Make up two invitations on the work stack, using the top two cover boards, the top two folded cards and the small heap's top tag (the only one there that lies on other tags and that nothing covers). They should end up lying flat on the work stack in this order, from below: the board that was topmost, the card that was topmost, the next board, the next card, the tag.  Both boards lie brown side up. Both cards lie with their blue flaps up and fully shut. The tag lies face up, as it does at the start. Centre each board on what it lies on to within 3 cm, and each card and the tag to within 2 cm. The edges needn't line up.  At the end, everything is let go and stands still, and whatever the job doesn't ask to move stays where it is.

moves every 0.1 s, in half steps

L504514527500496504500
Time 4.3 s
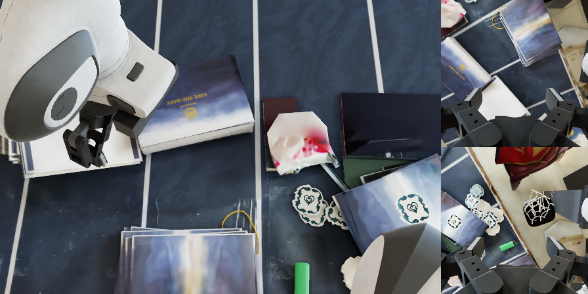C563 R567682292500600501452501412085e512598186 L468679347502600503453504412085e412598241

L508528552503490510500
L511542577503486514500
L508542572501488515500
L509550581500488517493
L510554590499486519493
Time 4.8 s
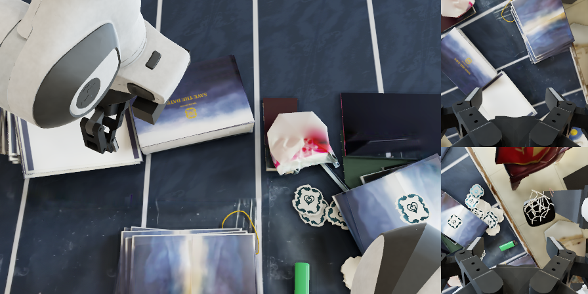C563 R567682292500600501452501412085e512598186 L470684356498600506458504409081e417594248

L511556599500482522494
L507546580500486517500
L510548583500486517487
L509550587501484520487
L510552596503482520487
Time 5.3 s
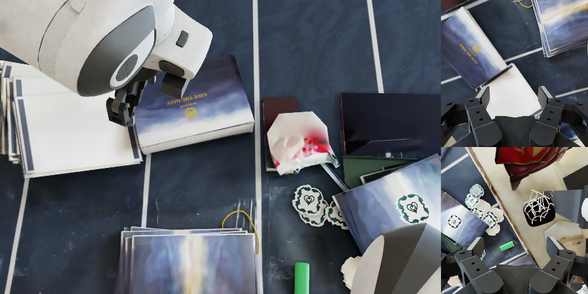C563 R567682292500600501452501412085e512598186 L472691369488599506467502406065e426590264

L510544579502486518500
L513550582502486518485
L512554586504484519486
L512558597505482521487
L510550579502486516500
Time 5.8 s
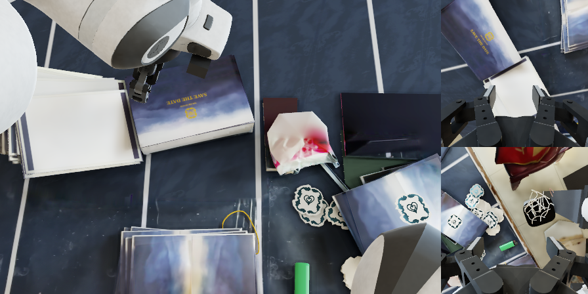C563 R567682292500600501452501412085e512598186 L473698381477597507476501403050e434590280

L513554582502484518483
L512556586503482520483
L511560592504478523484
L508550572501482520500
L510554575502480522481
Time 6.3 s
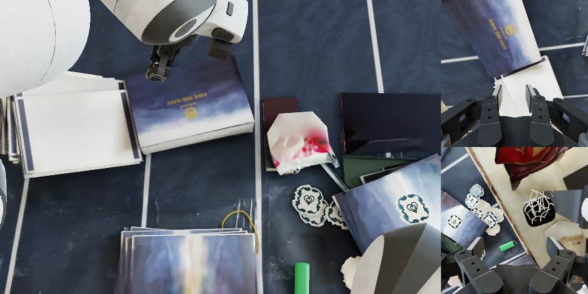C563 R567682292500600501452501412085e512598186 L475706394467594507486502401032e441594297

L508556578503478525481
L510558585504476527483
L516566590505472530483
L518572593506470534486
L517568584505474532486
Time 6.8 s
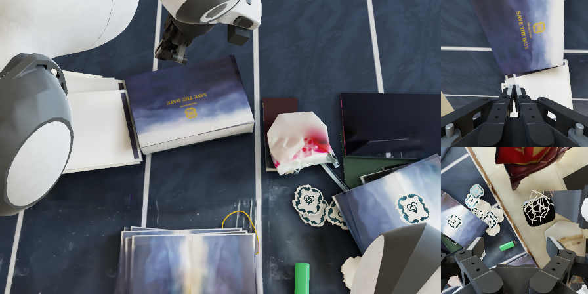C563 R567682292500600501452501412085e512598186 L477715406453588503501504400003e449604314

L515572583506470534500
L512572584509466538500
L507570580511464543500
L507568576511464543500
L509554559508474533499
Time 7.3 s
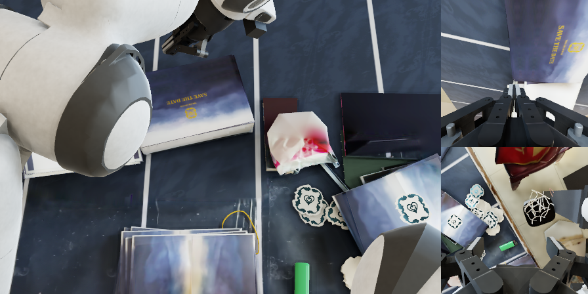C563 R567682292500600501452501412085e512598186 L478725416438579496518509402001e460620328

L507550548507482526499
L504542540505488519499
L498532532507490516499
L496526526505492515499
L496518520504496512499
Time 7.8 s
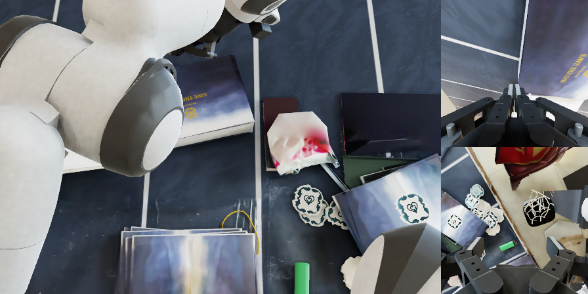C563 R567682292500600501452501412085e512598186 L479734422432573491526513404001e466634335

L498516516505498510499
L498518512503500510499
L496520509503500510499
L495516509503500510499
L495518509503500508499
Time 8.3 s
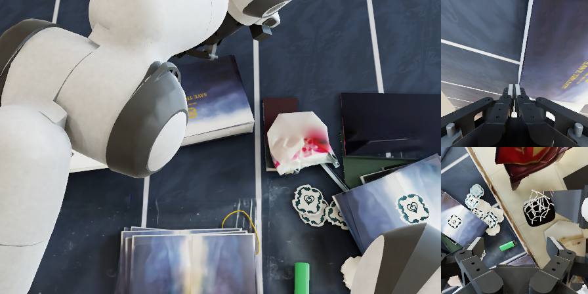C563 R567682292500600501452501412085e512598186 L479736422431572491527513404001e467637336

L496518509503500508499
L496516509503500508499
L496514511503500508499
L498512512503500508499
L498510512503500508499
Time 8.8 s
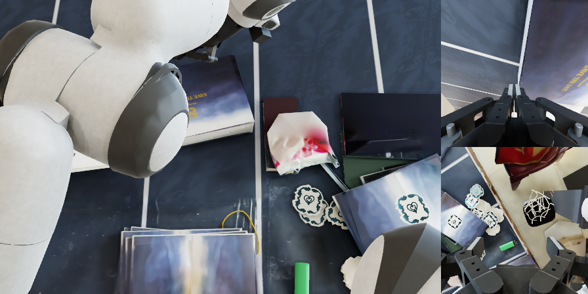C563 R567682292500600501452501412085e512598186 L479737422431572490527513405001e467638337

L498508510503500508499
L496508509503500508499
L497506507503500508499
L498504506502500505499
hold
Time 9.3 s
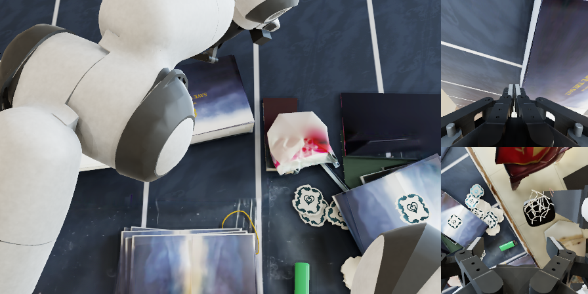C563 R567682292500600501452501412085e512598186 L479739423429570492526515405001e469640337

hold
L497496501
L496496499
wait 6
L499504491
L499508487499500502499
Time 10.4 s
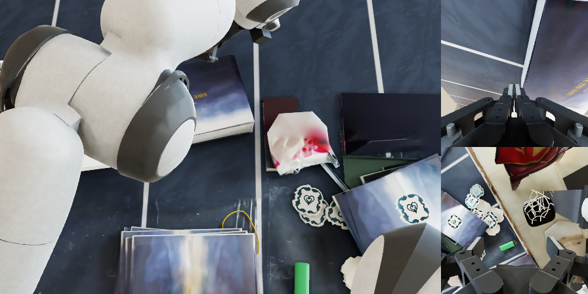C563 R567682292500600501452501412085e512598186 L479739424429570492526516405001e469641337

L499508487
L500510489
L503508493
L504508495
L505508498
L505508498
L505508498
L505508498
L505508498
L505508498
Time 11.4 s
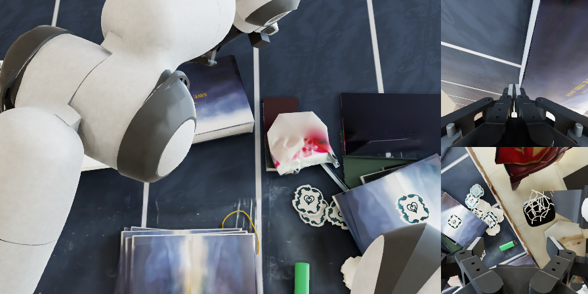C563 R567682292500600501452501412085e512598186 L478740422428569491527515405001e469641337

L505508498
L504506500
L504506501
L500504504
L500504504
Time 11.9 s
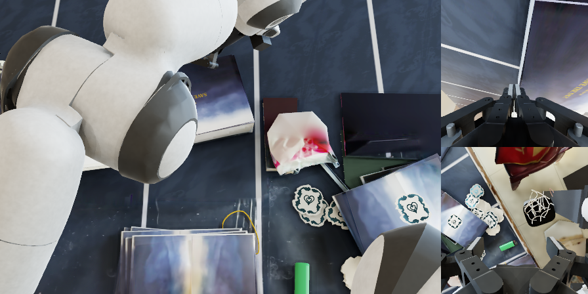C563 R567682292500600501452501412085e512598186 L479741422428569492526516405001e469641337

L499502504
hold
hold
hold
L497502501
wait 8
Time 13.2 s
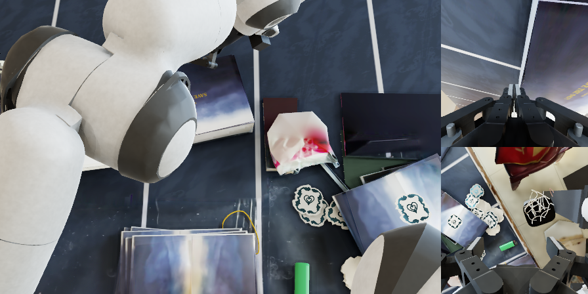C563 R567682292500600501452501412085e512598186 L479741422428569492526516405001e469641337

L503500499500500500540
L503500499500500500540
L503500499500500500540
L503500499500500500540
L503500499500500500540
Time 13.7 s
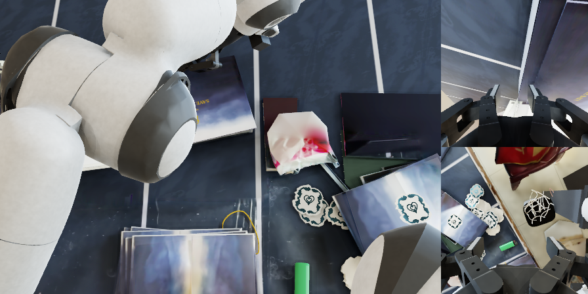C563 R567682292500600501452501412085e512598186 L479741422428569492526516405044e469641337

L503500499500500500540
L503500499500500500536
L503500499500500500524
L503500499500500500512
hold
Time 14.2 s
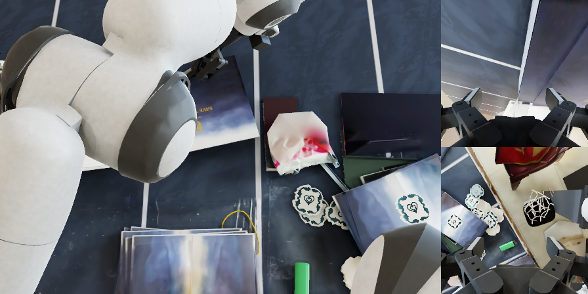C563 R567682292500600501452501412085e512598186 L479741422428569492526516405085e469641336

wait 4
L506486474513504499500
L513474449527508498500
L510470446525508497500
L515462418528510494485
L510458403530510495485
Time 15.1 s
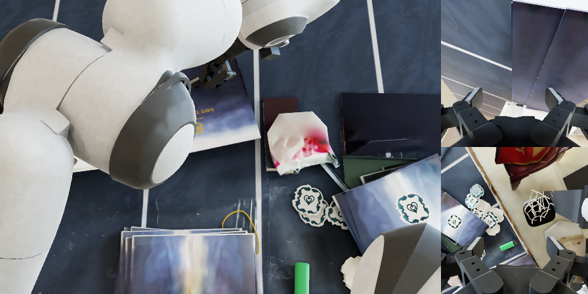C563 R567682292500600501452501412085e512598186 L484740417429571504523529407077e469632331

L499460409527508496487
L495460402529510496489
L496462400529510496489
L494466412527508496489
L496470406529508496488
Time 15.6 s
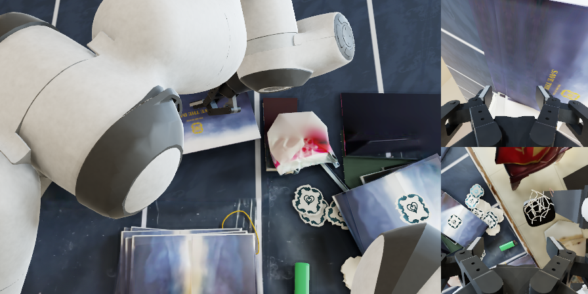C563 R567682292500600501452501412085e512598186 L488736402431570521520546413059e468617319

L497472404532510495488
L494476416527510496489
L496480411530510495490
L499482409534510494490
L496484423530508495491
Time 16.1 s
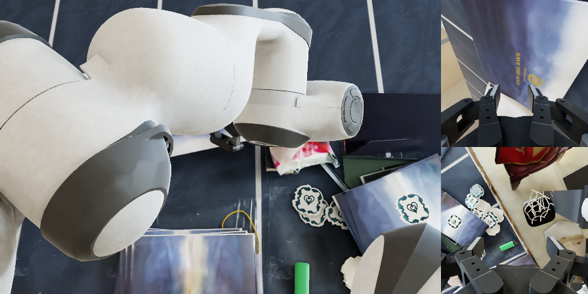C563 R567682292500600501452501412085e512598186 L491735388435565539516562424038e468609309

L497490419532510495500
L500496418537512493500
L499506426543512493500
L499516431546514492500
L495524453534510496500
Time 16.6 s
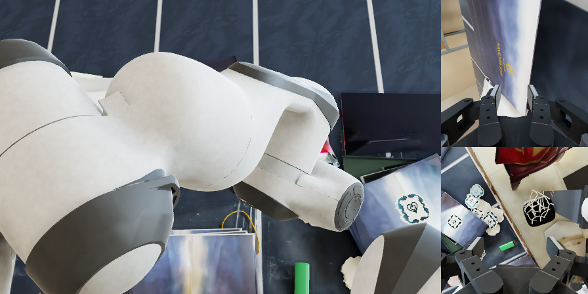C563 R567682292500600501452501412085e512598186 L494738374441555559514579440037e470607302

L488528476520506497500
L484518496510502502500
L481514521506498502500
L481512531
L482510534
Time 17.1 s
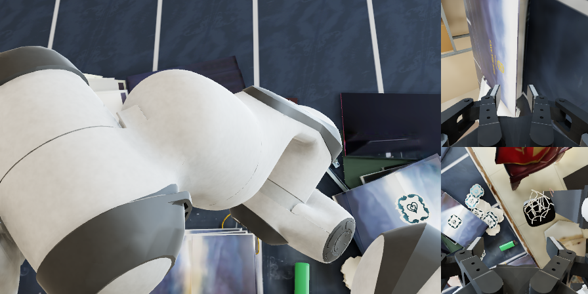C563 R567682292500600501452501412085e512598186 L493741372443552564514582445037e472608301

L486512535
L487514534
L490514531
L491516529
L492516527
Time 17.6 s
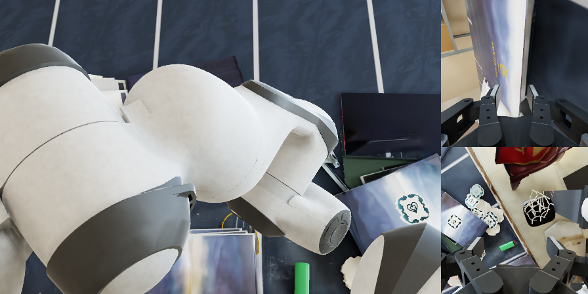C563 R567682292500600501452501412085e512598186 L492742375442551564514583446037e473609302

L492514525
L491512524
L492510520
L492510520
L493508519
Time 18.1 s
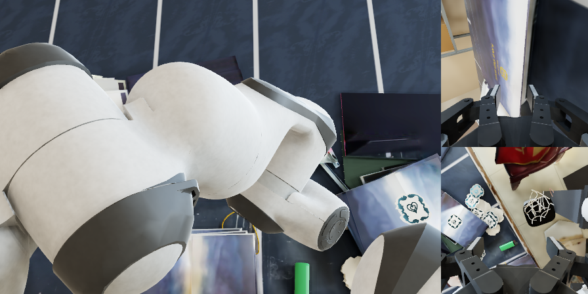C563 R567682292500600501452501412085e512598186 L492743377442551564514583446037e473610303

L493508517
L492508516
L492508514
L493508512
L496506509
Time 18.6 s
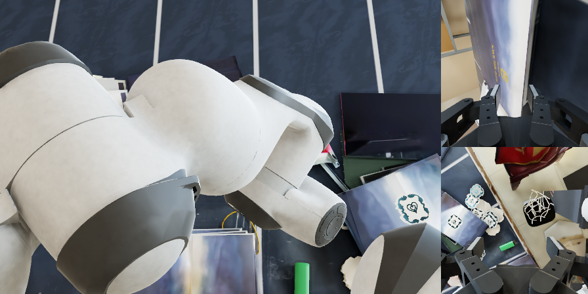C563 R567682292500600501452501412085e512598186 L491744379442551563514583446037e473610304

L499504504
hold
hold
L503498499
L503496499
L501496498
L501498498
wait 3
L504486500504500501500
L506476500509500505500
L506460502517500507500
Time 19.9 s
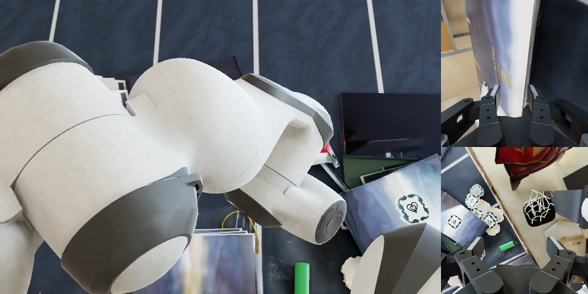C563 R567682292500600501452501412085e512598186 L491744380442550564514584447037e474611304

L504446501522500509500
L501432503524500509500
L500422506524500509500
L496416511517500507500
L492412516509498504500
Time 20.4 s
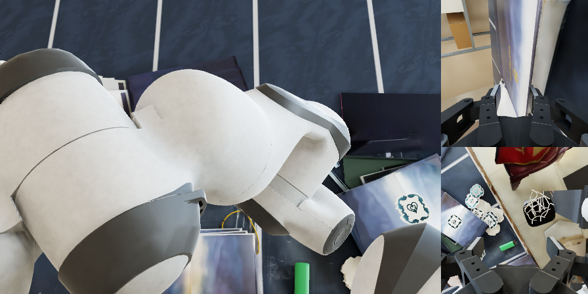C563 R567682292500600501452501412085e512598186 L492735381440540570510590458037e475610302

L489430513506498502463
L486446508501498503463
L485464501500500504464
L483476493498500506479
L482482491498500506494
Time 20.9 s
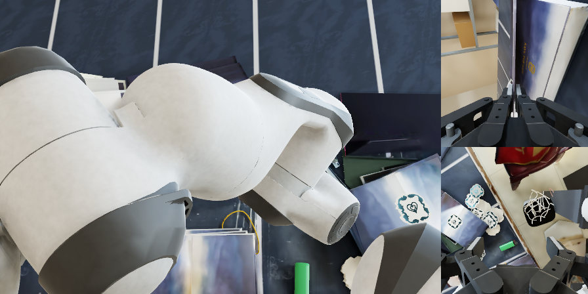C563 R567682292500600501452501412085e512598186 L493730383440539570512591460003e472608300

L482482491498500506500
L484482492
L488484493
L493486495
L499492497
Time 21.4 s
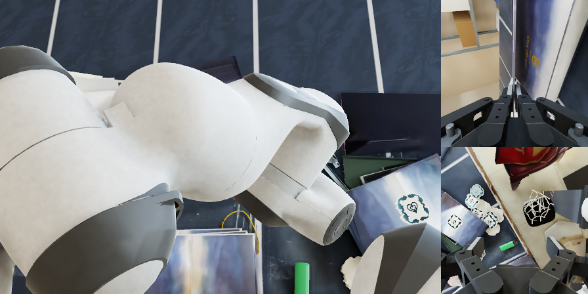C563 R567682292500600501452501412085e512598186 L491728382440538570510591459003e470606299

hold
hold
L502472501487500499497
L501438503475500497497
L499416497460500493497
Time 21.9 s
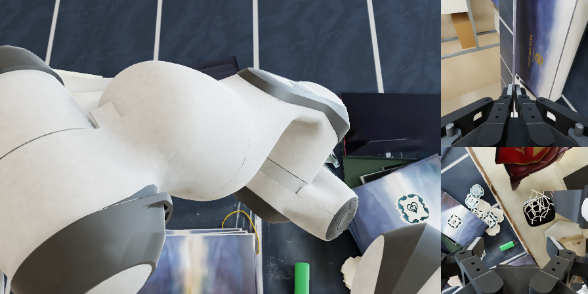C563 R567682292500600501452501412085e512598186 L491723382439541568507588454003e467604298

L498404493451500487497
L495410485445500483497
L491422479445502483497
L492442471444502485497
L494456466446502485497
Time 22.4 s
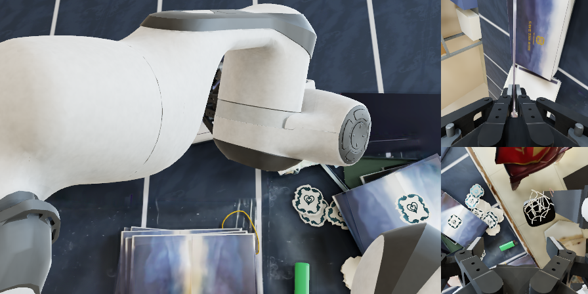C563 R567682292500600501452501412085e512598186 L491706379442564550511567427003e450594290

L498470461446502485497
L501476460446502485497
L501482460445502487497
L501482460447502488497
L501484460446502490497
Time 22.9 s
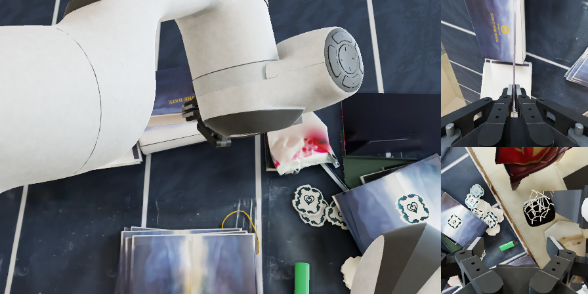C563 R567682292500600501452501412085e512598186 L490702369448582525512536408003e442591285

L501488458448500490497
L502494456448500490497
L503500454448500490497
L503508454446500490497
L505512455446500490497
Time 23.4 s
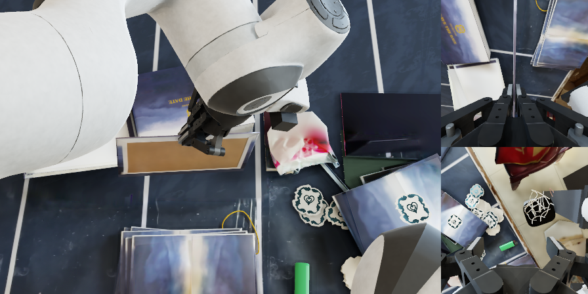C563 R567682292500600501452501412085e512598186 L488701357453588497511502401003e441591285

L506522457445500492497
L507530460445500492497
L509540465445498493497
L510550468445498493497
L513558473442498495497
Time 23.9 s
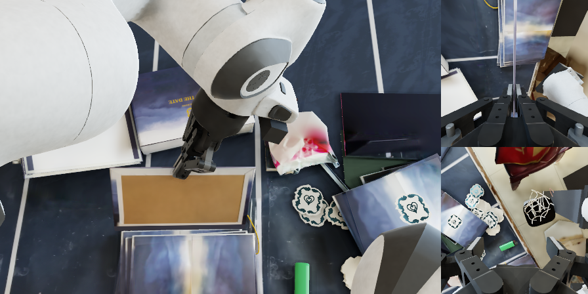C563 R567682292500600501452501412085e512598186 L487705345457585468508468405003e443592289

L515564474442498495497
L515570478442498495497
L515574482442498495497
L516578487443500493497
L516578491445498493497
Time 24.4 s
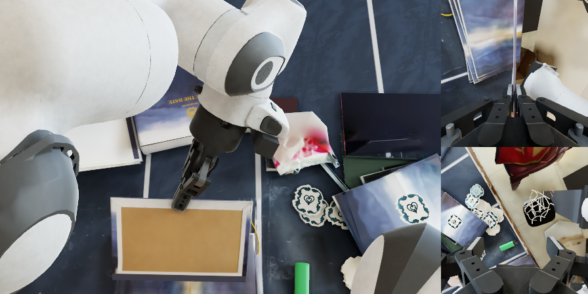C563 R567682292500600501452501412085e512598186 L486716336459570442504438422003e453598299

L518562503457498494497
L519558507463496496497
L520552510467496496497
L520546508467496496497
L520544508472496495497
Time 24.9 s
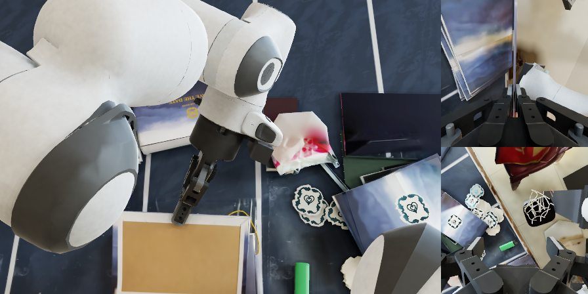C563 R567682292500600501452501412085e512598186 L486724334459558429502423436003e461605309

L522536511478496496497
L521534512484496496497
L521530512488496498497
L522530511490496498497
L520530510491494496497
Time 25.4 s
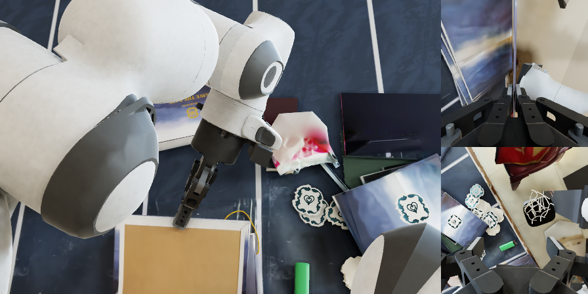C563 R567682292500600501452501412085e512598186 L486728334459554426501419441003e464609313

L520534510491494496497
L517530511491494496497
L519526512493494497497
L519522512493494497497
L519520512494494498497
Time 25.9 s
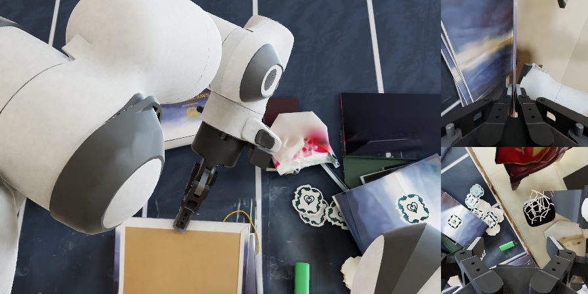C563 R567682292500600501452501412085e512598186 L486730334459552426501418442003e465611315

L519518512494494498497
L519518512494494498497
L515516510494494498497
L510512508496496499497
L505506504
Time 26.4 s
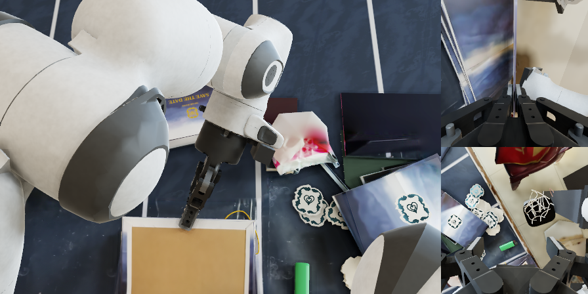C563 R567682292500600501452501412085e512598186 L488732336461551423501417444003e465613317

hold
L501494498
L501492496
L499494497
L497494497
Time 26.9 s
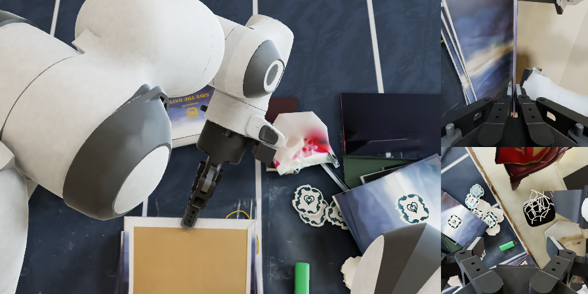C563 R567682292500600501452501412085e512598186 L489733336461551423501417445003e466614318

L497494497
L497494497
L497496497
L497496497
L497496497
L495498496
L495498496
L495500496
L496502499
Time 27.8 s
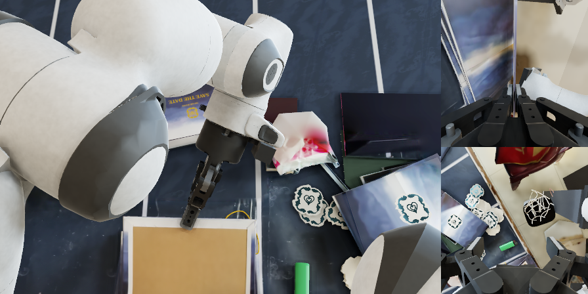C563 R567682292500600501452501412085e512598186 L488732335462551423501417444003e465613318

hold
L499504502
L501504503
L501504503
L505506504
L509508504
L508522501502500501514
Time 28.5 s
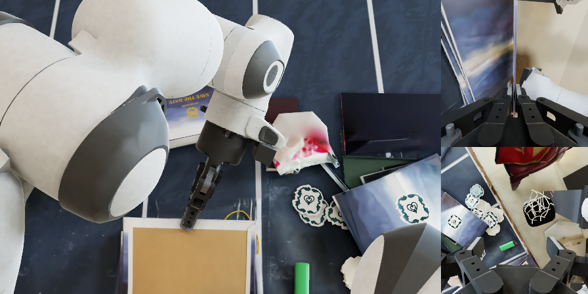C563 R567682292500600501452501412085e512598186 L489732335461551423501417444003e465613317

L507536498504500501506
L505548498512498502512
L503556497518498503500
L501560496526498504511
L499558497533498504506
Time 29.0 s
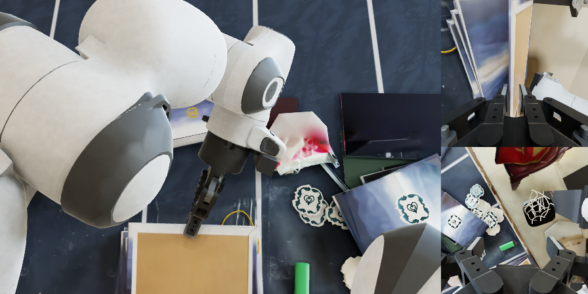C563 R567682292500600501452501412085e512598186 L490740335462559429500423436018e466613316

L497548497539500504511
L495536496545500505505
L490528513551502507505
L489524528554502506500
L488512532556502505500
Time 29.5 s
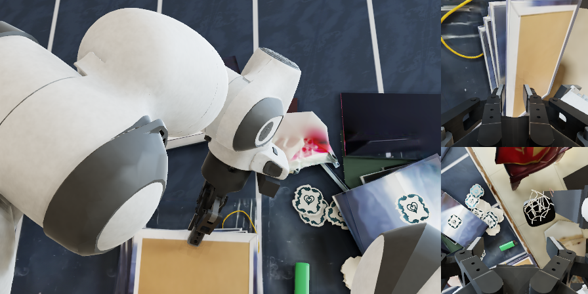C563 R567682292500600501452501412085e512598186 L491748336462574445502441419026e466609310

L488502532556500505500
L489470523556500505500
L490444515556500505500
L481420521548498514500
L471408530542496525500
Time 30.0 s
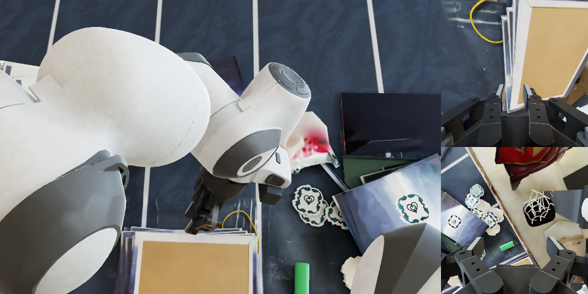C563 R567682292500600501452501412085e512598186 L489743341458587474504473404026e460600299

L456416547533494530491
L446430562526492532491
L443446570521492530492
L441458580519492529495
L441462584517492528495
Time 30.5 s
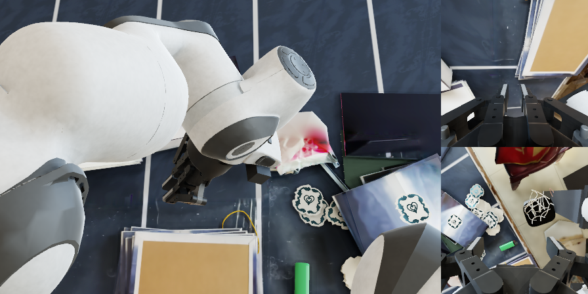C563 R567682292500600501452501412085e512598186 L480731350446583484510488401014e454597295

L443464585517494528500
L442466587517494528495
L441470591517494528495
L441476591516494525500
L440482594515494527495
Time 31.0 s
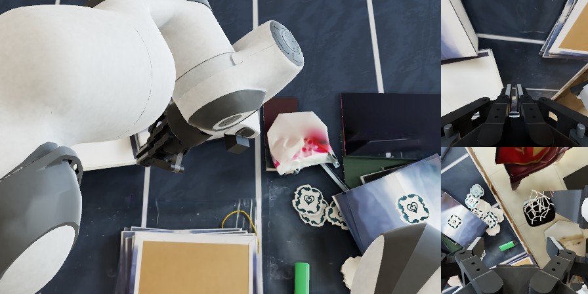C563 R567682292500600501452501412085e512598186 L469724362437577490514498401007e453597297

L436486597515492527495
L439490596515492527500
L438492598514492529500
L435494599514494529500
L438496598514494529500
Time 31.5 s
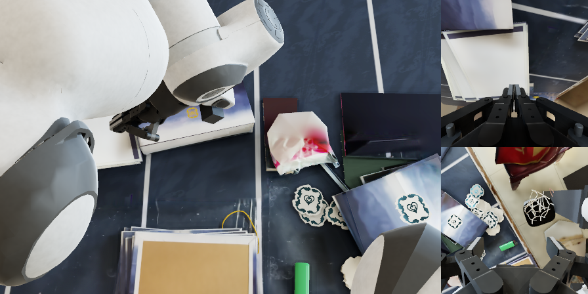C563 R567682292500600501452501412085e512598186 L457721375430571493517507402002e455599301

L436498597516494530490
L434500599517492533498
L434502597517492533498
L434510597518492535499
L435516595518492535499
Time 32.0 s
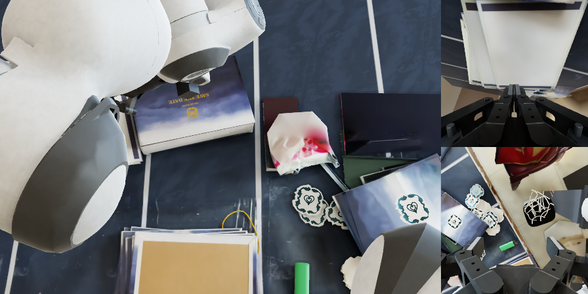C563 R567682292500600501452501412085e512598186 L445720388421562495519518403001e459603307

L440520588518492535499
L455518571514494529499
L464524559510496523499
L471526551507498516499
L474526546506500513499
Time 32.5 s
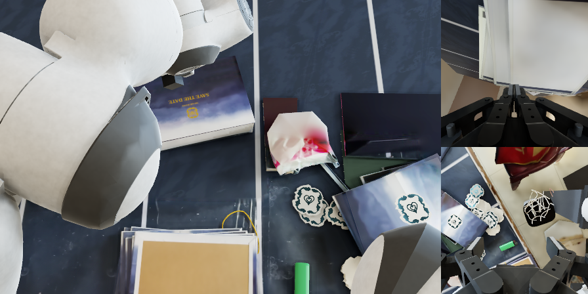C563 R567682292500600501452501412085e512598186 L438723396416554496520524405001e463609313

L474526544505500510499
L480522541505502508499
L483524538505502508499
L486526535505502508499
L489530534506502507499
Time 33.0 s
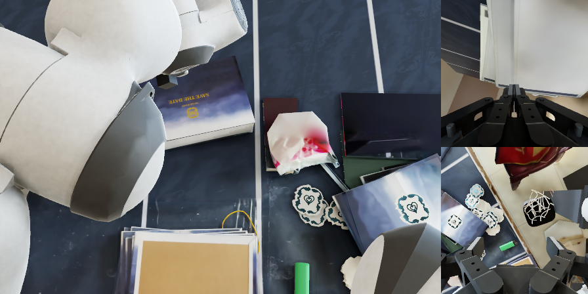C563 R567682292500600501452501412085e512598186 L436725397415553495521524405001e464611315

L490526532506502507499
L490526532506502507499
L488526532505502508499
L490524531505502508499
L490524531505502508499
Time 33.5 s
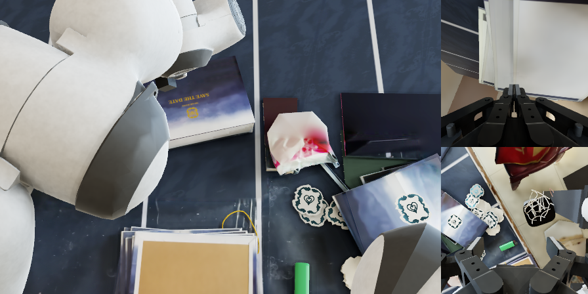C563 R567682292500600501452501412085e512598186 L435727397415552495521524405001e465612316

L492520531506502507499
L492518531506502507499
L492516531506502507499
L492514531506502507499
L494516528504502506499
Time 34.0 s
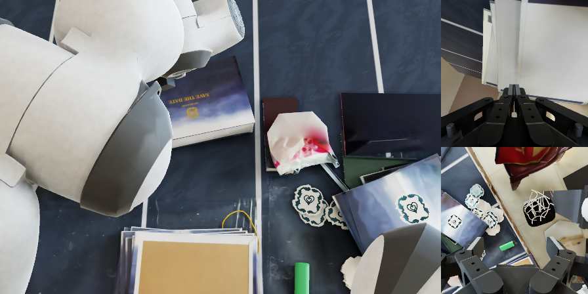C563 R567682292500600501452501412085e512598186 L434728400414551497519527406001e465613317

L497514518
L503510510
L506504502
L505496498
L503492497
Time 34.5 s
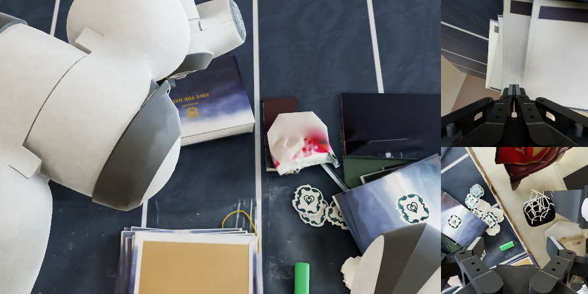C563 R567682292500600501452501412085e512598186 L434731402413550498518528406001e467616320

L500490496
L498490493
L497492492
L498492493
L498492493
L498492493
L498494493
L498496493
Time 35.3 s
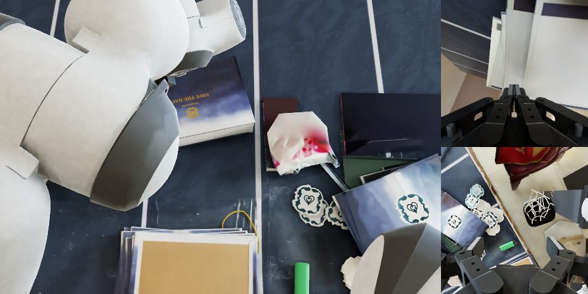C563 R567682292500600501452501412085e512598186 L434730402413550498519528406001e466616319

L498500493
L498502493
L500502496
hold
hold
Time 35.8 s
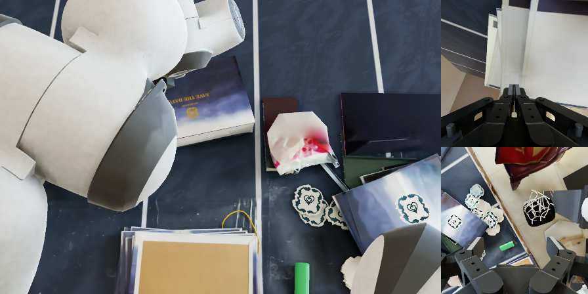C563 R567682292500600501452501412085e512598186 L434730401413550497519527406001e466615319

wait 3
L500506504
L502512507
L502514507
L501518509
L499522508
L496524509
L496526509
L496526509
L496524509
L496524509
L498522510
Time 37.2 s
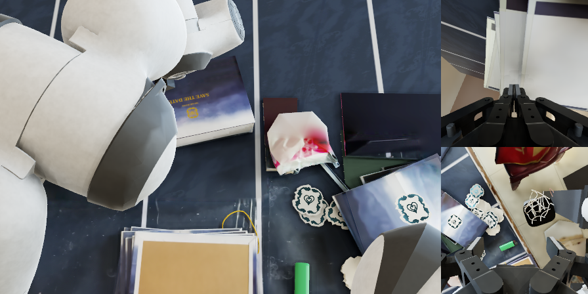C563 R567682292500600501452501412085e512598186 L434731401414550497519527406001e466615319

L498520510
L498516510
L501508509
L503502510
L503496508
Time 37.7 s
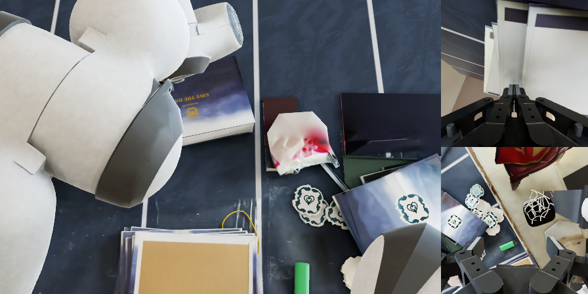C563 R567682292500600501452501412085e512598186 L433734402413550498518527405001e467617321

L503494503
L500496500
L500498496
L498498495
L498498495
L498498495
L498498493
L498498493
L500498494
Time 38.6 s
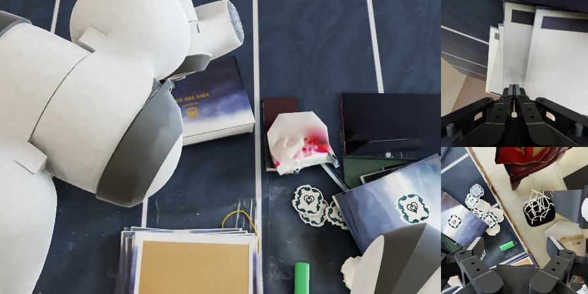C563 R567682292500600501452501412085e512598186 L433734403413550498518528406001e467618321

L500500496
L500500496
L500500496
L501500496
L501500496
L501500496
L501500496
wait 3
L501498498500500500540
L501498498500500500540
L501498498500500500540
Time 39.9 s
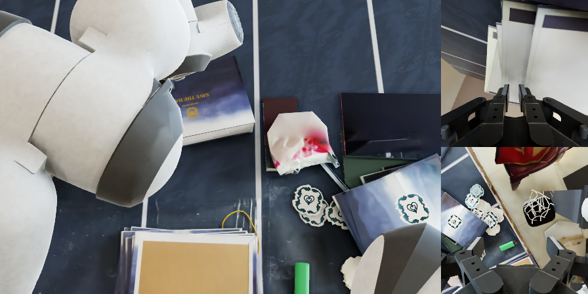C563 R567682292500600501452501412085e512598186 L433734402413550497519527406021e467618321

L501498498500500500540
L501498498500500500540
L501498498500500500540
L501498498500500500536
L501498498500500500524
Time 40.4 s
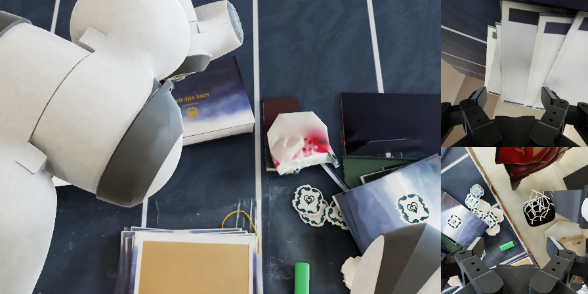C563 R567682292500600501452501412085e512598186 L433734402413550497519527406079e467618321

L500498500500500500512
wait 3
L505488498
L508478495
L513470488500502500474
L518468481500502500474
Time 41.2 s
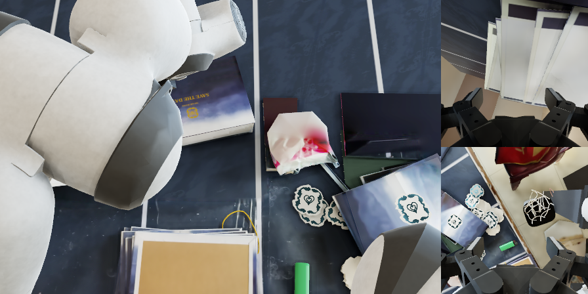C563 R567682292500600501452501412085e512598186 L435731401413549497519528406076e467616320

L517476472499502497460
L512486470499502497460
L507496471499500497460
L501504477500500500460
L498510482500500500471
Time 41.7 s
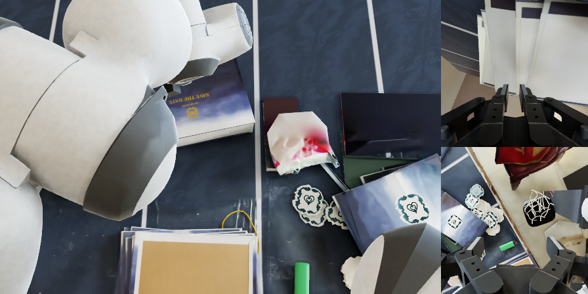C563 R567682292500600501452501412085e512598186 L437729397413550497518527405010e466613317

L499514487500500500483
L499516491
L500518496
L502516501
L503514503
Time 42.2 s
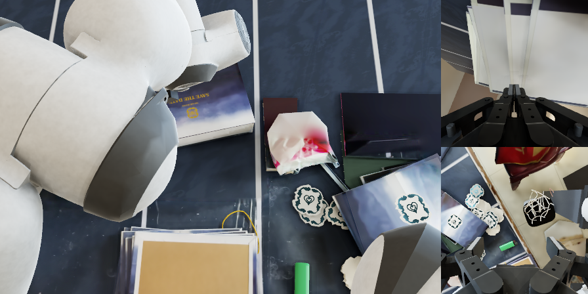C563 R567682292500600501452501412085e512598186 L436730395413549496519526405001e466613316

L504512506
L506512507
L506512507
L506512507
L504512506
L502510505
L499508504
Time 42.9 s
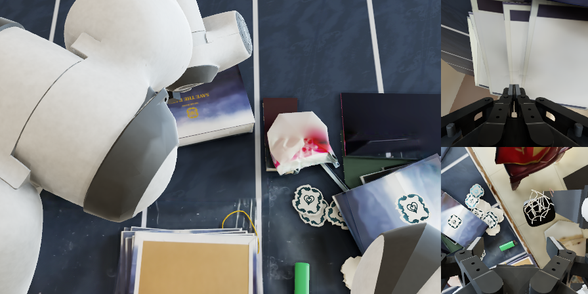C563 R567682292500600501452501412085e512598186 L437731395413550497518527405001e466613316

L497506503
L496506505
L496504505
L496504505
L499502504
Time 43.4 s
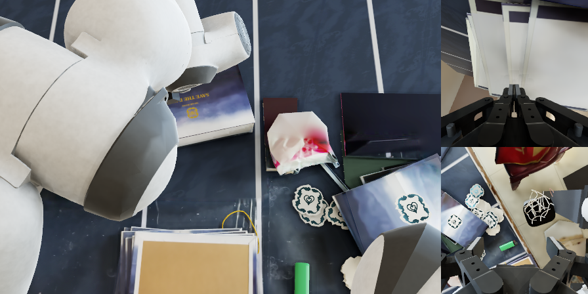C563 R567682292500600501452501412085e512598186 L436732395413550497519527405001e466614317

L500500504
L502498505
L502498505
L502498505
L500498504
L500498504
L499498504
hold
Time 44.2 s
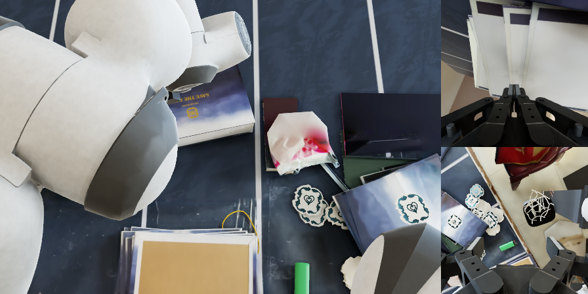C563 R567682292500600501452501412085e512598186 L436732395413550497519527405001e467614317

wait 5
L497502501
L497506501
L496510500
L496512500
L497512503
L497510503
L499508504
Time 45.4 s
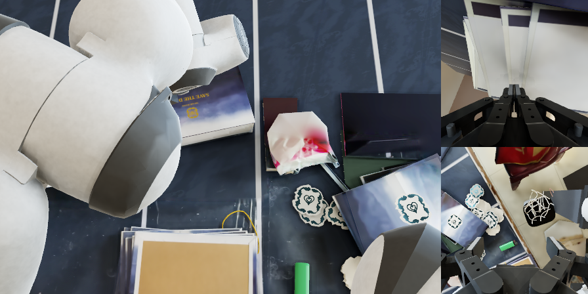C563 R567682292500600501452501412085e512598186 L435734395413549497518526405001e467615318

L501506503
L501506503
L501504503
L501504503
hold
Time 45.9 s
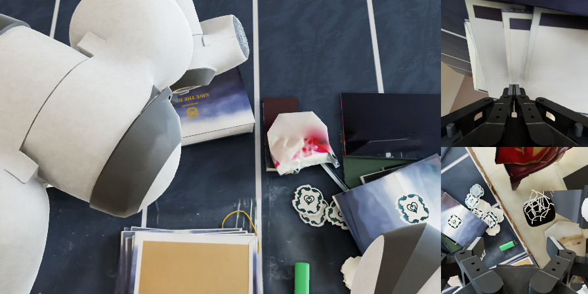C563 R567682292500600501452501412085e512598186 L435734396413550497518527405001e467615318

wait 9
L498502499
hold
hold
hold
hold
hold
hold
L501500498500502500540
L501500498500502500540
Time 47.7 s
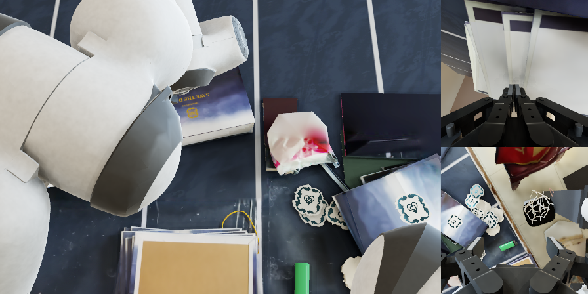C563 R567682292500600501452501412085e512598186 L435735396413550498518527405008e467615318

L501500498500500500540
L500500496500500500540
L500500496500500500540
L500500496500500500540
L501498498500500500536
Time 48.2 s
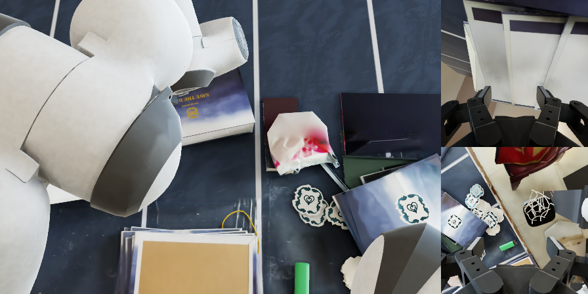C563 R567682292500600501452501412085e512598186 L435735396413549498518527405067e467615318

L501498498500500500524
L502498501500500500512
hold
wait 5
L514488475510504502500
L524480449521508502500
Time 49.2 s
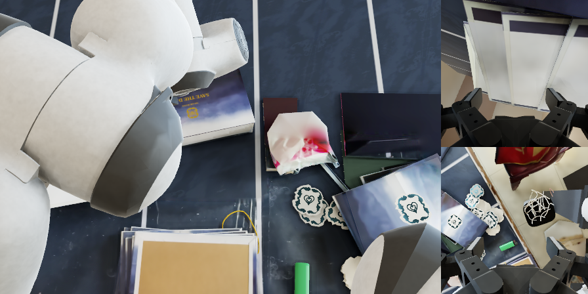C563 R567682292500600501452501412085e512598186 L436735395413549499517529406085e467615317

L529476436523510501500
L533474414524512499485
L531472405524512499485
L523474414522510498487
L520478411522512498490
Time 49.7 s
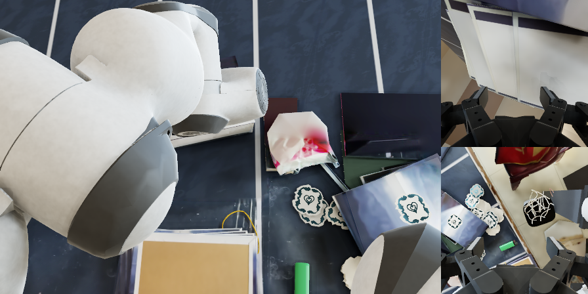C563 R567682292500600501452501412085e512598186 L442733382412546513510545411070e467608308

L519484408525512497490
L516486416522510498490
L518492410522510498489
L519494408524512499489
L514492420522510500490
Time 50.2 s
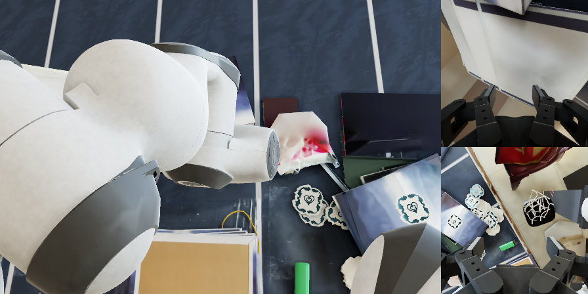C563 R567682292500600501452501412085e512598186 L447733367413543525505558419050e466604300

L512496414525512501495
L510498414529512503495
L506498423527512502500
L502508428533514504500
L499516437537516504500
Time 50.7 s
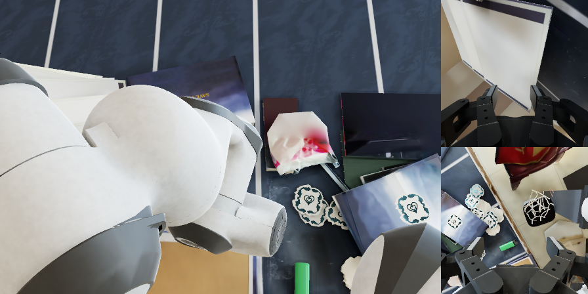C563 R567682292500600501452501412085e512598186 L450736353416538539500572430045e468603294

L493512457530512505500
L486522475521508506500
L481528495514506508500
L483524506508502507500
L482522519504502506500
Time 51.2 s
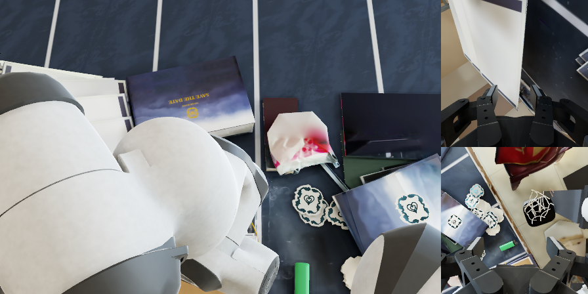C563 R567682292500600501452501412085e512598186 L449740348418532547496579439045e473605292

L485520526
L488516532
L487514534
L487514534
L488514532
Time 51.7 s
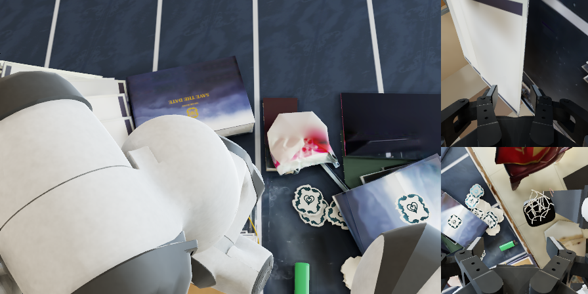C563 R567682292500600501452501412085e512598186 L447741350418532548495579439045e474606293

L487514529
L487514527
L490514526
L491512524
L492512520
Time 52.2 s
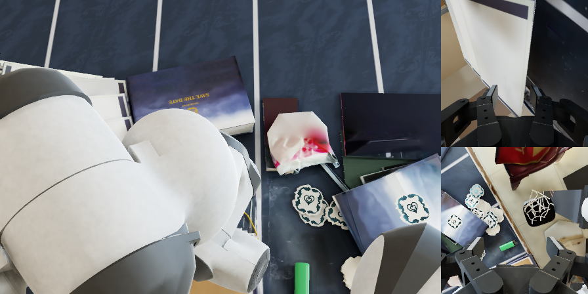C563 R567682292500600501452501412085e512598186 L446742353418532548495579439045e475607294

L493512519
L493510519
L493510517
L493510517
L494510515
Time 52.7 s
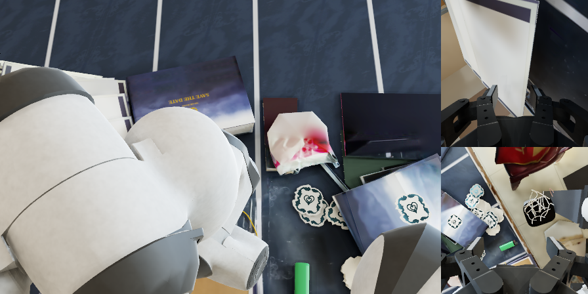C563 R567682292500600501452501412085e512598186 L446742354418531548495579439045e475608295

L496508511
L498504506
hold
hold
L503496497
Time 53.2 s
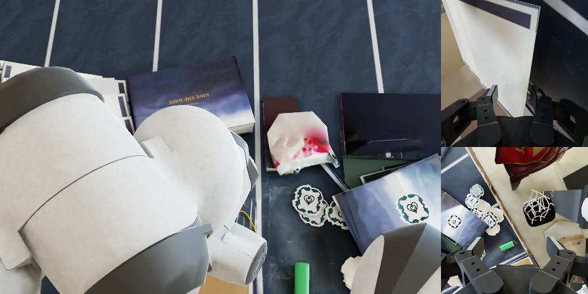C563 R567682292500600501452501412085e512598186 L445743355417530547495579439045e477609296

L503496497
L503496497
L503496497
L503496497
L503496497
L503496497
L505486498506500502500
L510476497513502505500
L510458495524506509500
L511444494534508513500
L514432492539512515500
L513424494538514517500
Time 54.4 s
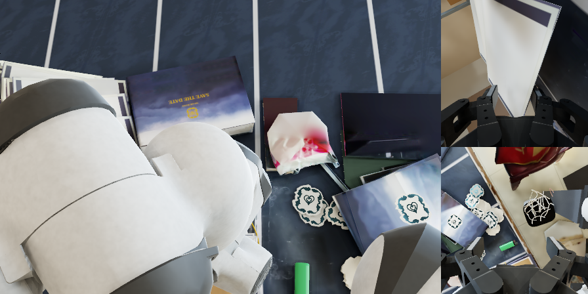C563 R567682292500600501452501412085e512598186 L447736356418519554489587452045e478609293

L513426501531512514500
L509428505522508511500
L502448505513504505460
L497462503508500501460
L494474500504500500460
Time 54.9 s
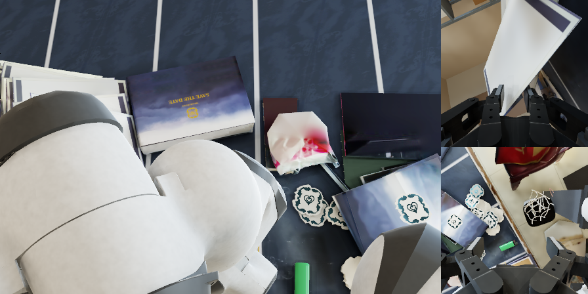C563 R567682292500600501452501412085e512598186 L450729356420509559482591462021e478609290

L492478499504500501472
L490482498504500501486
L491482496
L491484496
L493488497
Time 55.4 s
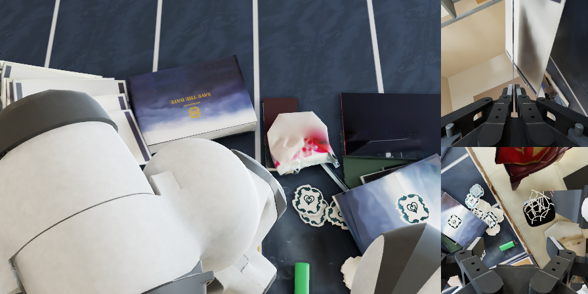C563 R567682292500600501452501412085e512598186 L449727357420507559482591464003e478608289

L495494496
L497496497
hold
hold
L512470518488500498497
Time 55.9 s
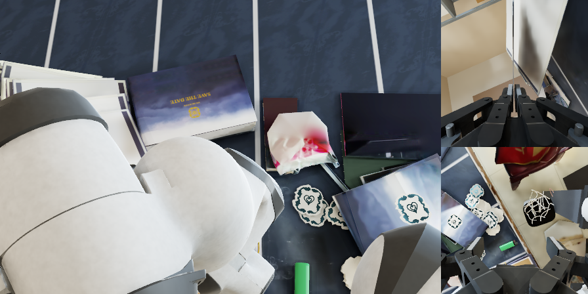C563 R567682292500600501452501412085e512598186 L448726356420508559482591464003e474606289

L526438534479498494497
L534416539463496490497
L539402539452494486497
L541406533445492481497
L537412525443492480497
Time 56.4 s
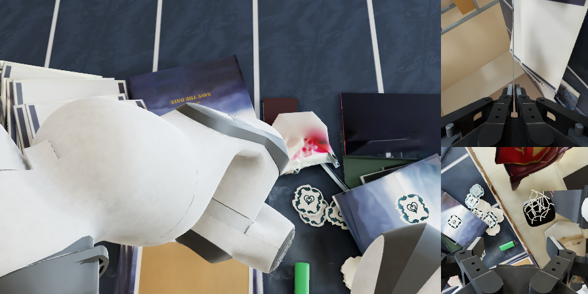C563 R567682292500600501452501412085e512598186 L455712363420524556486582445003e457596287

L535428516443490482497
L535444503440490483497
L540458496442490484497
L544468491442490484497
L546476488442490484497
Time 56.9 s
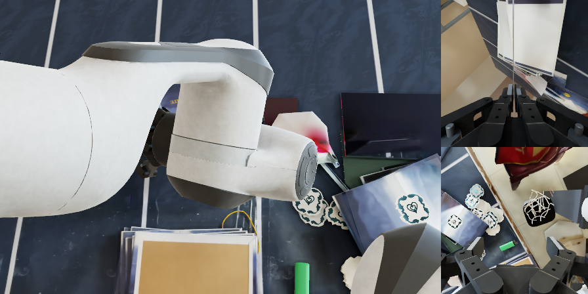C563 R567682292500600501452501412085e512598186 L461702363422546542494562422003e439591284

L547480484441492486497
L548486482441492486497
L547490478441492486497
L547496473443492486497
L548500471443492486497
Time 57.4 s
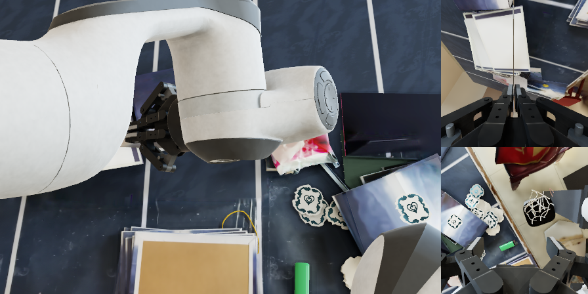C563 R567682292500600501452501412085e512598186 L469699358427566519502529404003e437590284

L548508470443492486497
L550516470441492486497
L550526470440492488497
L551532473442492490497
L553542474442492490497
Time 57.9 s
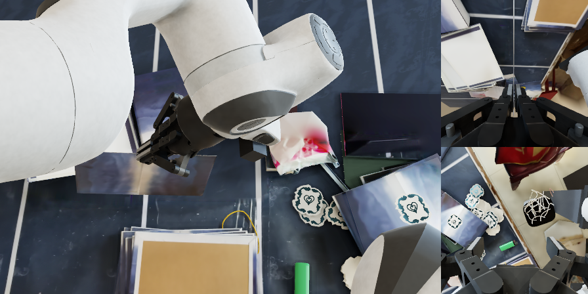C563 R567682292500600501452501412085e512598186 L475700349434575493505495400003e440591285

L553546474442492490497
L553554475442492490497
L550556477442494490497
L549562478440494488497
L549566478440494488497
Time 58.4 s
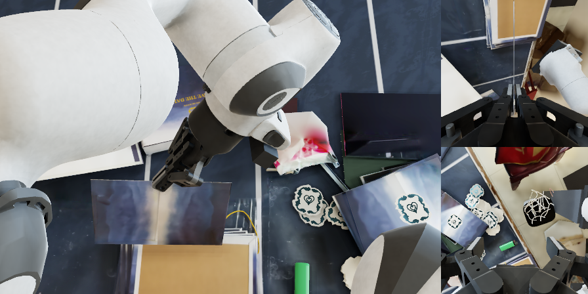C563 R567682292500600501452501412085e512598186 L480707341440573466506462408003e451595290

L547570480440494488497
L546574481440494488497
L544580485441494486497
L546582488441494486497
L540568496455494489497
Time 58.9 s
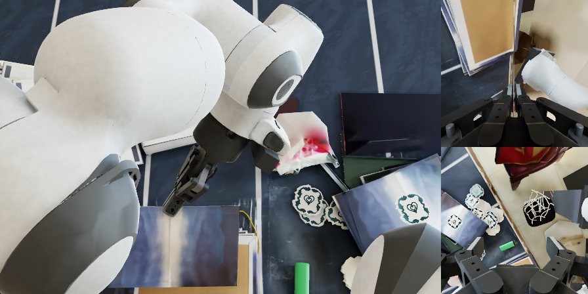C563 R567682292500600501452501412085e512598186 L483718336446562443505434425003e463602298

L537564499459494488497
L536558501464496488497
L536552501464494488497
L535548503468494488497
L533542504474494490497
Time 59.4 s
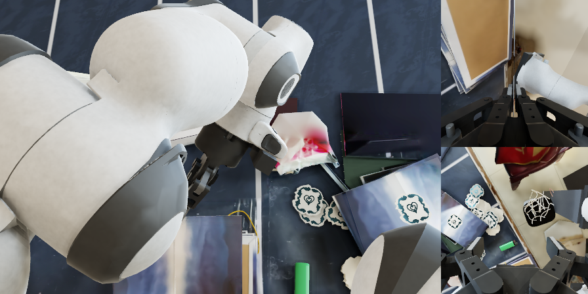C563 R567682292500600501452501412085e512598186 L484725334449552432503422437003e471609305

L532540506480496490497
L531538503484496492497
L531538503488496493497
L532538502488494493497
L531540503488494493497
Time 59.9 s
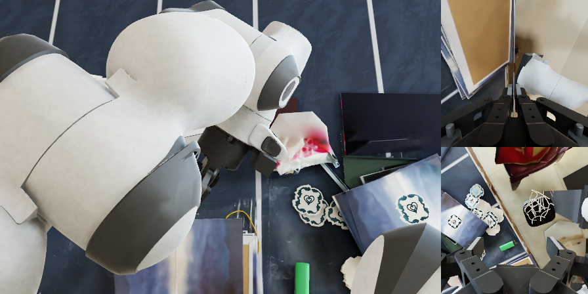C563 R567682292500600501452501412085e512598186 L484728334449550430503420440003e473612308

L528536505488494491497
L528534505490494492497
L528530505490496492497
L528526505490496492497
L530526505490496492497
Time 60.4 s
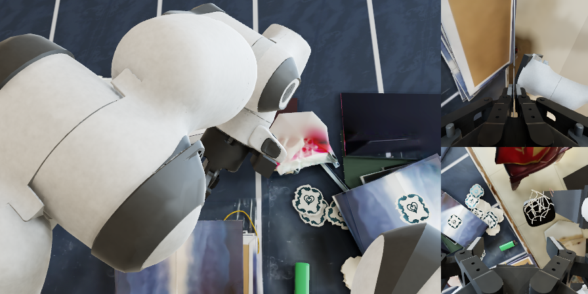C563 R567682292500600501452501412085e512598186 L485729334449549430503419441003e474613309

L528526505492494493497
L523524507491496495497
L513518505494498498497
L507510503
hold
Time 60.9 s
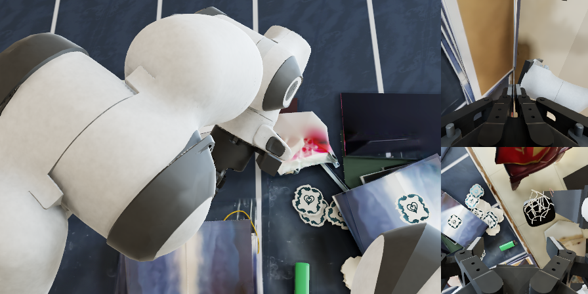C563 R567682292500600501452501412085e512598186 L488733335452548427502417444003e476617312

L503494499
L501492498
L499492497
L497494497
L497494497
L497494497
L497494497
L497494497
L497494497
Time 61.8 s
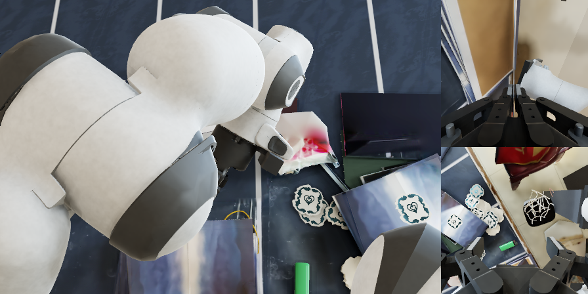C563 R567682292500600501452501412085e512598186 L489733335452548427501417444003e476617312

L495496496
L495498496
L495500496
L497502497
L498502499
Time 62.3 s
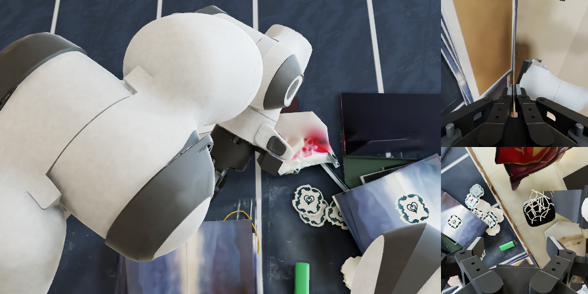C563 R567682292500600501452501412085e512598186 L488732335452548427501417445003e475617311

hold
hold
hold
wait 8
L497502501
L500504500
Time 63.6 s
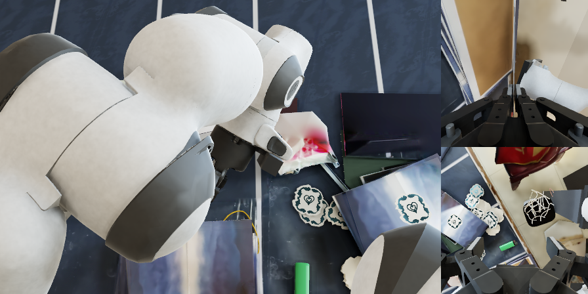C563 R567682292500600501452501412085e512598186 L488732335452548427502417444003e475616311

L499518497502500501514
L500534496504500500506
L500544494511500500512
L498550493516500502500
L501550492525500503511
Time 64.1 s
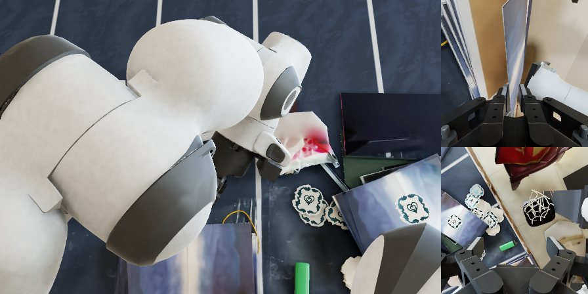C563 R567682292500600501452501412085e512598186 L488738335452554431501421438015e476616310

L500548494532500502506
L498542493538500502511
L495532492542500501505
L491524507546502503505
L489518522549502502500
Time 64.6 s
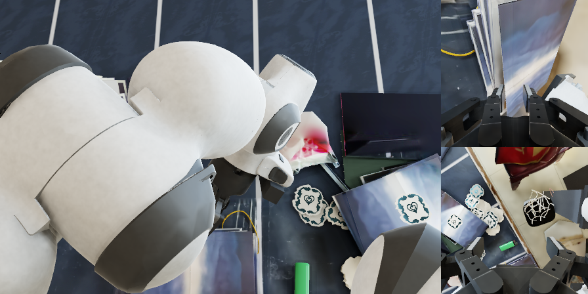C563 R567682292500600501452501412085e512598186 L489748335452569446503440420026e476612304

L490506526551502503500
L490498526553502501500
L491468518553502501500
L492442510553502501500
L491416529544496509500
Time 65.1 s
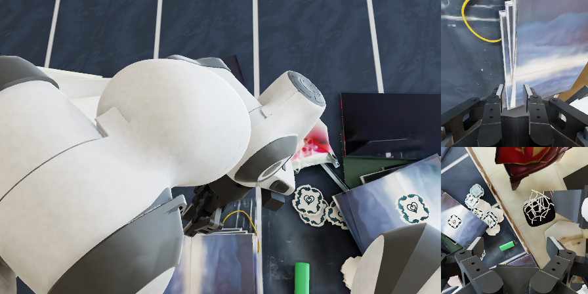C563 R567682292500600501452501412085e512598186 L488745341449582473503470405026e470605296

L490402552535490514500
L488416579526488515490
L484434597519488516490
L485454599515490517491
L486468602512492518495
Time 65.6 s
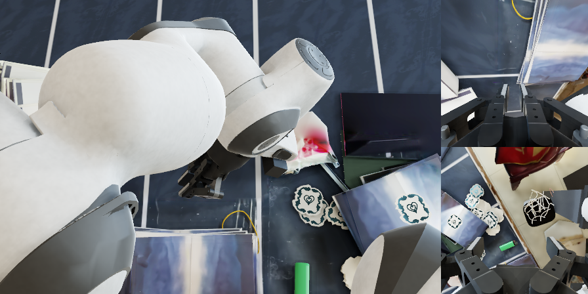C563 R567682292500600501452501412085e512598186 L487731353448583483510486401016e463600293

L488478607510494519495
L488488607510494519495
L488494613509494521495
L488498618509494521500
L489500616509494521500
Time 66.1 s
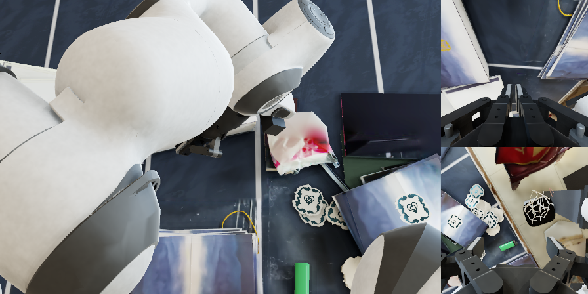C563 R567682292500600501452501412085e512598186 L486727369445582486516494401006e467603298

L488500618507496520500
L488502618507496522500
L488502613505496521500
L489506616505498521494
L488508618505498519494
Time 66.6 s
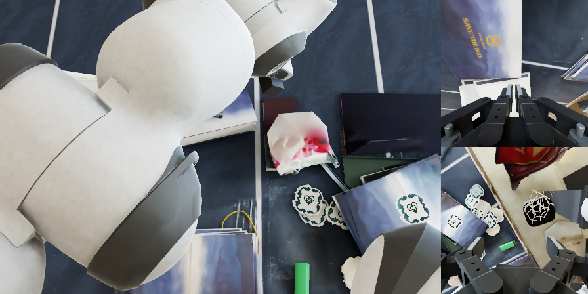C563 R567682292500600501452501412085e512598186 L484725387440579489521502402003e473611304

L487510615504498519494
L487514615504496519500
L487518617505496521500
L488522613505496519500
L490530614505496521499
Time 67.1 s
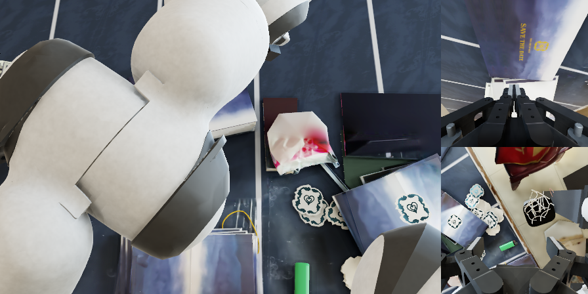C563 R567682292500600501452501412085e512598186 L482726405436576492524510403001e479621313

L490536608505494521499
L489540599505494521499
L492538576504496519499
L495544558501496513499
L496544543498498510499
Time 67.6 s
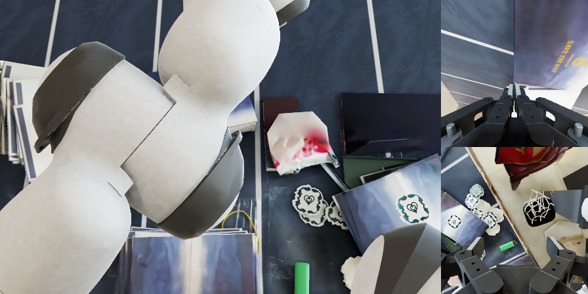C563 R567682292500600501452501412085e512598186 L481730418431572494525516405001e482634321

L497544535497498507499
L495542530496496505499
L496536522496496505499
L497536514494496504499
L497538507495496502499
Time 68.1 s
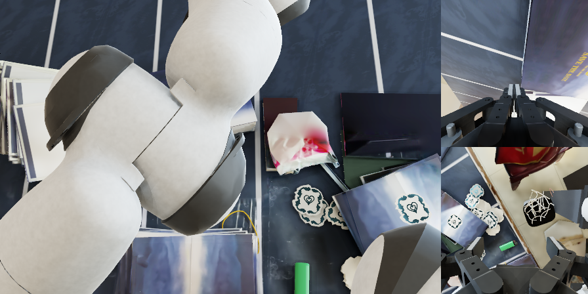C563 R567682292500600501452501412085e512598186 L481733422429571495524518405001e483639324

L499542504493496502499
L499544504493496502499
L499544504494496500499
L500542504494496500499
L500540504494496500499
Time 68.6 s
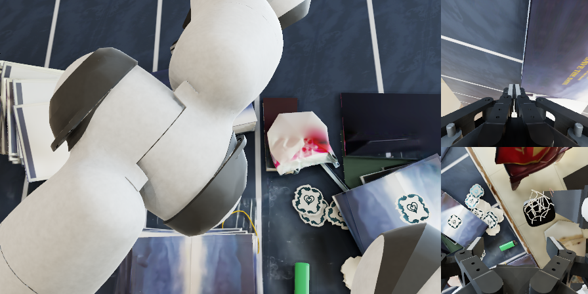C563 R567682292500600501452501412085e512598186 L481735422428570495524518404001e484641325

L502536505494496498499
L500534504494496498499
L500532504494494498499
L500532504496494499499
L500532504494494498499
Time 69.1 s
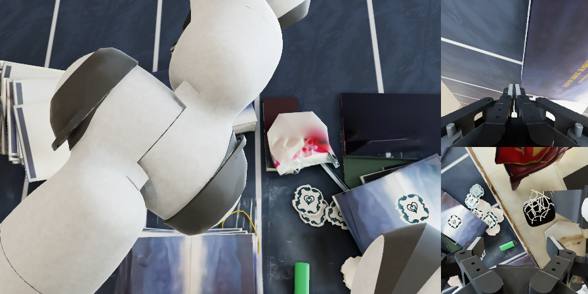C563 R567682292500600501452501412085e512598186 L480736422429570494524517405001e483642325

L500526504496496499499
L504516506
L507504505
L510494502
L509488499
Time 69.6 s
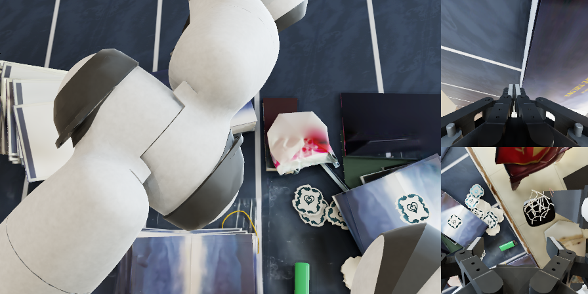C563 R567682292500600501452501412085e512598186 L480740423429570492526515405001e483645328

L505490498
L500494496
L496496494
L496498494
L496498494
L496498494
L496498494
L496498494
L498496495
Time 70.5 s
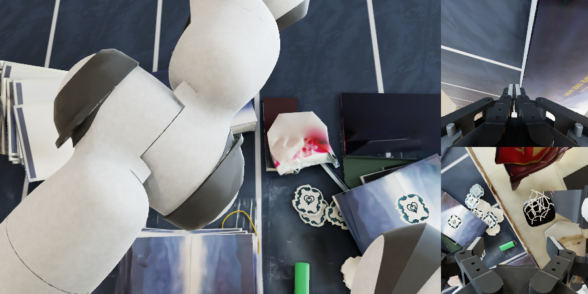C563 R567682292500600501452501412085e512598186 L481740423429570492526515405001e483645328

L499494497
L501494498
L502496501
hold
hold
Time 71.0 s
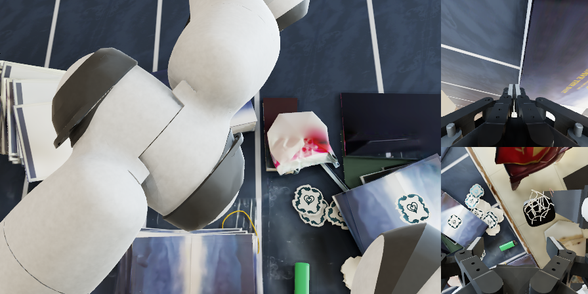C563 R567682292500600501452501412085e512598186 L481739422429570492526515405001e483644327

L499502504
L499502504
L499502504
L499502504
hold
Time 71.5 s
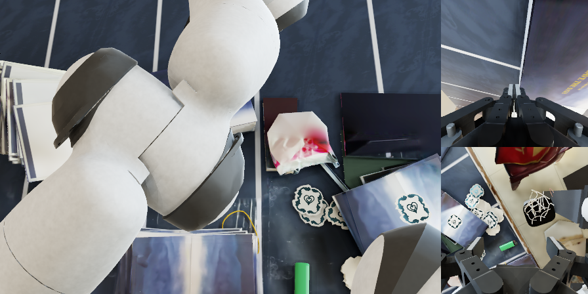C563 R567682292500600501452501412085e512598186 L481739422429570492526515405001e483644327

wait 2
L501504503499502502499
L501508503
L501512503
L500514504
L500516504
L500516504
L500514504
L500514504
L500514504
L502514505
L502512505
L502508505
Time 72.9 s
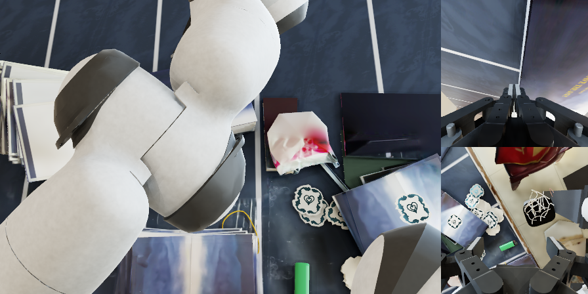C563 R567682292500600501452501412085e512598186 L480741422429570492525515404001e483645327

L504504506
L503500508
L504498506
L502496505
L499498502
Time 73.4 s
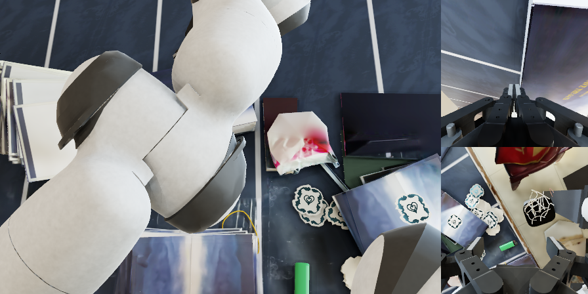C563 R567682292500600501452501412085e512598186 L481742423429570493525516404001e484646327

L496498500
L494500500
L494500498
L496500499
hold
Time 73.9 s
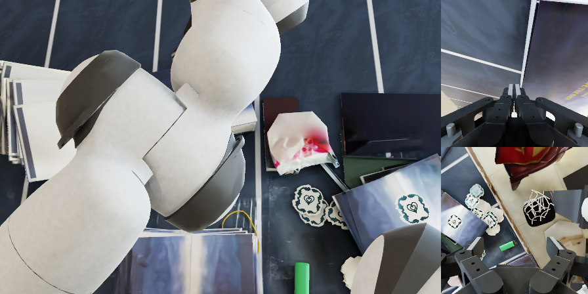C563 R567682292500600501452501412085e512598186 L481742423429570493525516404001e483646328

hold
hold
hold
hold
hold
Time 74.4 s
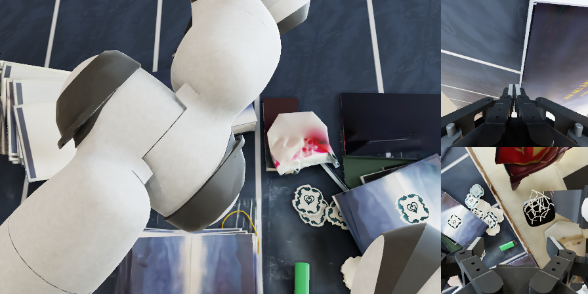C563 R567682292500600501452501412085e512598186 L481742423429570492525515404001e483646328

hold
hold
L500500500499502502540
L500500500499502502540
L500500500499502502540
L500500500499502502540
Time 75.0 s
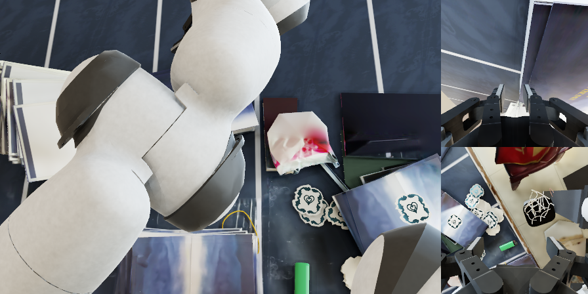C563 R567682292500600501452501412085e512598186 L481742423429570492525515404026e483646328

L500500500499500502540
L500500500499500502540
L500500500500500500536
L500500500500500500524
L500500500500500500512
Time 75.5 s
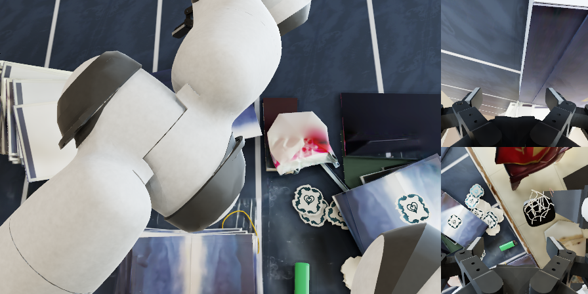C563 R567682292500600501452501412085e512598186 L481742423428569492525515404085e484646328

L499498502
hold
L505486476514504497500
L511474451527508496500
L513472445527506496500
L513462411530506495485
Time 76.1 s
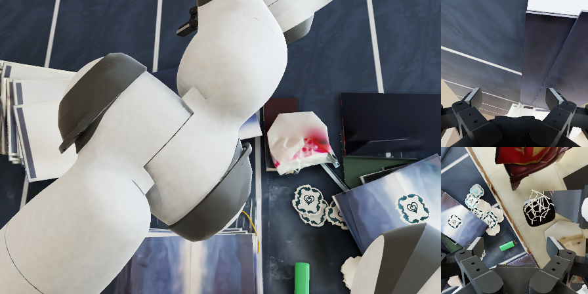C563 R567682292500600501452501412085e512598186 L483741422428569502521525405084e485641323

L514460394533506492485
L504466401531506491487
L503472387530506490488
L501476382530506488489
L498482394528504489488
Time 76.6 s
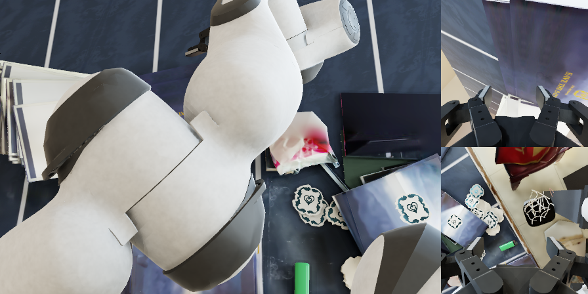C563 R567682292500600501452501412085e512598186 L488735409429568520516543411059e487626307

L499488388528506488487
L502490385531506486489
L499494397527506487490
L502500389529506486490
L503504387531508486490
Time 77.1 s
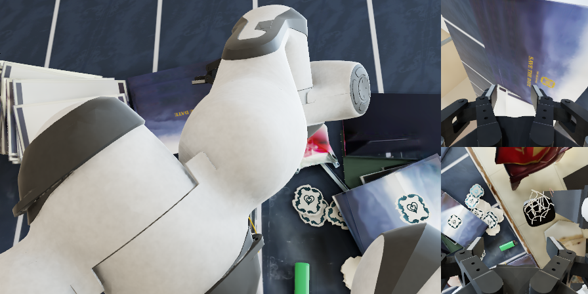C563 R567682292500600501452501412085e512598186 L492733394432563537513560421042e486617293

L498506400527506487491
L499514397531508486500
L499518397534510485500
L497528404541510484500
L494538410541512484500
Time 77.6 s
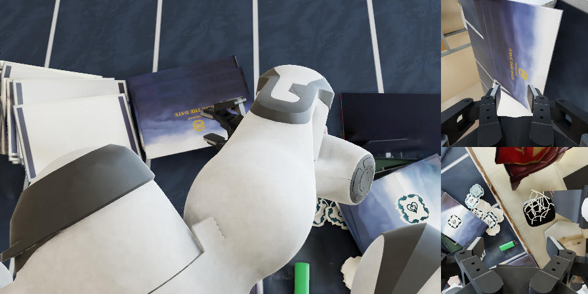C563 R567682292500600501452501412085e512598186 L496735381438554557511577438037e487614280

L488548431529508486500
L483554457517504489500
L477544482507500492500
L474536507504500495500
L475530516
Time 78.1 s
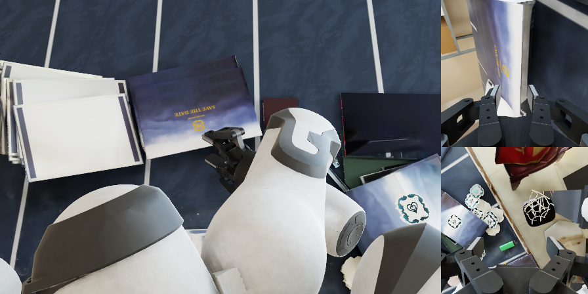C563 R567682292500600501452501412085e512598186 L496740375442550564511583445037e490617274

L478526517
L481524516500498494500
L483522517500498494500
L486520514
L487522510
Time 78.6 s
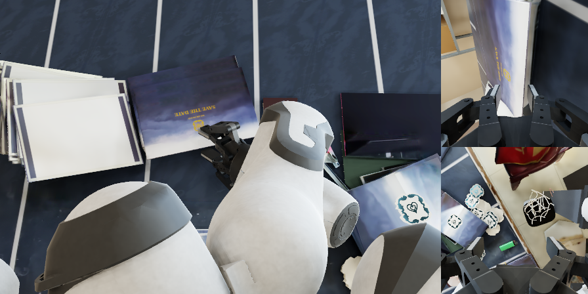C563 R567682292500600501452501412085e512598186 L495742378441550564512583446037e491619275

L487522510
L487522506
L487522506
L489520502
L489518500
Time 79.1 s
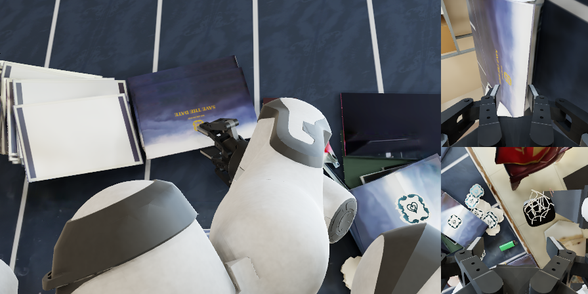C563 R567682292500600501452501412085e512598186 L494743380441550564512583446037e492620276

L490518498
L490516498
L488514498
L487510495
L490506494
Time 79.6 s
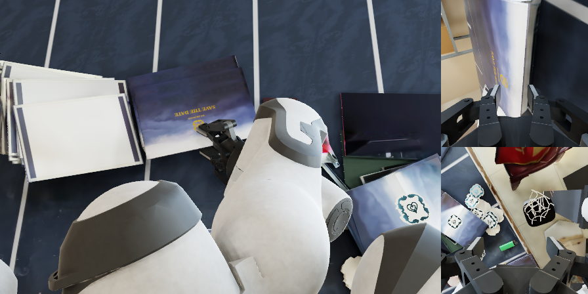C563 R567682292500600501452501412085e512598186 L494745381442551564513583446037e493621277

L493500495
L497498497
L501496498
L501496496
L501496496
L501496496
L501496496
L501496496
L501496496
L500498496
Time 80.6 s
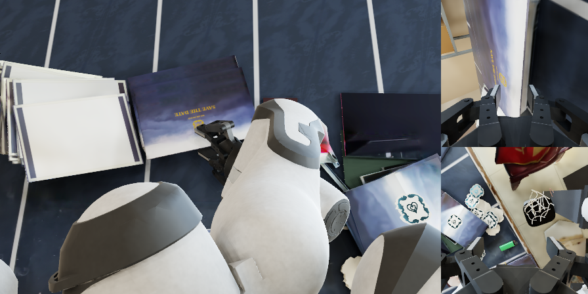C563 R567682292500600501452501412085e512598186 L493745380442551564513583446037e493621276

L500498496
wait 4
L495486502504498501500
L493474506507498503500
L493460506515498506500
L495450502520498508500
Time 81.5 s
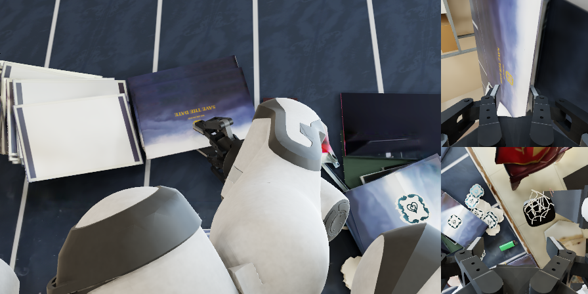C563 R567682292500600501452501412085e512598186 L492742382442548566513585449037e493621275

L497438503522498509500
L499430504520500508500
L496430509515500506500
L494432515507500503500
L492452510502498501463
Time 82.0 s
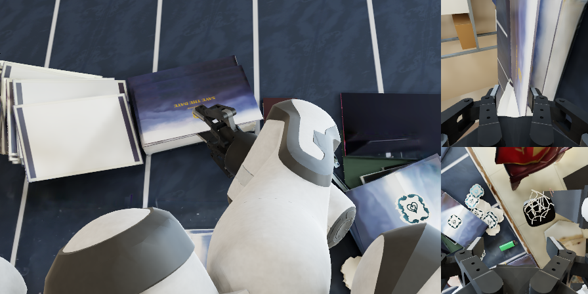C563 R567682292500600501452501412085e512598186 L492731384441538571509591459036e491619270

L492470505500498500463
L494486500497498501464
L495492496499498504479
L497496497499500504494
L499496497
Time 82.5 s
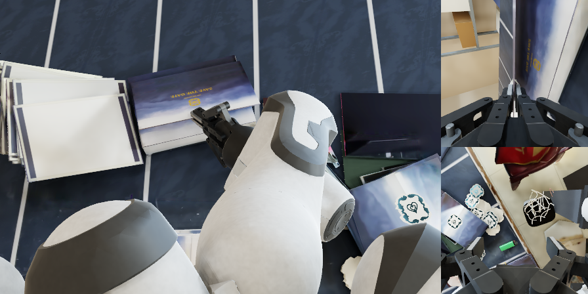C563 R567682292500600501452501412085e512598186 L491729384440539570511591460003e489616271

L501496498
L501496496
L503498497
hold
hold
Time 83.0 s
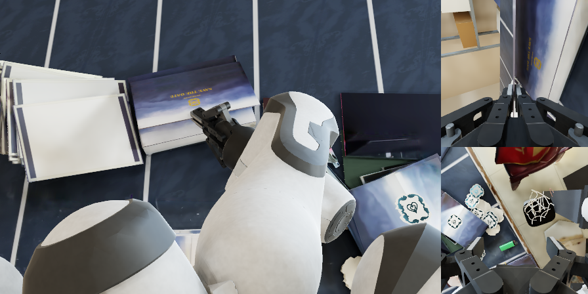C563 R567682292500600501452501412085e512598186 L491728384440538570510591459003e488616271

hold
L499468502488500498497
L499434504475500497497
L498412499460500493497
L496400494449500487497
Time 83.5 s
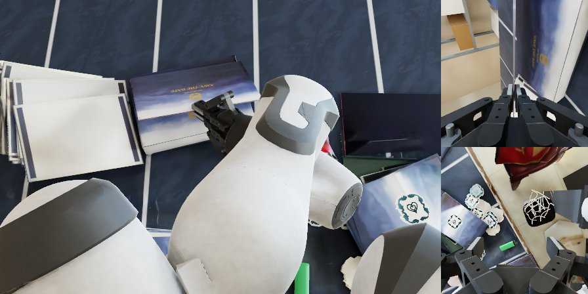C563 R567682292500600501452501412085e512598186 L492720384440543567507586450003e481609274

L494408483442500484497
L491422469440500483497
L490444455438498482497
L492458448438498482497
L496468445439498485497
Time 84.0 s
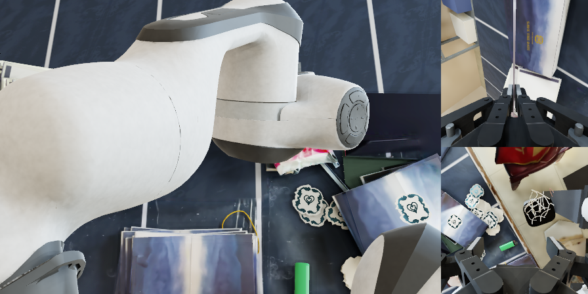C563 R567682292500600501452501412085e512598186 L491705380444568547510563423003e454594283

L498472445441500486497
L501474447443500486497
L503478448445500487497
L505484444445498487497
L507488443445498487497
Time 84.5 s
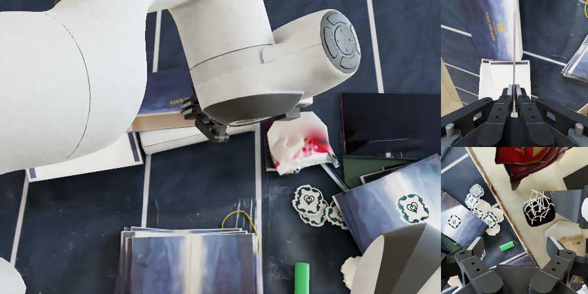C563 R567682292500600501452501412085e512598186 L489701369449583520512530405003e441591287

L507494443447498488497
L507498443446500490497
L507506443446500490497
L507512443446498490497
L507520449448498490497
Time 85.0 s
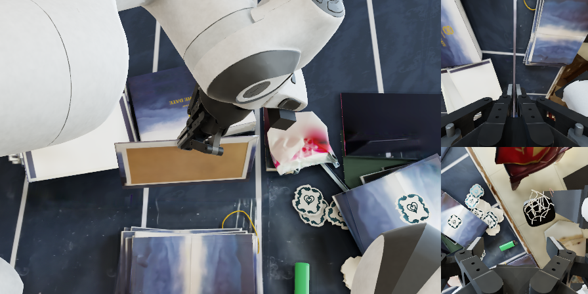C563 R567682292500600501452501412085e512598186 L488701356453588492510497401003e439591288

L507528455449498493497
L507538464450498496497
L508546469454498497497
L509556476453498499497
L509562476453500499497
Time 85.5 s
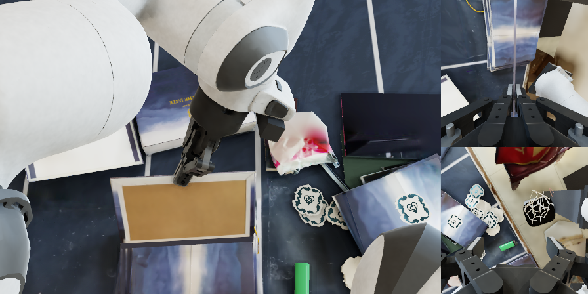C563 R567682292500600501452501412085e512598186 L487706342460582459506458410003e449593288

L512570481452500501497
L513578484452502501497
L513586490451500500497
L515590495453500499497
L514576508466500500497
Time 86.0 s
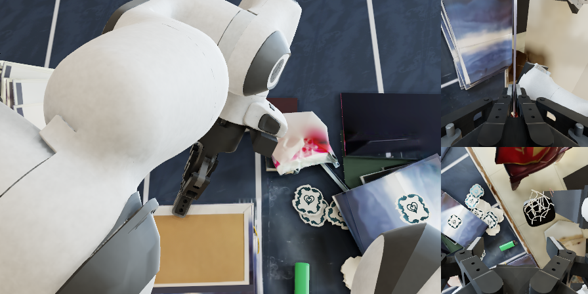C563 R567682292500600501452501412085e512598186 L486715334460566436502431428003e467602291

L515572512470498499497
L518566514474498501497
L518560514475496499497
L518558515477496498497
L517552517484496498497
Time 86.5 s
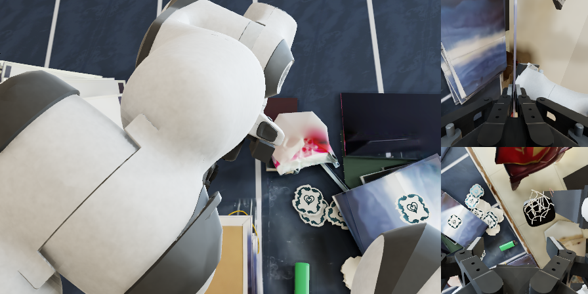C563 R567682292500600501452501412085e512598186 L486722333460554426501420440003e478610297

L517550517489496500497
L517548517494496500497
L518548515496494500497
L516550515498494499497
L514550514498494499497
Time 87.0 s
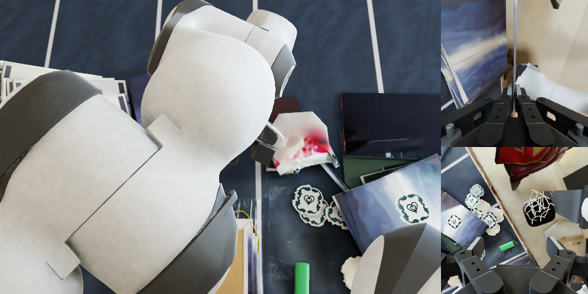C563 R567682292500600501452501412085e512598186 L487725333459552425500418443003e480614299

L513548516498494499497
L512544518498494499497
L514540518500494500497
L514538518500494500497
L514536518500494500497
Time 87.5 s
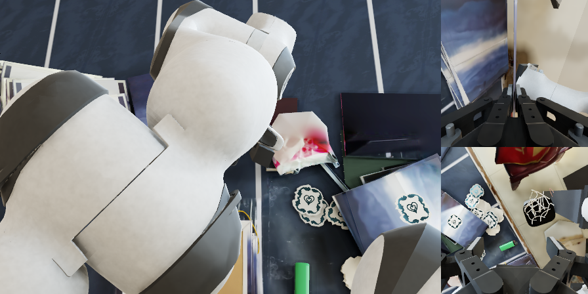C563 R567682292500600501452501412085e512598186 L487727333459551424500417444003e482615300

L515536517500494500497
L509534516
L500528511
L496520505
L496510500
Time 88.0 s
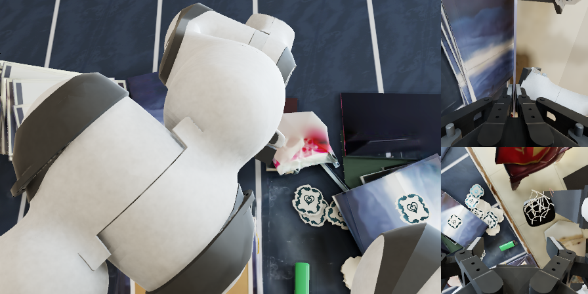C563 R567682292500600501452501412085e512598186 L488731335461551423501417444003e484619302

hold
L501494496
L501490496
L501490496
L500490496
L500492496
L500492496
L500492496
L500494496
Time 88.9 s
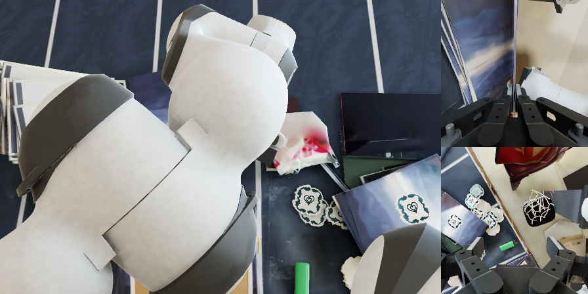C563 R567682292500600501452501412085e512598186 L489732335461550423501417445003e485620302

L499496497
L497498497
L495500496
L495502496
L495502496
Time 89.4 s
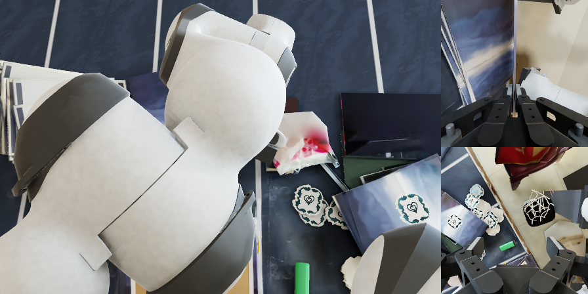C563 R567682292500600501452501412085e512598186 L489731335461551423501417445003e485619302

hold
hold
hold
hold
hold
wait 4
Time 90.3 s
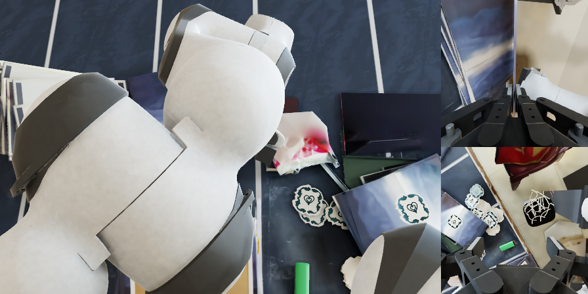C563 R567682292500600501452501412085e512598186 L489731335461551423502417445003e484619302

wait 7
L499502502
L501504503
L502518501503500499514
L501532498504500500506
L502544494511500500512
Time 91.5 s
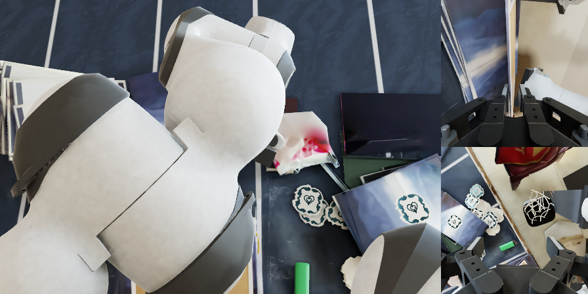C563 R567682292500600501452501412085e512598186 L488733335461553424501418443012e485619301

L503550493517500500500
L503552493525498501511
L505550491532498502506
L506542490539496500511
L504534489541496499505
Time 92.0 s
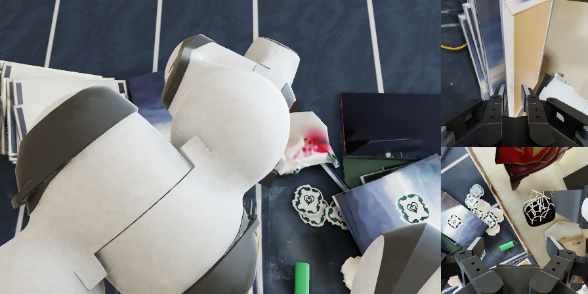C563 R567682292500600501452501412085e512598186 L489744335459565437501431428024e485617296

L502528505546496498505
L499526519548496497500
L496512526550496498500
L494500528552498499500
L493468519551498501500
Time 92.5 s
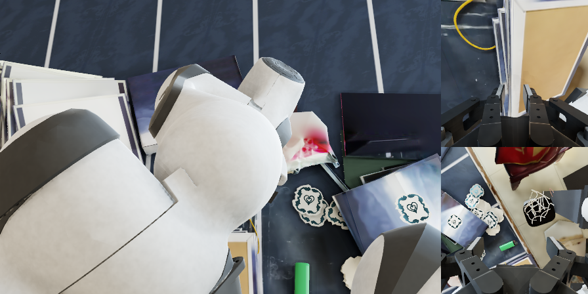C563 R567682292500600501452501412085e512598186 L489749340459583461502458409026e481610287

L496440511551498501500
L494428504549496506500
L492428499548494510500
L481440499546492514505
L470452505547492518505
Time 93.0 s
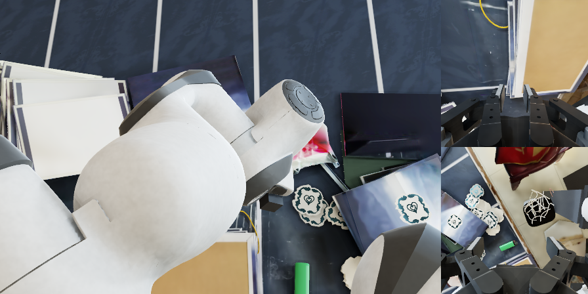C563 R567682292500600501452501412085e512598186 L487738341452587490504491401029e469600276

L457462516546492520509
L450468523548492521505
L440474532550492521509
L434478537550492521505
L428482541551494524510
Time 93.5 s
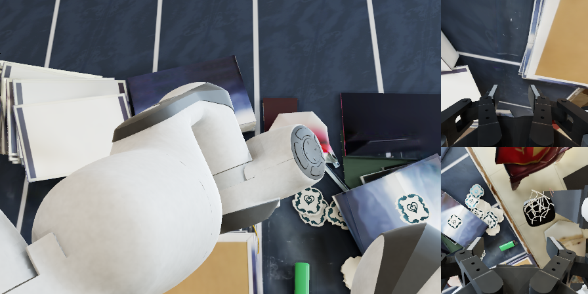C563 R567682292500600501452501412085e512598186 L477733343441580511508520402041e464597270

L423484549554494526505
L417486560557494529509
L413486569560496532505
L434482564549498528505
L441482563549500530500
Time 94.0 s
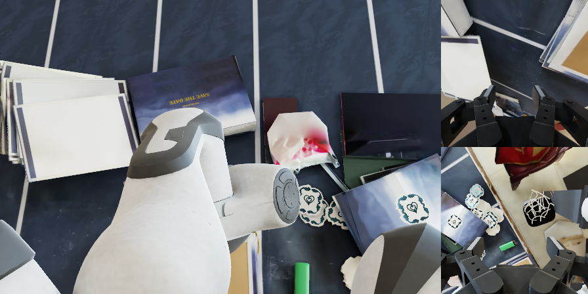C563 R567682292500600501452501412085e512598186 L464735347431567526509544411051e471602261

L451484558546500526500
L455486555544500526500
L463488550535502520500
L466490549531502519500
L470490549528500517500
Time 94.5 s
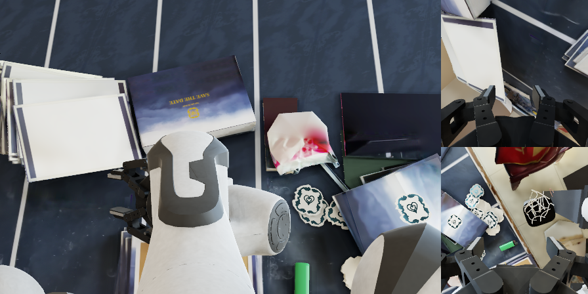C563 R567682292500600501452501412085e512598186 L457735350425555537504560420051e480611252

L474492546526498516500
L474494544524498516500
L477494543523500513500
L479494543523500513500
L480494541523500513500
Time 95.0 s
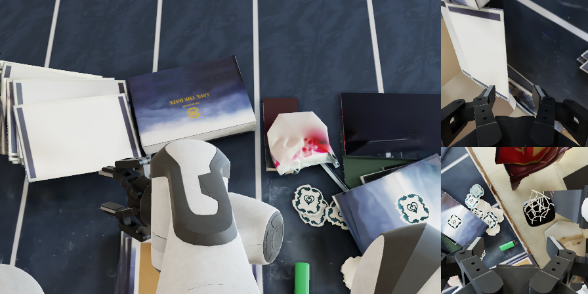C563 R567682292500600501452501412085e512598186 L453736352422548540502566425051e485617249

L485494539519500512500
L488492536515500510500
L493492534512500509500
L497492531510500506500
L499492530509500505500
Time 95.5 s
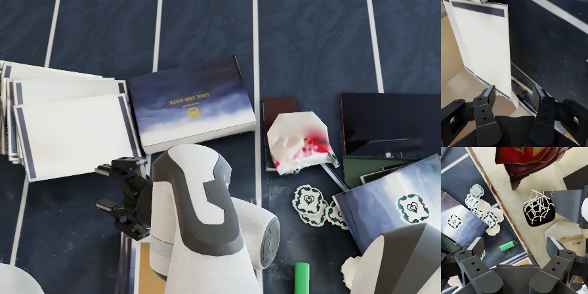C563 R567682292500600501452501412085e512598186 L451736353421544542500569428051e488621248

L499492530509500505500
L500492528509500505500
L501494524507500505500
L502496516505500504500
L503498508
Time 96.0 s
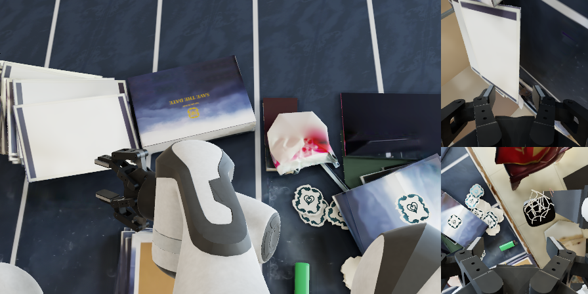C563 R567682292500600501452501412085e512598186 L451735357420540544498572431051e491624248

hold
L502500494
L501502492
L499502491
L499502491
L499500491
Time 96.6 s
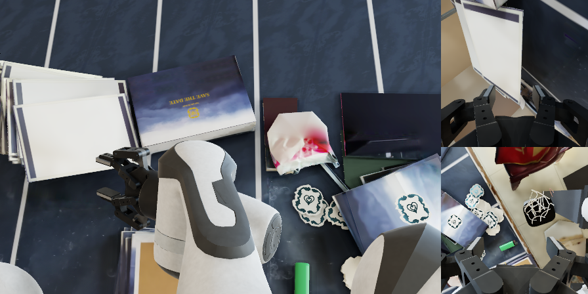C563 R567682292500600501452501412085e512598186 L451735358420539545497573431051e491625248

L499500491
L498500493
L500500494
L500500494e487472523
L500500494e479452543
L500500494e470434566
L500502494e462422586
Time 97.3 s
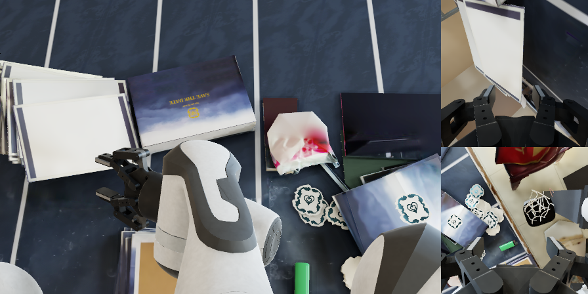C563 R567682292500600501452501412085e512598186 L451734357419537546496573432051e490622251

L502506494496498494500e457418599
L503504499496496494500e454422602
L504502501e451434597
L504500501e455446588
Le457458578
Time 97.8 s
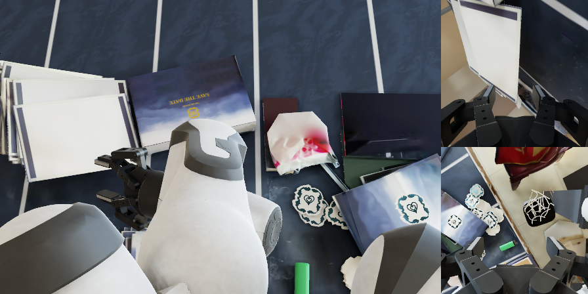C563 R567682292500600501452501412085e512598186 L451735357420542542501572430051e482609267

Le462468571
L498502499502504505500e462474569
L497502501502504505500e459476572
L497500503e453478576
L496498505e445478581
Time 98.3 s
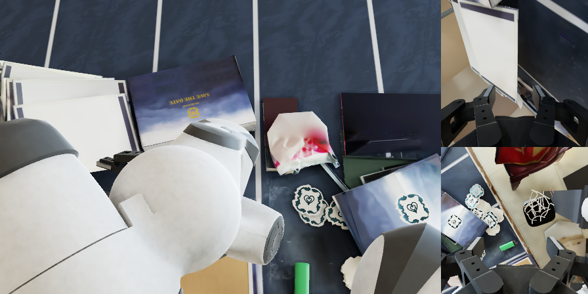C563 R567682292500600501452501412085e512598186 L452735356419540544498572431051e473604282

L496496505e438478583
L498496506
L499496504
hold
L504500495
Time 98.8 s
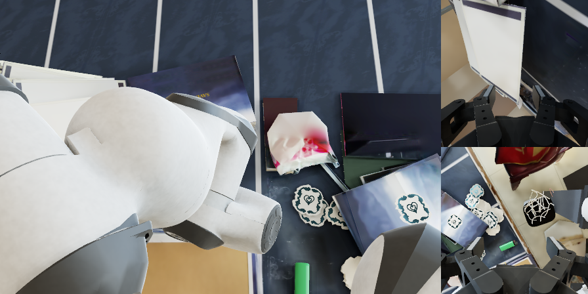C563 R567682292500600501452501412085e512598186 L451734358419541542501572431051e466601291

L503504493
L500506494
L495506496
L491506501
L490506503
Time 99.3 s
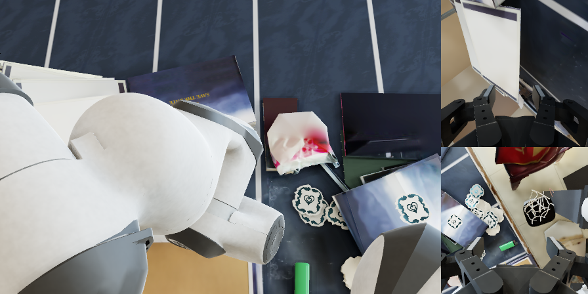C563 R567682292500600501452501412085e512598186 L452734357420540544498572431051e466601291

L494504504
L499504504
L501504503
L504504501
L504504501
L493512508504500501500
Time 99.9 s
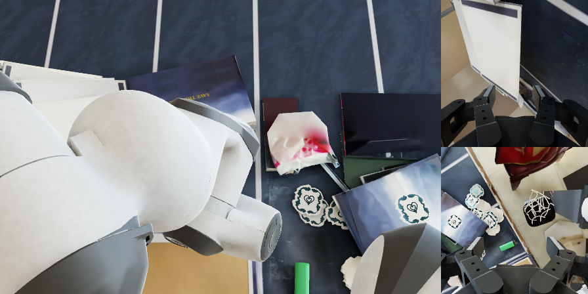C563 R567682292500600501452501412085e512598186 L451734357419540544498572431051e466601291

L482520512509500504500
L473526520513500505500
L466532521512498507500
L465534523512498507500
L466532526512496507500
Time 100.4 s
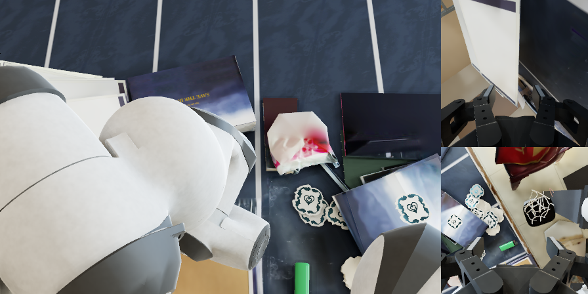C563 R567682292500600501452501412085e512598186 L445738358418533547495577437051e472605294

L474526533509498504494
L483520538504498500494
L490512537503498499494
L493508534
L495506530
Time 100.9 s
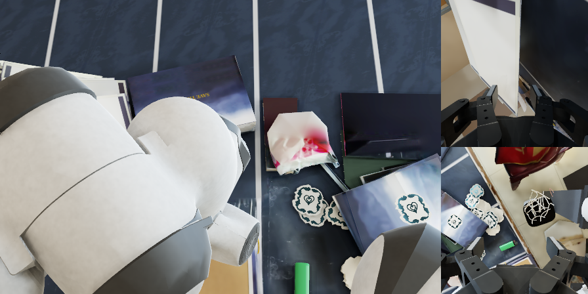C563 R567682292500600501452501412085e512598186 L442741363417529547493579439045e477609296

L496506526
L495506524
L495506524
L496506522
L496504520
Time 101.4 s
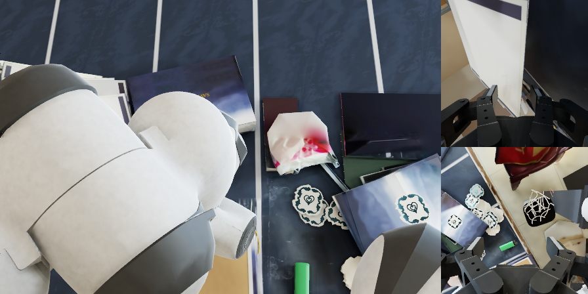C563 R567682292500600501452501412085e512598186 L441742365417530547494579439045e477610298

L499504519
L500504517
L501504515
L501502513
L499502513
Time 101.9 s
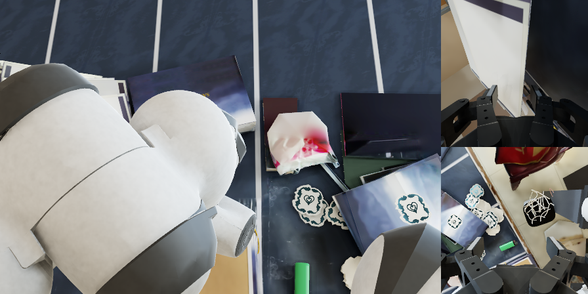C563 R567682292500600501452501412085e512598186 L441742366417530547494579439045e477611298

L499502513
L500500511
L502500507
hold
hold
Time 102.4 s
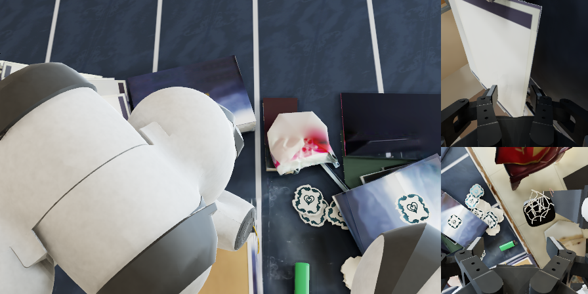C563 R567682292500600501452501412085e512598186 L441742368417531547495580440045e477611299

hold
hold
L505486498505502504500
L509474499510504506500
L511458498522508511500
L512444496534510513500
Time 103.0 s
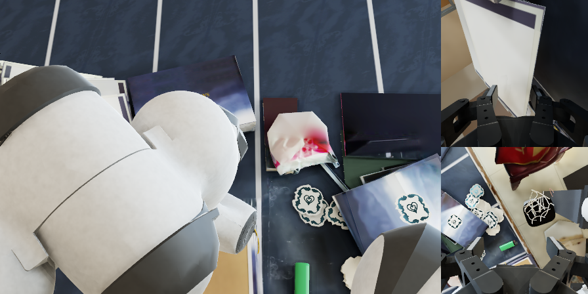C563 R567682292500600501452501412085e512598186 L441740368417527549492581442045e478611297

L512430496542512514500
L513422494544514515500
L510424497534512511500
L506426502525508508500
L500446500516504504460
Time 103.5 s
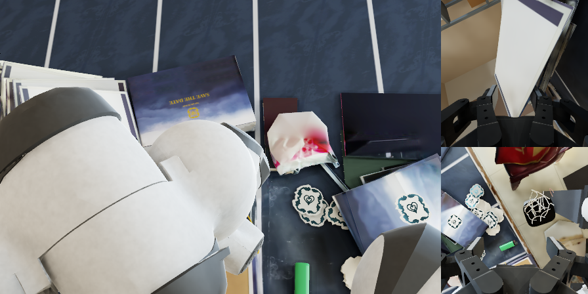C563 R567682292500600501452501412085e512598186 L445729369420510559481590460044e480611292

L494460498511502500460
L494470493507500498460
L495474492506500496472
L495474490505500498486
L496476488506500496500
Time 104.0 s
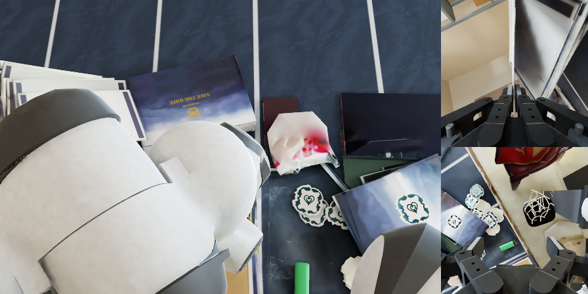C563 R567682292500600501452501412085e512598186 L445727370420507559480590462003e480611292

L496478488
L498484489
L497490490
L498496495
hold
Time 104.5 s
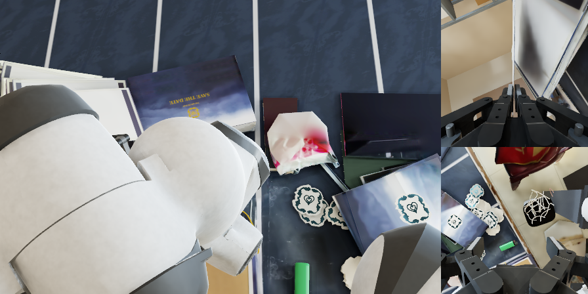C563 R567682292500600501452501412085e512598186 L444725368420509559482591463003e476607291

hold
L512472520489500500497
L523440535478498496497
L534416539462496492497
L543402538452494486497
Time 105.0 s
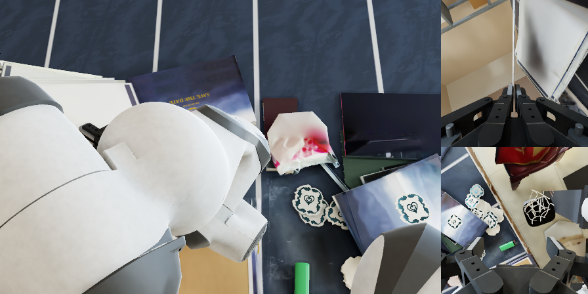C563 R567682292500600501452501412085e512598186 L447718372420514558482587455003e469603290

L547404529445492481497
L543412517443492480497
L540428503443490482497
L539442494443490482497
L542454486442490484497
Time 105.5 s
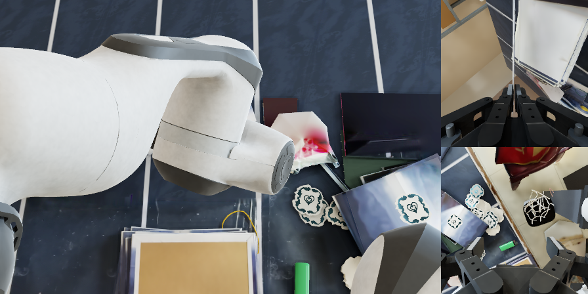C563 R567682292500600501452501412085e512598186 L455703375422540548492569428003e444592287

L546462481441490486497
L547470478443490486497
L549474474443492486497
L551480468443492486497
L552486465443492486497
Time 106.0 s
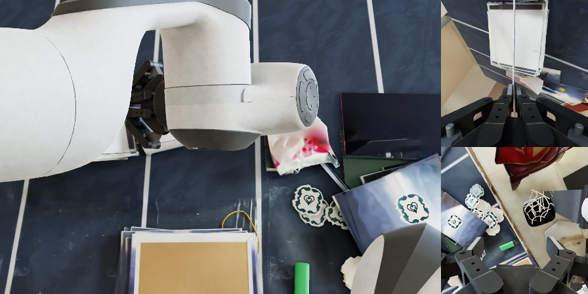C563 R567682292500600501452501412085e512598186 L463699369425560527499541409003e438591286

L555492459444492485497
L555496457444492485497
L557504453444494485497
L557510453443494486497
L557520453442494488497
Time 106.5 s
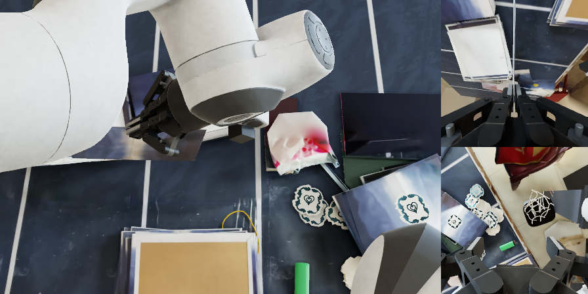C563 R567682292500600501452501412085e512598186 L470698358431572503505508400003e439591286

L557526458442494488497
L556536460442494488497
L558542462443494491497
L554550465443494491497
L554554465442494490497
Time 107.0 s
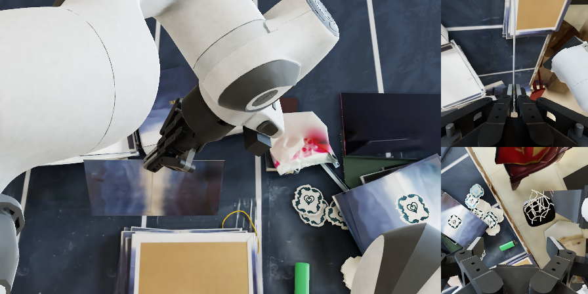C563 R567682292500600501452501412085e512598186 L477703347438574476506474404003e447593288

L553560469442494488497
L552564471442494488497
L550570472443494486497
L549574474441494486497
L547580478441494486497
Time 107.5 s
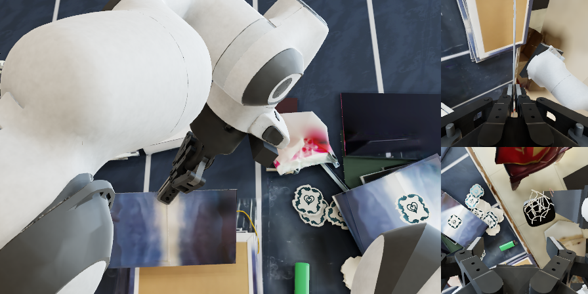C563 R567682292500600501452501412085e512598186 L481712338444566450506443418003e460599293

L545580483443494486497
L541566494457496490497
L539564500461496489497
L538558502464496488497
L539552500466496487497
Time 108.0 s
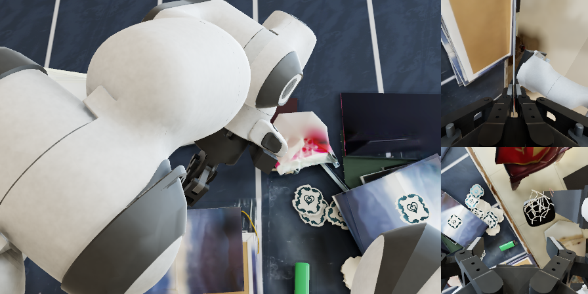C563 R567682292500600501452501412085e512598186 L483722334447555435505426433003e471607300

L535550503468496488497
L535542505477496489497
L532540506482496491497
L532538506486496492497
L532538506487496490497
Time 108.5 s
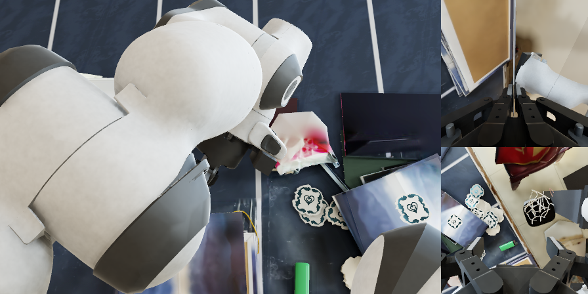C563 R567682292500600501452501412085e512598186 L484726334448550431503420440003e475612304

L531540503487494490497
L530542505488494491497
L528538505488494491497
L529534507490496492497
L529530507490496492497
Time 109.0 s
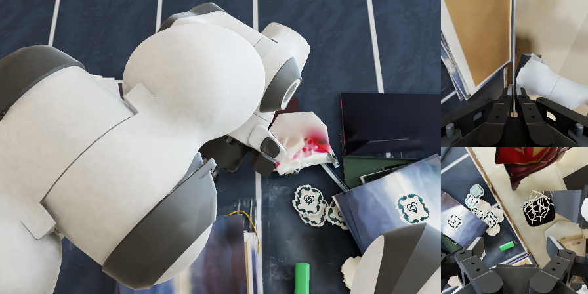C563 R567682292500600501452501412085e512598186 L484728334449549430503419441003e476613305

L529526507492496493497
L529526507492496493497
L529526507492496493497
L523524507492496493497
L515518506495498496497
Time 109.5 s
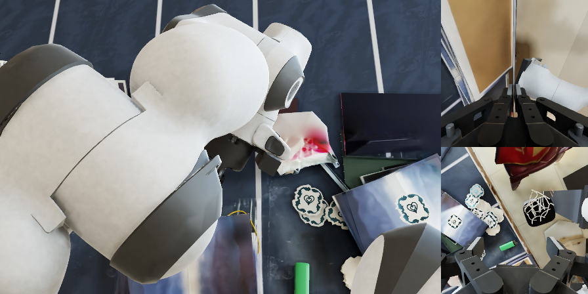C563 R567682292500600501452501412085e512598186 L487730334452549428501418443003e477615307

L507510505
hold
L503494499
L501492498
L499492497
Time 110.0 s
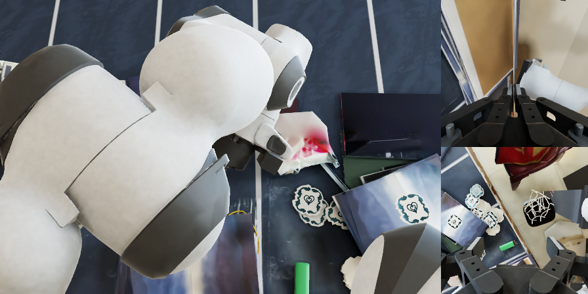C563 R567682292500600501452501412085e512598186 L488732335452548427501417444003e479617309

L500494496
L498494495
L498494495
L498494495
L498494495
L498494495
L496496494
L496498494
L495500496
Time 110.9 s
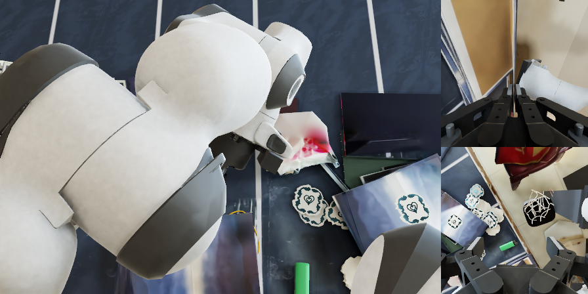C563 R567682292500600501452501412085e512598186 L488731335452548427501417444003e478617308

hold
hold
L501504503
L501504503
L501504503
L500504504
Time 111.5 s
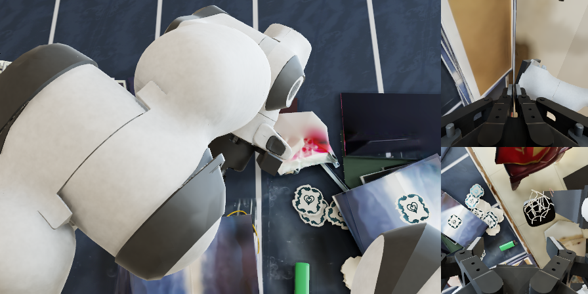C563 R567682292500600501452501412085e512598186 L488731334452548427501417444003e478616308

L500504504
L499502504
L499502504
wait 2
L495502502
L490504503
L492518499502500501514
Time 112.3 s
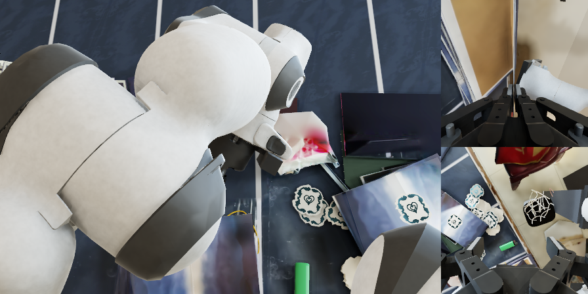C563 R567682292500600501452501412085e512598186 L488731334452549427501417444003e478616308

L491532496502500501506
L493542495510500502512
L496550494516500502500
L498552493525502503512
L498550493532502502506
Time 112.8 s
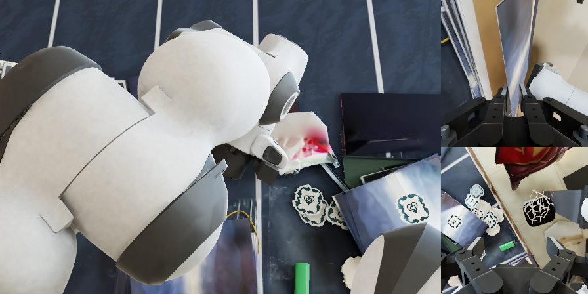C563 R567682292500600501452501412085e512598186 L487739335452556432502424436018e478616306

L499542491538502502511
L495530492542502501505
L492520505547502501505
L489516522549502502500
L490504526551500501500
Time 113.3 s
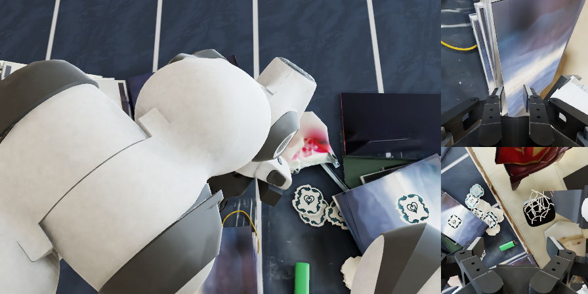C563 R567682292500600501452501412085e512598186 L488747335451571449502442418026e478612300

L489496528553500501500
L489470522553502501500
L489442511553502501500
L501428503536514490500
L511426498519526479500
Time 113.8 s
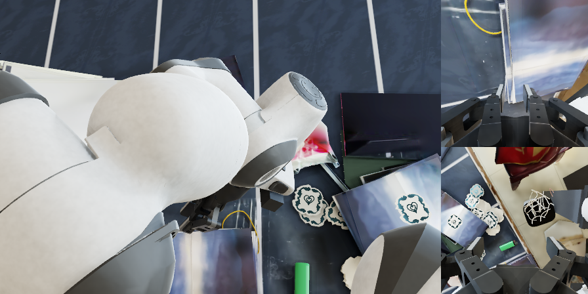C563 R567682292500600501452501412085e512598186 L488742341450584478499474404026e468602291

L527434502506534472511
L537446510501538470511
L555460519499542470521
L568470524498546471511
L580482527499546474520
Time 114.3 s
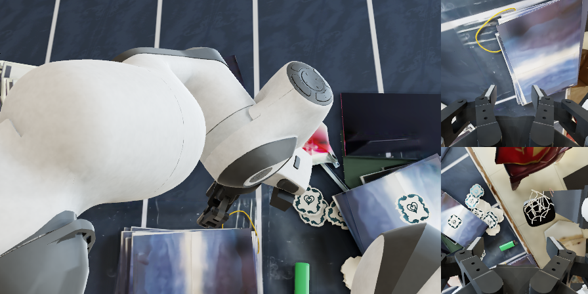C563 R567682292500600501452501412085e512598186 L498733343464593489473478406048e456596288

L588490528501546477511
L574494525500536483509
L579500529498534484511
L585506531498534482510
L578512532498530484511
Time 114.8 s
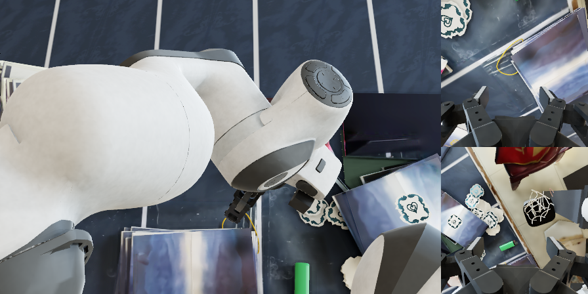C563 R567682292500600501452501412085e512598186 L512731346476597497450484415068e457596287

L585522535498530484506
L590532539498532484506
L579534539496528488505
L583540541497532486500
L587546542498534484500
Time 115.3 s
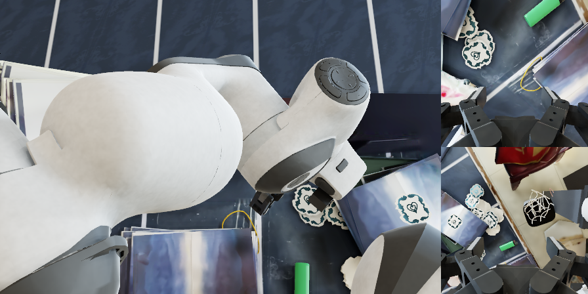C563 R567682292500600501452501412085e512598186 L526733349487599500433491426074e463598288

L572540537497528486500
L569546533498530484500
L565548532496532483500
L556544528497528486500
L546548526497520490500
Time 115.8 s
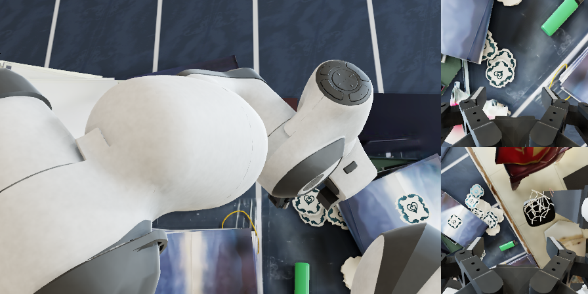C563 R567682292500600501452501412085e512598186 L536738353498600501420499439074e469602291

L538550523498512495500
L535550520497508497500
L534548518496506499500
L528538515
L524536516
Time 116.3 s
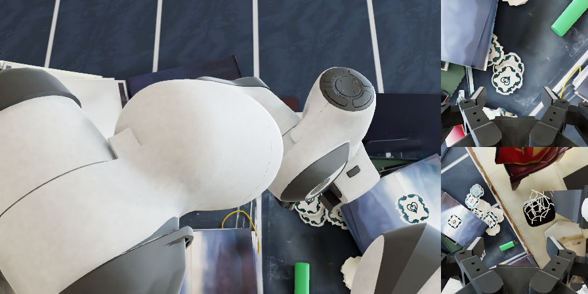C563 R567682292500600501452501412085e512598186 L539743354499600501418500442074e473606293

L518534514
L516536515
L515536512
L515536512
L515532512
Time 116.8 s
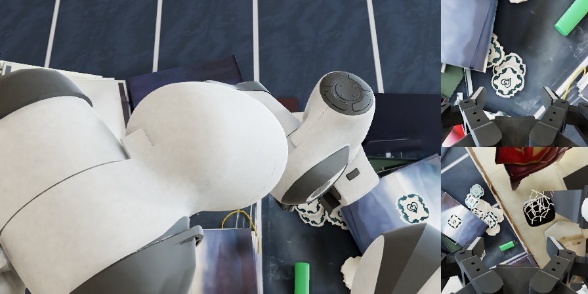C563 R567682292500600501452501412085e512598186 L539746354499600501418500442074e474607294

L516530513
L516526513
L516522513
L515520512
L515520510
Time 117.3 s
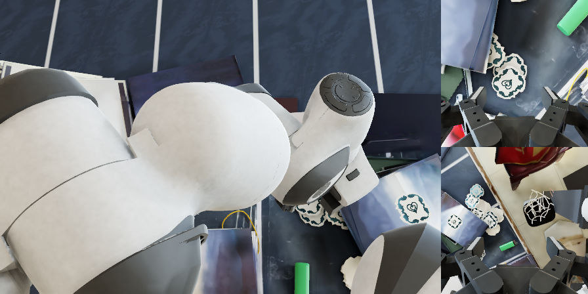C563 R567682292500600501452501412085e512598186 L540747354499600501418500443074e475608295

L513518511
L510514508
L505508504
hold
L500496496
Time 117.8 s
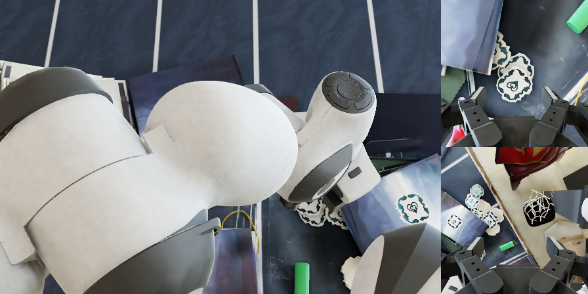C563 R567682292500600501452501412085e512598186 L542750356499600500418499443074e478610297

L500494496
L497494497
L497494497
L497494497
L497494497
L497494497
L497494497
L497494497
L496506499500500500492
L496516499500500500492
L496520500500500500493
L496526500
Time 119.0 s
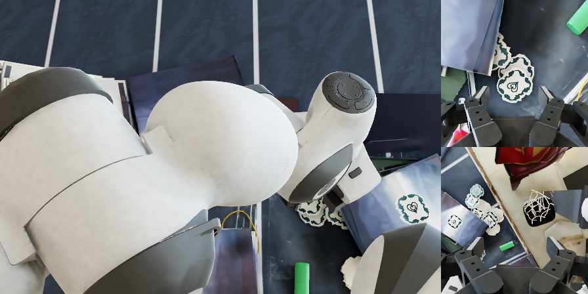C563 R567682292500600501452501412085e512598186 L542750356500600500418499443066e478610297

L497532501
L497536501
L499538504
L500538506
L500536506
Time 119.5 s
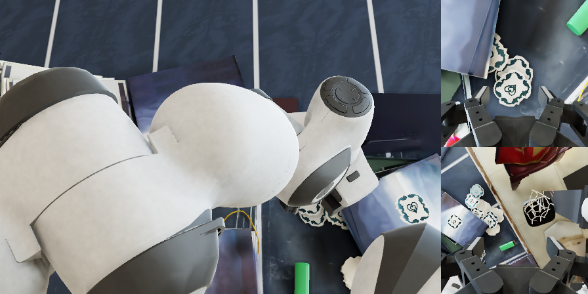C563 R567682292500600501452501412085e512598186 L541753355499600499418499443066e478611297

L502532507
L502528507
L503524508
L503522508
L503522508
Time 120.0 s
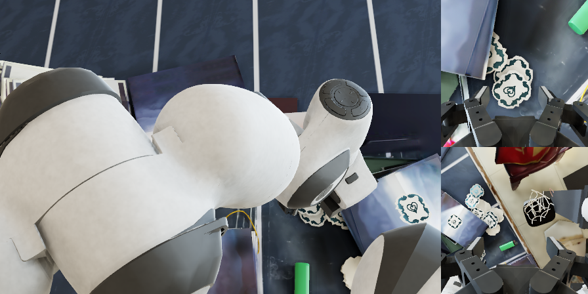C563 R567682292500600501452501412085e512598186 L541754355499600499418499443066e479612298

L503522508
L502520507
L502516505
L502508505
L505502504501500498464
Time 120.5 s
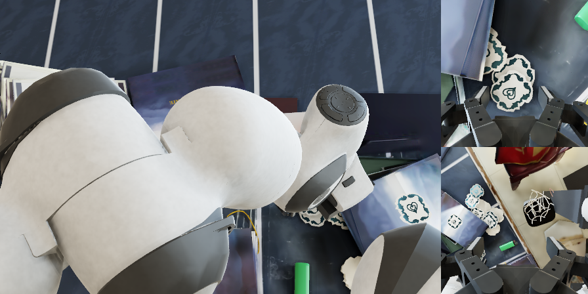C563 R567682292500600501452501412085e512598186 L541757356499600500418500443065e480614299

L506496502501500498464
L504496501500500500466
L497496497500500500480
L497496497500500500481
L497496497500500500481
L497496497
L497496497
L497496497
L497496497
L497496497
L497496497
L497496497
L496496499
L496496499
L496496499
L496496499
L496496499
L496496499
L496496499
L496496499
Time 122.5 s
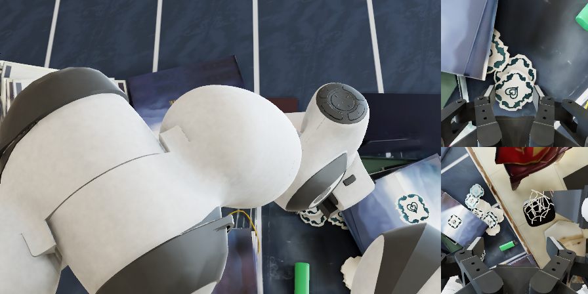C563 R567682292500600501452501412085e512598186 L541756356500600500418500443049e480613299

hold
hold
hold
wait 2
L500490500
L498480499
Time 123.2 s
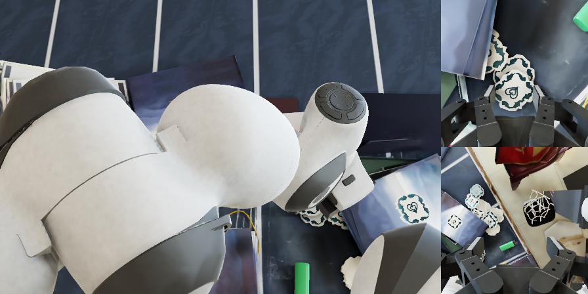C563 R567682292500600501452501412085e512598186 L541756356500600500418500443049e479612298

L488460493
L478444485
L448430467
L423422451
L406430438
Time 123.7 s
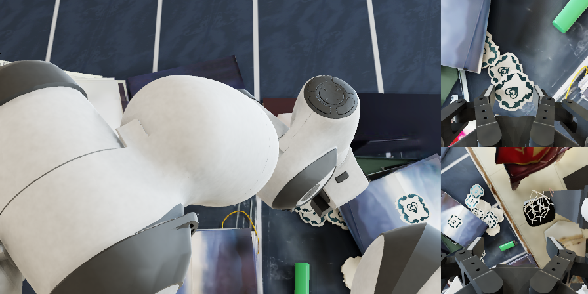C563 R567682292500600501452501412085e512598186 L536747353502600501417502444049e472606295

L403442430498498506490
L409454430
L414468434
L415476437
L421482443
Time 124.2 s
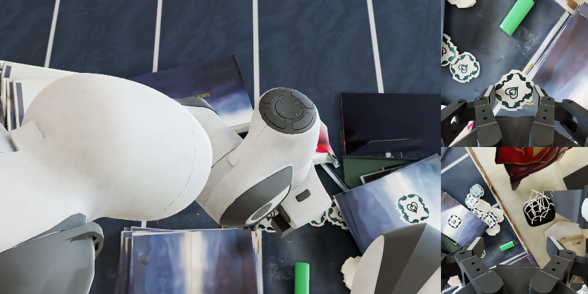C563 R567682292500600501452501412085e512598186 L520740341500600499417499444049e457596289

L421486443
L422488442
L425488445
L424494442
L424498442
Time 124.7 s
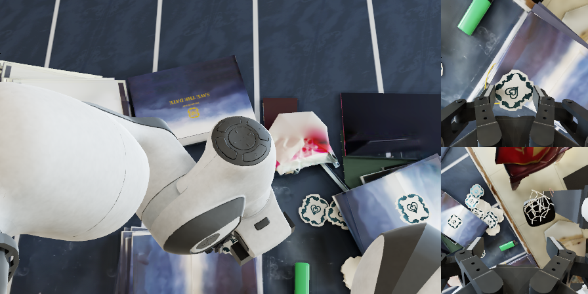C563 R567682292500600501452501412085e512598186 L505740331499600499417499444049e445592285

L427500446
L432508450
L441512460
L450514470
L463510484
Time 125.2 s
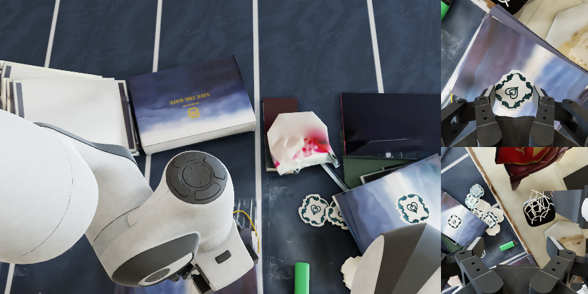C563 R567682292500600501452501412085e512598186 L494743321499600499417499445049e436590283

L475512492
L483514500
L488516504
L489516506
L492520510
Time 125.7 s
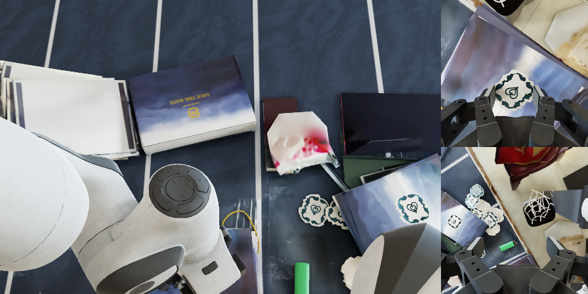C563 R567682292500600501452501412085e512598186 L491745319501600499417500444049e436590282

L496524511
L499524513
L501526515
L501528513
L501528513
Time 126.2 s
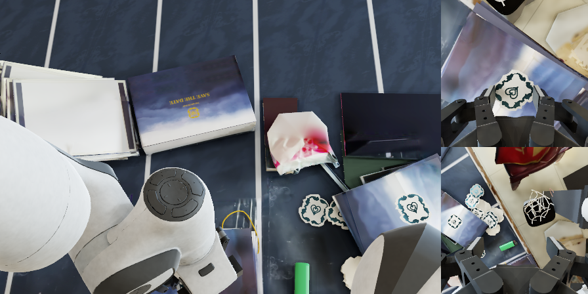C563 R567682292500600501452501412085e512598186 L490746319502600500417501444049e437590283

L502526511
L504522512
L503520514
L505516515
L505516515
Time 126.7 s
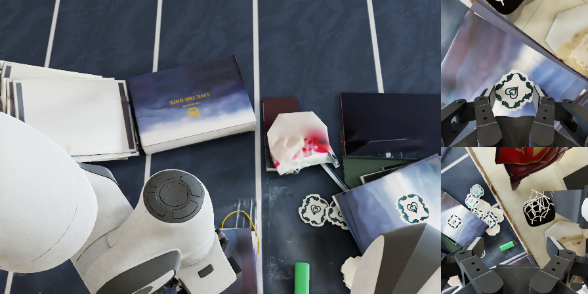C563 R567682292500600501452501412085e512598186 L490747319502600500418501443049e439591284

L505514515
L504512512
L503510508
L502506505
hold
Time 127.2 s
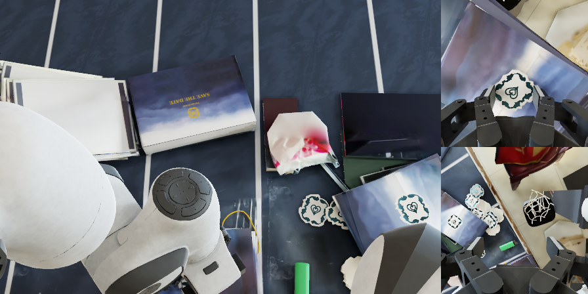C563 R567682292500600501452501412085e512598186 L490750320499600500418500443049e444592285

hold
L499494497
L500494496
L500494496
L500494496
L500494496
L500494496
L500494496
L500494496501500498518
L500494496501500498518
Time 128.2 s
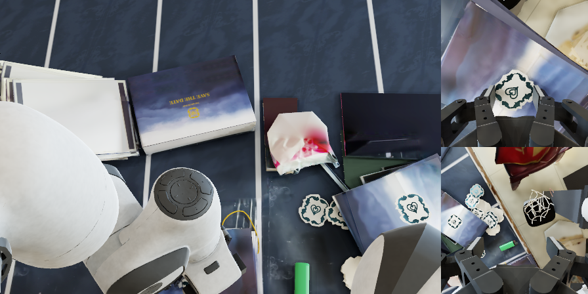C563 R567682292500600501452501412085e512598186 L491750321499600500418499443053e444592285

L500494496501500498518
L497496497501500498511
L497496497
L497498497
hold
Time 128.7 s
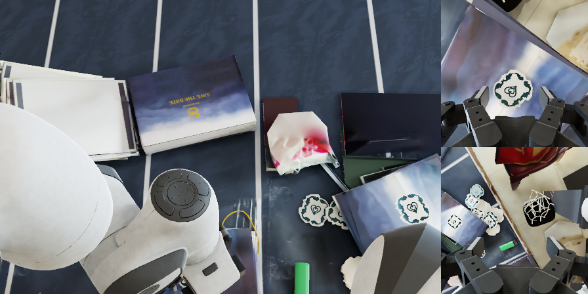C563 R567682292500600501452501412085e512598186 L491749320500600500417500444067e443591285

hold
L499502504
L498502506
L498502506
L499490504
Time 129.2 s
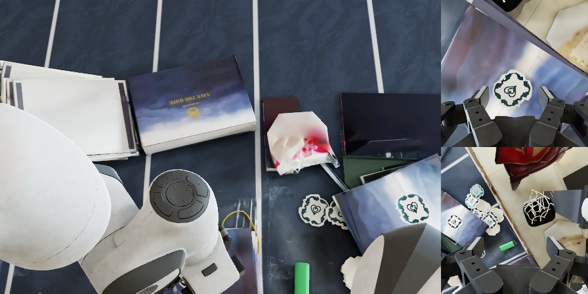C563 R567682292500600501452501412085e512598186 L490749320500600500417501444067e442591285

L499480504
L500458504
L499440504
L499410508
L501386515
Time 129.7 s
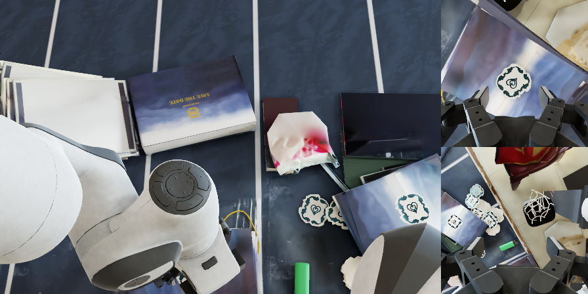C563 R567682292500600501452501412085e512598186 L490742321500600501417500444067e432590282

L501374526
L501372537
L500394539
L499418536
L499448530
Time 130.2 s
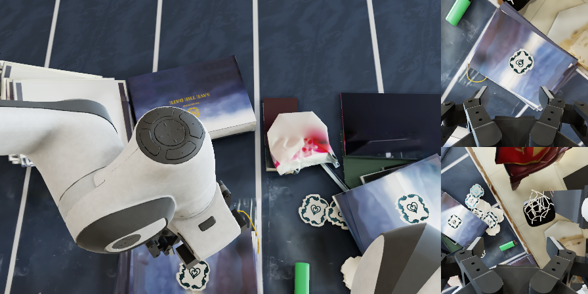C563 R567682292500600501452501412085e512598186 L490722328502600502419503442067e411591273

L499468523496504505500
L499484514496506505500
L498490510496506505500
L500494506496506505500
L499496504496506505500
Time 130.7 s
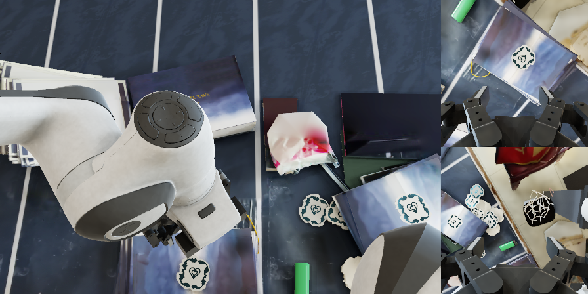C563 R567682292500600501452501412085e512598186 L490719330502600502419502441067e409592272

L499496502496506505500
L501496503496506505500
L503498503497504503500
L504500501
L504502500
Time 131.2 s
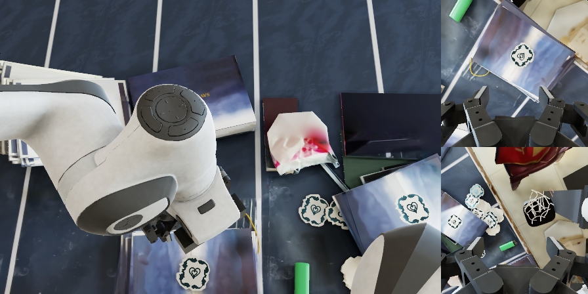C563 R567682292500600501452501412085e512598186 L490718331500600501418501443067e409592272

L503504497
L506506496
L506506496
L506506496
L505504498
L504504500
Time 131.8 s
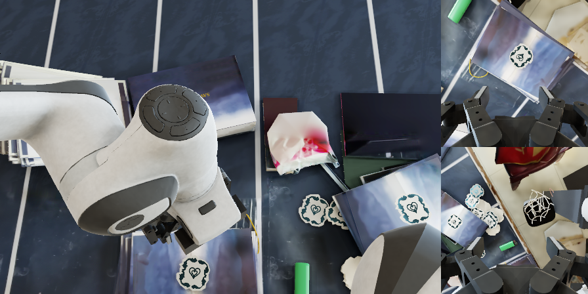C563 R567682292500600501452501412085e512598186 L490719330500600500417500444067e409592272

L504502501
hold
hold
hold
hold
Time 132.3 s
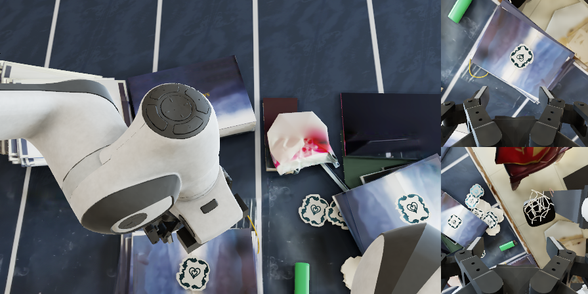C563 R567682292500600501452501412085e512598186 L490719330499600500418499443067e410591273

hold
hold
hold
hold
hold
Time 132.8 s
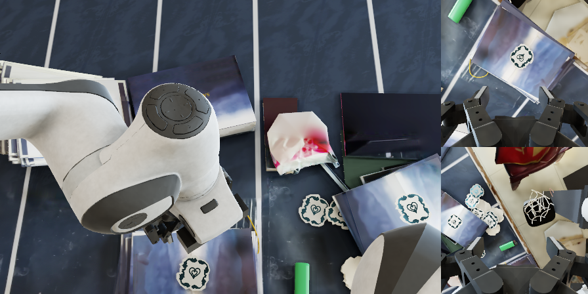C563 R567682292500600501452501412085e512598186 L490719330500600500418500443067e410591273

hold
hold
hold
hold
hold
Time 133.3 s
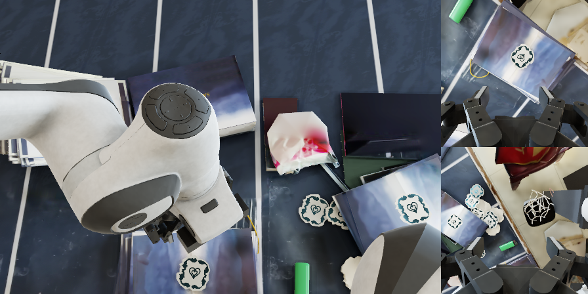C563 R567682292500600501452501412085e512598186 L490719331500600500418500443067e410591273

done
